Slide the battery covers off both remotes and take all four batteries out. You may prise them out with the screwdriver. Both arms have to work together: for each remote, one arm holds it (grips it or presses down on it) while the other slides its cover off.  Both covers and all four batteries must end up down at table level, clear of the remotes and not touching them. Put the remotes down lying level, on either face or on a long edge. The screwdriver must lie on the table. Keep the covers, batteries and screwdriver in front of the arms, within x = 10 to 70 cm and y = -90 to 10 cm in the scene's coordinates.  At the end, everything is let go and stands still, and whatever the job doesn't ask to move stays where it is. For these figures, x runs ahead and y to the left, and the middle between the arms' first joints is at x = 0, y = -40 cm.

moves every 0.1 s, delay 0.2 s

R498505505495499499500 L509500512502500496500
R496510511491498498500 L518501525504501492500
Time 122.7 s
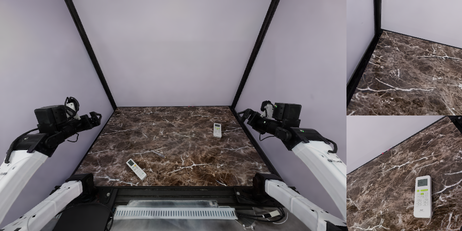C540 R593606363487547587584552485096 L392600360495541591596478515095

R494514516486498496500 L525501537506501489500
R495505514490498496500 L518499534506499489500
R497495514493499495500 L518494534508497488500
R499494514493500494500 L521488532511497486500
R498495517491499493500 L528488535512498484500
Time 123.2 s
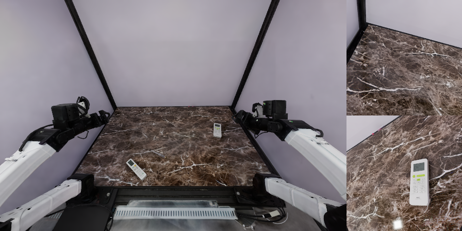C540 R590615367484561577585549479096 L400604368503543590595471511095

R500496515493499493500 L524491529510498487500
R501500514492499493495 L524492527510497486500
R500500512491499493495 L527490525511497485500
R498498517490498493500 L535492526511498482500
R499497515492498493500 L527490522511498485500
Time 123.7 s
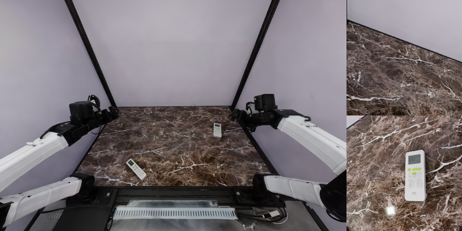C540 R588619372484572567587542475093 L411606377509539592590458509095

R500500513491498493500 L528493519509497484500
R500501513490498493500 L530493516509497483500
R498502516488498493500 L538492515510498480500
R499501513491498493500 L531491513510499483500
R499503511490498493500 L529495510508498482500
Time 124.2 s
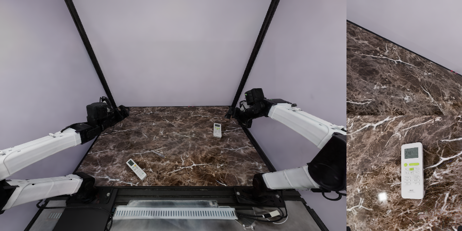C540 R586622378486582555589534472091 L424610384516533593583444506095

R499503511489497493500 L531494508508498481500
R498503516487497493500 L538495506508499479500
R499502513490497494500 L532496505507499483500
R499504509489497493500 L530496502506499482500
R499504508488497493500 L530494499507499480500
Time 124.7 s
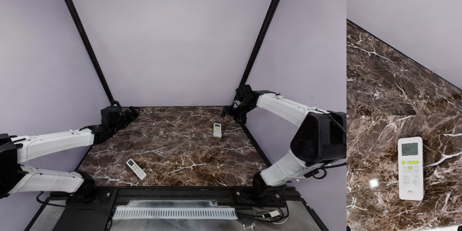C540 R584627384488590541592526469091 L440614386525527593572431501095

R498505513486496492500 L537497496506500478500
R500504510489497493500 L529498497505500482500
R500506507487497493494 L528498495504499481500
R500505506486497493494 L527496492504499479500
R498505512485496493500 L533500488504500477500
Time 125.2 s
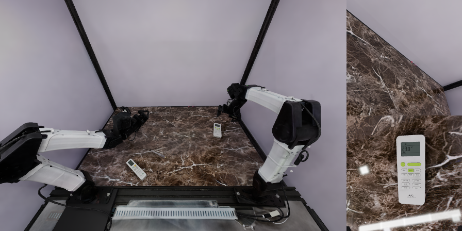C540 R581632390491596526593518469090 L454618384532522592560420498095

R499505506488496494500 L526499490503500482500
R500507502486496493500 L523499489503500481500
R500506501484496493500 L522496487502500479500
R499505509483495492500 L527500482502501477500
R501505503487496493500 L532506476500502476495
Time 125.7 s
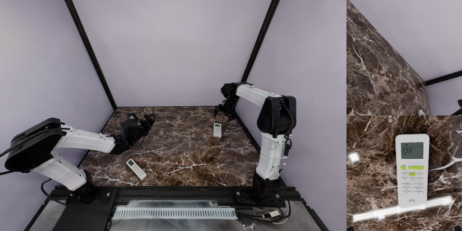C540 R579636396494599512595510469086 L465622379538516591545411497095

R504502490489497494500 L529505475499502476495
R506495482492497495500 L523501477499501476500
R506490487496498496500 L513495485500500480500
R505490491498498496500 L509494487500499482500
R505490494499498496500 L507495489500499484500
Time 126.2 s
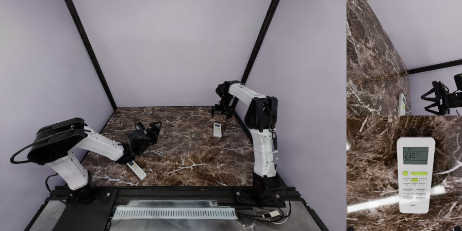C540 R578640400497600500595503470086 L477629369546511588526403498091

R504490496500498497500 L508497487500500486500
R503491498 L508499488500500487500
R501495499 L505498490500500489500
R501496499 L503497493500499490500
R500496500 L503497493500499491500
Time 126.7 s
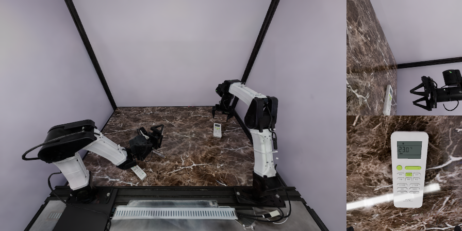C540 R579639398500600498596500472086 L482630364549506587513401499091

R499496501 L503497494500500492500
R499496501 L504499493499500492500
R499496501 L503498495500500493500
R499497501 L501498496500499494500
R500497501 L500497498500499496500
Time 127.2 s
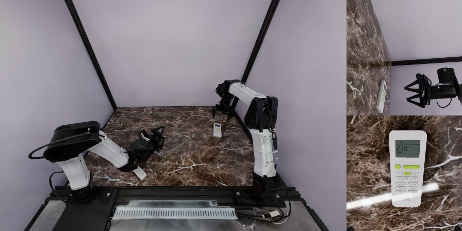C540 R579639398500600498596499472086 L484630361550503587506400500091

R500498501 L499497500500499497500
L499497500500499497500
L499497500
L499497500
L499497500
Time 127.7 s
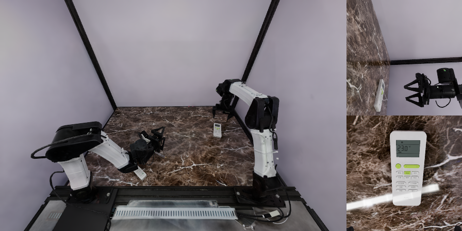C540 R579637398500600499596500472086 L484631361550502587503400501091

L500499500
hold
hold
hold
hold
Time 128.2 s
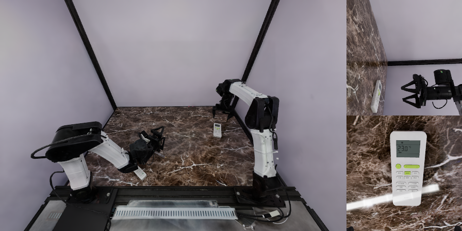C540 R579637398500600499596500472086 L484630361549501587501400501091

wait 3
R501516499
R502531499
R503544498
R502549500
R501545505
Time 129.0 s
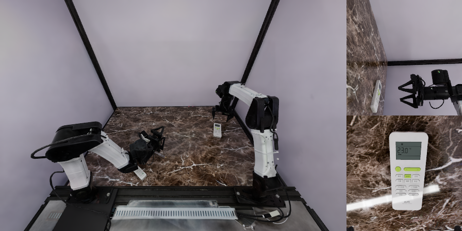C540 R579642397500600498596499472086 L484630361549501587501400500091

R501539507503499501500
R501529507503500501500
R502526506
R502526502
R503527499
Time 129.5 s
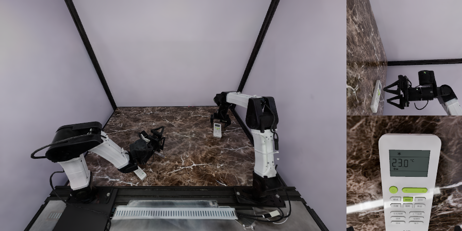C540 R579656397500600499596500473086 L484630361549501587501400500091

R503526497
R503524497
R503524497
R504525495496500500500
R504527493495500500500
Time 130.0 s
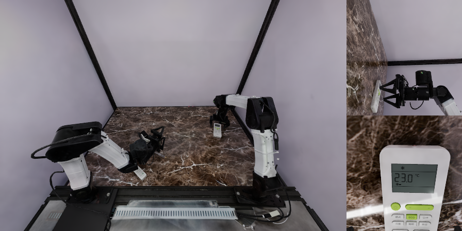C540 R579660399500600502596501473086 L484630361549501587501400501091

R504528492495500500500
R504526492495500500500
R504524492494500500500
R504521493494500500500
R504520492494500500500
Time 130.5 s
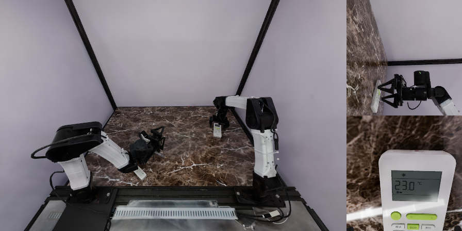C540 R579663399499600504596502473086 L484630361549501587501400501091

R504520493494500500500
R504520493495500500500
R504518493495500500500
R502512494496500500500
R500504497
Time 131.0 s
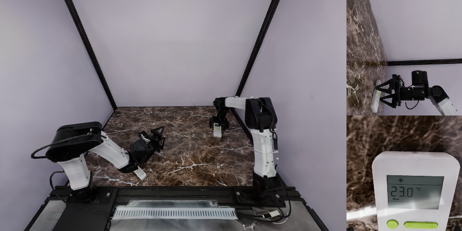C540 R579666398500600501596501473086 L484630361549501587501400501091

hold
hold
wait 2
R499499499500500500460
R499499499500500500460
R500499499500500500460
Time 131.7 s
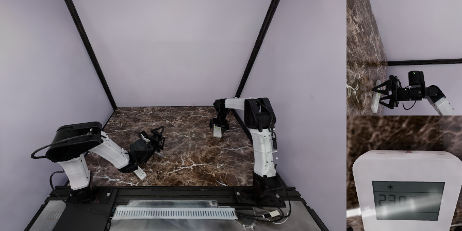C540 R580668398500600499596500473078 L484630361549501587501400501091

R500499499500500500460
R500499499500500500460
R500499499500500500460
hold
hold
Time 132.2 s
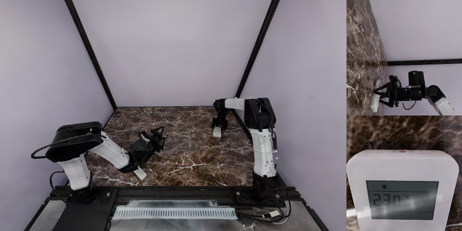C540 R580668398500600499596500473055 L484630361549501587501400501091

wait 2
R500489499 L506500486
R499478499 L511500472
R499467499 L516500460
R499467499 L510500471
R497462503505498500490 L506500476500496500500
R494460506509496500490 L507498475501495500500
R493456506512494500490 L511497468501495499500
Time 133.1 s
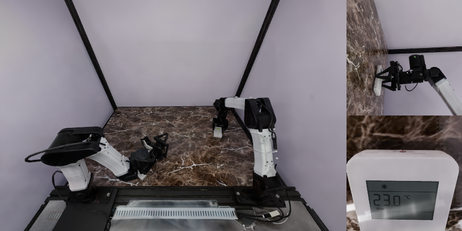C540 R580666395500600494596498473055 L490630348553501585502400501091

R495462506511495500490 L511495474501497499500
R492467502512492499490 L511493475501496498500
R490473499513490498490 L510493475501495498500
R488473497515487498490 L514494468501495499500
R491474504515490498490 L512495473501497499500
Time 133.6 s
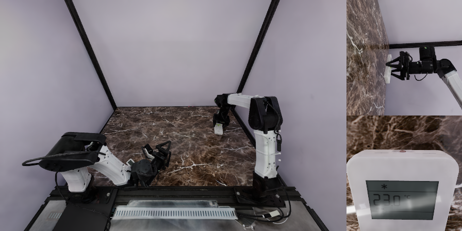C540 R579657394499600502597501478055 L493631336552501585502400500091

R492472510517490498490 L510495474501496500500
R493474512518490497490 L510496474501495501500
R492477508518489497490 L514496467501495501500
R493478509516491497490 L512497472501497502500
R491474510519489498490 L505499487501497503500
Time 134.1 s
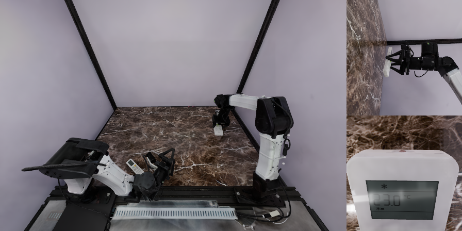C540 R575653390499599510600502490055 L499630323552500586499400500091

R489472510522487498490 L499499501501496503500
R486472506525485497490 L499499506501496503500
R483468507527483497490 L500498506501497503500
R482467511528483498490 L501498505501497502500
R483467513529483498490 L501498504501498502500
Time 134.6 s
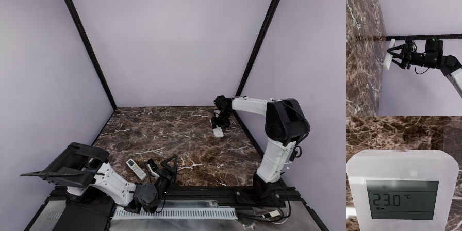C540 R571649385497597523600502506055 L501630316552500586499400500091

R483469513529483498490 L501498503
R482469512529483498490
R480468513529482499490
R480467513529483500490
R480467513530483500490
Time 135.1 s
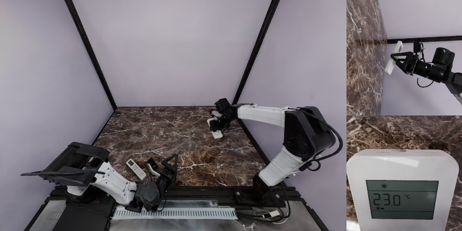C540 R565645381490590542596497529055 L501630318550500587501400500091

R479466512530483500490
R477466512530482501490
R476464512530482501490
R475464511530482502490
R473464509530482503490
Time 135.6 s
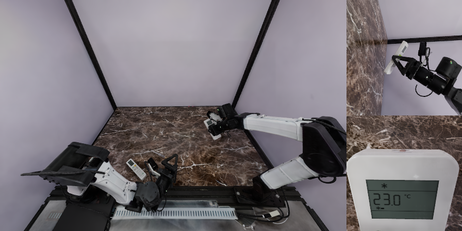C540 R560642377481580557587487547055 L501630318550500587502400499091

R472464508530481503490
R472463508530481504490
R472462508530481504490
R471461507530480505490
R471460505531480505490
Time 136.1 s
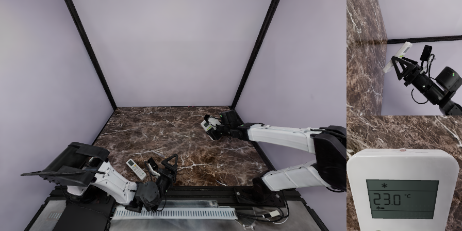C540 R555641374469567567575474561055 L501630318550500587502400499091

R470459504531480505490
R470459502531480505490
R470458502531479506490
R470458501531479506490
R471458500532479506490
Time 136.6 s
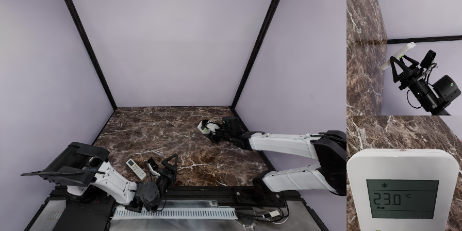C540 R549640371453554570559460570055 L501630318550500587502400499091

R471459499532479506490
R471462497531479506490
R476465499525484506490
R477465499524485506490
R479465499523486506490
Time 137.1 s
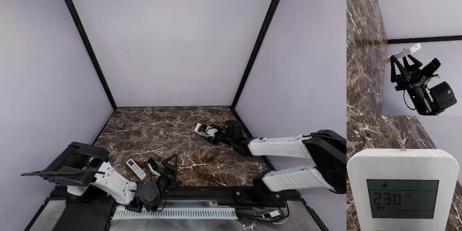C540 R542638368437538568543444571055 L501630318550500587502400499091

R480469498522486506490
R484472498518489505490
R485472498518490505490
R485471499518491505490
R485474498518490505490
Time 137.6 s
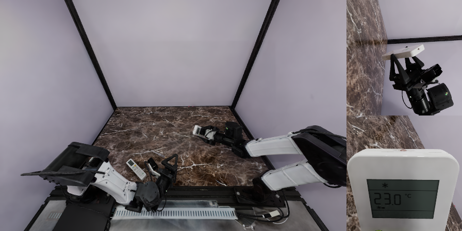C540 R537636366428529563533435569055 L501630318550500587502400499091

R485476496518489505490
R487475497516491505490
R490474499514494506490
R492474501512496506490
R493476502510497506490
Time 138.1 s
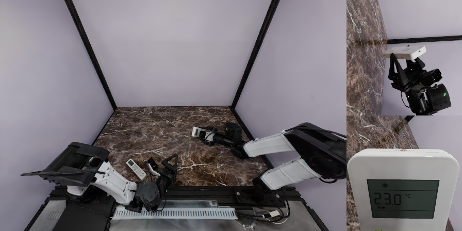C540 R535635365422523558527429565055 L501630318550500587502400499091

R494479502509498505490
R495480502508498505490
R495481502508499504490
R496484502507499504490
R497487502505499503490
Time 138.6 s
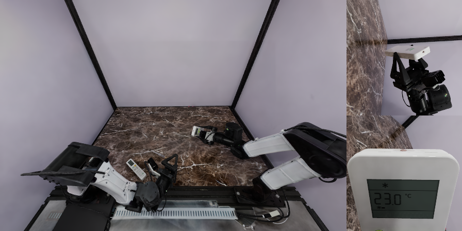C540 R534632365420519557527427562055 L501630318550500587502400499091

R499491502503500502490
R500494502
R500496502
R500497502
R500497502
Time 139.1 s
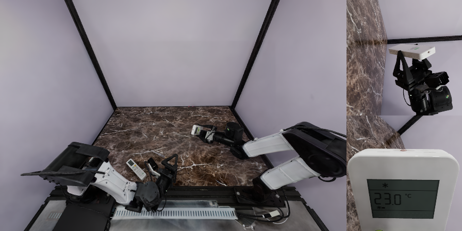C540 R533630365419514557528425559055 L501630318550500587502400499091

R500497502
R500497502
R500497502
R500497502
R500497502
R500497502
R500498501
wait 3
R495501496505495499490
R490500492510490499490
R485500489515485498490
R482501486518482498490
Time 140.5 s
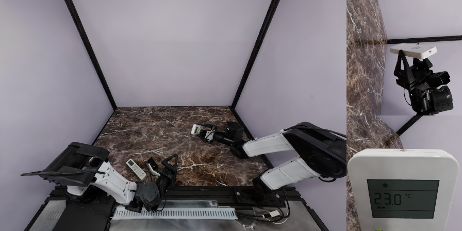C540 R532629365419513557528424558055 L501630318550500587502400499091

R481499485520481499490
R480495484522480500490
R481493483523480500490
R481494482523479500490
R482495482523479499490
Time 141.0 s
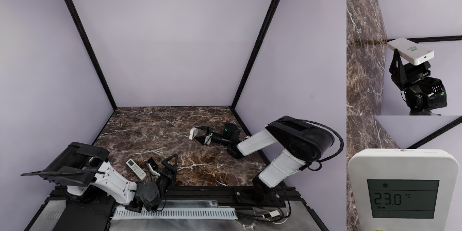C540 R527630361410507542516414549055 L501630318550500587502400499091

R482499481522479499490
R482501480521479498490
R482504479521479498490
R487505483515485498490
R489507484513486498490
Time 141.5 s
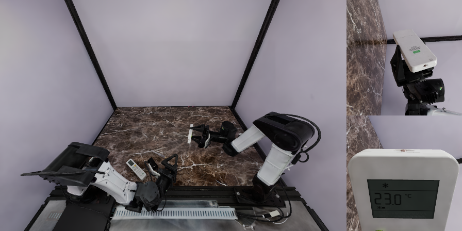C540 R520628357402500521506404529055 L501630318550500587502400499091

R490509485511487498490
R489510486511487498490
R492511489507490498490
R494511489506491498490
R494511489506491498490
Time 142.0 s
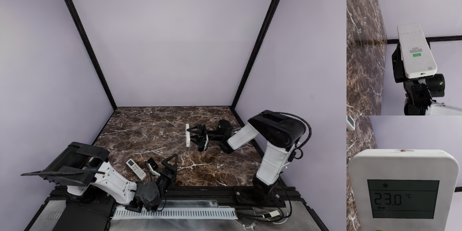C540 R516627354400498506503401512055 L501630318550500587502400499091

R492512489507490497490
R491513489507490497490
R494515491503492496490
R496517493500495496490
R498518495497497496490
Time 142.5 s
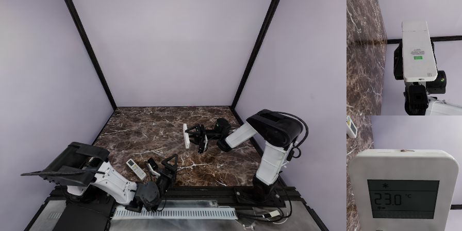C540 R513626351400497495503400500055 L501630318550500587502400499091

R499517496496498496490
R499517496495498496490
R499516497495498496490
R499514497496499497490
R500510498497499498490
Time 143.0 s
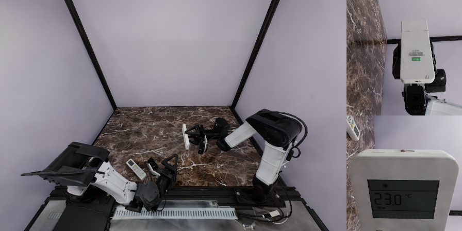C540 R513627350400499493501400498055 L501630318550500587502400499091

R500504498
R501501499
hold
hold
L507499513
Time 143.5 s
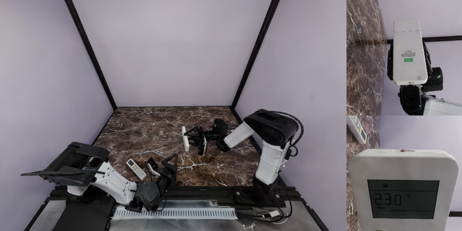C540 R513630350400501492499400501055 L501630318550500587501400499091

L514498526
L518498533
L522502535
L523508529501503505500
L523511524501504506500
L519511518501504506500
L516511514500504505500
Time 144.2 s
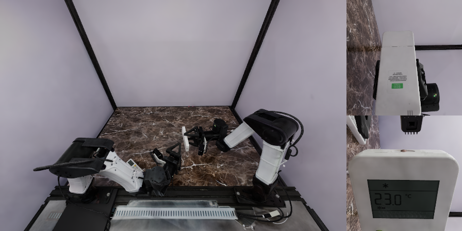C540 R513630350400501492499400501055 L506626331546498589497400500091

L514510511500504505500
L513510510500504505500
L512510510500503505500
L510510508500503504500
L510510508500502504500
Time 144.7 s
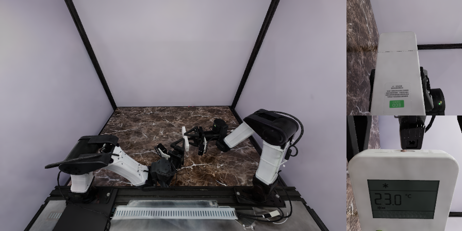C540 R513630350400501492499400501055 L511626337547498588498400499091

L509510507500502504500
L509510508500502504500
L507509506500502504500
L506509504500502504500
L505509501500502504500
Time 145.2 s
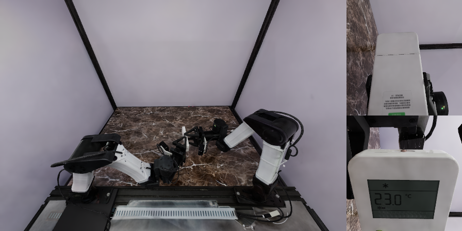C540 R513630350400501492499400501055 L513627340548498588498400499091

L505510500500502504500
L504510500499502504500
L504510500499502504500
L503508500500501503500
L502505500
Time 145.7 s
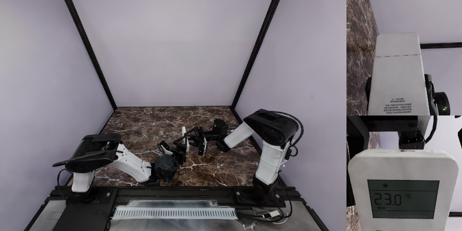C540 R513630350400501492499400501055 L514627341549499587499400499091

L501503500
hold
L499497500
L499497500
L499497500
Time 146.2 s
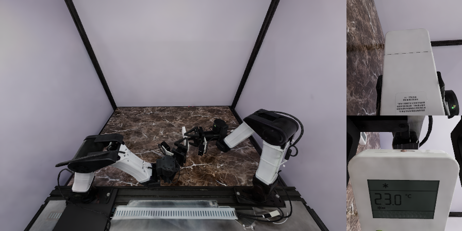C540 R513630350400501492499400501055 L514630341549501587502400499091

L499497500
L499497500
L499497500
L499497500
L499497500
L499497500500500499460
L499498500500500500460
L499498501500500500460
L499498500500500500460
L499498500500500500460
L499498500500500500460
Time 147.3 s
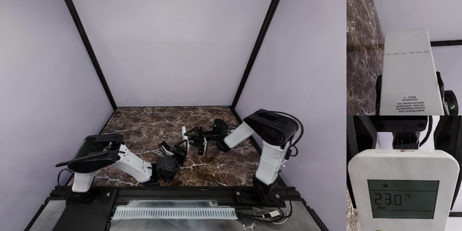C540 R513630350400501492499400501055 L514630341549500587502400499055

L499498500
hold
hold
hold
hold
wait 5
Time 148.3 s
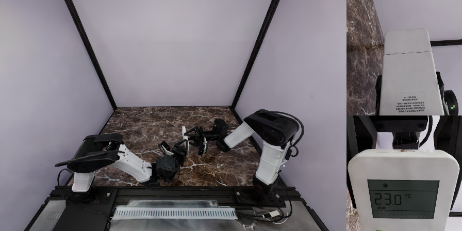C540 R513630350400501492499400501055 L514629341550500587502400499055

R500502500500500500530
R500502500500500500530
R500502500499500500528
R500503500 L500502500
R500503500 L500504500
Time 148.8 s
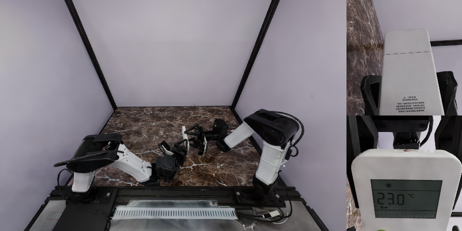C540 R513629350400500492500400500083 L514628341550500587501400499055

R500503500 L500504500
R500504500 L500504500
R500504500 L501504500
R500503500 L501503500
R513503501 L501503500
R527503502 L501503500
R539502503 L501503500
R544497505 L501503500
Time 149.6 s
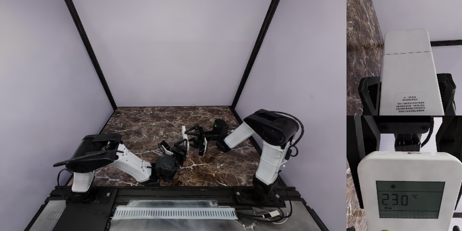C540 R514630349400500491499400501083 L514628341550500587501400499055

R530491501480499499500 L501503500
R515488497458498498500 L501503500
R504489495437497497500 L501503500
R502494497424498495500 L501502500
R502496499418499494500
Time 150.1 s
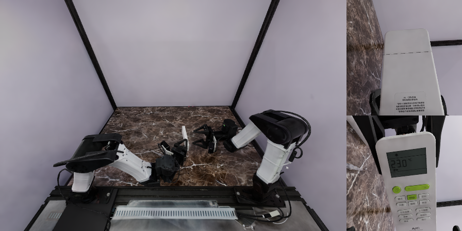C540 R526631351400501493498403522083 L514629341550500587502400499055

R501497500416500493500
R501497501415500493500 L488500499501501501490
R501497501414501493500 L477501499502502503490
R501497501414501493500 L477505499505505510490
R501497501414501492500 L486497500508508514490
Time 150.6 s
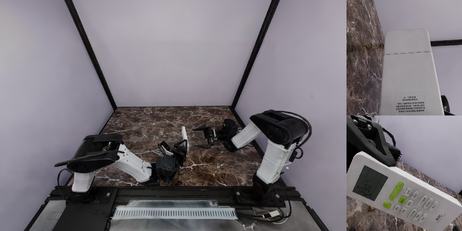C540 R526630350400501491492460591083 L513631341550501587504400500055

R501496501414501493500 L499489500511510515490
R501496501413501493500 L503490499512512517490
R502496504432507491495 L504494498512513520490
R504497506452512489495 L504497498512513521490
R505497508468516486491 L504497497513513522490
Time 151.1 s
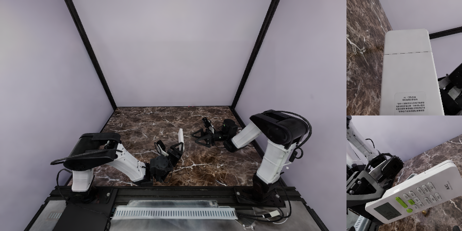C540 R526631350400501491493556582083 L508636342555506583523403492055

R506502510476518484494 L505500497513513523490
R506512512476520481491 L504503496513513524490
R506517513478520480494 L504504497512513524490
R505513514481520480490 L503503497512513524490
R504506515485519480494 L502502497513513524490
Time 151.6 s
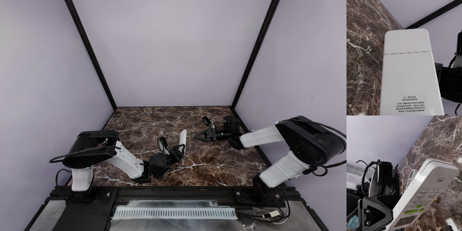C540 R528629351401515505516583553070 L509640342564512576545414476055

R505501517487519481491 L502503497513513524490
R506499516487519481494 L502504497513513524490
R507500515486519481490 L502505497513513524490
R508499514486519481494 L502503498513512524490
R508498514486519481491 L503501498513512523490
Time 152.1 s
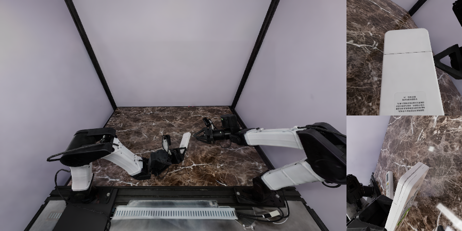C540 R529633354410539519543585529056 L510644342569522569562433460055

R509497513487520481494 L504499499513512523490
R509496512487520481490 L506496500513513521490
R510496512487520481494 L508492501513513520490
R511497512486520481491 L509490501513513520490
R512500512485520481494 L509490501513513520490
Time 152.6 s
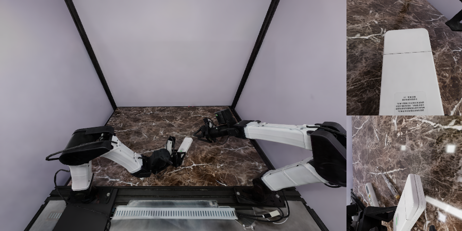C540 R530635357426562526565576503042 L509652342569537563572459444055

R513502510485520481490 L509490501513513520490
R513501509485520480494 L508492501513513520490
R513499508486519480490 L508496502512512517490
R512498508486519480494 L508499502511510515490
R513499506488517482491 L509503503508507509490
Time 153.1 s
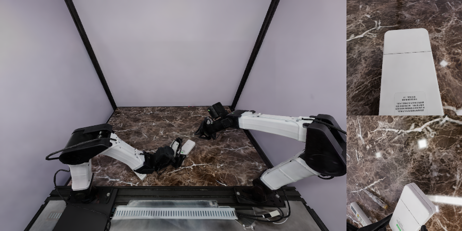C540 R532636360446580525577559475028 L511656342566548558571486431055

R513499504490515485494 L509507503505505505490
R513497502492512487500 L508509503503503502490
R511495502494510489500 L508505503502502499490
R508493504496508491500 L510498503502502496490
R506492503498505493500 L512490504503502494490
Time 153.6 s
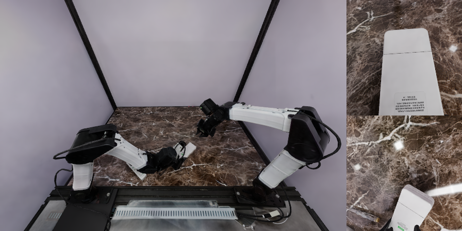C540 R534638362465592519579540454018 L511662342563554556567499426055

R507493504496508490494 L512486504503501494490
R507493506492512487494 L511485504503501494490
R507494508489515483492 L510484503503501494490
R511496506487517481500 L511484503503501494490
R514496500491512484500 L510485503503501495490
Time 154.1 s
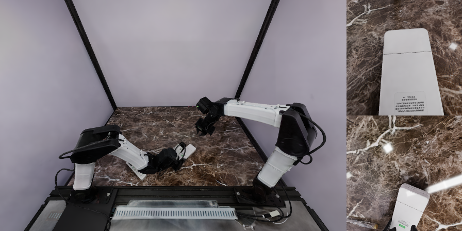C540 R535638364475596514578529444011 L511664342563555555566499425055

R515495495494508488500 L509486503502501495490
R514493493498504492500 L507489503502500496490
R509491497500502495500 L505492502
R506490500501501496500 L502496501
R505490501502500496500
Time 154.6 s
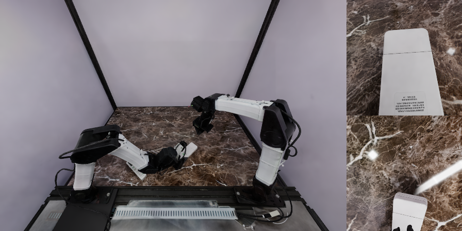C540 R536639365487599506573514433006 L513661342566551556566498424055

R504491501502500497500
R503494501
R502497500
R501498500
R499498501
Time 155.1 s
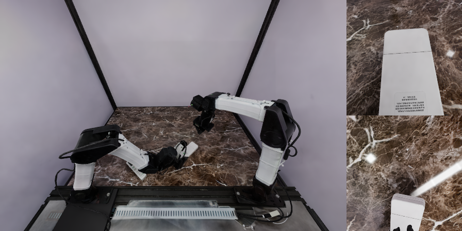C540 R537638365490599507573511433006 L514660343567550556565497424055

R499498501
R499498501
R499498501
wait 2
R500503501496505496500 L498507499498500503490
R500507501492510491500 L497514498497500505490
R495521496491510491494 L496519498496500507490
R493540487490508491494 L495524498496501509490
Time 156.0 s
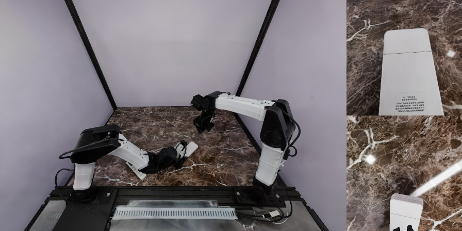C540 R537636365491599507572511431006 L514660343566550556566498425055

R497541481491505492500 L495523497496501508490
R495538481495503495500 L494525497495501509490
R492536485498503498500 L494525497495500509490
R488538486500502500500 L495520498495501507490
R485536487501502501500 L495516498496501505490
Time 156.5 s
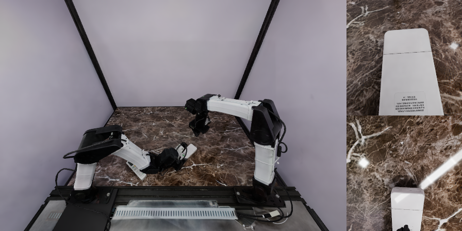C540 R533643363497600501568503426000 L513666343563555555566501425055

R483534488503502502500 L495514497496501505490
R483533488503502503500 L494514497496501505490
R490526492502502502500 L495514497496500504490
R496519496 L494514497496500504490
R502518499499502499500 L494514497496500504490
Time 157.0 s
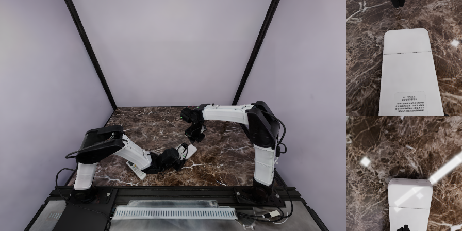C540 R527653357495600503568506426000 L513667343562556555566501425055

R506524496497501496500 L494514497496500504490
R509524494496501495500 L494513497497500504490
R510529492495501493500 L494513497497500505490
R511531492494501493500 L493513497498501505490
R512531491494501493500 L493513497498501505490
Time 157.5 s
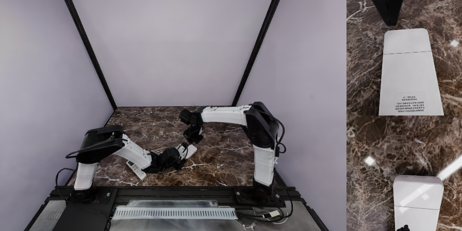C540 R524655358493600505567508426000 L513666343562557555566500425055

R511527492494501494500 L493513497498501504490
R511525492495501494500 L493512497498501504490
R511525492495500494500 L494511497498501504490
R511526491494500494500 L494511497498501504490
R511527491494500493500 L494511497498501504490
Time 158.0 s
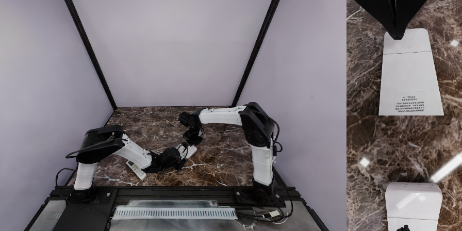C540 R525659357496600502567504426000 L513666343561557555566500425055

R511525491495500494500 L494511497498501504490
R511521492495500495500 L494511497498501504490
R510517493496500495500 L494511497498501504490
R510516493496501496500 L494511497498501504490
R510516493496500496500 L494511497498501504490
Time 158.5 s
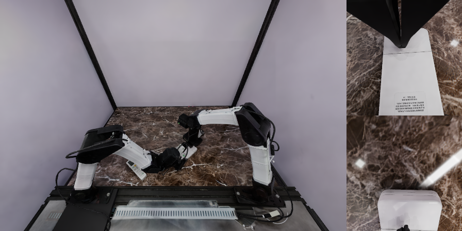C540 R525662357499600500567501426000 L513666343562557554566500425055

R510516493496500496500 L494511497498501504490
R509515493497500496500 L494511497498501504490
R506511494497500497500 L494511497499501504490
R505508496 L494511497498501504490
R505508496 L494511497498501504490
R505508495 L494511497498501504490
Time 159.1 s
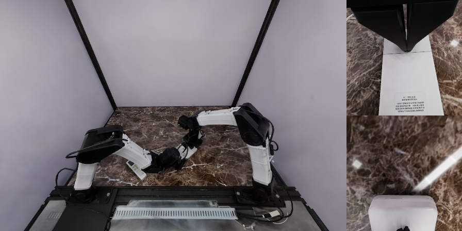C540 R526664356500600499567499426000 L513666343562557554566500425055

R504508495 L494511497498501504490
R504508495 L494511497499501504490
R504508495 L494511497499501504490
R504507496 L494511497498501504490
R505508496 L494511497498501504490
R505507496 L494511497499501504490
R504507495 L494511497499501504490
R503501497500500499500 L495508497499501503490
R502494498501500501500 L495505497
R501487500503500503500 L495505497
R500480502504500504500 L495506497
R500480503504500504525 L495506497
R501481505503500503525 L495505497
R501481507504500503540 L495506497
R501482508504500504525 L495506498
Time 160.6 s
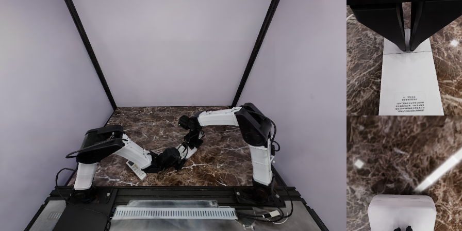C540 R527664356499600500567500426014 L513667343562557554566500425055

R502482510504499504540 L495506497
R503482511504499504528 L495506497
R500481511505499504517 L495506497
R498480510505499505500 L495505497
R497485508504499503500 L495506498
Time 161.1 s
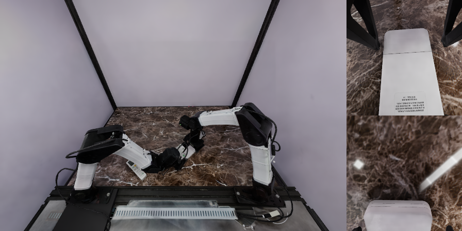C540 R528664356499600499566500425073 L513666343562557554566500425055

R498489507503499503500 L495506497
R498491507502499502500 L495506497
R498491507502499502500 L495506497
R498494507 L495506497
R499497506501499501500 L495506497
R500500505500499500500 L495506497
R500502505 L495506498
R499499506 L495506497
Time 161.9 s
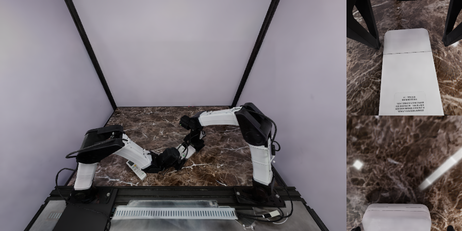C540 R529665356500600499566499425074 L513666343562557554566500425055

R499495507 L495506497
R498493507 L495506497
R498492507 L495506497
R498492507 L495506497
R498492507 L495505497
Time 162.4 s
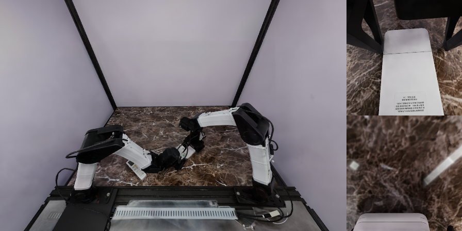C540 R529667356502600497566497425074 L513666343562557554566500425055

R498492507 L495505497
R497492506 L495505497
R496492505 L495505497
R495492504 L495505497
R496492504 L495506497
R496493504 L495506497
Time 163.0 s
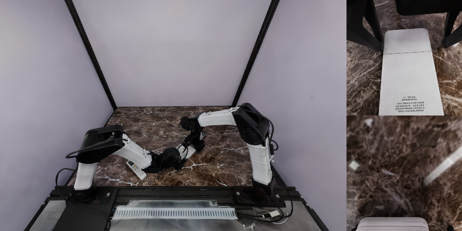C540 R530667356502600497567497426074 L513666343562557554566500425055

R496492504 L495505498
R496493504 L495505498
R496494503 L495506497
R498496501 L495505497
L495505497
L495506497
L495505498
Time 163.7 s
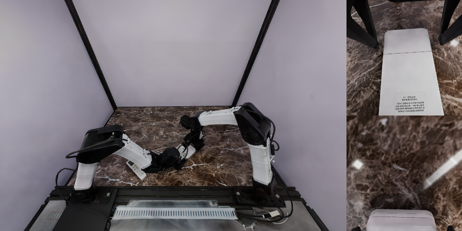C540 R529665357500600499567500426074 L513666343562557554566500425055

R500501499499500499495 L495505497
R500501499499500499495 L495505497
R500501499499500499490 L495505497
R501502498499500499490 L495505498
R502503497499500498490 L495506498
R502503497499500498490 L495506497
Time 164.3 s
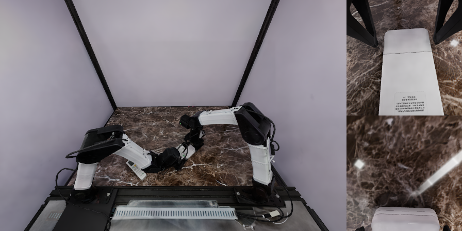C540 R528665358499600500567501426065 L513666343562557554566500425055

R502503497499500498490 L495506497
R502503498499500499490 L495505497
R502503499499500499490 L495505497
R502503500499500499495 L495505497
R501503499499500499495 L495506497
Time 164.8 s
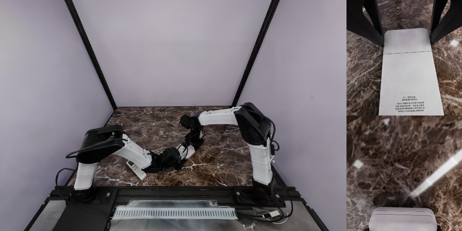C540 R528665358499600499567500426053 L513666343562557554566500425055

R501503499499500499495 L495505497
R501503499499500499505 L495505497
R501502499 L495505497
R501502499 L495505497
R501502499 L495505498
R501502499 L495506497
R501502499 L495505497
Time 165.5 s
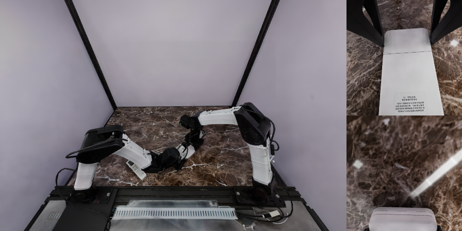C540 R528665358500600499567500426053 L513666343562557554566500425055

R501502499 L495505497
R501502499 L495505497
R501502499 L495505497
R501502499 L495505497
R501502499 L495505497
R501502499 L495505497
R505502503 L495506497
R510502507 L495506497
R514502511 L495505497
R519502515 L495506497
R522502518 L495505497
R524502520 L495505497
R522502518 L495505497
R520502517 L495505497
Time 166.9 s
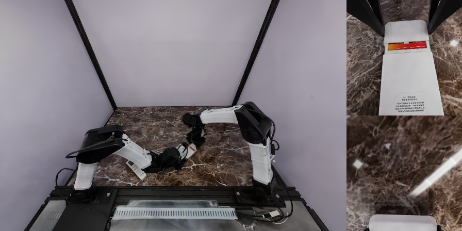C540 R532665361499600498567499425053 L513667343562557554566500425055

R520501517 L495505497
R518498516 L495505497
R512494514502498501500 L495505497
R508493513503498502500 L495506497
R506492512503498502500 L495505497
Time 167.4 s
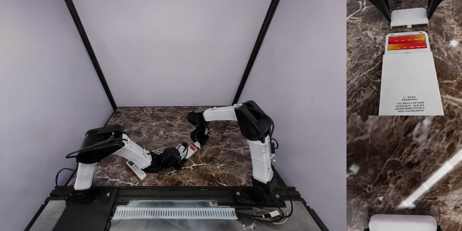C540 R540667366502600496566496425053 L513667343562557554566500425055

R506492513503498502500 L495505497
R506492513503498502500 L495505497
R505495512503499502500 L495505497
R503498511503499502500 L495506497
R500498510503499502500 L495506497
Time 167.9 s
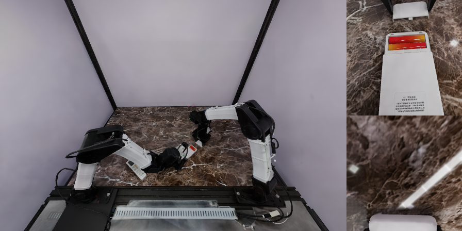C540 R543667368502600496566496425053 L513666343562557554566500425055

R499498509503499502500 L495506497
R499498509503499502500 L495505497
R499498509503499502515 L495505497
R499498509503499502515 L495505497
R499498509503500502512 L495506497
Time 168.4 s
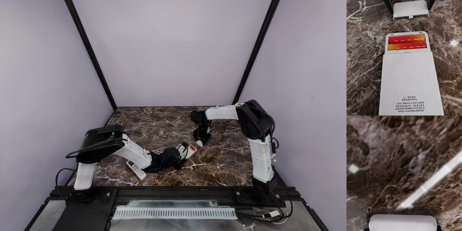C540 R543667368502600496567496426055 L513666343562557554566500425055

R499496509504500503500 L495505497
R498496508503500502500 L495505497
R498496505502500502500 L495505497
R498496502 L495505497
R498496501 L495505497
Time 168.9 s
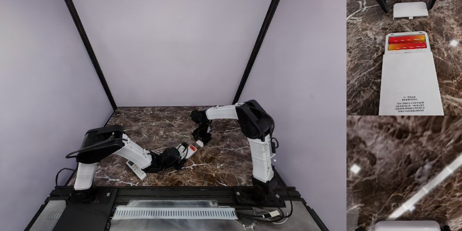C540 R544668370501600497567497426068 L513666343562557554566500425055

R498496501 L495505497
R498496501 L495505497
R499496501 L495506497
R499496501 L495506497
R499497500 L495505497
R499497500 L495506497
R499497500 L495506497
R499497500 L495505497
R500498499 L495505497
R500498498 L495505497
R500499498 L495505497
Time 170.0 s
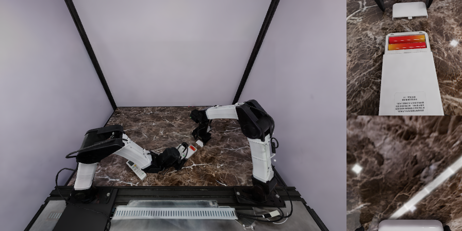C540 R543667371501600498567498426068 L513666343562557554566500425055

R500499498 L495505497
R500500498 L495505497
R501500498 L495505497
R501501498 L495506497
R501501498 L495505497
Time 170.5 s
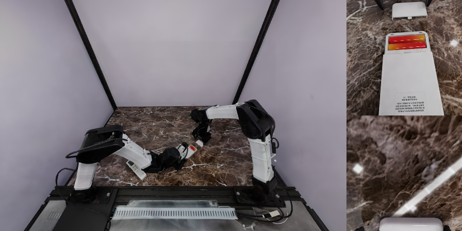C540 R543667371500600499567499426068 L513666343562557554566500425055

R501491498 L495505497
R501480498 L495505497
R499471497 L495506497
R497464499 L495505497
R486472488501500501495 L495505497
R477484476500500500495 L495505497
R480495476499500499492 L495505497
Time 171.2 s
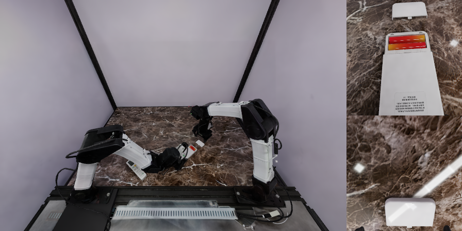C540 R543659371499600500567500426067 L513666343562557554566500425055

R476503473498500499490 L495505497
R480507476498502499490 L495505497
R481508477499503499490 L495505497
R483509478499503499493 L495506497
R487510481 L495505497
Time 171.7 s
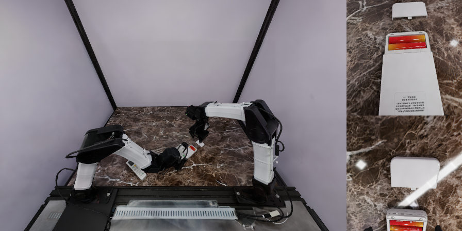C540 R535655365498600501568502427052 L513667343562557554566500425055

R493513488 L495505497
R497516494500502500500 L495506497
R497518496 L495506497
R497518497501501501500 L495505497
R497518497 L495505497
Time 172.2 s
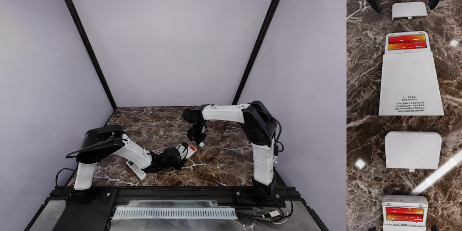C540 R531656360499600500568501426047 L513667343562557554566500425055

R497519496 L495506497
R496518497 L495505497
R496515497 L495506497
R497514496 L495505497
R498514494 L495505497
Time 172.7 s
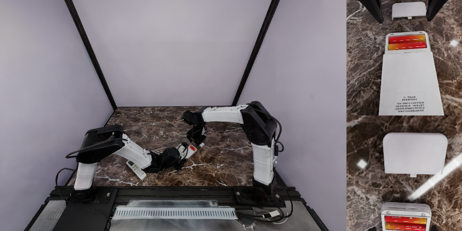C540 R530659361497600502567503426047 L513667343562557554566500425055

R499513494 L495505497
R499513494 L495505497
R499513493 L495505497
R500512494 L495506497
R500510496 L495506497
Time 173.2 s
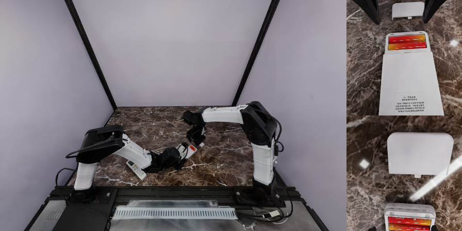C540 R530660361496600503567504426047 L513667343562557554566500425055

R500507498 L495506497
R501506499 L495505497
R501505499 L495505497
R501503499 L495506497
L495506497
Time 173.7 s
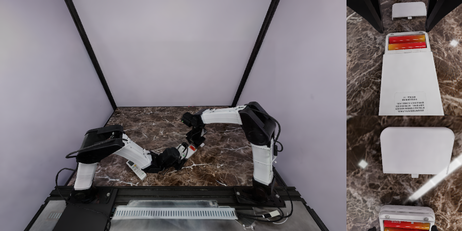C540 R530662360497600502567503426047 L513667343562557554566500425055

L495505497
L495505497
L495505497
R498499499501500501500 L496505497
R496499499501499501500 L495506497
R496499499 L495506497
R496498500 L495505497
R499501501 L495505497
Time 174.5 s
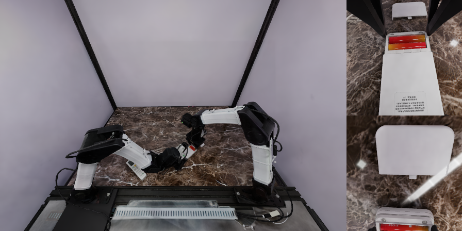C540 R529663359498600501567503426047 L513667343562557554566500425055

R500504501500500500500 L495505497
R500506500 L495505497
R501507499499500499500 L495505497
R501509499498500498500 L495505497
R501508499 L495506497
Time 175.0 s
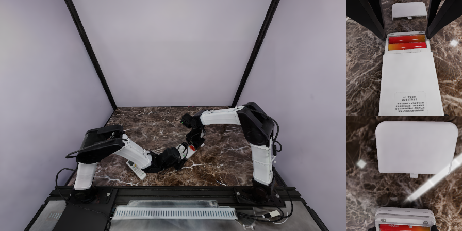C540 R529664359498600501568503426047 L513667343562557554566500425055

R501508499 L495505497
R501508499 L495505497
R501507499 L496505497
R501507499 L496505497
R501507499 L495505497
R501507499 L496505497
R501507499 L496505497
R501507499 L495505497
R501507499 L496505497
R501507499 L496505498
R501507499 L496505498
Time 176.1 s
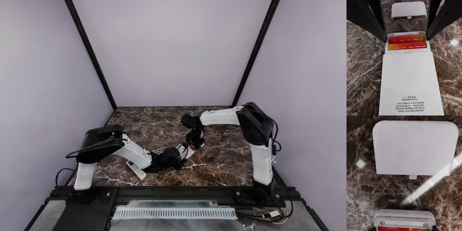C540 R529664358498600501567502426047 L513667343562557554566500425055

R501507499 L496505497
R501507499 L496505497
R501507499499500498494 L496505497
R501507499499500498494 L496505497
R501507500499500499488 L496505497
R500507501499500499488 L496505497
R500507501499500499488 L496505497
R499506502500500499488 L496505497
R498507503500500500488 L496505497
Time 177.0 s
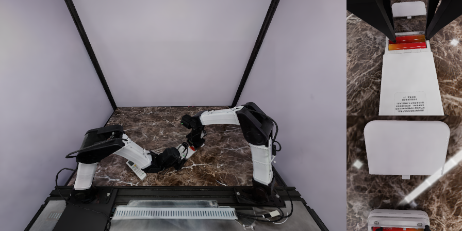C540 R530664357499600499567500426033 L513667343562557554566501425055

R498507504500500500488 L496505497
R497507505501500501488 L496505497
R496507505501500501488 L496505497
R495507506502500501489 L496505497
R494507507502500502490 L496505497
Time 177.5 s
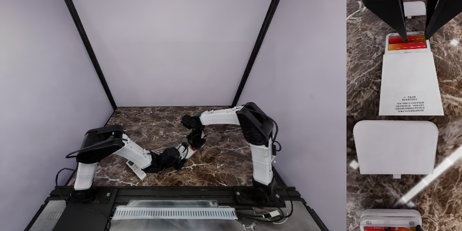C540 R531664356501600497567497426020 L513667343562557554566500425055

R494507507502500502492 L496505497
R496507506501500501495 L496505497
R497507504501500500495 L496505497
R498507504 L496505497
R498507504 L496505497
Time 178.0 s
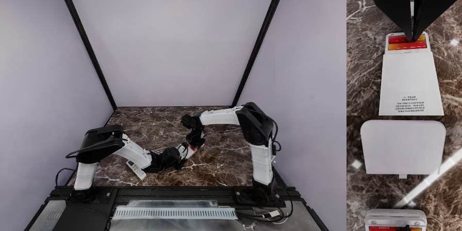C540 R530664357500600499567499426001 L513667343562557554566500425055

R498507504 L496505497
R498507503 L496505497
R498507503 L496505497
R498507503 L496505497
R498507503 L496505497
R498507504 L496505497
R498507503 L496505497
R498507503 L496505497
R498507503 L496505497
R498507503 L496505497
R498507503 L496505497
R498507503 L496505497
R498507503 L496505497
R498507503 L496505497
R498507503 L496505497
R498507503501500500520 L496505497
R498507503501500500520 L496505497
R498507503500500500516 L496505497
R499507502 L496505497
R499507502 L496505497
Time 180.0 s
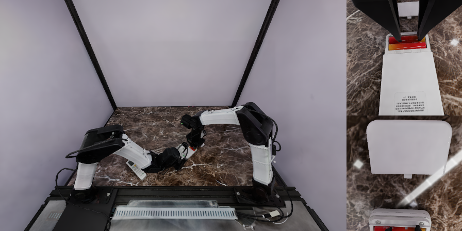C540 R530664358499600500567500426019 L513667343562557554566501425055

R499507502 L496505497
R499497502 L496505497
R499487502500500500500 L496505497
R500477503 L496505497
R501469505501501500500 L496505497
R504467508501501501527 L496505497
R506470510502501501527 L496505497
R508474510502500501517 L496505497
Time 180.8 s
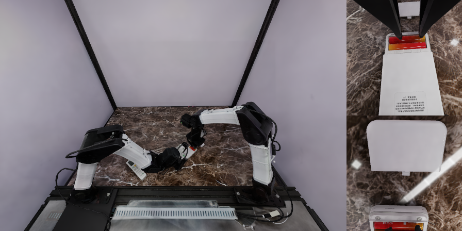C540 R530662358500600498567499426024 L513667343562557554566501425055

R509474511502500502500 L496505497
R508473514503500503500 L496505497
R507473515504500503500 L496505497
R506472515504499503500 L496505497
R504473513504499503500 L496505497
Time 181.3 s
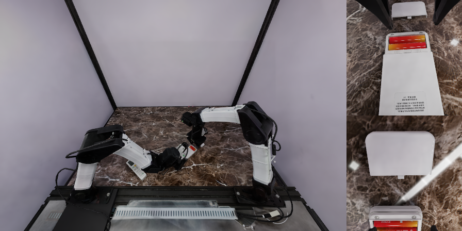C540 R532661359502600497566496425046 L513667343562557554566501425055

R502474511504498503500 L496505497
R502475509504498503500 L496505497
R501476509504498503500 L496505497
R501476509504499504500 L496505497
R500476509504499504500 L496505497
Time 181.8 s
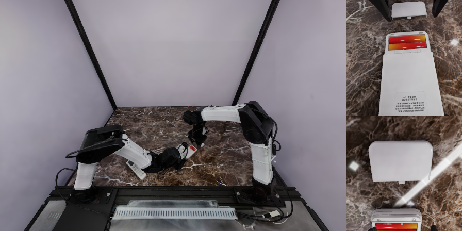C540 R533660360502600496566496425046 L513667343562557554566501425055

R500478508504499504500 L496505497
R499482505504499503500 L496505497
R499490502 L496505497
L496505498
R501503500 L496505498
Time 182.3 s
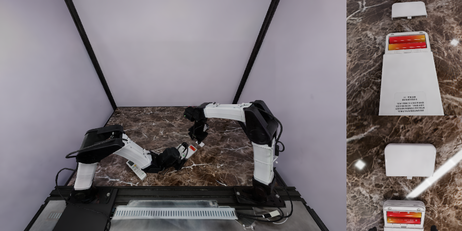C540 R533654362499600500567501426046 L513667343562557554566501425055

R500504500 L496505498
R500504500 L496505497
R500504500 L496505497
R500504500 L496505498
R500503500 L496505498
R500503500 L496505497
R500503500 L496505498
R500503500 L496505498
R494509495499501499500 L496505498
R489514490498501498500 L496505497
R486518487498501498500 L496505498
R486518486498501498500 L496505498
R489517490 L496505498
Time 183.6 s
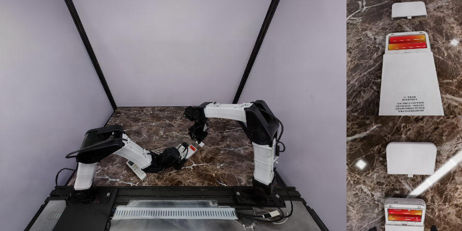C540 R532654362499600500567501426046 L513667343562557554566501425055

R495517494 L496505498
R499519496499503499500 L496505497
R501520495 L496505498
R502520494 L496505498
R501520494 L496505498
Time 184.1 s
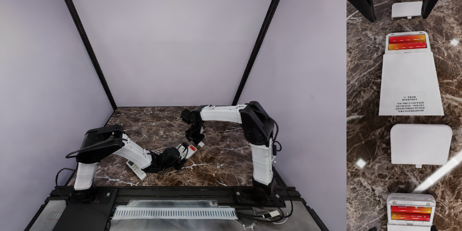C540 R529658360498600501568502426046 L513667343562557554566501425055

R501518494499501499500 L496505497
R502516494 L496505498
R502512493 L496505498
R502509494 L496505498
R502509494 L496505498
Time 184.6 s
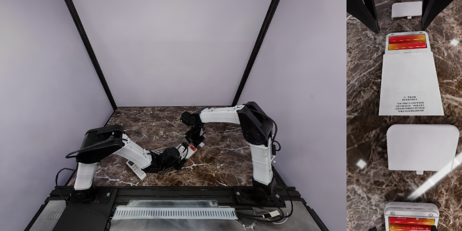C540 R528661360498600501567502426046 L513667343562557554566500425055

R503509493 L496505498
R502508493 L496505498
R501505495 L496505498
R500503498 L496505497
L496505498
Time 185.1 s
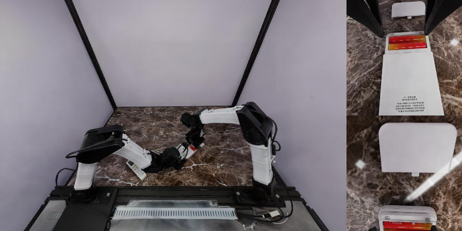C540 R529663359499600500567501426046 L513667343562557554566500425055

L496505498
L496505498
L496505498
L496505498
R502500500 L496505498
R504500499499501499500 L496505498
R503500499 L496505498
R502499500 L496505498
R502502499499500499500 L496505498
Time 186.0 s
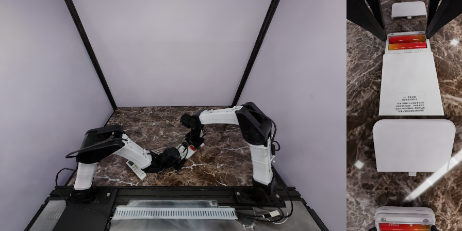C540 R529664358499600500567500425046 L513667343562557554566500425055

R503505498498500498500 L496505498
R503505498 L496505497
R503507498498500498500 L496505498
R504508498498500497500 L496505498
R504508498497500497500 L496505498
R504508498497500497500 L496505497
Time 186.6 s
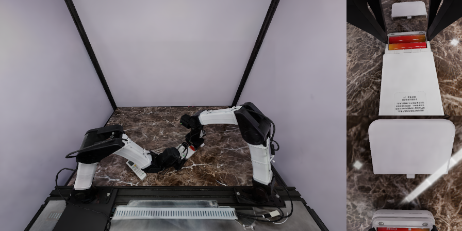C540 R529665358500600499566499425046 L513667343561557554566501425055

R504508498497500497500 L496505498
R503508498498500497500 L496505498
R503508498498500497500 L496505498
R504508498497500497500 L496505497
R504508498498500497500 L496505498
R504508498498500497500 L496505498
R503508498498500497500 L496505498
R504508498497500497500 L496505498
R504507498498500497500 L496505497
R504507498498500497500 L496505498
R504507498498500498500 L496505498
R504507498498500497500 L496505498
R504508498498500498494 L496505498
R503507498498500498494 L496505498
R504507498498500498488 L496505498
R503508498498500498488 L496505497
R503508498498500498494 L496505498
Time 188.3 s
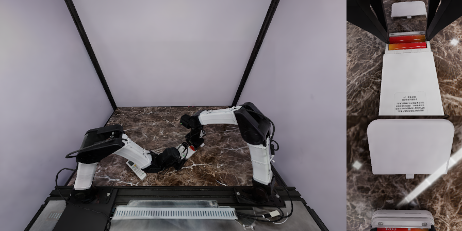C540 R529665358500600498566499425043 L513667343562557554566501425055

R503507497498500498494 L496505498
R502508497498500498494 L496505498
R502507497498500498504 L496505497
R503507498498500498500 L496505498
R503508498498500498500 L496505498
R503508498498500498500 L496505498
R503508498498500498500 L496505498
R503507498498500498500 L496505498
R503507498498500498500 L496505498
R502507497498500498500 L496505498
R503508497498500498500 L496505498
R503508498498500498500 L496505498
R503507498498500498500 L496505498
R503507498498500498500 L496505498
R502501498 L496505497
R502494499499499498500 L496505498
R501488499 L496505498
R501481500499499499500 L496505498
R501472501 L496505498
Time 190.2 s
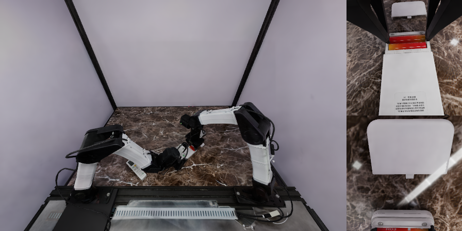C540 R529665358500600498566498425042 L513667343562557554566500425055

R501463501 L496505498
R512461495 L496505498
R523464490 L496505498
R535471484 L496505498
R544476482503499502500 L496505498
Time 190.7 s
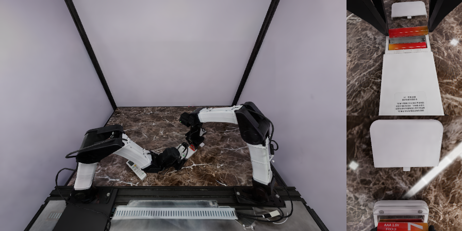C540 R530661357503600496566495425042 L513667343562557554566500425055

R546482484503499503500 L496505498
R530486493504498503500 L496505498
R521494498505497504500 L496505498
R515501501505497504500 L496505498
R516504499505497504500 L496505498
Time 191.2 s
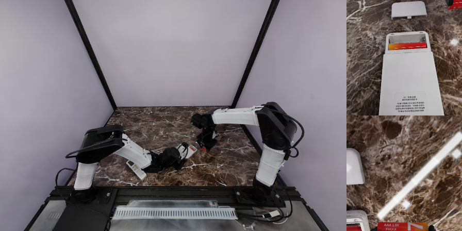C540 R546657349504600493565492424042 L513667343562557554566500425055

R510503503505498504500 L496505498
R501501509507497505500 L496505498
R496501510507497505500 L496505498
R496502510506498504500 L496505498
R497499509505498504500 L496505498
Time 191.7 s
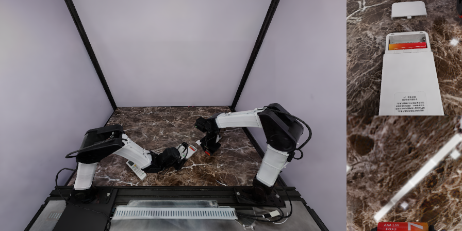C540 R551663347504600493565492425042 L513667343562557554566500425055

R498500508504498503500 L496505498
R499502507504498502500 L496505498
R500504505503498502500 L496505498
R500505505503498502500 L496505498
R500503505502498501500 L496505498
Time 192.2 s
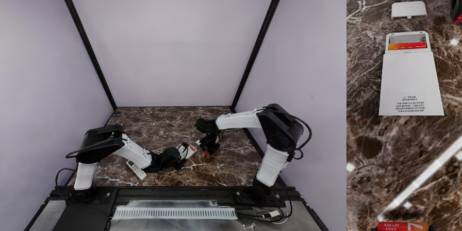C540 R550665348502600496566496425042 L513667343562557554566500425055

R500501505502498501500 L496505498
R500500505502498501500 L496505498
R500500505502498501514 L496505498
R500500505502498501512 L496505498
R500500505502498501509 L496505498
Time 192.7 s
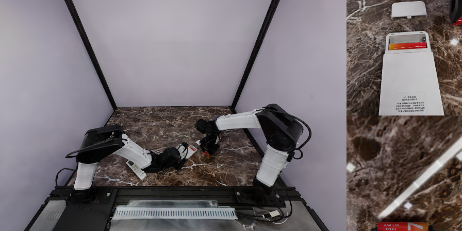C540 R550666348502600496566496425043 L513667343562557554566500425055

R501498504 L496505498
R501497503 L496505498
R501497502 L496505498
R501497502 L496505498
R500497501 L496505498
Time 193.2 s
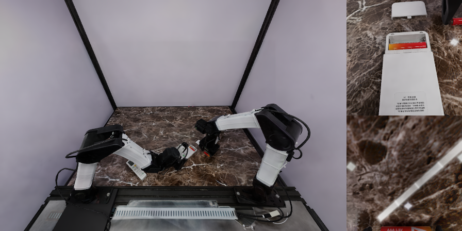C540 R550667348501600497567497426054 L513667343562557554566500425055

R500497501 L496505498
R500497500 L496505498
R499497501 L496505498
R499497500 L496505498
R499497500 L496505498
R499498500 L496505498
R500498500 L496505498
L496505498
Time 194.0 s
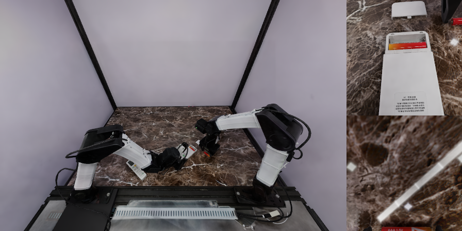C540 R550666349501600498567498426054 L513667343562557554566500425055

L496505498
L496505498
L496505498
R500488500 L496505498
R500475500 L496505498
R497464501 L496505498
R491457506 L496505498
R477467511501500501494 L496505498
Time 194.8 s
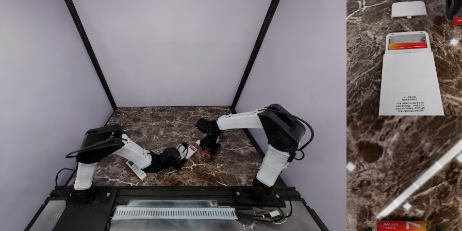C540 R551664348502600497567497426054 L513667343562557554566500425055

R466481512499500500494 L496505498
R462494511498501499488 L496505498
R458507509497501498500 L496505498
R461512507497502498500 L496505498
R463512506498502498506 L496505498
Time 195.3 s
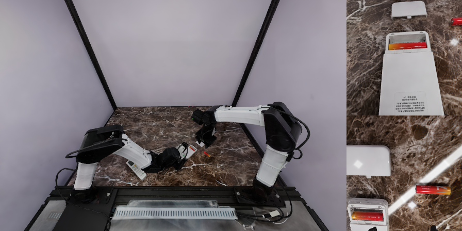C540 R541653354499600500568501427043 L513667343562557554566500425055

R467510507499502499506 L496505498
R475508505 L496505498
R483511503 L496505498
R489513502499502500500 L496505498
R490515502 L496505498
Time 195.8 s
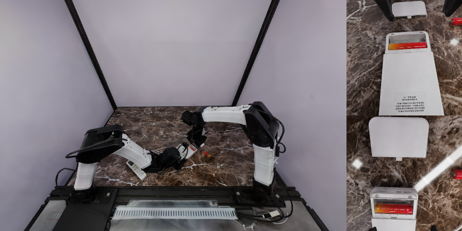C540 R530656356500600499568499426046 L513667343562557554566500425055

R489516502 L496505498
R489518502500501501500 L496505498
R489519502 L496505498
R490519501501501501500 L496505498
R492520499 L496505498
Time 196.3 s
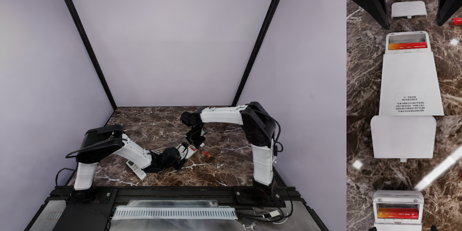C540 R529658357500600499567500426046 L513667343562558554566500425055

R494519497 L496505498
R495516497 L496505498
R496514497 L496505498
R496514497 L496505498
R497514496 L496505498
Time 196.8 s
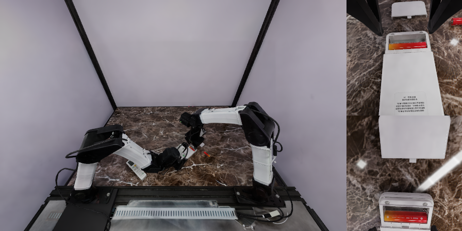C540 R528660358498600501567502425046 L513667343562558554566500425055

R497514496 L496505498
R497512497 L496505498
R498508498 L496505498
R499502500 L496505498
L496505498
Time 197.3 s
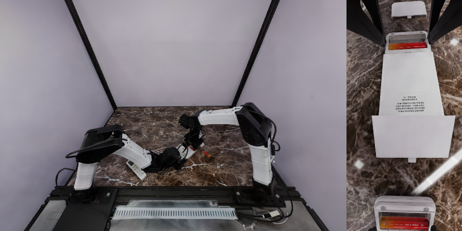C540 R527663357500600500567500425046 L513667343562558554566500425055

L496505498
L496505498
L496505498
R500497500 L496505498
R500496501500500501500 L496505498
R500496501 L496505498
R500496501 L496505498
R500496501 L496505498
R500496501 L496505498
R499496500 L496505498
R499496500 L496505498
R500499499 L496505498
R501502499499500500500 L496505498
R500503499 L496505498
R501506498498499499500 L496505498
R501509497 L496505498
R501510497497499498500 L496505498
R501510497497499498500 L496505498
R501509497498499498500 L496505498
R501508497 L496505498
R501507497 L496505498
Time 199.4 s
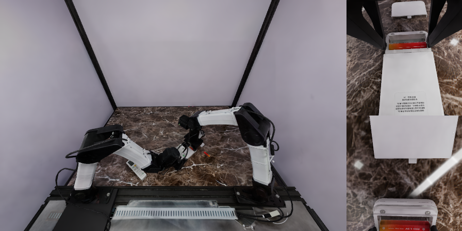C540 R527664357500600499566500425046 L513667343561558554566500425055

R502507498 L496505498
R501506498 L496505498
R501506498 L496505498
R501506498 L496505498
R502506499 L496505498
R502506499 L496505498
R501506499 L496504498
R501505498 L496505498
R501505498 L496505498
R501505499 L496505498
R501505499 L496505498
R501505499498500499494 L496504498
R501505499498500499494 L496505498
R501505499499500499488 L496505498
R500505498499499499488 L497504498
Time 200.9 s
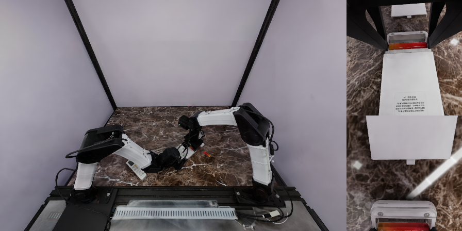C540 R527665356501600499566499425044 L513667343561558554566501425055

R500505498499499499494 L497504498
R501505499499500499494 L496505498
R501505499499500499494 L496505498
R501505499499500499504 L496505498
R501505499 L497504498
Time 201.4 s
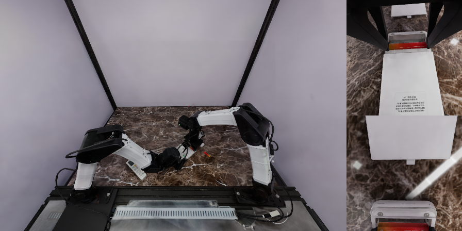C540 R527665356501600499566499425042 L513667343561558554566500425055

R501505499 L496504498
R501505499 L496505498
R500505499 L496505498
R500505499 L497505498
R501505499 L497505498
R501505499 L497505498
R501505499 L496505498
R500505499 L496505498
R501505499 L497505498
R501505499 L496505498
R500499499 L496505498
R500492499 L496505498
R500486500 L497505498
R500480500 L497505498
R500471500 L496505498
R500462500 L497505498
R511460492 L496505498
R521463485 L496505498
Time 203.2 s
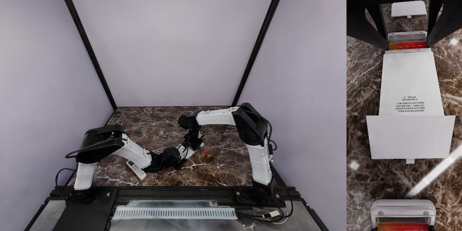C540 R527664356502600497566496425042 L513667343561558554566500425055

R532470477502500503500 L496505498
R538476473503499504500 L497505498
R537481476504500504500 L496505498
R527493485505500505500 L496505498
R516501493505500506500 L496505498
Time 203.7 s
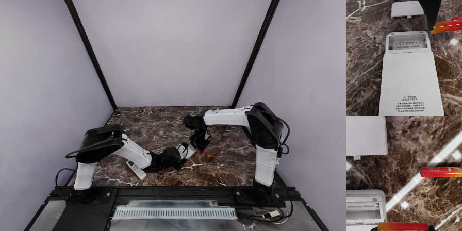C540 R537658347506600494567491426042 L513667343561558554566500425055

R509504499505500506500 L496505498
R502504504506500506500 L497505498
R496502508506501507500 L496505498
R494500509507501507500 L496505498
R494499509506501506500 L497505498
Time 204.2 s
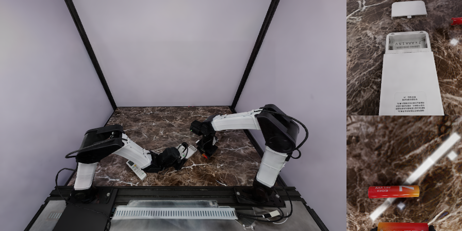C540 R545663342506600493567490426042 L513667343561558554566500425055

R495497508505501505500 L496505498
R496497507504501505500 L496505498
R497499506504501504500 L497505498
R498502505503501503500 L496505498
R498503505503501503500 L496505498
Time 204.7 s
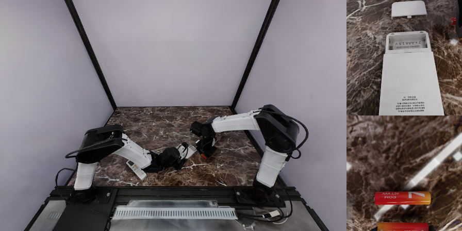C540 R544665343504600495567494426042 L513667343561558554566500425055

R498501505503501503500 L496505498
R498501505503501503500 L497505498
R499501504503501503514 L497505498
R499501504503501503512 L496505498
R499500504502501503509 L496505498
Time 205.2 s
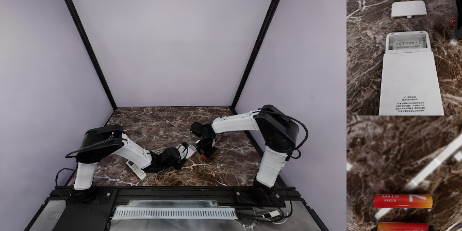C540 R544666343503600496567495426043 L513667343561558554566500425055

R498496505502501502500 L496505498
R498495505502501502500 L496505498
R498495503 L497505498
R499495503 L497505498
R499496502 L496505498
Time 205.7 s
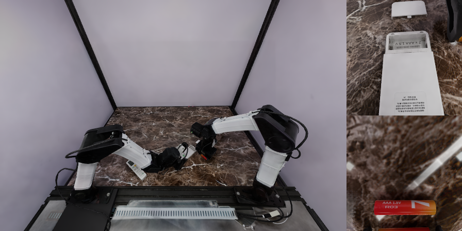C540 R544667343502600497567496426054 L513667343561558554566500425055

R499496502 L496505498
R498496501 L496505498
R498496501 L496505498
R499496501 L497505498
R499498500 L497505498
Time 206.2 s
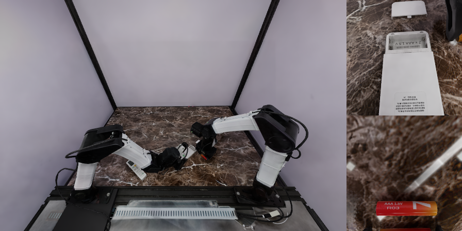C540 R544667344502600497566497425054 L513667343561558554566500425055

L496505498
L496505498
L497505498
L497505498
L497505498
L496505498
R500488500 L497505498499500501526
R500477500 L497505498499500501526
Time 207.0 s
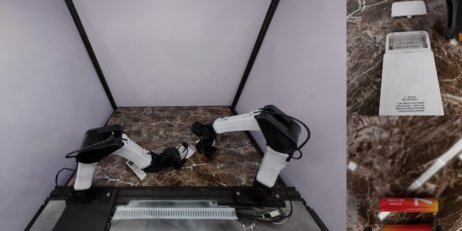C540 R544666344501600498566498425054 L513667343561558554566500425055

R499467500501499500500 L497505498499500501525
R496460501 L498502500
R497470500 L494491497
R500482498 L491481494
R502493497 L488470491
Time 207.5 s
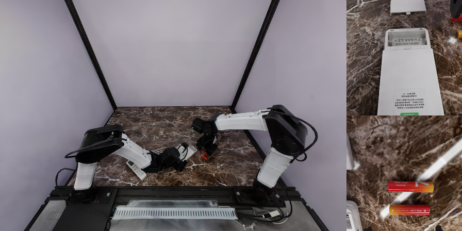C540 R543658345499600500566500425054 L513667342561559553565499424079

R502496498 L491460491502499499500
R493491498506500502500 L495450494505500496500
R485485498511499504500 L500442496507501493500
R476482496518499508500 L499439498508507493500
R474485496523500509500 L498436502508512492500
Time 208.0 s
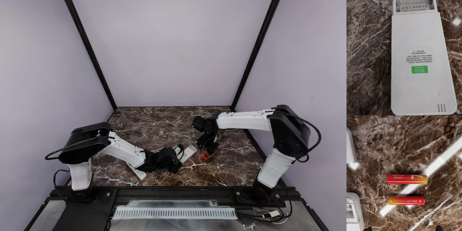C540 R543655343499600500567500426054 L502667337552571547565503424080

R475491497525502509504 L496436504509518493500
R474494500526503510500 L495438506509522494500
R472493504527504511505 L494442508510524496500
R470490506528505513500 L494445506510527497500
R469488507528506515500 L494448505510528497495
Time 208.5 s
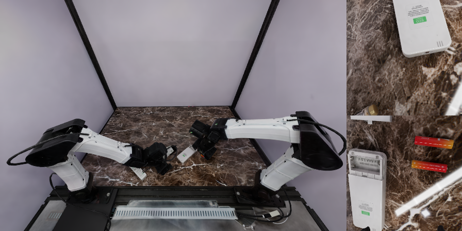C540 R534649338488597523570525433058 L488661332548580535552506415080

R468486507528507516500 L493450505510529498495
R468485507528508517500 L492452505511530498495
R467484507528508518500 L491454506511530498500
R468482507528509519500 L493453508512531498500
R468481507527509520500 L495451510512531497500
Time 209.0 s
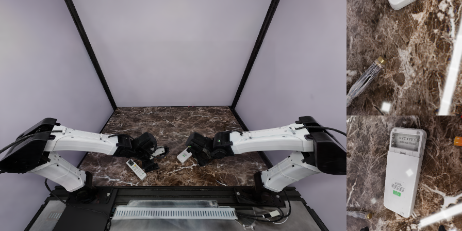C540 R522646335474583549565552445059 L473657329541590515524505403075

R468480506527510521506 L497449513513531496500
R468483505526510521506 L497450514513531496500
R469485504525510521505 L495453515514532496500
R470483503525510522500 L493456516514532497500
R470480502524511524500 L492459516514533497495
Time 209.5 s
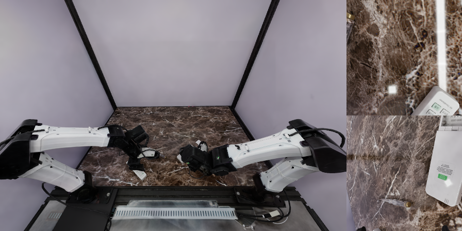C540 R510641333461560570550578461065 L458652324528596497493498400074

R470478501524511524500 L490461517514532498494
R480481502518509518500 L502465520514525493500
R483481502517509517500 L503468522514524493500
R486480501515509517500 L505471524515522493500
R485484499515508516500 L505471526516522492500
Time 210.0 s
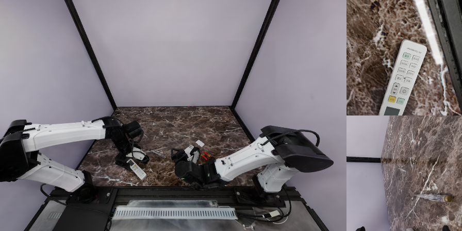C540 R498637331455533583528593478066 L445647321513598484465490407069

R489488498511506512500 L511475528517517491500
R491485499509506512506 L512477529518515491500
R491483500508506511506 L513478531518514490500
R490486499508505510500 L514478532519513490500
R489489498507504509500 L515479533519512489500
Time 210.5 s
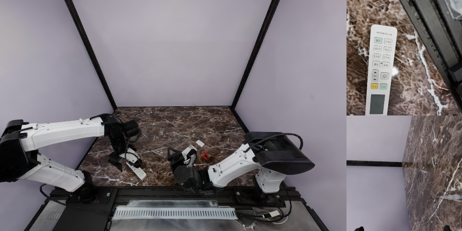C540 R494634331456516588515598489070 L438644318503597478450483415069

R490488497506504509500 L516480533519512489500
R490488497506504509500 L516480533519511489500
R490488497506504509500 L516481534519511489500
R492491497505503507500 L518482534519510488500
R496493498503503506500 L520483535519508488500
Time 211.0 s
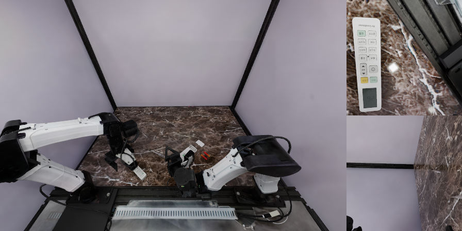C540 R490632330457507590507600495072 L434642317498597477443480420069

R498493498502502505500 L523483535519507487500
R498495498502502504500 L525484535519506486500
R498497498 L525485535519505486500
R497499498 L525485535519504486500
R498500498 L525487533518503487500
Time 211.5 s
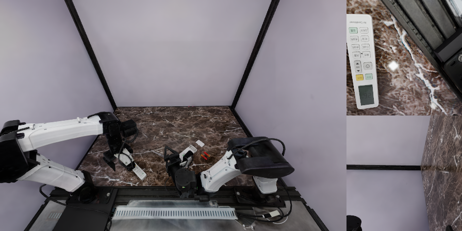C540 R489630330459503591503600498072 L433641317496597477440479423069

L522492528514502489500
L519498521510501491500
L516501516507501493500
L513501512505500494500
L510501508503500496500
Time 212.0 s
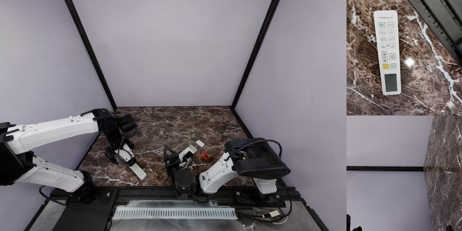C540 R489630330460501592501600500072 L436637323503599489436493423069

L507501505502499497500
L503501502
hold
hold
L499501498
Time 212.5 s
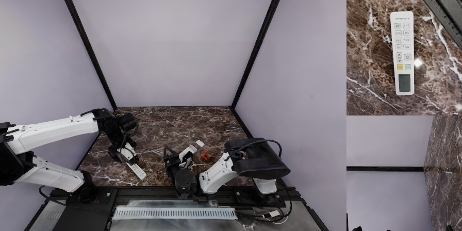C540 R489630330460501592501600500072 L439637326507599493436499423069

L499501498
L499501498
L499501498
L499501498
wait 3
L503515497498500499500
L506530495496499497500
L508544493495499496500
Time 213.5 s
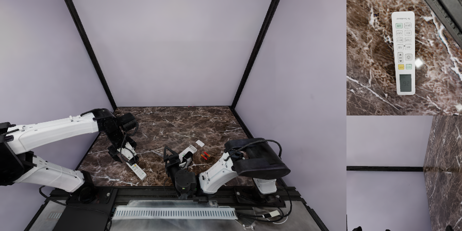C540 R489630330460501592501600500072 L439638326508599493436500423069

L509535496497499496500
L513533499498499494500
L515533501499499493500
L513538498498499494500
L511533497498499495500
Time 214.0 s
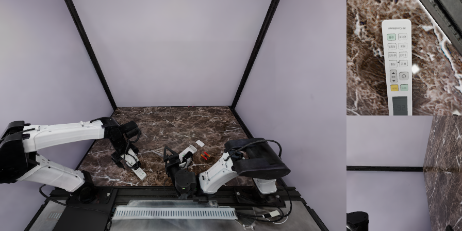C540 R489630330460501592501600500072 L440650324510599488437497423069

L512526499500500495500
L512521500501500495500
L510519499501500496500
L507518497
L506514497
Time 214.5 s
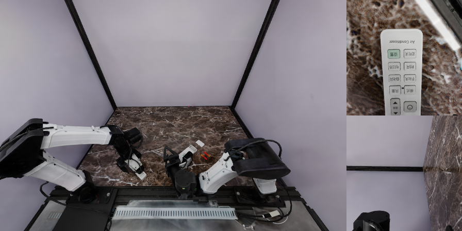C540 R489630330460501592501600500072 L442661323513598486438497422069

L506513496
L505512496
L504512495
L503512495
L503509495
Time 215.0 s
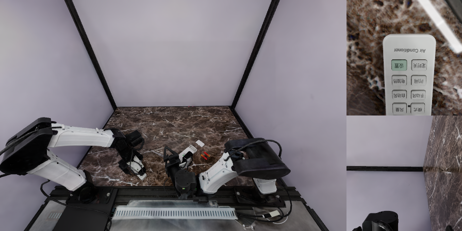C540 R489630330460501592501600500072 L444666323515598487439499421069

L503507495
L502504495
L501503495
L500503494
L500503494
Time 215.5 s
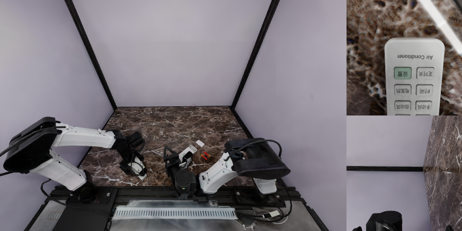C540 R489630330460501592501600499072 L444668323515598487439499421069

L500503494
L499503495
L499503496
L498503496
L498503496
L498503496
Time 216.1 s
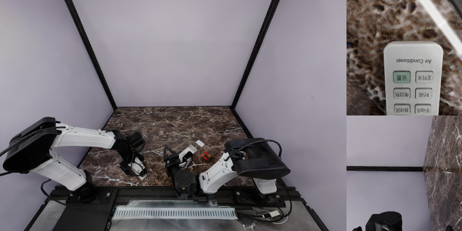C540 R489630330460501592501600499072 L445668323516598487438500421069

L498503496
L498503496
L498503496
L498503496
L498503496
L498503496
L498501496
L498498496
L498498496499501501460
L498498497499501501460
L498499499499500501460
L498499501500500501465
L498498502500500501465
L498498502500500501465
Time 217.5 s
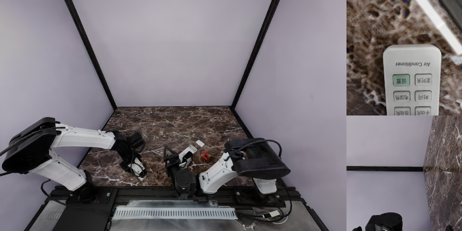C540 R489630330460501592501600499072 L445668322516598486437499422036

L499498502
L499498501
hold
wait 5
L501499502
L502499503
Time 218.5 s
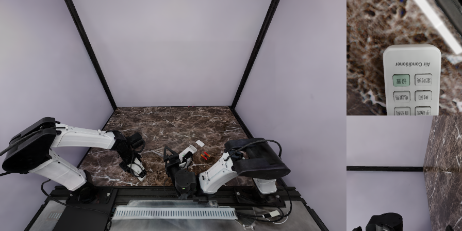C540 R489630330460501592501600499072 L444668321515598485437497422036

L503499503
L503499504
L503499503
L502499503
L502500502
L502500502
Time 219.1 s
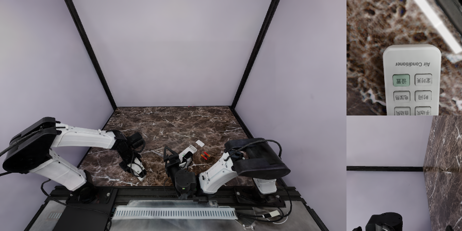C540 R489630330460501592501600499072 L444668321514598485437497422036

R509500510500504500500 L502485502
R519500521500508500500 L502470502501499498490
R522500524500509500500 L502465501
R531500532500513500500 L502466502497495497490
R538500537499515499500 L501472502493491498490
R535499531500514500500 L500482500491491499490
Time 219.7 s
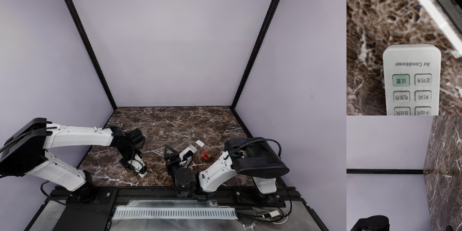C540 R490630333463501593501600499072 L447660324518598488437502422036

R528496521500511501500 L505487503488486496490
R519494510500507501500 L510491504485482494490
R515494504500505501500 L514491509482478492490
R514495504500504501500 L518490511482477490490
R514495504500504501500 L520488511482477489490
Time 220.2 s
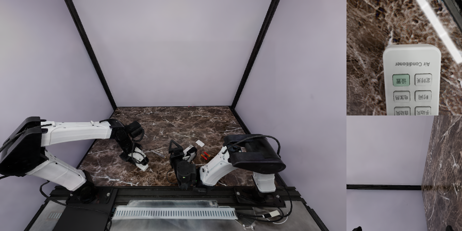C540 R496632340472501596502600499072 L449654328523596484448498415036

R514495504500504501500 L521488510481477488490
R512494504500504501500 L522487511481477488490
R508495504500503501500 L523487512481477487490
R504498503 L524487513481478487490
R502502502 L525486515481478486490
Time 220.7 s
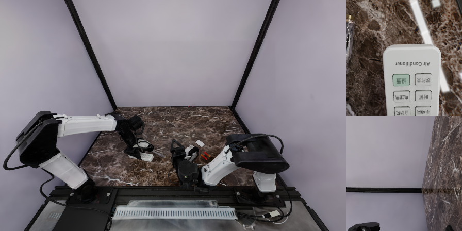C540 R499630341474501597501600499072 L454651335537590476471486405036

R500503500 L526485517481478485490
R499502500 L526484518480479484490
R499502500 L526483518480479484490
R499502500 L527482519480480484490
R499502500 L527481519480480484490
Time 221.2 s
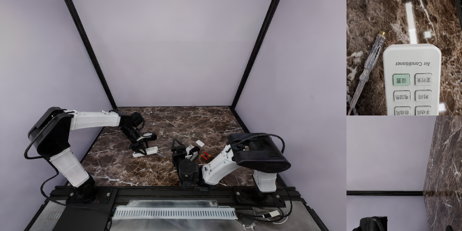C540 R500630341476501597501600499072 L460649341553579470492469405036

L527480520479480483490
R499502500 L527480521479481483490
L527479522478481483490
L527478523478482483490
L526477523478483482490
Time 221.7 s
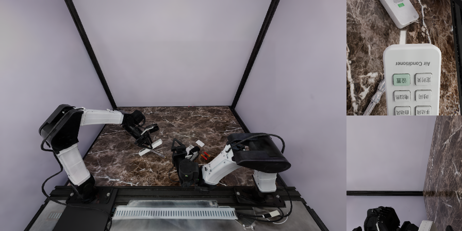C540 R500630341476501597501600499072 L467647347568566468508449414036

L526476524478483482490
L526476525478484482490
L526475525478484482490
L525475525478485482490
L523476525477486482490
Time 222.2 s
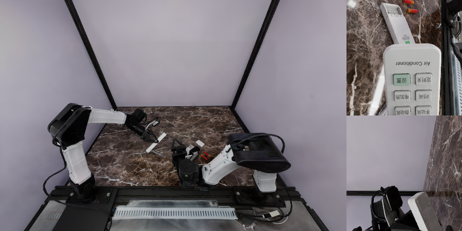C540 R500630341476501597501600499072 L475644355582549471518429432036

L522479522476487482490
L521481521475488483490
L520480521475489483490
L521477522477490483490
L522475521477491483490
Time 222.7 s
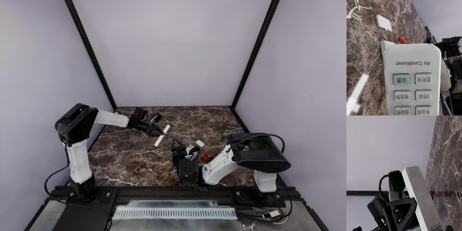C540 R500630341476501597501600499072 L484640365593530479518412456036

L520475519479492484490
L518476514482494486490
L516476511485495488490
L510478507492497490490
L509478509495497491490
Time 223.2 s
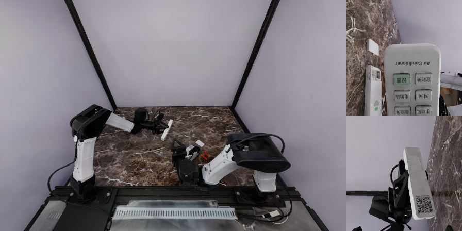C540 R500630341476501597501600499072 L491637374598512487510402486036

L508478510497496492490
L509480511497496493490
L509482509497496493490
L508483509498497494490
L508484509498496494490
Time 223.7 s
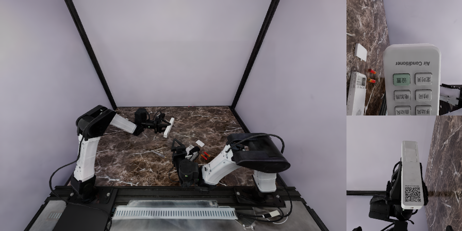C540 R500630341476501597501600499072 L493634377599505490505400498036

L507484508499497494490
L505485506500497494490
L504487503502498495490
L502488502503499496490
L502487501504499496490
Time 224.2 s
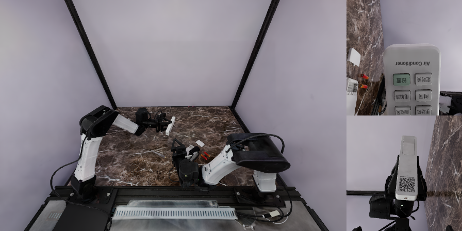C540 R500630341476501597501600499072 L496633380600502493503400505036

L502488501505499496490
L502488501505499496490
L501489501505499496490
L501491501504500497490
L500493501503500498490
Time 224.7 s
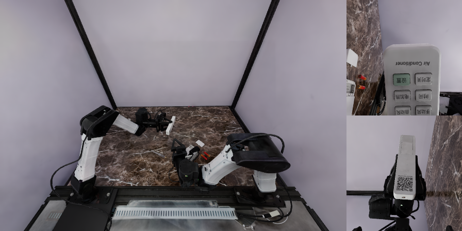C540 R500630341476501597501600499072 L496632380600501493501400505036

L500497501
hold
hold
hold
hold
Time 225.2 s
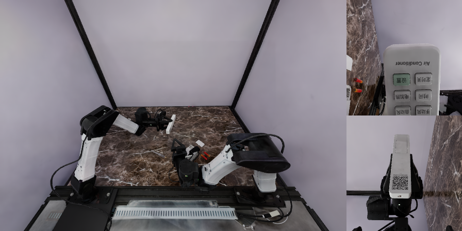C540 R500630341476501597501600499072 L496630380600499493499400501036

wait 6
R495499514
R490499528
R486498536
R480495540
R478493535501498501500
R479493531501497501500
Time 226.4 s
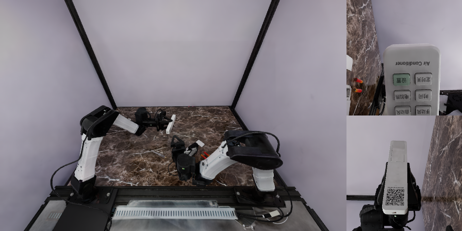C540 R499632350478502598503600499072 L496630380600499493499400501036

R483494524501497501500
R486493519501497501500
R487492516
R488492515
R489491514
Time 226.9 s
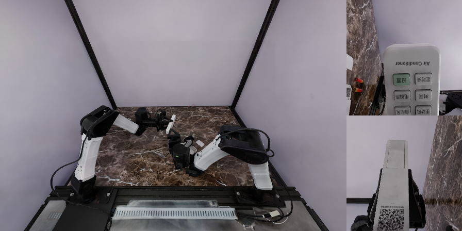C540 R495632361477502597503600498072 L496630380600499493499400502036

R490492512
R491491511
R492491510
R492491510
R493491509
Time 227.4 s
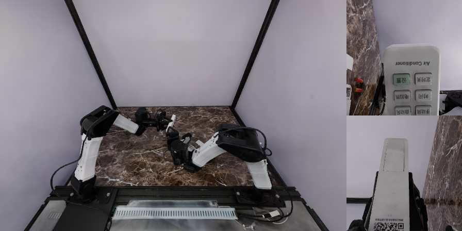C540 R493632366476503597503600498072 L496630380600499493499400502036

R493491506
R494490504
R494490502
R495490502
R495490502
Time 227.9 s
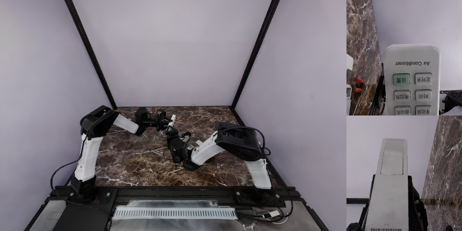C540 R492632368476503597503600498072 L496630380600499493499400502036

R495490502
R496491502
R498494501
R500497500
hold
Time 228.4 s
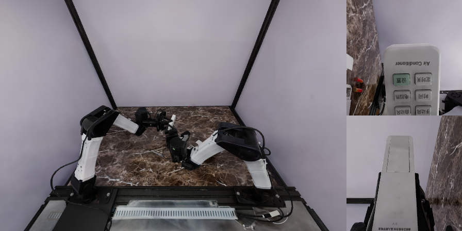C540 R491631368476502597502600498072 L496630380600499493499400502036

hold
hold
hold
hold
R500499500501500500460
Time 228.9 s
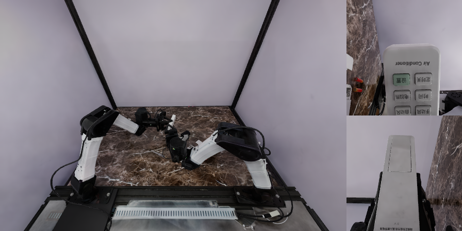C540 R491630368476502597502600499072 L496630380600499493499400502036

R500499500500500500460
R500500500500500500460
R500502500500500499465
R500502500500500499465
R500502500500500499465
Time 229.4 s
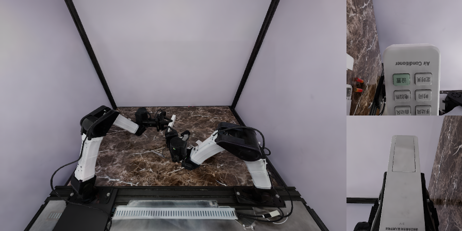C540 R491629368476501597501600500035 L496630380600499493499400502036

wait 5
L500499500500500500531
L500499500500500500531
L500499500500500500530
hold
R501496500
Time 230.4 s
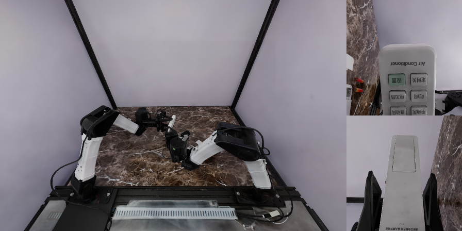C540 R491631368476501597503600500035 L496630380600499493499400502065

R501496500
R501496500
R501496500
R501496500
R508497500500499500490 L485499501
R515497499501499499490 L470499501
R522498498502498498490 L458500500
R519495498 L460498500
R510491498505495497490 L460493498501501499500
R502491499507492493490 L461492494502502500500
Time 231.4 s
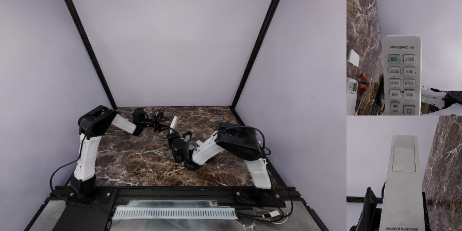C540 R494634369475503597508600499035 L489632382600500495500400504066

R500493499508491491490 L459494491
R498496499509489487490 L459495493498498505495
R495498499510487485490 L462497493494495510495
R493502498511486482490 L469500491490492515491
R492505497511485481490 L473503491488490518494
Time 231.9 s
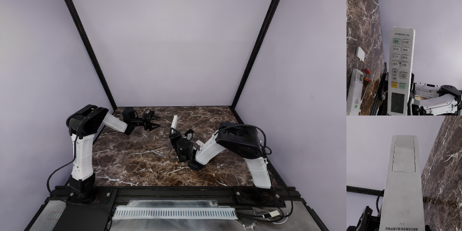C540 R495634370468501595519598505035 L474630383600501498501400505063

R491508497511485480490 L474513492484488521491
R490512496511484478490 L474523492481487524494
R490514496511484478490 L473526493479486525491
R491516496511484477490 L472520495481486525495
R491517496511484477490 L472514495483486524492
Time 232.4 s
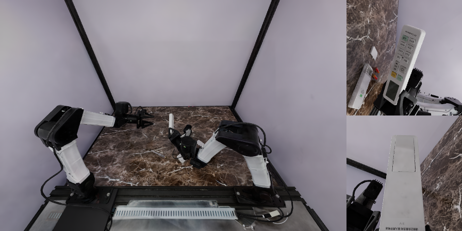C540 R493635371453500588538590520035 L466626382597521510519403517050

R491518495511484477490 L471510495484486524494
R491519495511484477490 L471510494484486525491
R491522494511484476490 L470510493484487525494
R491523494510484475490 L470510493484487525492
R491524494510484475490 L469510491484487525494
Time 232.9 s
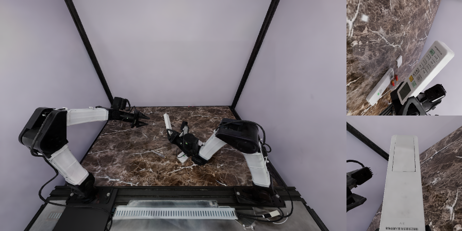C540 R490637372439503579554575539035 L458628382585548520538416538038

R491523495510484476490 L469509490484487525491
R491519495511484477490 L469507489484488525494
R490515496511484478490 L470506488483488525492
R488512497511484478490 L470507488482487525495
R487507498512483479490 L471511486481487526491
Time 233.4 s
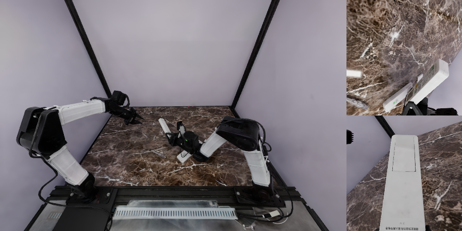C540 R488645371428515568564553556035 L448627383565572524551435556025

R485501500513483481490 L470516485479487526494
R486498501513483482490 L469517484479487527491
R486497501513484482490 L468514484479487527495
R486496501513484482490 L468512483480487527494
R486495501514484482490 L468511482480487527500
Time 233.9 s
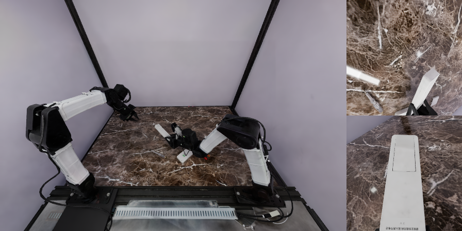C540 R486654371424531557564528571035 L440626383540589521557458571013

R486497501513485484490 L471512483480488526490
R487500502512487486490 L475514484481489524493
R488508503510490492490 L492522489484491520500
R489517504507493496490 L506529492486493517500
R491517504505496499490 L508524492489495512500
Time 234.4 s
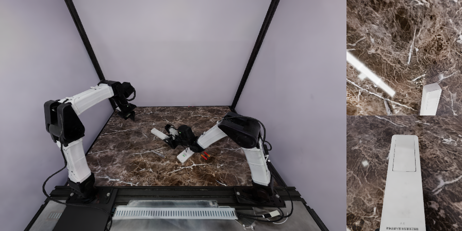C540 R483657371423543548555505583035 L434628384514599510554484583000

R493510504503498500490 L514524497491496509500
R492494505504499504490 L516523500494497507500
R490484506505499506490 L522524504495497505500
R490484506504499506490 L519524502495498505500
R490484506504499506490 L519523501496498504500
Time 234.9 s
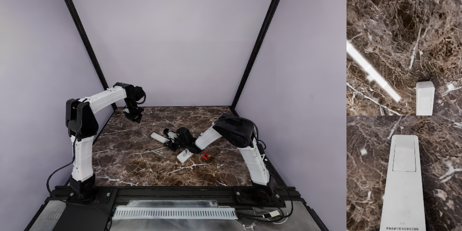C540 R483666371425548545551500586035 L441636386505600503552495585000

R491485505504500506490 L516518503497498504500
R494490503503500504490 L513515504498498503500
R498497501 L511515503498498503500
L507515500497498503500
R500503499 L505513499497498503500
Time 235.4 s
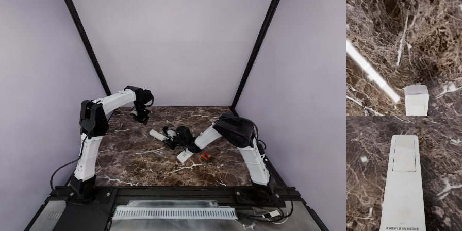C540 R481661372422542546551500586035 L450642388503600502552497586000

R501504499 L505511500497499503500
R501503499 L505511499497499503500
R501502499 L505512498497499504500
L504512497497499504500
R500502499 L502511496497499504500
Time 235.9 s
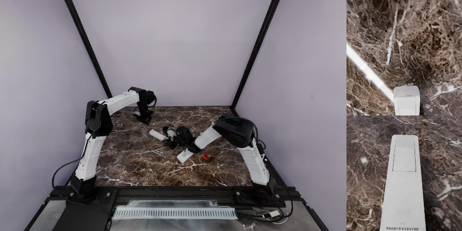C540 R481661372422542546551500586035 L453645390504600502551497586000

R501502499 L499509496497499504500
R500502499 L497507496497499503500
L496506496497499503500
L496506496497500503500
L496506495497500503500
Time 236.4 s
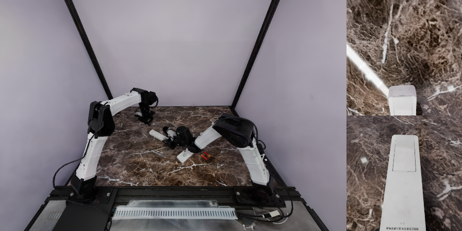C540 R481661372422542546551500586035 L455646390503600502551497586000

R500502499 L496506495497500503500
R500502499 L496504495497500503500
L496503495498500503500
L497501496
L498500497
L499499498
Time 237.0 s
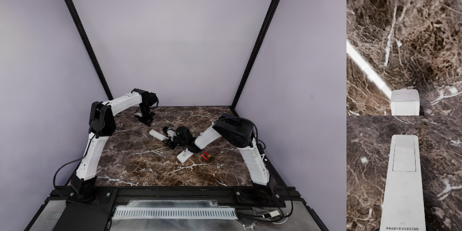C540 R481661372422542546551500586035 L454648390501600500550499586000

hold
hold
hold
hold
R501505500499500498490 L505504498
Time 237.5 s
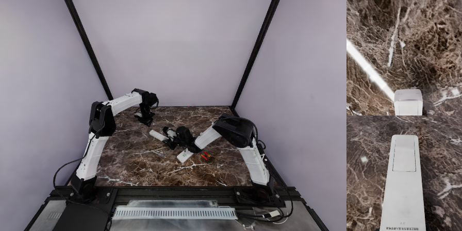C540 R481662372422543546551500586035 L454648389500600499550501586000

R502511499497500496490 L510508496501500498500
R503516498496500495490 L514512494
R503519497496500494490 L516515494502500498500
R503521497496500494490 L518512496504499496500
R503520497496500493490 L519511498505499496500
R503514499497500495490 L519510499506498495500
R504513498497500495490 L520506501507499494500
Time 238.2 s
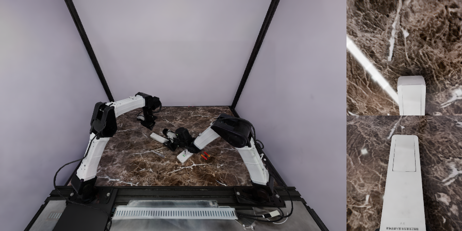C540 R482667372425549544551501586035 L458654385499600497551503586000

R505513497497500496490 L519505500507499494500
R505513496497500496490 L520503501507499494500
R505513496497500496490 L516497503506499494500
R505513496497500496490 L511493505506499495500
R505513496497500496490 L505498504503499497500
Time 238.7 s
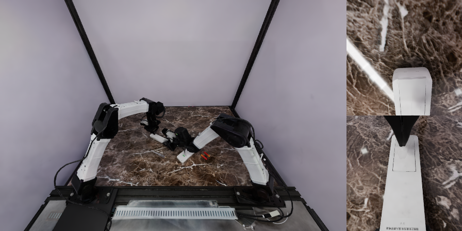C540 R481667372425549544551501586035 L464660383500600499551500586000

R505513496498500496490 L501504503501498498500
R505512496498500496490 L500509501500499499500
R505512496498500496490 L499513500499499500500
R505512497498500496490 L499516499
R506512497498500496490 L499515500
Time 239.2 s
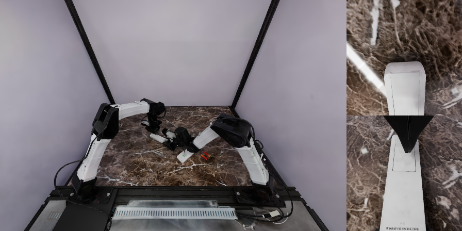C540 R481667372425549544551501586035 L465660383501600501551498586000

R505512497498500496490 L499517499498499501500
R505511497498500497490 L499517499498499501500
R504510497498500497490 L498518499497500501500
R504510497498500497490 L499517499497500501500
R504509497498500497490 L499516499
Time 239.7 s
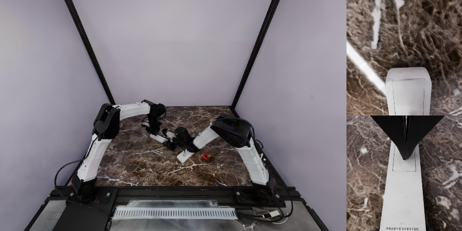C540 R481667372425549544551500586035 L465663382500600500550500586000

R504509497498500497490 L499516499
R504509498498500498490 L499516499
R504509497498500498490 L499516499
R504509497498500498490 L499516499
R504509497498500498490 L499516499
R504509497498500498490 L499515499
R504509497498500498490 L499515499
R503509496498500498490 L499515498
R503509496498500498490 L499515498
R503509496498500498490 L500515498
R504509497498500498490 L499515498
R504509498498500498490 L499515497
R504509497498500498490 L499515497
R504509497498500498490 L500515497
R503509496498500498490 L495512500
R504509497498500498490 L490509504
R504509497498500498490 L481509508
R504509497498500498490 L474509514
R503509496498500498490 L468509518
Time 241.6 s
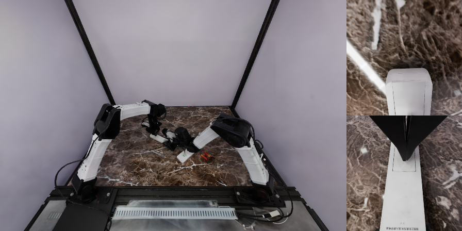C540 R481667372425549544550500586035 L465663382500600499551501586000

R503509496498500498490 L462509521
R504509497498500498490 L466509518501501504500
R504509497498500498490 L473509513501501504500
R504509497498500498490 L486501505502502504500
R503509496498500498490 L495493499503502503500
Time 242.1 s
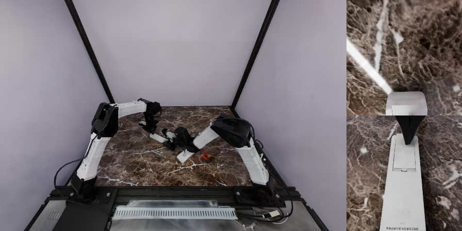C540 R481667372425549544550500586035 L459663387504600497550501587000

R504509497498500498490 L492483500502501503528
R504509497498500498490 L488473503502501503528
R504509497498500498490 L479475508502501502522
R504509496497500497490 L477477512
R504509496497500497490 L480490511
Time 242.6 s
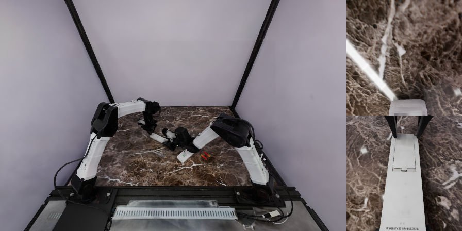C540 R481667372425549544550500586035 L457662387501600497550502586027

R504509496497500497490 L485496508
R504509496497500497490 L494498503503502500500
R504509496497500497490 L499502501502502500500
R504509497497500497490 L502501502503502499500
R504509497497500497490 L502502503503502499500
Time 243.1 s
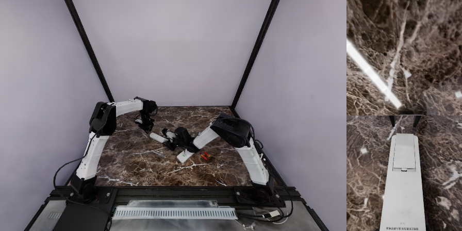C540 R481667372425549544550500586035 L451663389499600496549504587027

R504509497497500497490 L502505501503502499500
R504509496497500497490 L502505501503502499500
R503509496497500497490 L503506500503502499500
R504509496497500497490 L504504501503502499500
R504509497497500497490 L503500502503501499500
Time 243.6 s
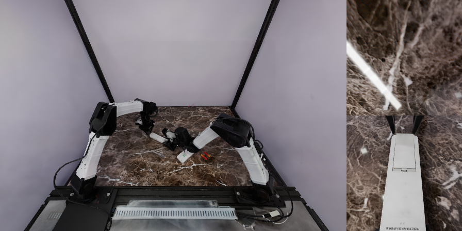C540 R481667372425549544550500586035 L451666389500600497549503587027

R504509497497500497490 L502498503
R504509496497500497490 L501497502
R504509496497500497490 L501497501
R504509496497500497490 L500497501
R504509497497500497490 L500497501
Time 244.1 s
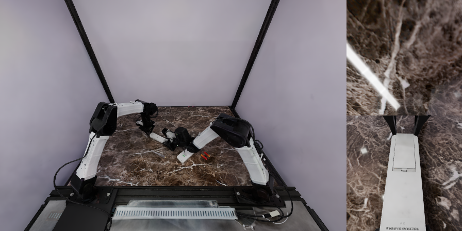C540 R481667372425549544550500586035 L452667389500600498550502587027

R504509497497500497490 L500497501
R504509497497500497490 L501495501
R504509496497500497490 L501495501
R504509496497500497490 L501494501
R504509496497500497490 L501494501
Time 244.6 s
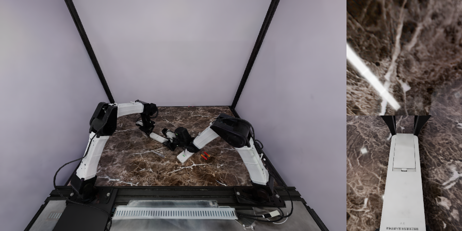C540 R481667372425549544550500586035 L452668389500600498550502587027

R504509496497500497490 L501494501
R504509496497500497490 L501494501
R504509496497500497490 L503494500
R504509497497500497490 L506495498
R504509497497500498490 L507496497
R504509497497500497490 L508498496
R504509496497500497490 L508499496
R504509496497500497490 L508499496
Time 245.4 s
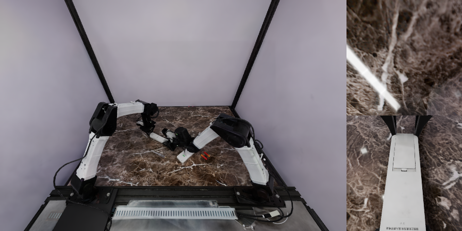C540 R481667372425549544550500586035 L453667389500600499551501586027

R504509496497500497490 L508499496
R504509496497500497490 L507499496
R504509496497500497490 L507499496499499498472
R504509497497500497490 L507499496499499498472
R504509497497500498490 L507499497498500497480
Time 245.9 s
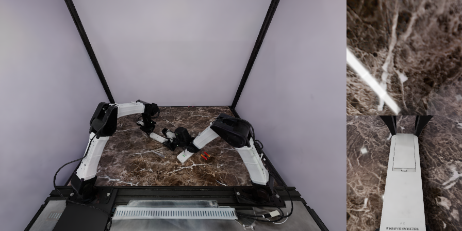C540 R481667372425549544550500586035 L453667389498600501551501586024

R504509497497500498490 L508499497499500497480
R504509496497500497490 L508499497499500497479
R504509496497500498490 L507499497
R504509496497500497490 L507499497
R504509496497500497490 L507499498
R504509496497500497490 L507499498
R504509497497500497490 L507499498
R504509497497500497490 L507499498
R504509496497500498490 L506499498
R504509496497500497490 L506499498
R504509496497500497490 L506499498
R504509496497500497490 L506499498
R504509496497500497490 L506499497
R504509497497500497490 L506499497
R504509497497500497490 L506499498
R504509497497500497490 L503495498499501498507
R504509496497500497490 L501491499
R504509496497500497490 L500484500
R504509496497500498490 L500477501
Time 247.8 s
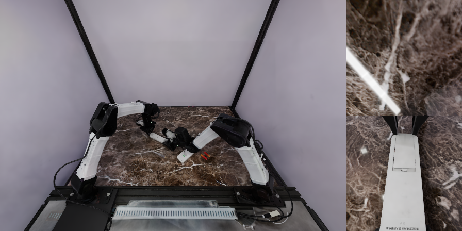C540 R481667372425549544550500586035 L453667389497600500550501586022

R504509496497500497490 L497472503
R504509496497500497490 L494467505
R504509496497500497490 L476477511
R504509497497500497490 L452489521500500505500
R504509497497500497490 L449498521500500508500
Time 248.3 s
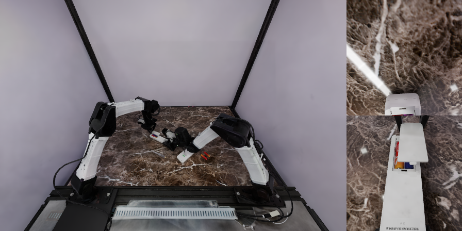C540 R481667372425549544550500586035 L458660388506600499551498586022

R504509496497500497490 L439500528501500509500
R504509496497500497490 L437501530502501510500
R504509496497500498490 L445503525502502510500
R504509497497500497490 L445510524501502511500
R504509497497500497490 L447516521500502511500
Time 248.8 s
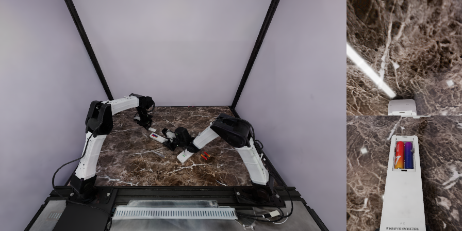C540 R481667372425549544550500586035 L450657393509600499549496587022

R504509496497500497490 L452518518500503511500
R503509496497500497490 L457525515499502511500
R504509496497500497490 L463529512499502511500
R504509497497500498490 L467531510500502511500
R504509497497500497490 L468532509500501511500
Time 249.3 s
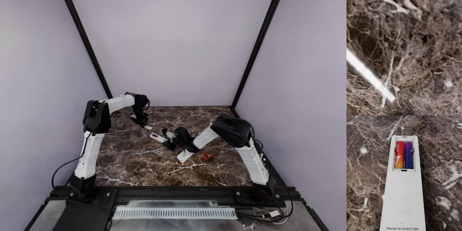C540 R481667372425549544550500586035 L443657397510600500550496587022

R504509496497500497490 L467530508499501511500
R504509496497500497490 L467529508499501511500
R504509496497500498490 L467529508499501511500
R504509497497500498490 L467531507499501511500
R504509496497500497490 L466532506499501512500
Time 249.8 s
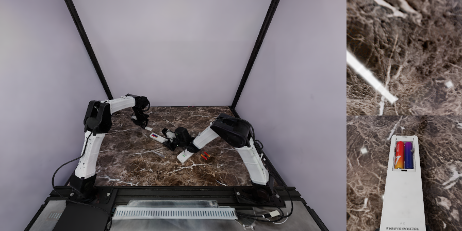C540 R481667372425549544550500586035 L443660398510600500550495586022

R504509496497500497490 L466530506498501512500
R504509496497500497490 L466526506499501512500
R504509496497500497490 L466524506499500511515
R504509497497500497490 L466521506499500511515
R504509497497500497490 L466520506499500511511
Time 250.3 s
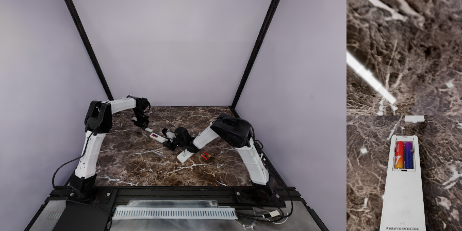C540 R481667372425549544550500586035 L443663398510600500551495586023

R504509497497500497490 L466519506499501511500
R504509496497500498490 L469518505499500511500
R504509496497500497490 L475514504499500510500
R504509496497500497490 L484507502501501508500
R503509496497500498490 L492501502501501505500
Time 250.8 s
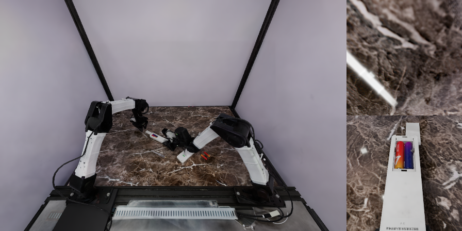C540 R481667372425549544550500586035 L438667399506600498550499586036

R504509496497500498490 L495499502502501504500
R504509496497500497490 L496499501501500504500
R504509496497500497490
R504509496497500497490
R504509497497500497490 L503499499
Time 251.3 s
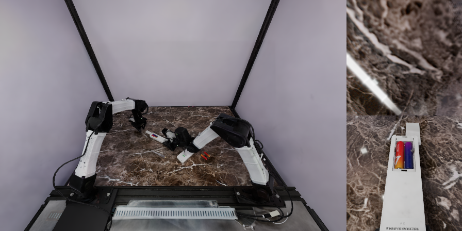C540 R481667372425549544550500586035 L435669400500600499552501586036

R504509497497500497490 L502499499
R504509496497500497490
R504509496497500498490
R504509496497500497490
R504509497497500497490
R504509496497500497490
R504499497498500499490 L501486500
R503489496499500500490 L501472500
R503479496500500502490 L502461499500501499500
R504470496501500503490 L502455497500502499500
R504462498502499505490 L502462488499509499500
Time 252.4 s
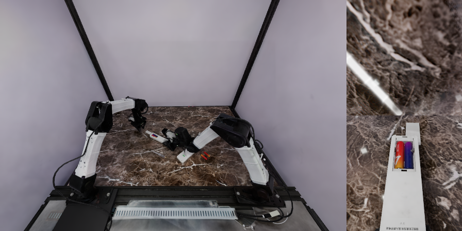C540 R481667372425549544550500586035 L435666400500600499552501586036

R502454500503498507490 L503466481498516500500
R500454505504492508490 L506470476499523500500
R500455510505487510490 L508472473499528499500
R501457515505481511490 L508475470499531500500
R499456517506477511490 L506478471499532500500
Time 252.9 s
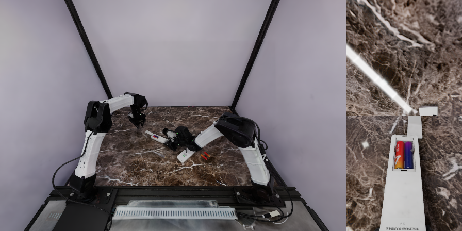C540 R484666371426554540548501587035 L435658397499600496561504579036

R496454518507474512490 L505481471499532500500
R493455517508473512490 L505482472499532500500
R492456517509472513490 L505481472499532500500
R490456515510471514490 L505481473499533500500
R491456514510470514490 L505481473499533500500
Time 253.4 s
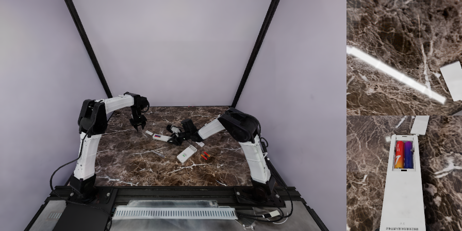C540 R489665375418554519528508596035 L438654386496600493584507553036

R491455513510469514490 L504482472499533501500
R492454513510469515490 L504482472499533501500
R494454514510469515490 L503482471499533501500
R494454513511471516490 L503482472499533500500
R495455513512473516490 L502483472499532500500
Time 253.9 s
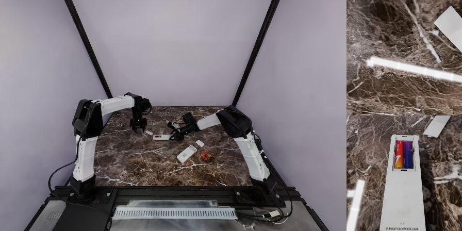C540 R490666380415552493499513599035 L441650377493599492598509519036

R494461511513479515490 L502484472498532500500
R492468510515483514490 L503485472498532501500
R491475510516489514490 L503485471498532501500
R489481513517492513490 L503485471498532501500
R489480514515495512490 L504486474498532501500
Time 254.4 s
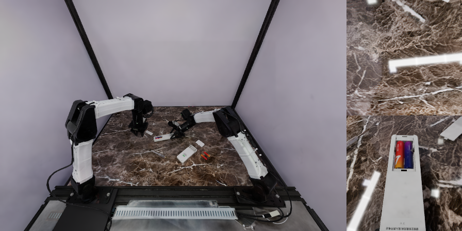C540 R491666382418550473476513596035 L443647367489599492598509482036

R489480514514497510490 L506487477498532500500
R490479515512499509490 L509491482498532500500
R490479515512499508490 L511495485497532501500
R490479515511499508490 L513496487497532501500
R490479515511499508490 L514496488497532501500
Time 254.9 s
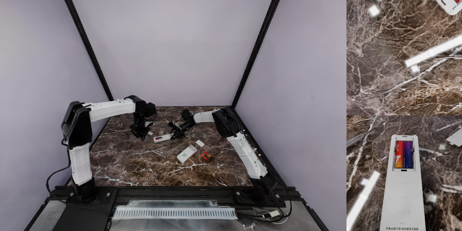C540 R491666382417548471471508595035 L447644359486599494585509448036

R490479515511500508490 L516497490497532501500
R491480514510500508490 L517498492497532501500
R491480513510500507490 L519499494498532501500
R492481511508500507490 L519499494498532501500
R494483508506500506490 L519498494497532501500
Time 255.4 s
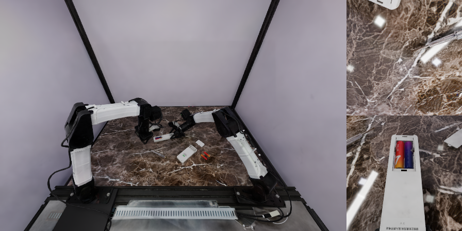C540 R491666383417548472471505595035 L453644354482598496561508421036

R495484506505500505490 L519497495497532500500
R497486504503500503490 L519497495497532501505
R498488501 L518498493497532501505
R499489500 L519498493497532501500
R499489500 L519498492497532501500
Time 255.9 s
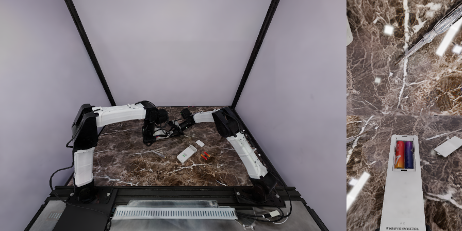C540 R489665385415546475471497596035 L460645352480598500528506404039

R499489500 L520498493497532501500
R499490499 L520498494497532501500
R500492499 L519498494497531501500
R500497499 L516498494497528501500
R501501498 L513498495497524501500
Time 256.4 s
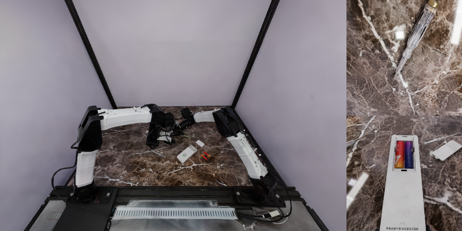C540 R489663386414545476471496596035 L468646349479598504492503400040

R501503498 L509497497498517500500
R501503498 L508497498498515500500
R500503498 L508497497498514500500
R500503498 L511497497498516500500
R500503499 L512497495498517500500
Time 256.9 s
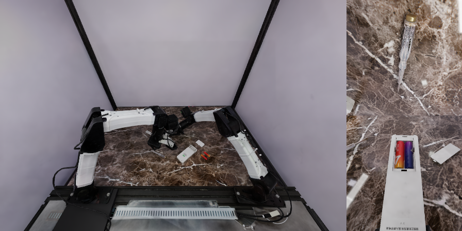C540 R489661386414545476471496596035 L471646347479598506470500405040

R500503499 L509497496499514500500
R500503499 L506497497499509500500
R500503500 L504497499499506499500
R500503500 L503497500499504499500
R500503500 L503497500500503499500
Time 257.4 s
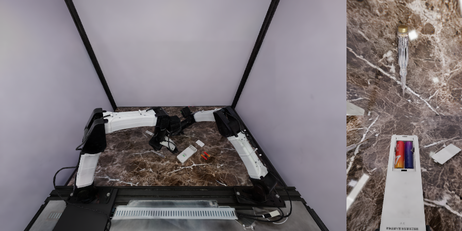C540 R489661386414545475471496596035 L474646346480598508458499409040

R500503500 L503497500
R500503500 L502497500
R500503500 L502497500
R500503500 L501498499
R500503499 L501498499
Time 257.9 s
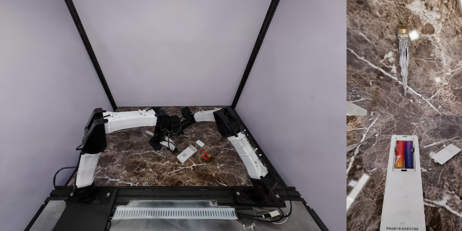C540 R489661386414545475471496596035 L474646346480598508455499411040

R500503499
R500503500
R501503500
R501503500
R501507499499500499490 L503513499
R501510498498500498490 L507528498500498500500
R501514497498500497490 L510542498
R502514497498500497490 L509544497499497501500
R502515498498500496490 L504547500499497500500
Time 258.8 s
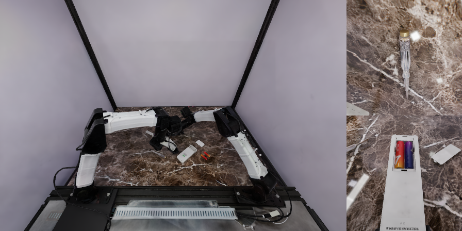C540 R489661386414545475471497596035 L476648346481598509454499411040

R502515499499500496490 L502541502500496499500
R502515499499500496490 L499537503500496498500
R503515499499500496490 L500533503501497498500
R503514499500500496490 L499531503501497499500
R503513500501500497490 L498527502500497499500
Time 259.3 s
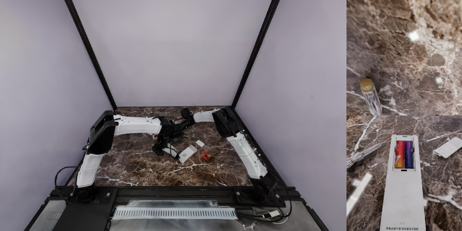C540 R489664385415546474471500596035 L477660345480598508454498411040

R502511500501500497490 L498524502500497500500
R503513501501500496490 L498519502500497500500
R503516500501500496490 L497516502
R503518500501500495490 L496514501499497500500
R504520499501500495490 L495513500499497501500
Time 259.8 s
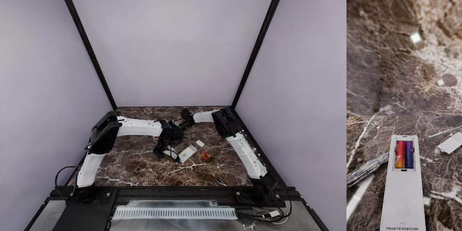C540 R489666385416547473471503596035 L477665345481598509454499411040

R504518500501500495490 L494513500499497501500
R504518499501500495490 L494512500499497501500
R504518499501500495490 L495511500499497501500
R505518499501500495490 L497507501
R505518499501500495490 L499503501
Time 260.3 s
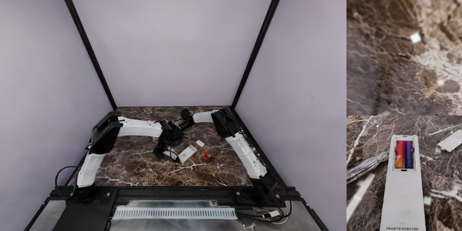C540 R489666385416547472470503595035 L477667345480598509454499411040

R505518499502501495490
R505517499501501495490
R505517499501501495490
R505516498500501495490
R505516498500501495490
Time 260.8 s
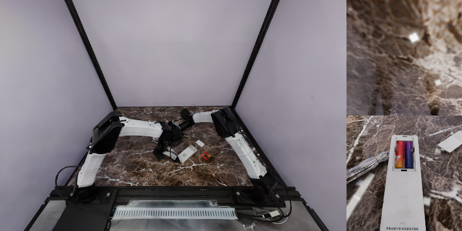C540 R489666385416546472470502595035 L476668345480598508456499410040

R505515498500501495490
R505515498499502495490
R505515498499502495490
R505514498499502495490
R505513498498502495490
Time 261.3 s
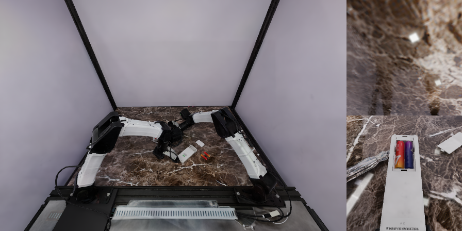C540 R489667385416546472469500595035 L476668345480598508456499410040

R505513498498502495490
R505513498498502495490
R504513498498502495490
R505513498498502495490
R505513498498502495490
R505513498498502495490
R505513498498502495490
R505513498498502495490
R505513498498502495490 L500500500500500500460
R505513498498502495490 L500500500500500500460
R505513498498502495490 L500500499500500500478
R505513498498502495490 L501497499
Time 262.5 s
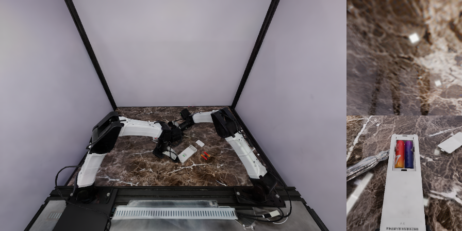C540 R489667385416546472469500595035 L476668346480598508456499410011

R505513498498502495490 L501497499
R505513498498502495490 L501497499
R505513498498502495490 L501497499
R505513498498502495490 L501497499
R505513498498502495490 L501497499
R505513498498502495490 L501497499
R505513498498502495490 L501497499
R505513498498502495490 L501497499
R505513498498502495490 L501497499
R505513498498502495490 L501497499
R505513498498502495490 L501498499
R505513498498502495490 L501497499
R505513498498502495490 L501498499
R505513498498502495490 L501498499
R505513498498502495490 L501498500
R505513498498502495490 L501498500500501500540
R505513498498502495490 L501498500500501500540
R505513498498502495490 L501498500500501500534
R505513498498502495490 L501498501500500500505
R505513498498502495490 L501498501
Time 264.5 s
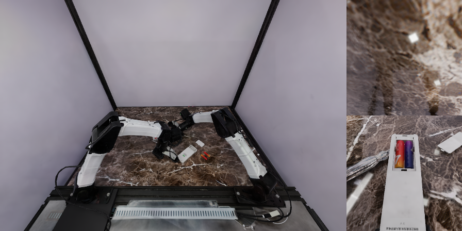C540 R489667385416546472469500595035 L476668345480598508457499410040

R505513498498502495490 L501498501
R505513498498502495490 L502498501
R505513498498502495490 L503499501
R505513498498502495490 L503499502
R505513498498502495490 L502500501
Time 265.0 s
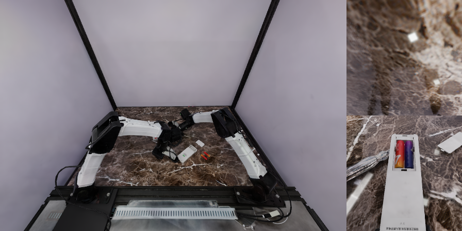C540 R489667385416546472469500595035 L475668345480598508457498410043

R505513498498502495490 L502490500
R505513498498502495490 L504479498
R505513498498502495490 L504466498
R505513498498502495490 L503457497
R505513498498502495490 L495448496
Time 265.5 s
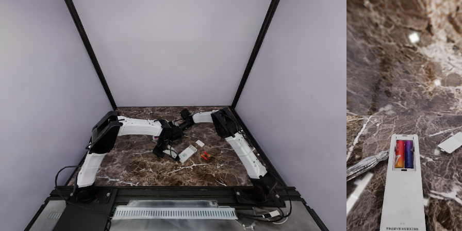C540 R489667385416546472469500595035 L477664346481598508457499410043

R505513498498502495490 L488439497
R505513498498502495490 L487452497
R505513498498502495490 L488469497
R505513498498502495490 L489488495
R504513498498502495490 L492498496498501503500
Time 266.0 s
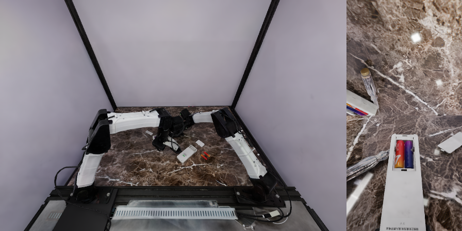C540 R489667385416546472469500595035 L478647347482598509457501410043

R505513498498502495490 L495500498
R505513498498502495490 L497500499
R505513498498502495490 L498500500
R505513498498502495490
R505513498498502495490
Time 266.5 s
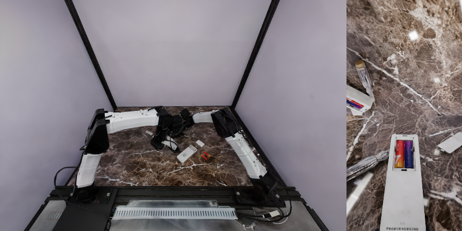C540 R489667385416546472469500595035 L476645346480598508456499410043

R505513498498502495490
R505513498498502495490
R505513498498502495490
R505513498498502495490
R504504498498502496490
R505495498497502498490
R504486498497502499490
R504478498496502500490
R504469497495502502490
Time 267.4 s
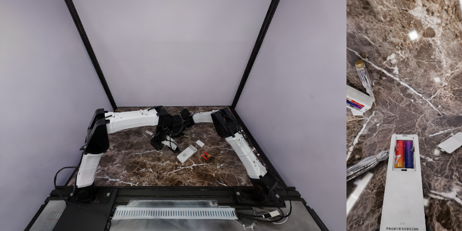C540 R489667385416546473469500595035 L476645346480598508456498410043

R504461497495501503490
R511458500495501504490
R517455504497501505490
R526454510498501507490
R533454515500500508490
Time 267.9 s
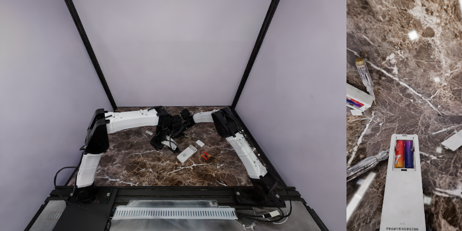C540 R490667384417547472470504595035 L476645346480598508456498410043

R536452517502499509490
R536451517502499510490
R528452515503499510490 L497500515500498500500
R520453514504499510490 L495500529
R512454513505499511490 L494500541501497500500
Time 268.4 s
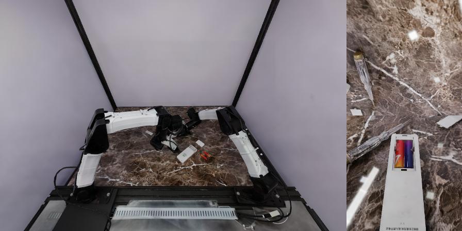C540 R504666387417548472471507596035 L476645346480598508456498410043

R505457512506499510490 L496501545501497500500
R501460512506499511490 L498507538
R498462513506500510490 L498509529499500503500
R498463514505500510490 L498509523499501503500
R498464514505501510490 L499507520499501503500
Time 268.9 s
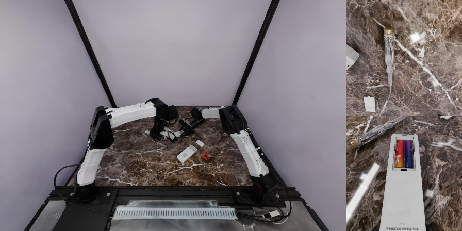C540 R509667388418549471470505595035 L473643360483598508462501408043

R498465514505501510490 L499506517
R498465514504501510490 L500507513
R497468514505501509490 L500508508499501503500
R497471515506501509490 L500507505499501503500
R497474515506501509490 L502507504
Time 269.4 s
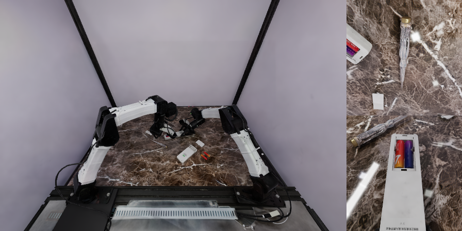C540 R509667388418549471469504595035 L473643366482598507462500407043

R497477516506501508490 L502507504
R497479516506501508490 L502508504
R497478515506501508490 L502508504
R497478515505502508490 L501508504
R497478515505502508490 L500504503
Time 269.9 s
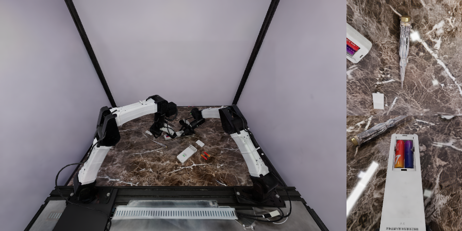C540 R509667388418550471469502595035 L473643366482598506462499408043

R497478514504502508490 L499501502
R498478512503502507490 L500498501
R498479510502501507490
R497479508501501507490
R495480504500500506490
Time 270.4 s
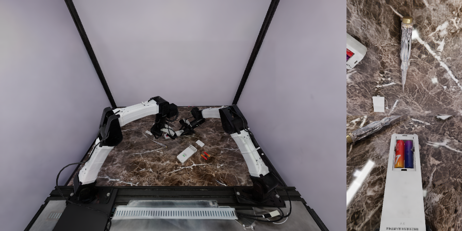C540 R510667391417550474469499595035 L473646367480598506461498408043

R493480501500499506490
R493481500500499506490
R493482500501498505490
R494485500501499504490
R496488500502499502490
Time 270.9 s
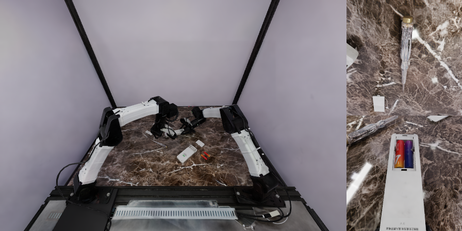C540 R510665392416547475471498596035 L473646367480598506461498408043

R498493498
R500495499
R500495499
R501496499
R501498499
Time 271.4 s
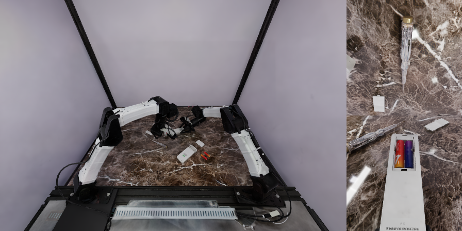C540 R509663393414545475471497596035 L473646367480598506461498408043

R501502499
R501505498
R501506498
R501506498
R501506498
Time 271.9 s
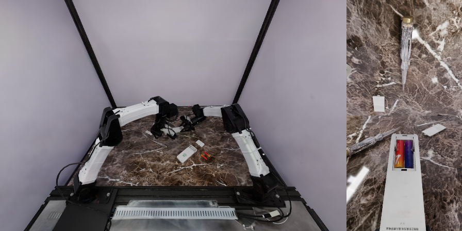C540 R509660393414545476471495596035 L473646367480598506461498408043

R501506498
R502511497498500498490 L506512497500502499500
R502516496497500497490 L513526494500504499500
R502517496497500496490 L515530493500505499500
R502521496497500495490 L514536494501505499500
R502524496496500494490 L514537496501505499500
R503527495496500493490 L511539497500504499500
R502527495496500494490 L509530500501503499500
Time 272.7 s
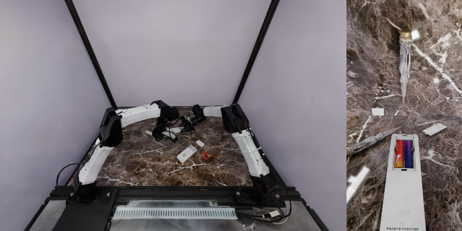C540 R509661393414545476471496596035 L475652365480598507459498409043

R502528496496500494490 L506530501
R502529495496500494490 L503530500
R502530495496500494490 L500530499499503501500
R501530495496500494490 L500528499499503501500
R501529495496500494490 L499527500
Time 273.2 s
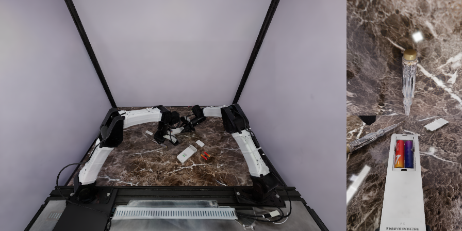C540 R510662393415547476471497596035 L476658365482598508458500409043

R501529495496500494490 L499526500
R502529495496500494490 L499526499
R502528495496500494490 L499525499
R502527495496500495490 L499523498
R502526495496499495490 L498521498498501502500
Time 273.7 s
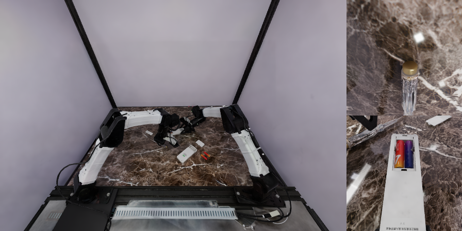C540 R510664393416548476471498596035 L477662365482598509457500410043

R501525495496499495490 L498519497498501503500
R501524495496500495490 L498519497498501503500
R501521497498500496490 L498518497498501503500
R500516499499500497490 L498517497498501502500
R500514499499500497490 L498515497
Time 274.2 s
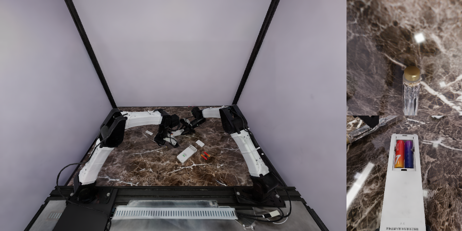C540 R510667392417549474471501596035 L477664366483598509456500410043

R500514499499500497490 L498510498
R501514499499500497490 L500505499
R502514498499500496490
R503514498499500496490
R503513497499500496490
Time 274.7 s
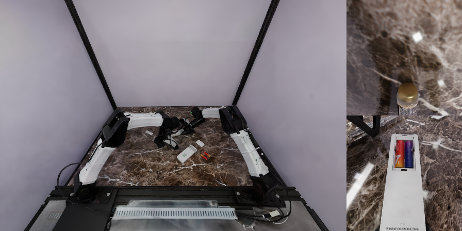C540 R509667392416548474471501596035 L476668365481598508456499410043

R503513497499500496490
R503513497498500496490
R503513497498500496490
R503513497498500496490
R504513497499500496490
R504513497499501496490
R504513497499501496490 L499497500
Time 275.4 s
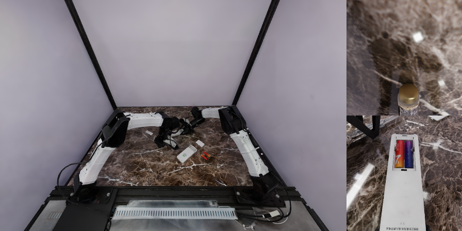C540 R509667392416548474470501595035 L476668365481598508456499410043

R504513497498501496490 L499496500
R504513497499501496490 L499496500500500501460
R504512497499501496490 L500496499500500501460
R504512497499501496490 L500496499500500501474
R504512497499500496490 L499496500500500500488
R504512497499500496490 L499496500500500500488
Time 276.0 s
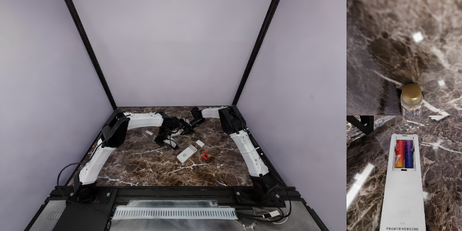C540 R509667392416548474470501595035 L476668365481598508456499410013

R504512497498501496490 L499496500500500500488
R504512497498501496490 L500496500
R504512497498501496490 L500496500
R504512497498501496490 L501496501
R504512497498501496490 L502496501
R504512497498501496490 L502496502
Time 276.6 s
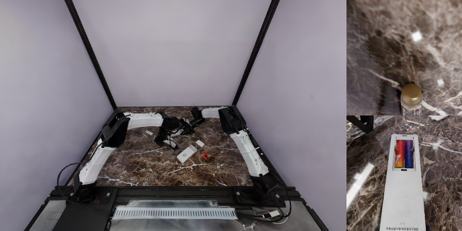C540 R509667392416548474470500595035 L476668365480598507456497410013

R504512497498501496490 L502497502
R504512497498501496490 L502497502
R504512497498501496490 L502497502
R504512497498501496490 L502497502
R504512497498501496490 L502497501
R504512497498501496490 L502498501
R504512497498501496490 L501498501
R504512497498501496490 L501498501
R504512497498501496490 L501498501
R504512497498501496490 L501498501
R504512497498501496490 L501498501
R504512497498501496490
R504512497498501496490
R504512497498501496490
R504512497498501496490
R504512497498501496490
R504512497498501496490
R504512497498501496490
R504512497498501496490
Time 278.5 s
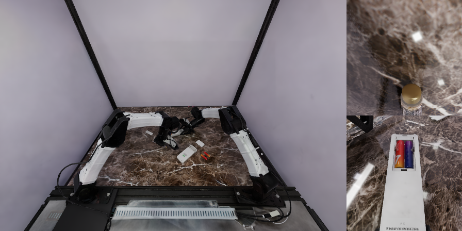C540 R509667392416548474470500595035 L476667365481598507455498410013

R504512497498501496490 L500486500
R504512497498501496490 L500471500
R504512497498501496490 L500457500500500499490
R504512497498501496490 L497450498498499499490
R504512497498501496490 L495455498496497495490
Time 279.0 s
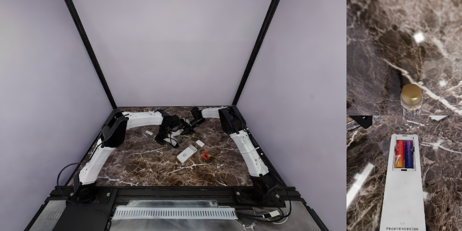C540 R509667392416548474470500595035 L477663366483598509455501410013

R504512497498501496490 L494463497493496492490
R504512497498501496490 L494472500491494487490
R504512497498501496490 L498475504490492482490
R504512497498501496490 L503477506490491478490
R504512497498501496490 L508478506490491475490
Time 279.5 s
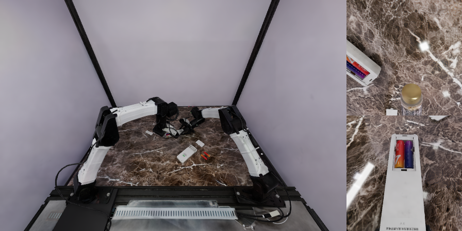C540 R509667392416548474470500595035 L478645369494599509459506409013

R504512497498501496490 L513480507490492473490
R504512497498501496490 L515483507490492472490
R504512497498501496490 L516489507490492472490
R504512497498501496490 L516493507489491472490
R504512497498501496490 L518493508490491471490
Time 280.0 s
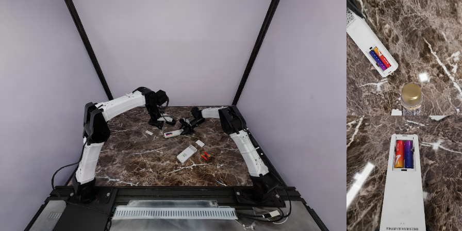C540 R509667392416548474470500595035 L479634373522597502471509405013

R504512497498501496490 L520491510490490470490
R504512497498501496490 L520490511491490470490
R504512497498501496490 L521489513491490469490
R504512497498501496490 L521490513491491468490
R504512497498501496490 L520489514491491468490
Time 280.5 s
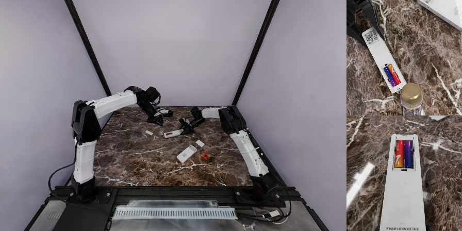C540 R509667392416548474470500595035 L481629376550587498484507402013

R504512497498501496490 L520489515491491468490
R504512497498501496490 L520487515492491467490
R504512497498501496490 L520486515493491467490
R504512497498501496490 L518485515493491467490
R504512497498501496490 L518487515494493470490
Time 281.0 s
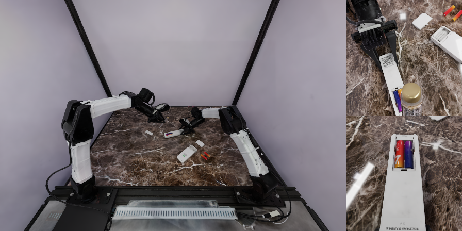C540 R509667392416548474470500595035 L484627381574567500499502400013

R504512497498501496490 L517491515496495473490
R504512497498501496490 L516501512497497480490
R504512497498501496490 L514509508498499485490
R504512497498501496490 L511517506498500489490
R504512497498501496490 L508520503497501493490
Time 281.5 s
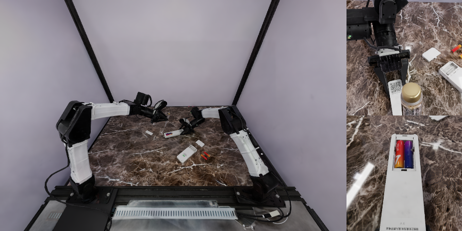C540 R509667392416548474470500595035 L489625385589545506508497400013

R504512497498501496490 L507526501495501496490
R504512497498501496490 L507527500495502497490
R504512497498501496490 L506529498495502497490
R504512497498501496490 L506531498495502498490
R504512497498501496490 L505532497494502499490
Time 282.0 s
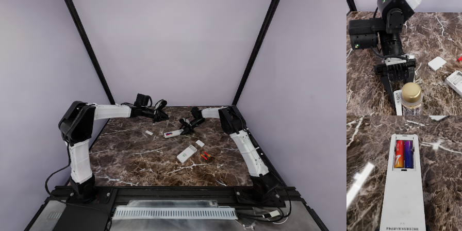C540 R509667392416548474470500595035 L491625387592539508510498401013

R504512497498501496490 L506530497495502499490
R504512497498501496490 L505528497495502499490
R504512497498501496490 L504525497495502499490
R504512497498501496490 L503524496495502499490
R504512497498501496490 L503523495495502499490
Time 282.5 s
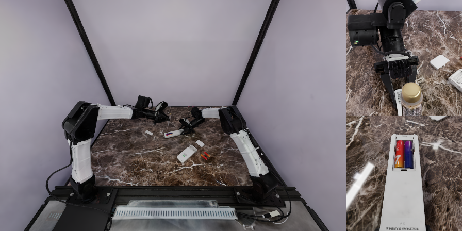C540 R509667392416548474470500595035 L491629388592539508510498401013

R504512497498501496490 L503522495495502499490
R504512497498501496490 L503522495495502499490
R504512497498501496490 L502521495495502499490
R504512497498501496490 L502512496496501499490
R504512497498501496490 L502501498
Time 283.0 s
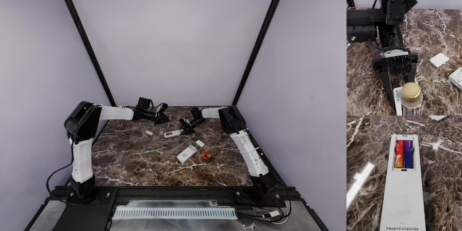C540 R509667392416548474470500595035 L492633388592539507510496401013

R504512497498501496490 L502494499
R504512497498501496490 L501495500
R504512497498501496490 L500496500
R504512497498501496490 L499497500
R504512497498501496490 L499498500
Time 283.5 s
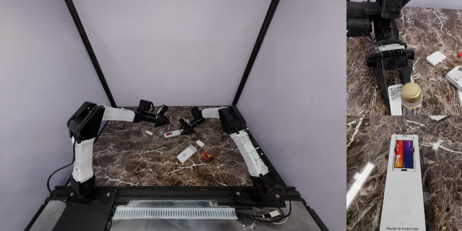C540 R509667392416548474470500595035 L492635387592538505509493401013

R504512497498501496490 L499498500
R504512497498501496490 L499498500
R504512497498501496490 L499498500
R504512497498501496490 L499498500
R504512497498501496490 L499498500
R504512497498501496490 L499498500
R504512497498501496490
R504512497498501496490
R504512497498501496490 L502499501
R504512497498501496490 L504500502
R504512497498501496490 L507502504
R504512497498501496490 L508502504
R504512497498501496490 L508502505
R504512497498501496490 L506502507
R504512497498501496490 L505502508
R504512497498501496490 L504502508
R504512497498501496490 L504503508
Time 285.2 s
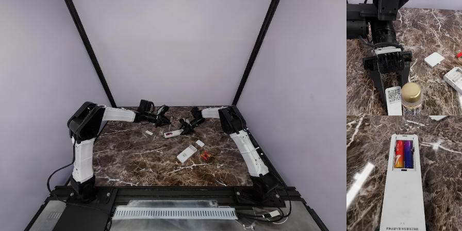C540 R509667392416548474470500595035 L493635386592538504508493401013

R504512497498501496490 L504503508
R504512497498501496490 L503504507
R504512497498501496490 L502507504
R504512497498501496490 L501507502
R504512497498501496490 L501503501
R504512497498501496490
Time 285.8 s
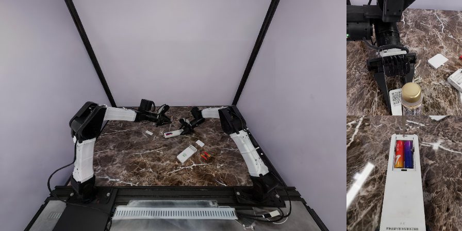C540 R509667392416548474470500595035 L494635388592538505509493401013

R504512497498501496490 L500498500
R504512497498501496490
R504512497498501496490
R504512497498501496490
R504512497498501496490 L500499499502501500490
R504512497498501496490 L500499500504502500490
R504512497498501496490 L500499500504502500490
R504512497498501496490 L500499499504502500490
R504512497498501496490 L500499500503501500490
R504512497498501496490
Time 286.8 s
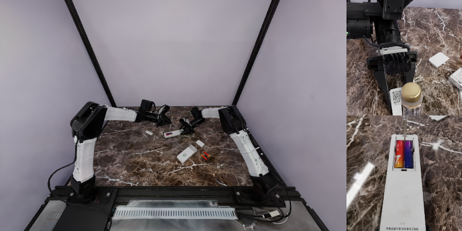C540 R509667392416548474470500595035 L494636388592539505509494401013

R504512497498501496490
R504512497498501496490
R504512497498501496490 L500505499500501501490
R504512497498501496490 L500511499498500501490
R504512497498501496490 L500511499
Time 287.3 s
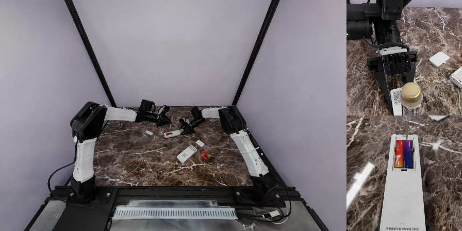C540 R509667392416548474470500595035 L494636388592539505508496400013

R504512497498501496490 L500516499496500502490
R504512497498501496490 L500518499496500502490
R504512497498501496490 L500519499496500502490
R504512497498501496490 L500515499497500502490
R504512497498501496490 L500513499497500501490
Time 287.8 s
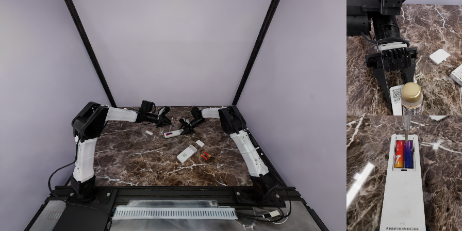C540 R509667392416548474470500595035 L494639388592540505508495400013

R504512497498501496490 L500512499497500501490
R504512497498501496490 L500514499497500502490
R504512497498501496490 L500516499496500502490
R504512497498501496490 L500513499497500501490
R504512497498501496490 L499512499497500501490
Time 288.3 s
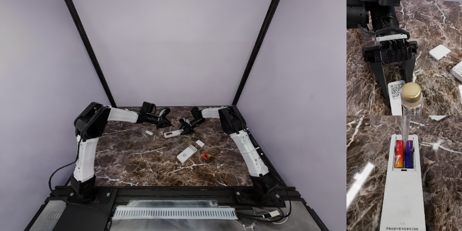C540 R509667392416548474470500595035 L495642388591541504507493401013

R504512497498501496490 L499512499497500501490
R504512497498501496490 L499512499497500501490
R504512497498501496490 L499512499497500502490
R504512497498501496490 L499512499497500502490
R504512497498501496490 L499512499497500502490
R504512497498501496490 L498511499497499502490
R504512497498501496490 L498511499497499502490
R504512497498501496490 L498511498497499502490
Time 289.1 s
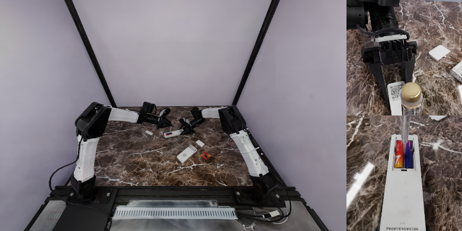C540 R509667392416548474470500595035 L495642388591540503507493400013

R504512497498501496490 L497511498497499502490
R504512497498501496490 L497510498497499502490
R504512497499501496490 L497510498497499502490
R504512497499501496490 L497509498497499502490
R504512497498501496490 L497509498497499502490
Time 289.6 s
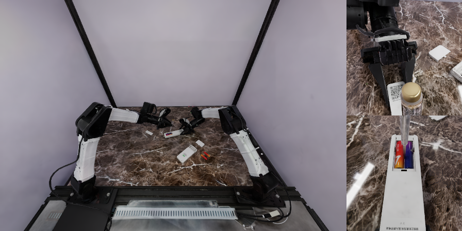C540 R509667392416548474470500595035 L495642388592540503506493400013

R504512497498501496490 L497508498497499502490
R504512497499501496490 L498507498498499502490
R504512497499501496490 L498507497498499502490
R504512497499501496490 L498506497498499502490
R504512497499501496490 L497506498498499502490
R504512497498501496490 L498505498498499502490
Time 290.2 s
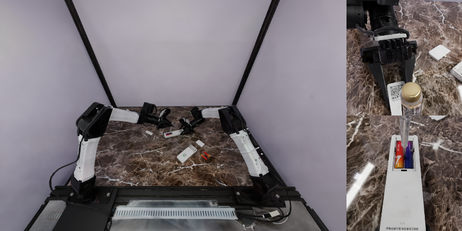C540 R509667392416548474470500595035 L495643388592540503506493400013

R504512497498501496490 L498504498498499502490
R504512497499501496490 L498504498498499502490
R504512497499501496490 L498504498498499502490
R504512497499501496490 L498503499
R504512497498501496490 L498503498
R504512497499501496490 L498503499
R504512497499501496490 L498503498
R504512497499501496490 L498503499
R504512497498501496490 L498503498
R504512497499501496490 L498502498
R504512497499501496490 L498502498
R504512497498501496490 L499502498
R504512497499501496490 L499502498
R504512497499501496490 L499502498
R504512497499501496490 L498502498
R504512497499501496490 L498502499
R504512497499501496490 L498501498
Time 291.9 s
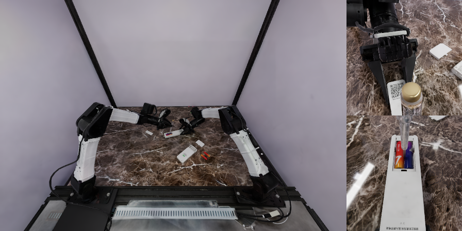C540 R509667392416548474470500595035 L495644388591541504507493400013

R504512497499501496490 L499504498497500501490
R504512497499501496490 L499507498497500501490
R504512497498501496490 L499508498497500502490
R504512497498501496490 L499508497497500502490
R504512497499501496490 L499508497497500501490
R504512497499501496490 L498508498497500501490
R504512497499501496490 L498508498497500501490
R504512497499501496490 L499507498497500501490
R504512497499501496490 L499507497497501501490
R504512497498501496490 L499507497497501501490
R504512497498501496490 L499507497497501501490
R504512497499501496490 L500507497497501501490
R504512497499501496490 L500507497497501501490
R504512497499501496490 L500507497497501501490
R504512497498501496490 L499507497497501501490
R504512497499501496490 L499507497497501501490
R504512497499501496490 L499500497498501500490
R504512497499501496490 L500493497499501500490
R504512497498501496490 L500485497501501499490
R504512497498501496490 L500478498502501498490
R504512497499501496490 L500479498502501498490
R504512497498501496490 L501479498502501497490
R506512498498501496490 L498479497503502497490
R506512498498501496490 L496480496503502496490
R506512498498501496490 L496480496503502496490
R507512499498501496490 L497480498503502496490
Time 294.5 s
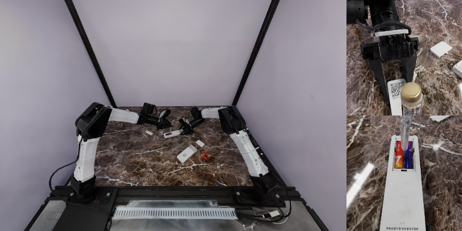C540 R508667392416548473470500595035 L495644388590542505508493401013

R509512500498502496490 L498480500503502496490
R508512500498502496490 L499480501503502496490
R507512499498501496490 L499480501503502496490
R507512499498501496490 L499480500503502496490
R507512499498501496490 L499486500502502497490
R507512499498501496490 L499491500501502497490
R508512500499502495490 L500495501500502497490
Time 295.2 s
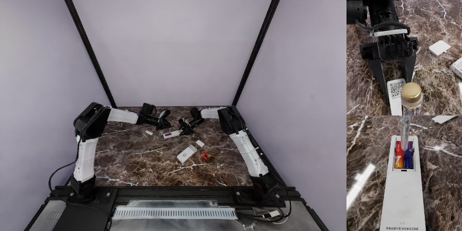C540 R507667391416547472469500595035 L494644387590543505509493401013

R508512500498502495490 L500495501500502497490
R508512500498502495490 L500498501500502498490
R508512500498502495490 L500501501
R509512500498502495490 L500504501499502498490
R508512500498502495490 L500507501
R508512500498502495490 L500509501498502499490
R509512500498502495490 L500509501
R509512500498502495490 L500509501
R509512500498502495490 L501509501
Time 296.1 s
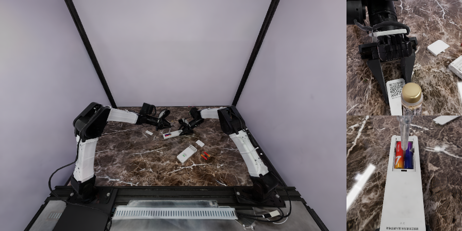C540 R507667391416547472468500595035 L494644387590543504508492401013

R508512500498502495490 L501509501
R509512500498502495490 L501509501
R509512500498502495490 L501509501
R509512500498502495490 L502508501
R509512500498502495490 L502508501
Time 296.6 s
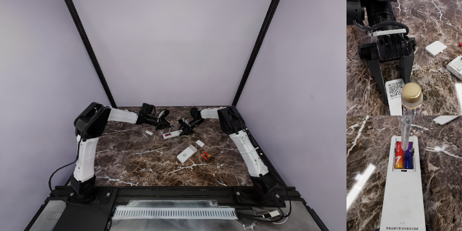C540 R507667391416547472468500595035 L493644387591541502506491401013

R509512500498502495490 L502508501
R509512500498502495490 L502508501
R509512500498502495490 L502508501
R509512500499502495490 L502508501
R509512500498502495490 L503508501
R509512500498502495490 L502508501
R509512500498502495490 L502508501
R509512500498502495490 L502508495507498502490
R509512500498502495490 L501508490514498503490
R509512500498502495490 L500508485521498504490
R509512500499502495490 L499508485525497506490
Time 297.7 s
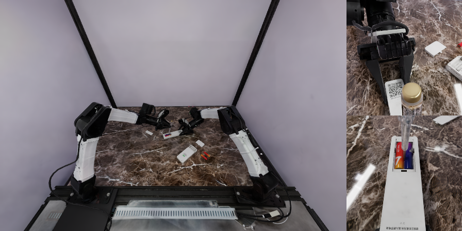C540 R507667391416547472468500595035 L493644386592540502505492400013

R509512500498502495490 L500510485526497507490
R509512500498502495490 L501511486525496508490
R509512500498502495490 L502512487526496510490
R509512500498502495490 L503512488526496511490
R509512500498502495490 L502513490526496511490
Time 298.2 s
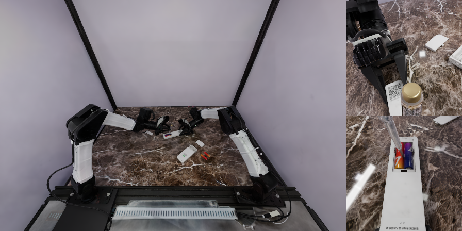C540 R507667391416547472468500595035 L493644380591540513505521402013

R509512500498502495490 L502512492525496510490
R509512500498502495490 L501511495523496509490
R508512500499502495490 L501509496521495509490
R509512500498502495490 L500506499519495508490
R509512500498502495490 L500503500517495507490
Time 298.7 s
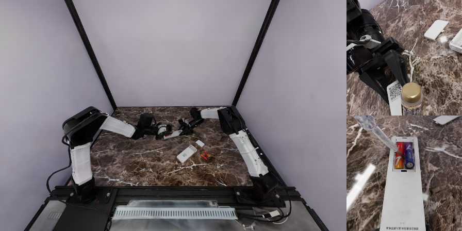C540 R507667391416547472468500595035 L495647375587542525501549413013

R509512500498502495490 L499499501514496505490
R509512500499502495490 L499496501512496504490
R509512500499502495490 L498492503510496502490
R509512500498502495490 L498489504508496502490
R509512500498502495490 L498488505506495500490
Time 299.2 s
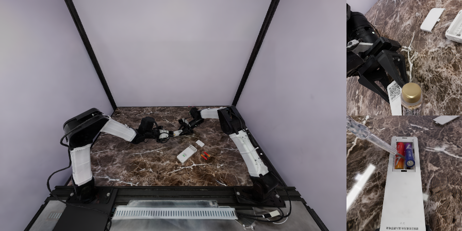C540 R507667391416547472468500595035 L496650372584544531497562422013

R509512500498502495490 L499487505505495500490
R509512500498502495490 L498478508502495498490
R509512500499502495490 L497469511498495497490
R509512500498502495490 L496454515491495495490
R509512500498502495490 L497440519486496492490
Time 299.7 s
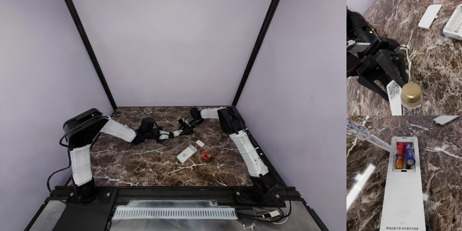C540 R507667391416547472468500595035 L495650372583545532495564423013

R509512500498502495490 L498439523481496489490
R509512500498502495490 L501437525481496485490
R509512500498502495490 L505441526482497482490
R509512500498502495490 L506448526482497481490
R509512500498502495490 L506456527481498482490
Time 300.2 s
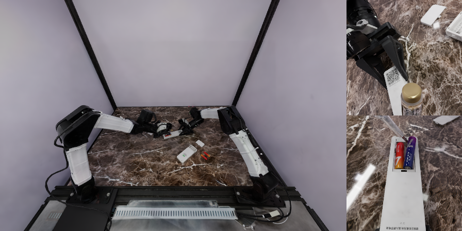C540 R507667391416547472468500595035 L491645376581554522499539408013

R509512500498502495490 L508460526481499482490
R509512500498502495490 L508463525481500482490
R509512500498502495490 L508465524482500482490
R509512500498502495490 L508466523482501482490
R509512500498502495490 L508467522481501483490
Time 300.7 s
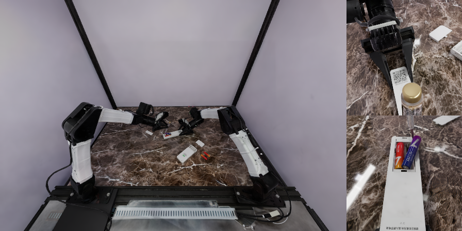C540 R507667391416547472468500595035 L488642385587549510508505400013

R509512500498502495490 L508467521481501483490
R509512500499502495490 L507467520481501484490
R509512500498502495490 L507466519481502483490
R509512500498502495490 L508465519481502483490
R509512500498502495490 L509466517488503484490
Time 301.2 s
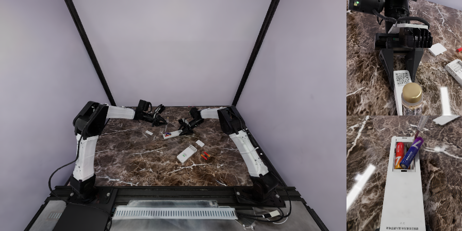C540 R507667391416547472468500595035 L486643392591541499512469406013

R509512500498502495490 L509465515495503485490
R509512500498502495490 L510462511502503486490
R509512500499502495490 L511464509507503487490
R509512500499502495490 L512465508511504488490
R509512500498502495490 L512467507513505489490
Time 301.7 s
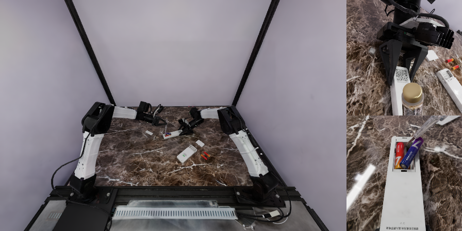C540 R507667391416547472468500595035 L485647396594534492513444418013

R509512500498502495490 L513469506514505489490
R509512500498502495490 L512470506515504489490
R509512501499502495490 L512472506515504490490
R509512500498502495490 L512471506515504490490
R509512500498502495490 L512471506515504491490
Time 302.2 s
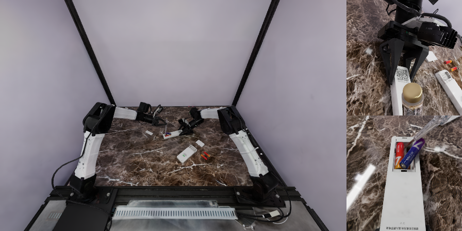C540 R507667391416547472468500595035 L485648396594532491512441420013

R509512500498502495490 L512471506515504491490
R509512500499502495490 L512471506514503491490
R509512500498502495490 L512472506514503491490
R509512500498502495490 L512471506514503492490
R509512500499502495490 L511472506514503492490
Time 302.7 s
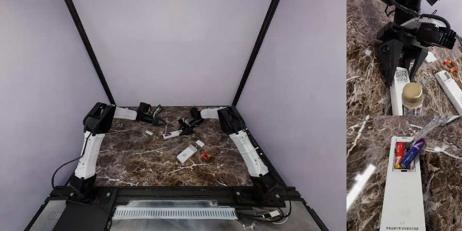C540 R507667391416547472468500595035 L485648396595531491511441420013

R509512500498502495490 L508474506513503493490
R509512500498502495490 L507476507512502494490
R509512500498502495490 L506478506511501495490
R509512500498502495490 L506481506509501496490
R509512500499502495490 L504483506508500497490
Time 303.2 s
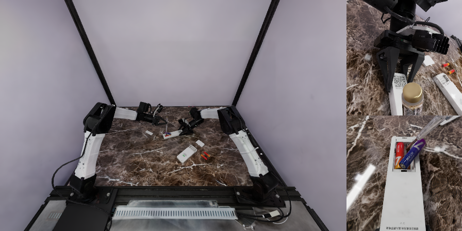C540 R507667391416547472468500595035 L486645397596527490507445417013

R509512500498502495490 L502486505506500498490
R509512500498502495490 L500490503504499499490
R509512501499502495490 L499493502
R509512500499502495490 L499495501
R509512500498502495490
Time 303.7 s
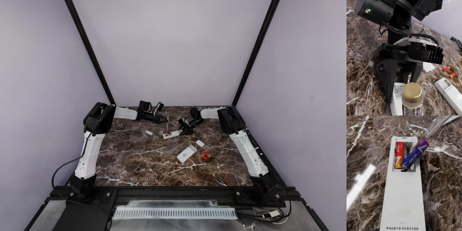C540 R507667391416547472468500595035 L488642398597525491505450413013

R509512500498502495490 L499503500
R509512500498502495490 L499505500
R509512500498502495490 L499505500
R509512500499502495490 L499505500
R509512500498502495490 L499505500
R509512500498502495490 L499505500
R509512500498502495490 L499505500
R509512500498502495490 L499505500
R509512500499502495490 L499504500501501500490
R509512500498502495490 L499504499504502500490
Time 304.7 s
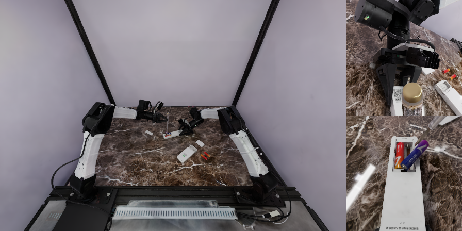C540 R507667391416547472468500595035 L488640398597524492505452412013

R509512500498502495490 L499504499504502500490
R509512500498502495490 L500504498503502500490
R509512500498502495490 L500504498
R509512500498502495490 L500504498
R509512500499502495490 L500504498
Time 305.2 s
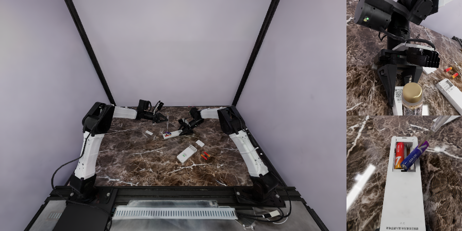C540 R507667391416547472468500595035 L488640398597524492504456410013

R509512500498502495490 L500504498
R509512500498502495490 L500510498497500501490
R509512500499502495490 L500516498496500502490
R509512500498502495490 L500523498494500502490
R509512500498502495490 L499529498493500503490
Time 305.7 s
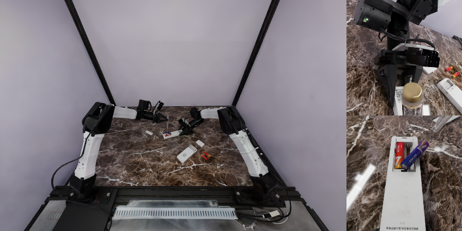C540 R507667391416547472468500595035 L488640398597524492504457410013

R509512500498502495490 L499534498492500503490
R509512500499502495490 L499540497491500504490
R509512500498502495490 L499540497490500504490
R509512500498502495490 L498540498490499505490
R509512500498502495490 L497540501484498503490
R509512500498502495490 L497540503477497501490
R509512500498502495490 L497540504473496499490
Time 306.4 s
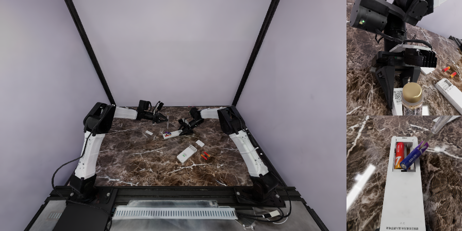C540 R507667391416547472468500595035 L488640398597522490500457410013

R509512500499502495490 L497539502470497499490
R509512500499502495490 L498537499471498499490
R509512500498502495490 L498534497473499499490
R509512500498502495490 L498516497479500497490
R509512500498502495490 L498506498485500497490
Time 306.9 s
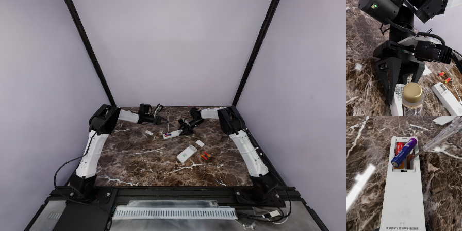C540 R507667391416547472468500595035 L488648400598516488501438422013

R509512500498502495490 L498503496487501497490
R509512500498502495490 L499501494488502497490
R509512501498502495490 L500500491490503497490
R509512500498502495490 L500500490491503498490
R509512500498502495490 L500502491494502499490
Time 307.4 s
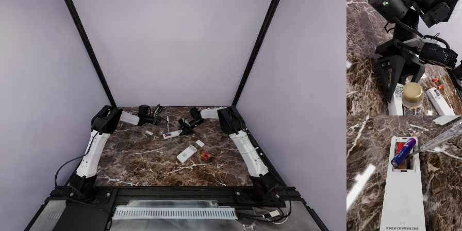C540 R507667391416547472468500595035 L487648401599512489501428430013

R509512501498502495490 L500502494496501499490
R509512500498502495490 L501493493500501500490
R509512500498502495490 L502483491504501501490
R509512500498502495490 L502483492504501501490
R509512501498502495490 L502483493503501501490
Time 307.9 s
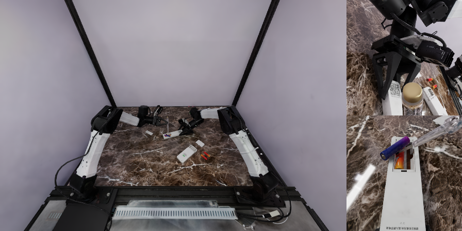C540 R507667391416547472468500595035 L487648399599511488500425434013

R509512500498502495490 L502489495
R509512500498502495490 L501497497
R509512501498502495490 L501499498
R509512500498502495490 L501498498
R509512501498502495490 L501498498
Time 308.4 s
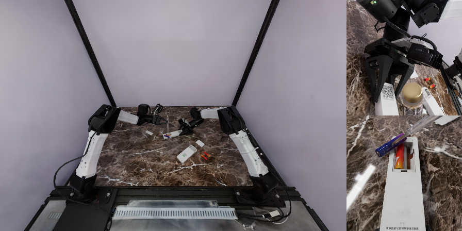C540 R507667391416547472468500595035 L487645398598512487500427432013

R509512501498502495490 L501497499
R509512500498502495490 L501497499
R509512500498502495490 L500497500
R509512501498502495490 L500498500
R509512500498502495490
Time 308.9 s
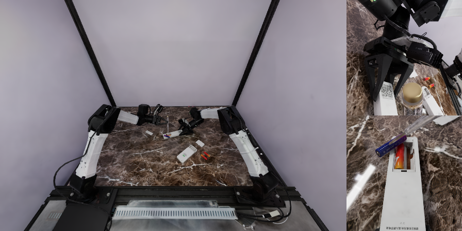C540 R507667391416547472468500595035 L488645397598512487500426432013

R509512500498502495490
R509512501498502495490
R509512500498502495490 L500490501
R509512501498502495490 L500480501
R509512500498502495490 L500480501
R509512501498502495490 L500483501
R509512501498502495490 L500491502
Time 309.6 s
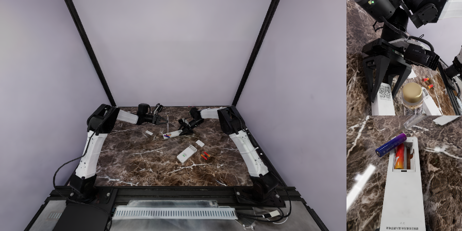C540 R507667391416547472468500595035 L488642397598513487500426432013

R509512500498502495490 L500499502
R509512500498502495490 L501501502
R509512501498502495490 L501500502
R509512500498502495490 L501500502
R509512500498502495490 L501500502
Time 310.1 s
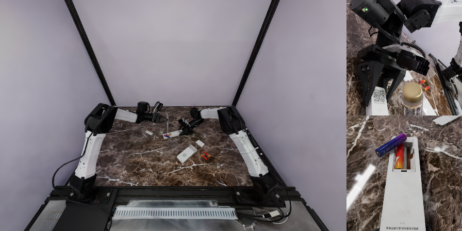C540 R507667391416547472468500595035 L487639397598512487500427432013

R509512501498502495490 L501499503
R509512500498502495490 L501499503
R509512500498502495490 L501500502
R509512501498502495490 L500502501
R509512500498502495490 L500504500
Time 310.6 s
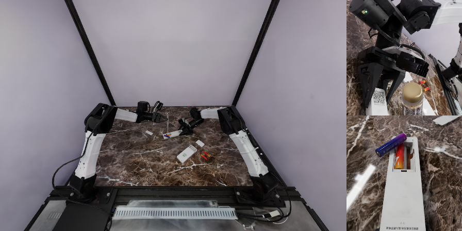C540 R507667391416547472468500595035 L488638397598512487500427431013

R509512500498502495490 L500504500
R509512500498502495490 L499499500507500502490
R509512501498502495490 L499494501515500505490
R509512501498502495490 L499491502521500507490
R509512500498502495490 L499485502525500507490
R509512500498502495490 L499486500523501506490
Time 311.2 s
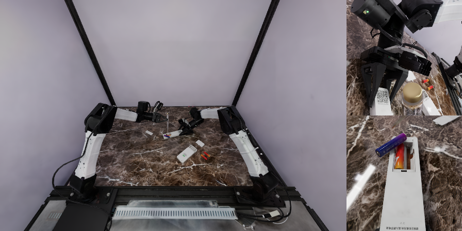C540 R507667391416547472468500595035 L488639398598515488502431428013

R509512500498502495490 L499490499520501505490
R509512500498502495490 L499497498513501503490
R509512501498502495490 L499501498508500502490
R509512501498502495490 L499501498505500500490
R509512500498502495490 L499503497504500500490
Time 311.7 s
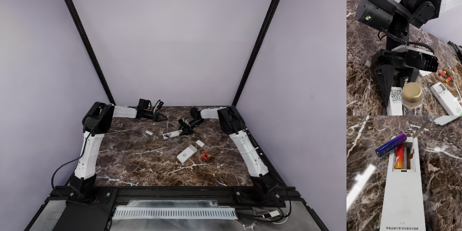C540 R507667391416547472468500595035 L488639399597524491506447415013

R509512501498502495490 L499505497
R509512500498502495490 L499506497
R509512500498502495490 L499506496
R509512500498502495490 L499506496
R509512500498502495490 L499506495
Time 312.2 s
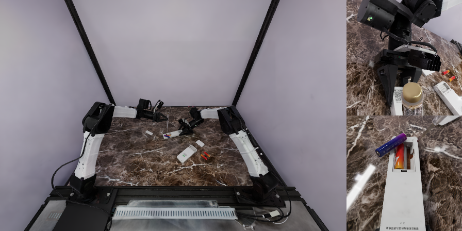C540 R507667391416547472468500595035 L488639399597525492506450414013

R509512500498502495490 L499506496
R509512501498502495490 L499506496
R509512500498502495490 L499504496
R509512500498502495490 L500501498
R509512500498502495490
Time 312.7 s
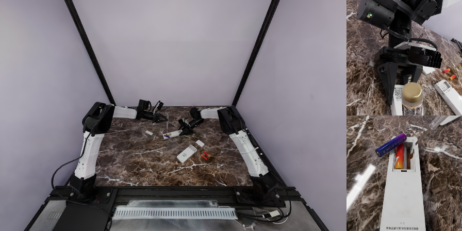C540 R507667391416547472468500595035 L487641399597525492506450414013

R509512501498502495490 L501497500
R509512500498502495490 L500497500
R509512500498502495490 L500498500
R509512501498502495490
R509512500498502495490
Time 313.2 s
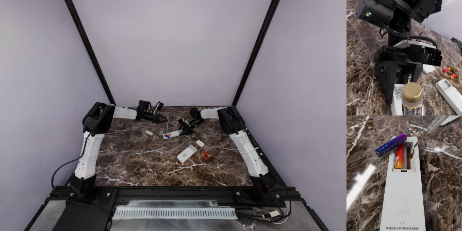C540 R507667391416547472468500595035 L487641398597525492506451413013

R509512501498502495490
R509512500498502495490
R509512500498502495490
R509512501498502495490 L500504500499500500490
R509512501498502495490 L500510499497500501490
R509512501499502495490 L499515499496500501490
R509512500498502495490 L500521499495500502490
R509512500498502495490 L499526499494500502490
R509512500498502495490 L499531498493500503490
R509512500498502495490 L499530498493500503490
R509512501498502495490 L499525498494500502490
R509512501498502495490 L500522498491500499490
R509512500498502495490 L500522498487500495490
R509512501499502495490 L500523498484500494490
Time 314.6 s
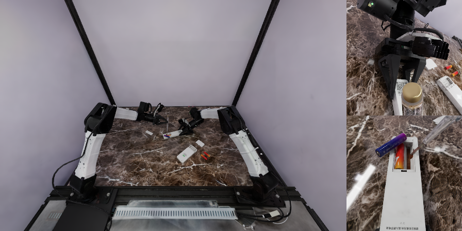C540 R507667391416547472468500595035 L487645398596526492506449414013

R509512500498502495490 L500522498482501493490
R509512500498502495490 L499515498482501493490
R509512501498502495490 L499513498481501494490
R509512501498502495490 L498510496482502495490
R509512501498502495490 L499508495482503495490
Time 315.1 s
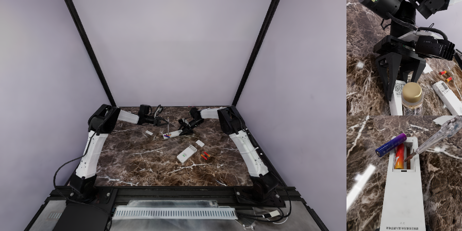C540 R507667391416547472468500595035 L488648398598518490503439421013

R509512500498502495490 L498506493483504496490
R509512501499502494490 L498503491484504496490
R509512501499502494490 L498501490486505497490
R509512501499502494490 L499500487488506497490
R509512501499502494490 L499503487490506499490
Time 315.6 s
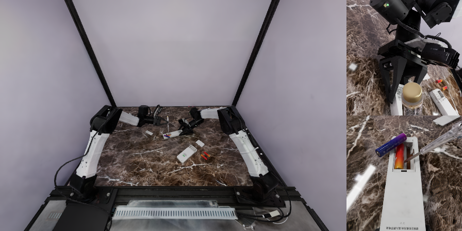C540 R507667391416546472468500595035 L488648401599513492504431428013

R509512501499502494490 L499505491492504499490
R509512501499502494490 L501496491497503501490
R509512501499502494490 L502488489501502502490
R509512501499502494490 L501489490
R509512501499502494490 L501489493
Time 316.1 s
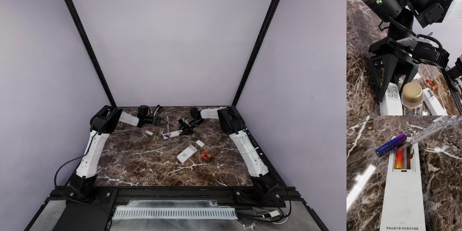C540 R507667391416546472468500595035 L488647398599511488500426432013

R509512501499502494490 L500493498
R509512501499502494490 L499501499
R509512501499502494490 L499503499497500501490
R509512501499502494490 L499503500
R509512501499502494490 L499502500
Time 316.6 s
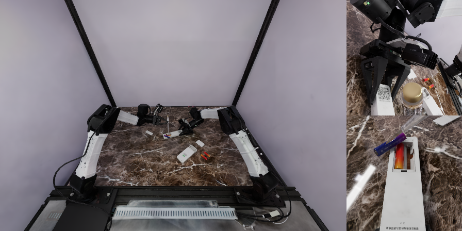C540 R507667391416546472468500595035 L488643396598512487499429430013

R509512501499502494490 L499502500
R509512501499502494490
R509512501499502494490
R509512501499502494490
R509512501499502494490
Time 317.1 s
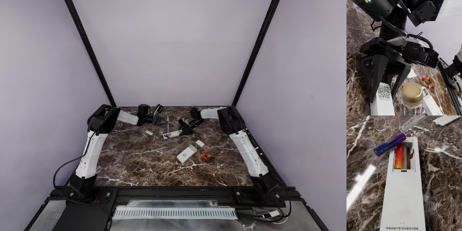C540 R507667391416546472468500595035 L488644396598512487499427431013

R509512501499502494490
R509512501499502494490 L500490500
R509512501499502494490 L500480500
R509512501499502494490 L500480500
R509512501499502494490 L500480501
R509512501499502494490 L501484501
R509512501499502494490 L501489502
R509512501499502494490 L501491502
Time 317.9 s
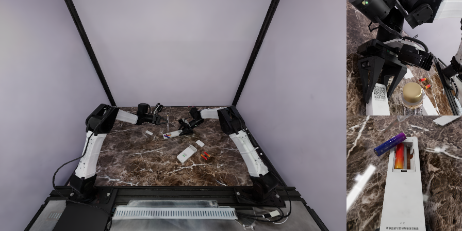C540 R507667391416546472468500595035 L488641396598512486500426432013

R509512501499502494490 L501491502
R509512501499502494490 L501490502
R509512501499502494490 L501490502
R509512501499502494490 L501491502
R509512501499502494490 L501494502
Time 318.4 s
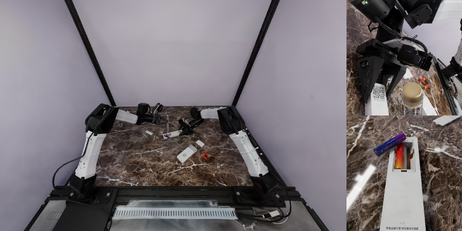C540 R507667391416546472468500595035 L488641395598512486500426433013

R509512501499502494490 L500498501
R509512501499502494490
R509512501499502494490
R509512501499502494490
R509512501499502494490
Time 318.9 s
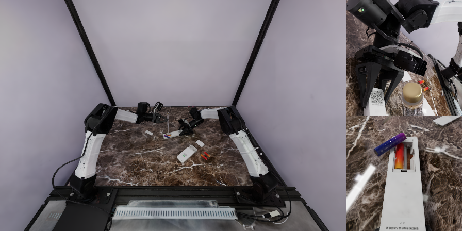C540 R507667391416546472468500595035 L488639396598512487499427431013

R509512501499502494490
R509512501499502494490
R509512501499502494490
R509512501499502494490
R509512501499502494490
R509512501499502494490 L500497500507500503490
R509512501499502494490 L500492501515500505490
R509512501499502494490 L499489502522500507490
R509512501499502494490 L499484504526499508490
R509512501499502494490 L499492503523499507490
R509512501499502494490 L499503501518499506490
R509512501499502494490 L500514500511499505490
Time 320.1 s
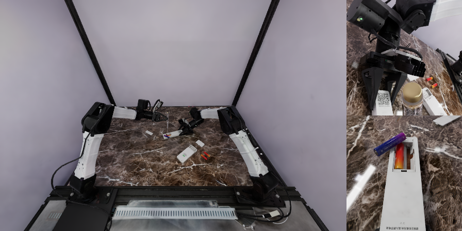C540 R507667391416546472468500595035 L488635397598518489502440420013

R509512501499502494490 L500518500506499504490
R509512501499502494490 L500518499504500503490
R509512501499502494490 L500520498502500503490
R509512501499502494490 L501522498
R509512501499502494490 L500523498499499503490
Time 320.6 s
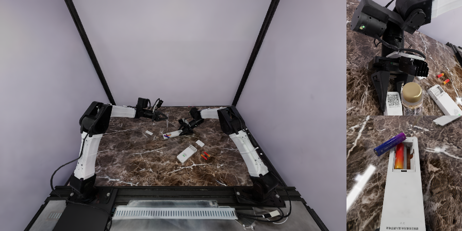C540 R507667391416546472468500595035 L488635398597522492504451413013

R509512501499502494490 L500523498498499503490
R509512501499502494490 L501523498498499503490
R509512501499502494490 L501523497498500503490
R509512501499502494490 L500523497498500503490
R509512501499502494490 L500522497498500503490
R509512501499502494490 L500521497498499503490
R509512501499502494490 L500517497498499502490
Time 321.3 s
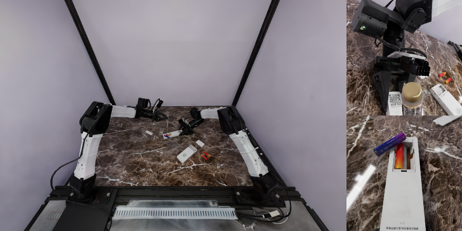C540 R507667391416546472468500595035 L488636398597523492504453412013

R509512501499502494490 L500509498
R509512501499502494490
R509512501499502494490 L500496502
R509512501499502494490 L500495502
R509512501499502494490 L500496502
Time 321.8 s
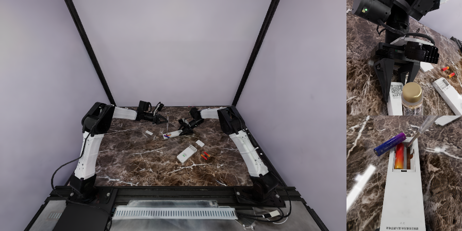C540 R507667391416546472468500595035 L488641396596525492506450414013

R509512501499502494490 L500497501
R509512501499502494490 L500497501
R509512501499502494490 L499498501
R509512501499502494490 L499498500
R509512501499502494490 L499498500
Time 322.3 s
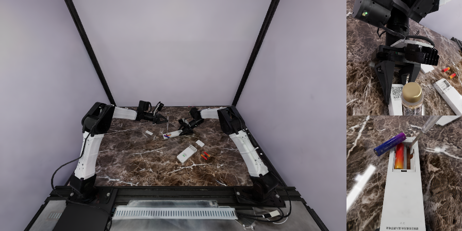C540 R507667391416546472468500595035 L488641397597525492506452413013

R509512501499502494490
R509512501499502494490 L500498500501501500490
R509512501499502494490 L500498500504502500490
R509512501499502494490 L500498500504502499490
R509512501499502494490 L500498500503501500490
R509512501499502494490 L500498499
R509512501499502494490 L501498499
R509512501499502494490
R509512501499502494490
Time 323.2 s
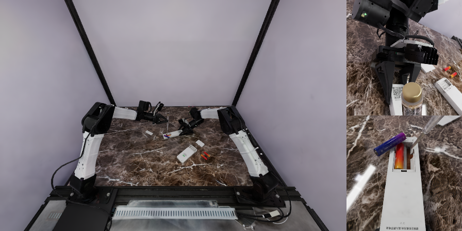C540 R507667391416546472468500595035 L488641397597525492505454412013

R509512501499502494490 L500504500499501500490
R509512501499502494490 L500509500498500501490
R509512501499502494490 L500515499496500501490
R509512501499502494490 L500520499495501502490
R509512501499502494490 L500525499494500502490
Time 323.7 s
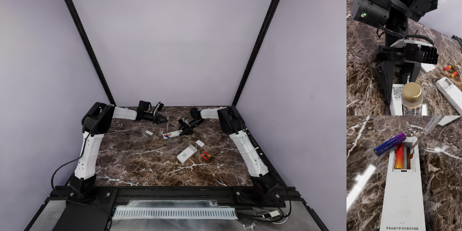C540 R507667391416546472468500595035 L488641397597525492505455411013

R509512501499502494490 L500527498494500502490
R509512501499502494490 L500519499495500501490
R509512501499502494490 L500512499497500501490
R509512501499502494490 L500514500492500498490
R509512501499502494490 L501517500488499496490
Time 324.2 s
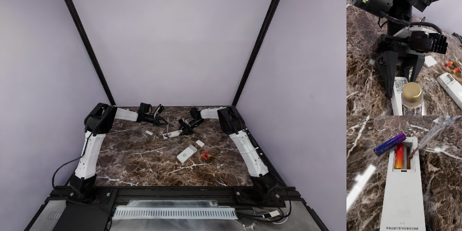C540 R507667391416546472468500595035 L488646396596526491505451413013

R509512501499502494490 L501518500484499494490
R509512501499502494490 L501519499482499494490
R509512501499502494490 L499518497481499495490
R509512501499502494490 L498516497481499496490
R509512501499502494490 L498513495482500497490
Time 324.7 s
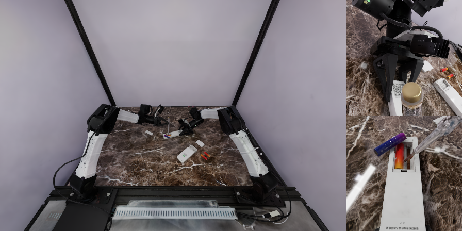C540 R507667391416546472468500595035 L489647397598519489502444417013

R509512501499502494490 L499511493482501497490
R509512501499502494490 L499509492483502497490
R509512501499502494490 L499506491484503497490
R509512501499502494490 L499503490485504497490
R509512501499502494490 L500501489486505497490
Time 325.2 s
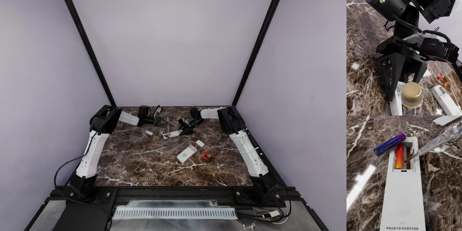C540 R507667391416546472468500595035 L488649400599515492504433425013

R509512501499502494490 L500498488488505497490
R509512501499502494490 L500495488490506497490
R509512501499502494490 L501495487492506497490
R509512501499502494490 L501496486492507497490
R509512501499502494490 L503488482495507499490
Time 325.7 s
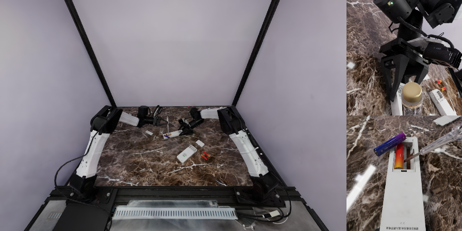C540 R507667390416546472468500595035 L487649401599513493505429430013

R509512501499502494490 L504482479499507500490
R509512501499502494490 L503483480499507500490
R509512501499502494490 L503485481498506500490
R509512501499502494490 L503490487499504500490
R509512501499502494490 L500495491
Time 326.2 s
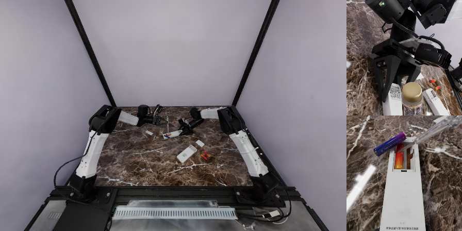C540 R507667390416546472468500595035 L488646399599512490502428431013

R509512501499502494490 L499496493
R509512501499502494490 L500495493
R509512501499502494490 L500494495
R509512501499502494490 L501493497
R509512501499502494490 L501495498
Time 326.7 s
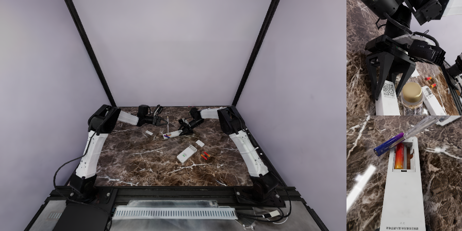C540 R507667390416546472468500595035 L488646397598513488501427432013

R509512501499502494490
R509512501499502494490
R509512501499502494490 L500503500
R509512501499502494490 L500502500
R509512501499502494490
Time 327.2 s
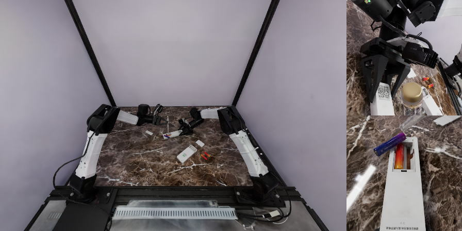C540 R507667390416546472468500595035 L488644396598512487500427431013

R509512501499502494490
R509512501499502494490
R509512501499502494490
R509512501499502494490 L501491499504500502490
R509512501499502494490 L502480497510500503490
R509512501499502494490 L502474499516500505490
R509512501499502494490 L502471503523499506490
R509512501499502494490 L501480507523498507490
R509512501499502494490 L500492511522498507490
R509512501499502494490 L500502510515498506490
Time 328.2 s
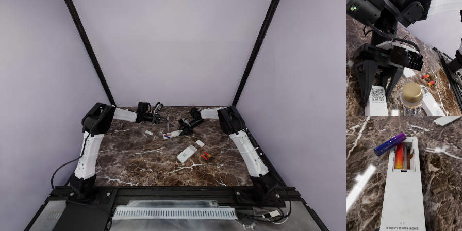C540 R507667390416546472468500595035 L488638394598517487501437422013

R509512501499502494490 L500507509510498504490
R509512501499502494490 L500507508507498502490
R509512501499502494490 L501507508505498501490
R509512501499502494490 L501506508504498501490
R509512501499502494490 L501506507503498501490
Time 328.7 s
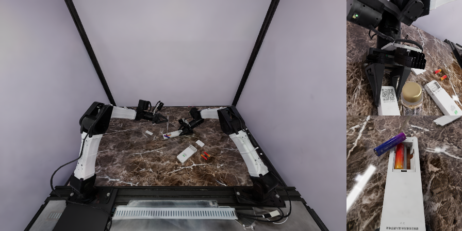C540 R507667390416546472468500595035 L488638394597523490503448414013

R509512501499502494490 L501505507502498501490
R509512501499502494490 L501505507
R509512501499502494490 L501505507
R509512501499502494490 L501505507
R509512501499502494490 L501505506
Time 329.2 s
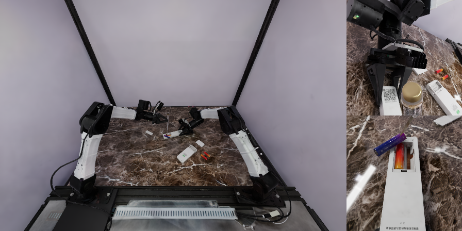C540 R507667390416546472468500595035 L488638394597524490504450414013

R509512501499502494490 L501504505
R509512501499502494490 L501504505
R509512501499502494490 L501502504
R509512501499502494490 L501499503
R509512501499502494490 L501497502
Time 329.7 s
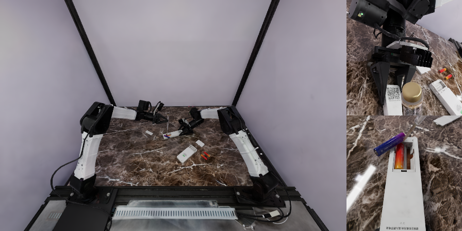C540 R507667390416546472468500595035 L488640395596525492506450414013

R509512501499502494490 L500496501
R509512501499502494490 L500497500
R509512501499502494490
R509512501499502494490
R509512501499502494490 L500499499502501500490
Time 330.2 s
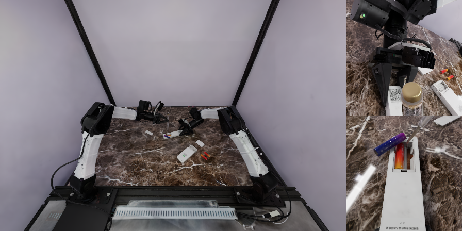C540 R507667390416546472468500595035 L488640396597525492506451413013

R509512501499502494490 L500499499504501500490
R509512501499502494490 L500499500504501500490
R509512501499502494490
R509512501499502494490
R509512501499502494490
R509512501499502494490
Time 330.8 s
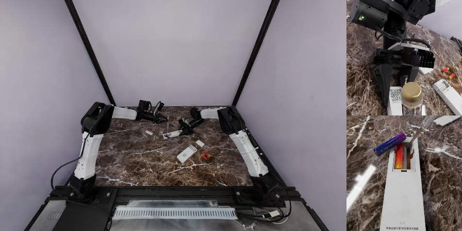C540 R507667390416546472468500595035 L488639396597525492505454411013

R509512501499502494490
R509512501499502494490 L500505499498500501490
R509512501499502494490 L499509499
R509512501499502494490 L499512498496500501490
R509512501499502494490 L499513498496500501490
R509512501499502494490 L499515498496500502490
R509512501499502494490 L499517498495500502490
R509512501499502494490 L499518498495500502490
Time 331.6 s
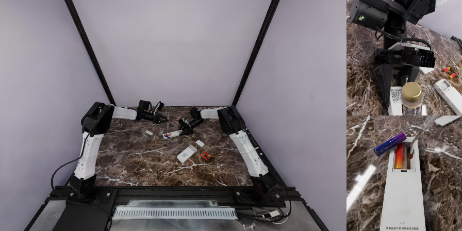C540 R507667390416546472468500595035 L488640396597525492505454411013

R509512501499502494490 L499519498495500502490
R509512501499502494490 L499516498495500502490
R509512501499502494490 L499512498496500501490
R509512501499502494490 L499509498497500501490
R509512501499502494490 L499508498
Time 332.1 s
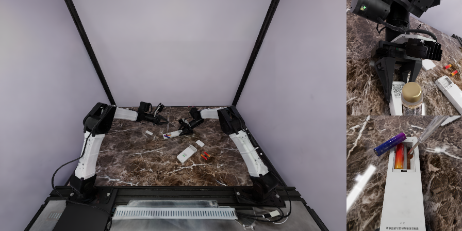C540 R507667390416546472468500595035 L488644396596526491505452412013

R509512501499502494490 L499508498
R509512501499502494490 L499508498
R509512501499502494490 L499507498
R509512501499502494490 L499506498
R509512501499502494490 L500504499
R509512501499502494490 L500503499
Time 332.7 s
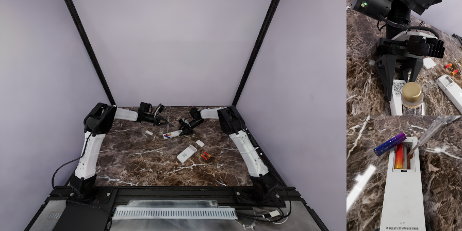C540 R507667390416546472468500595035 L488645396596526491505451413013

R509512501499502494490 L500502499
R509512501499502494490
R509512501499502494490
R509512501499502494490
R509512501499502494490
R509512501499502494490
R509512501499502494490 L499502501494500498490
R509512501499502494490 L498504504490499496490
R509512501499502494490 L498504505488499494490
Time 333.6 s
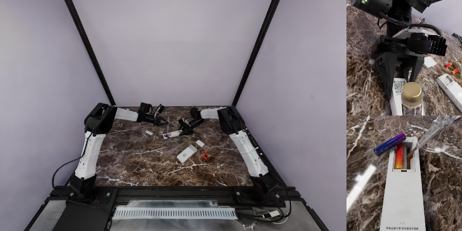C540 R507667390416546472468500595035 L488646396596526491506450413013

R509512501499502494490 L498503505487500492490
R509512501499502494490 L498503504485501492490
R509512501499502494490 L498503502484501492490
R509512501499502494490 L499502500484502493490
R509512501499502494490 L500500498488502494490
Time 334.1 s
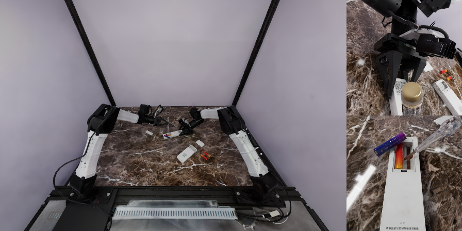C540 R507667390416546472468500595035 L488648398597520490505438422013

R509512501499502494490 L500498497493503496490
R509512501499502494490 L500496495496503496490
R509512501499502494490 L500495494498504497490
R509512501499502494490 L500495494499504497490
R509512501499502494490 L500495494499504497490
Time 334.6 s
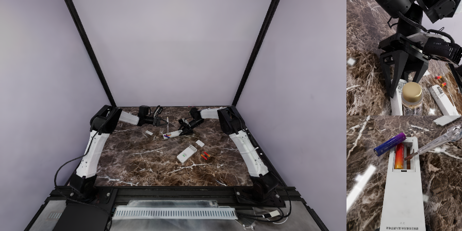C540 R507667390416546472468500595035 L487650400598516490504429430013

R509512501499502494490 L500495494499504497490
R509512501499502494490 L500495494499503498490
R509512501499502494490 L500495494499503498490
R509512501499502494490 L500496494499503499490
R509512501499502494490 L500497495
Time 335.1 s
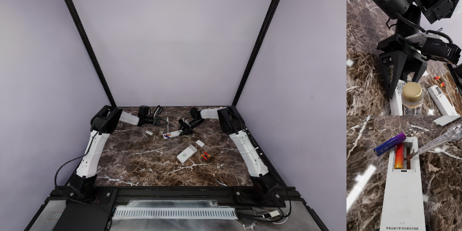C540 R507667390416546471468500595035 L487650400598514490503429429013

R509512502499503494490 L501498495
R509512502499503494490 L501498496
R509512502499503494490 L501498496
R509512502499503494490 L501498496
R509512502499503494490 L500498496
R509512502499503494490 L501498496
R509512502499503494490 L501498497
R509512502499503494490 L501498497
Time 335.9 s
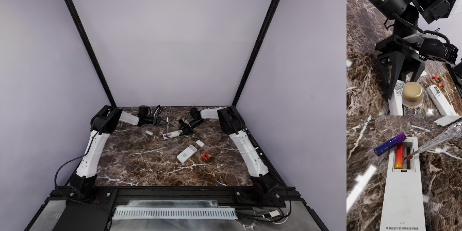C540 R507667390416546471468500595035 L487649400598513489502429429013

R509512502499503494490 L501498497
R509512502499503494490 L501497498
R509512503499503494490 L501497499
R509512503499503494490 L501499506503497501490
R509512503499503494490 L501499506503497501490
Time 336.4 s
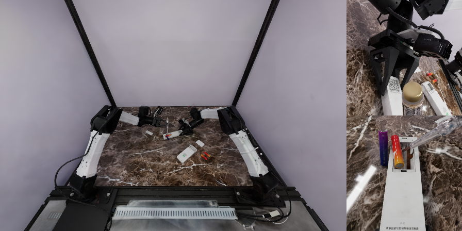C540 R507667390416546471467500595035 L487649397598512484498427432013

R509512503499503494490 L501499505503497501490
R509512503499503494490 L501499505503497501490
R509512503499503494490 L501499505503497501490
R509512503499503494490 L501499505503497501490
R509512503499503494490 L501500505502497501490
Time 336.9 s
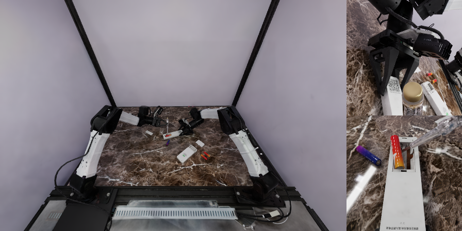C540 R507667390416546471467500595035 L487649397598512484498427432013

R509512503499503494490 L500501505502497501490
R509512503499503494490 L500502505501497501490
R509512503499503494490 L499503505501497501490
R509512503499503494490 L499503505
R509512503499503494490 L499502504
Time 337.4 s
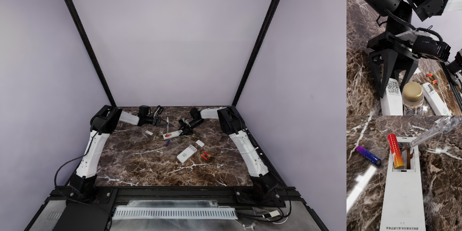C540 R507667390416546471467500595035 L487648397598513485499428431013

R509512503499503494490 L498502504
R509512503499503494490 L498501504
R509512503499503494490 L497501503
R509512503499503494490 L498501503
R509512503499503494490 L498501502
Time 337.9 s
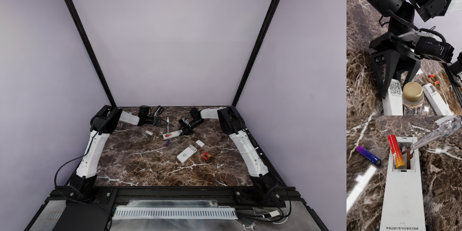C540 R507667390416546471467500595035 L488649398598513486500428431013

R509512503499503494490
R509512503499503494490
R509512503499503494490
R509512503499503494490
R509512503499503494490
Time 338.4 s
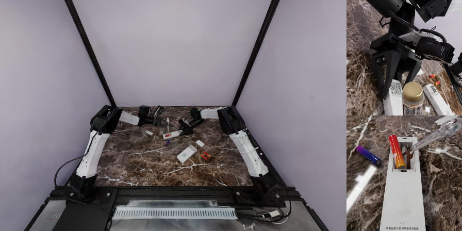C540 R507667390416546471467500595035 L488649398598513487500428430013

R509512503499503494490 L500500499498500499490
R509512503499503494490 L500498499496500498490
R509512503499503494490 L502497499495500498490
R509512503499503494490 L503495499495501498490
R509512503499503494490 L505496498495501499490
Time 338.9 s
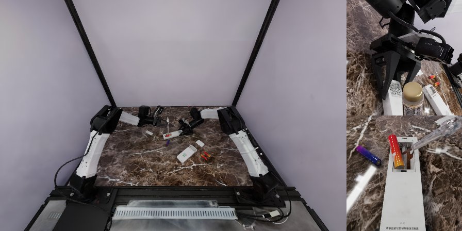C540 R507667390416546471467500595035 L488648398598512487500428431013

R509512503499503494490 L506496497496501499490
R509512503499503494490 L506497495497501499490
R509512503499503494490 L506497493
R509512503499503494490 L505499493
R509512503499503494490 L504498495
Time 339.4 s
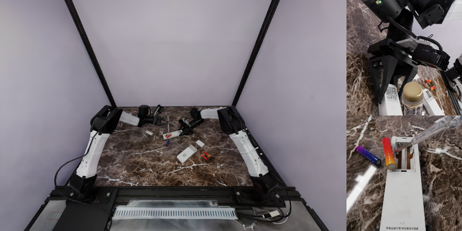C540 R507667390416546471467500595035 L489647398599511488500425434013

R509512503499503494490 L503488495503501500490
R509512503499503494490 L503479494506501501490
R509512503499503494490 L503480494506500501490
R509512503499503494490 L503484496505500501490
R509512503499503494490 L502494497
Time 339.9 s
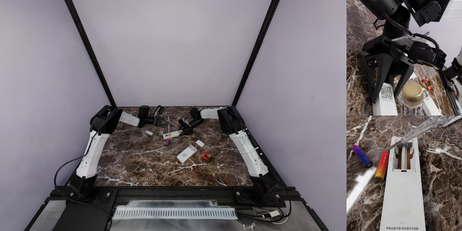C540 R507667390416546471467500595035 L489645396599511487499425434013

R509512503499503494490 L501505498
R509512503499503494490 L501507498
R509512503499503494490 L501506499
R509512503499503494490 L501505499
R509512503499503494490 L501503499
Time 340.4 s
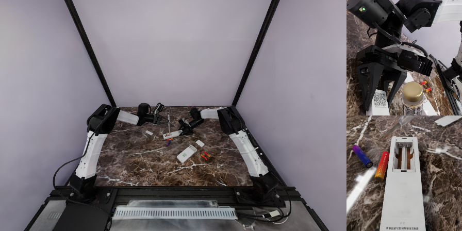C540 R507667390416546471468500595035 L490641396599511487499428431013

R509512503499503494490 L501502499
R509512503499503494490
R509512503499503494490
R509512503499503494490
R509512503499503494490
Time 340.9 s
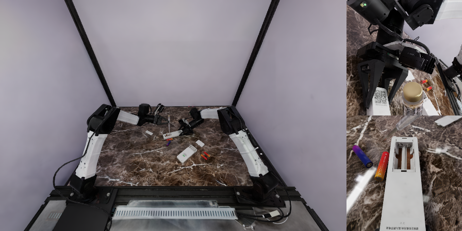C540 R507667390416546471468500595035 L490642395598512487500427431013

R509512503499503494490 L495486499500500501490
R509512503500503494490 L490472497
R509512503500503494490 L487461496500500502490
R509512503499503494490 L484459493500498508490
R509512503499503494490 L481467491498497514490
R509512503499503494490 L479484492495495521490
R509512503499503494490 L478495493494493525490
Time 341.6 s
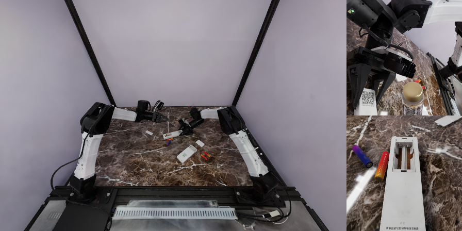C540 R507667390416546471468500595035 L489633392598516486503427432013

R509512503499503494490 L477505492493493528490
R509512503499503494490 L476510489493494530490
R509502503499503495490 L477509488494495530490
R509493503498503497490 L478508487495496530490
R509484502498503498490 L477508486496496530490
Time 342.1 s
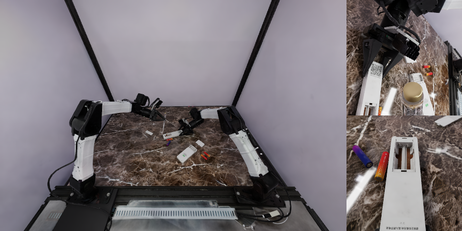C540 R507667390416546471468500595035 L482632390590543491529428437013

R509474503497503500490 L479507485496497530490
R509466503497503501490 L480507485497498530490
R510458503496503503490 L479508487497499530490
R517456506497502504490 L478511488497499530490
R522454510498502505490 L477518488495499531490
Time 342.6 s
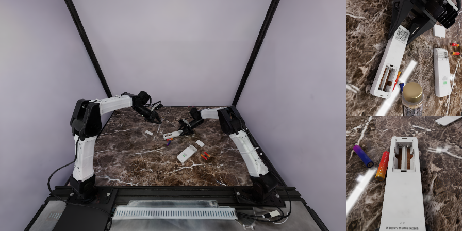C540 R508667390416546471468502595035 L476636386570571492555440441013

R528454515501501506490 L476526487494499532490
R531454518503501508490 L476531487493499533490
R529454518505500511490 L475530486493500533490
R527456516504499513490 L475527488494500532490
R524456515504498513490 L474525488494500532490
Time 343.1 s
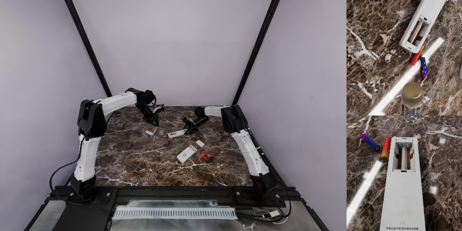C540 R518665392419550470471509595035 L471640382541590490571461441013

R523455516505498514490 L474524487494500532490
R521456514505499513490 L473525487494500532490
R519458512506499513490 L473527486494500532490
R511464511507500512490 L476531489495499526490
R504468511508501511490 L480531492496498520490
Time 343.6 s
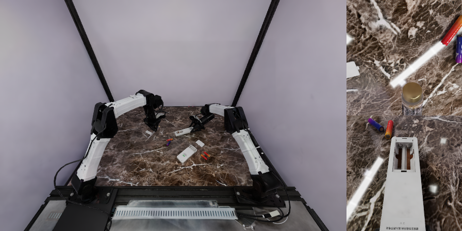C540 R529665396419549469469508595035 L466648378508599486577485438013

R499470511508501511490 L484528495497497514490
R496473511509502510490 L487526496498497510490
R496476512509502510490 L491527497498497507490
R496479512509502509490 L494527498498497505490
R497479514511502507490 L497523500499497504490
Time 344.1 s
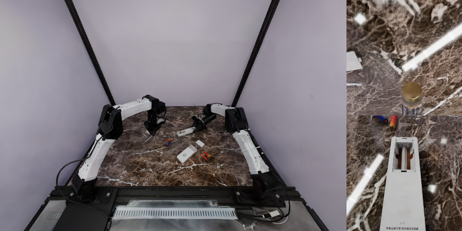C540 R532666397419549468467506594035 L462656376491598483577496437013

R497479514511502507490 L497519500499497503490
R497478514510502506490 L497519499499497503490
R497478514510501505490 L496519498498497504490
R498478513509501505490 L496520498498497504490
R498478514509501505490 L497519499498497503490
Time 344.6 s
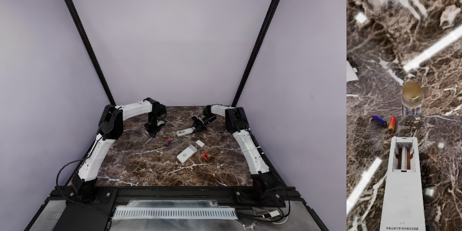C540 R532667397417547469468504595035 L462660376490598484577497437013

R498478514509501505490 L496518498498497503490
R498478513509501505490 L496516497498497504490
R498479512508501505490 L496513497498497504530
R499480510507501504490 L496512498498497504530
R499480507505501504490 L495511497498497504526
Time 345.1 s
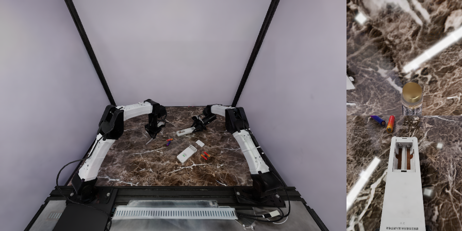C540 R532667398417547471468502595035 L462663376491598484577497437014

R499480505503501504490 L495512497498497504500
R498482502501501504490 L496510498498497503500
R497486499499501503490 L497507498499498502500
R497490498498500503490 L498503499
R497495497497500503490
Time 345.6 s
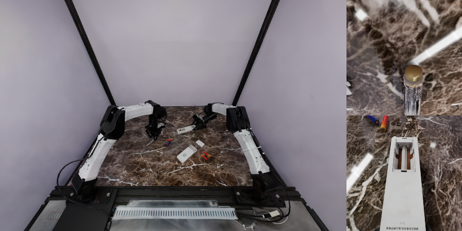C540 R532664401416549475468494595035 L461665376488598482579498438042

R497497496496500503490 L500498501
R497499496497500502490 L500497501
R498502497497500501490 L500497501
R499503498 L500497501
R499503498 L500497501
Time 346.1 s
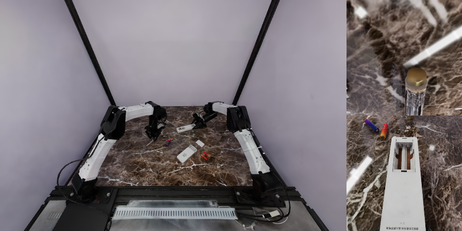C540 R532661401415547475468494595035 L461666375488598482579499439042

R499504498 L500498501
R499505499 L500498500
R499505499 L501498500
R499505499 L501498500
R500505499 L501497501
R500505499 L500497501
R500510499 L500483501
R500514497497500498490 L501469501
R501519496496500498490 L500455499
R502524495495500497490 L498444497
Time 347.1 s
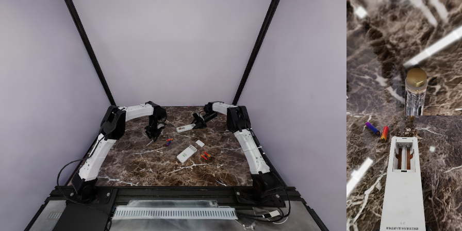C540 R532660400415546474469495595035 L461666375487597482579499439042

R502521496496501497490 L495457493
R502520496496500497490 L487460483
R502519496497500497490 L481463475497500502500
R502520495496500497490 L479466472
R502518496496500497490 L477465469
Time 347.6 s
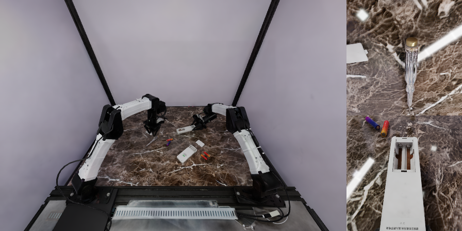C540 R532664400415546473469497595035 L460653375489598484579499439042

R503515496497501497490 L476469468
R503513497498501497490 L474471465
R502511497498500497490 L481478474
R502509497497500497490 L488487484
R502509497498500497490 L494495493
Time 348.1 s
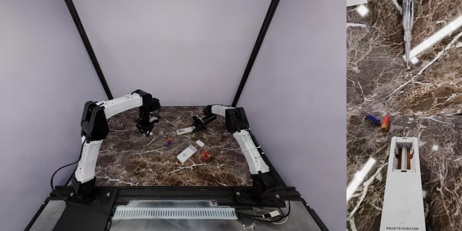C540 R532667399415546473469499595035 L452640365489598483579499439042

R503509497498500497527 L496502494497500502500
R502509497498500497527 L496503495497500502500
R502509497498500497526 L497503494497500502500
R502508497498500497500 L497502495497500502500
R503508498 L498501496
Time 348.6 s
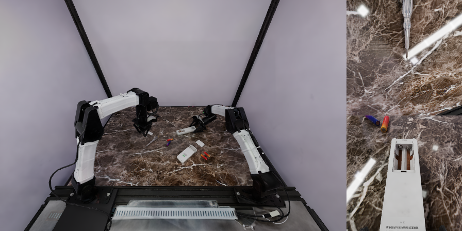C540 R532667399415546473469500595061 L451638363489598484579499439042

R503508498 L498501497
R502508498 L499501498
R502507497
R502507498
R507497500500500496500
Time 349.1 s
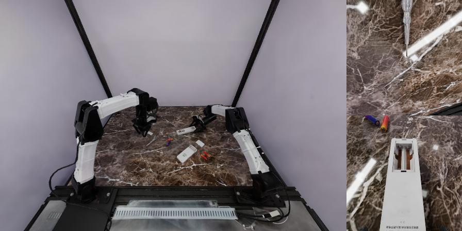C540 R532667399415546473469500595061 L450638362488598482579499439042

R511487501501500495500 L501502501
R515478502501500493500 L501502501
R518469503502499491500
R522459504503499490500
R524449507505500491500
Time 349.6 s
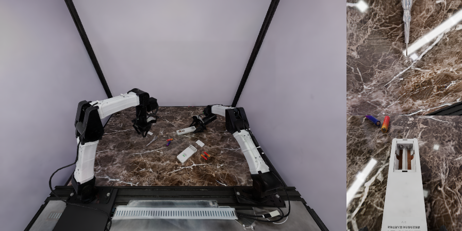C540 R533667399416547472469502595062 L450638361487597482579499439042

R523442497505500496500
R520437487506500500500
R516434481507500503500
R513434481509500505500
R510441488510500506500
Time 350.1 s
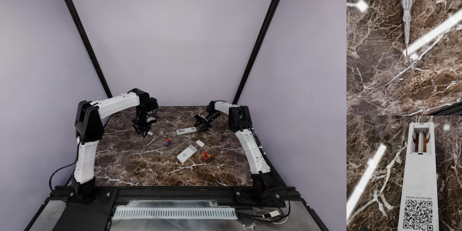C540 R541662395425557468469511594062 L450638361487597481579499439042

R508451491510500506500
R506458494509500506500
R505460495509500506500
R503459498510500507500
R503459499510500507500
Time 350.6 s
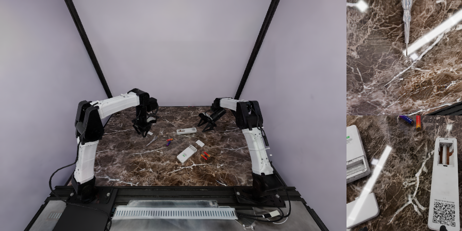C540 R545653388425558468469512594062 L450638361487597481579499439042

R502459500510501507500
R502460500510501506500
R502460499509501506500
R501462502510501506500
R501464504510501506500
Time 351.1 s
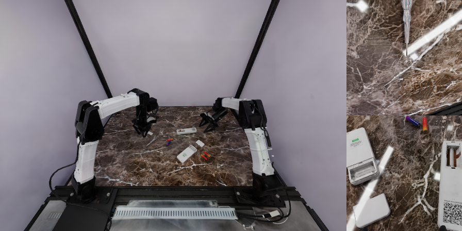C540 R547650385425558468468512594062 L450638361487597481579499439042

R500467505510501506500
R500468506510501506500
R499468507510500506500
R499467507510500507500
R499468507509501506500
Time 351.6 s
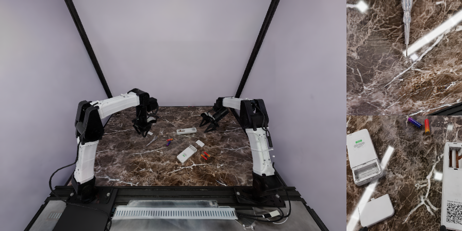C540 R547649384425558468468511594062 L450638362488598482579499439042

R497473506507501506500
R496481504504501505500
R496490503501501504500
R497498502
R498500501
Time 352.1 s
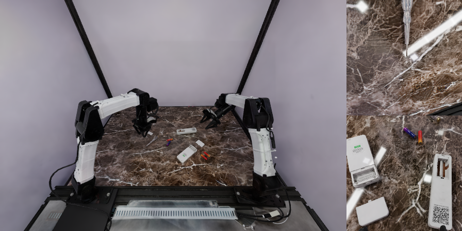C540 R548641385423558473468501595062 L450638362488598482579499439042

R499502500
R500503500
R500504499
R500504499
R500504500
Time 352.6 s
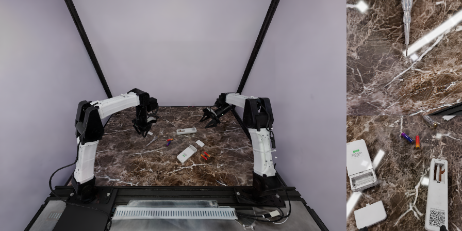C540 R547640386421556474469500595062 L450638362488598482579499439042

R500504500
R500504500
R500504500
R500504500
R500504500
R500504500
R500504500
R500503500
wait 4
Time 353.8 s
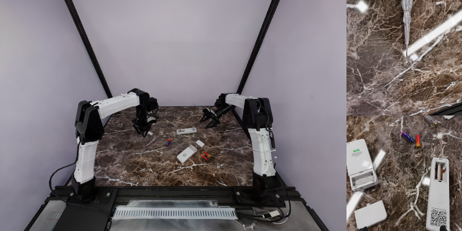C540 R547641386421556474469501595062 L450638362488598482579499439042

hold
hold
hold
hold
hold
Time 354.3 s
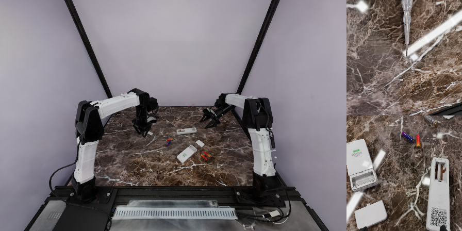C540 R547641386421556474469502595062 L450638362488598482579499439042

done
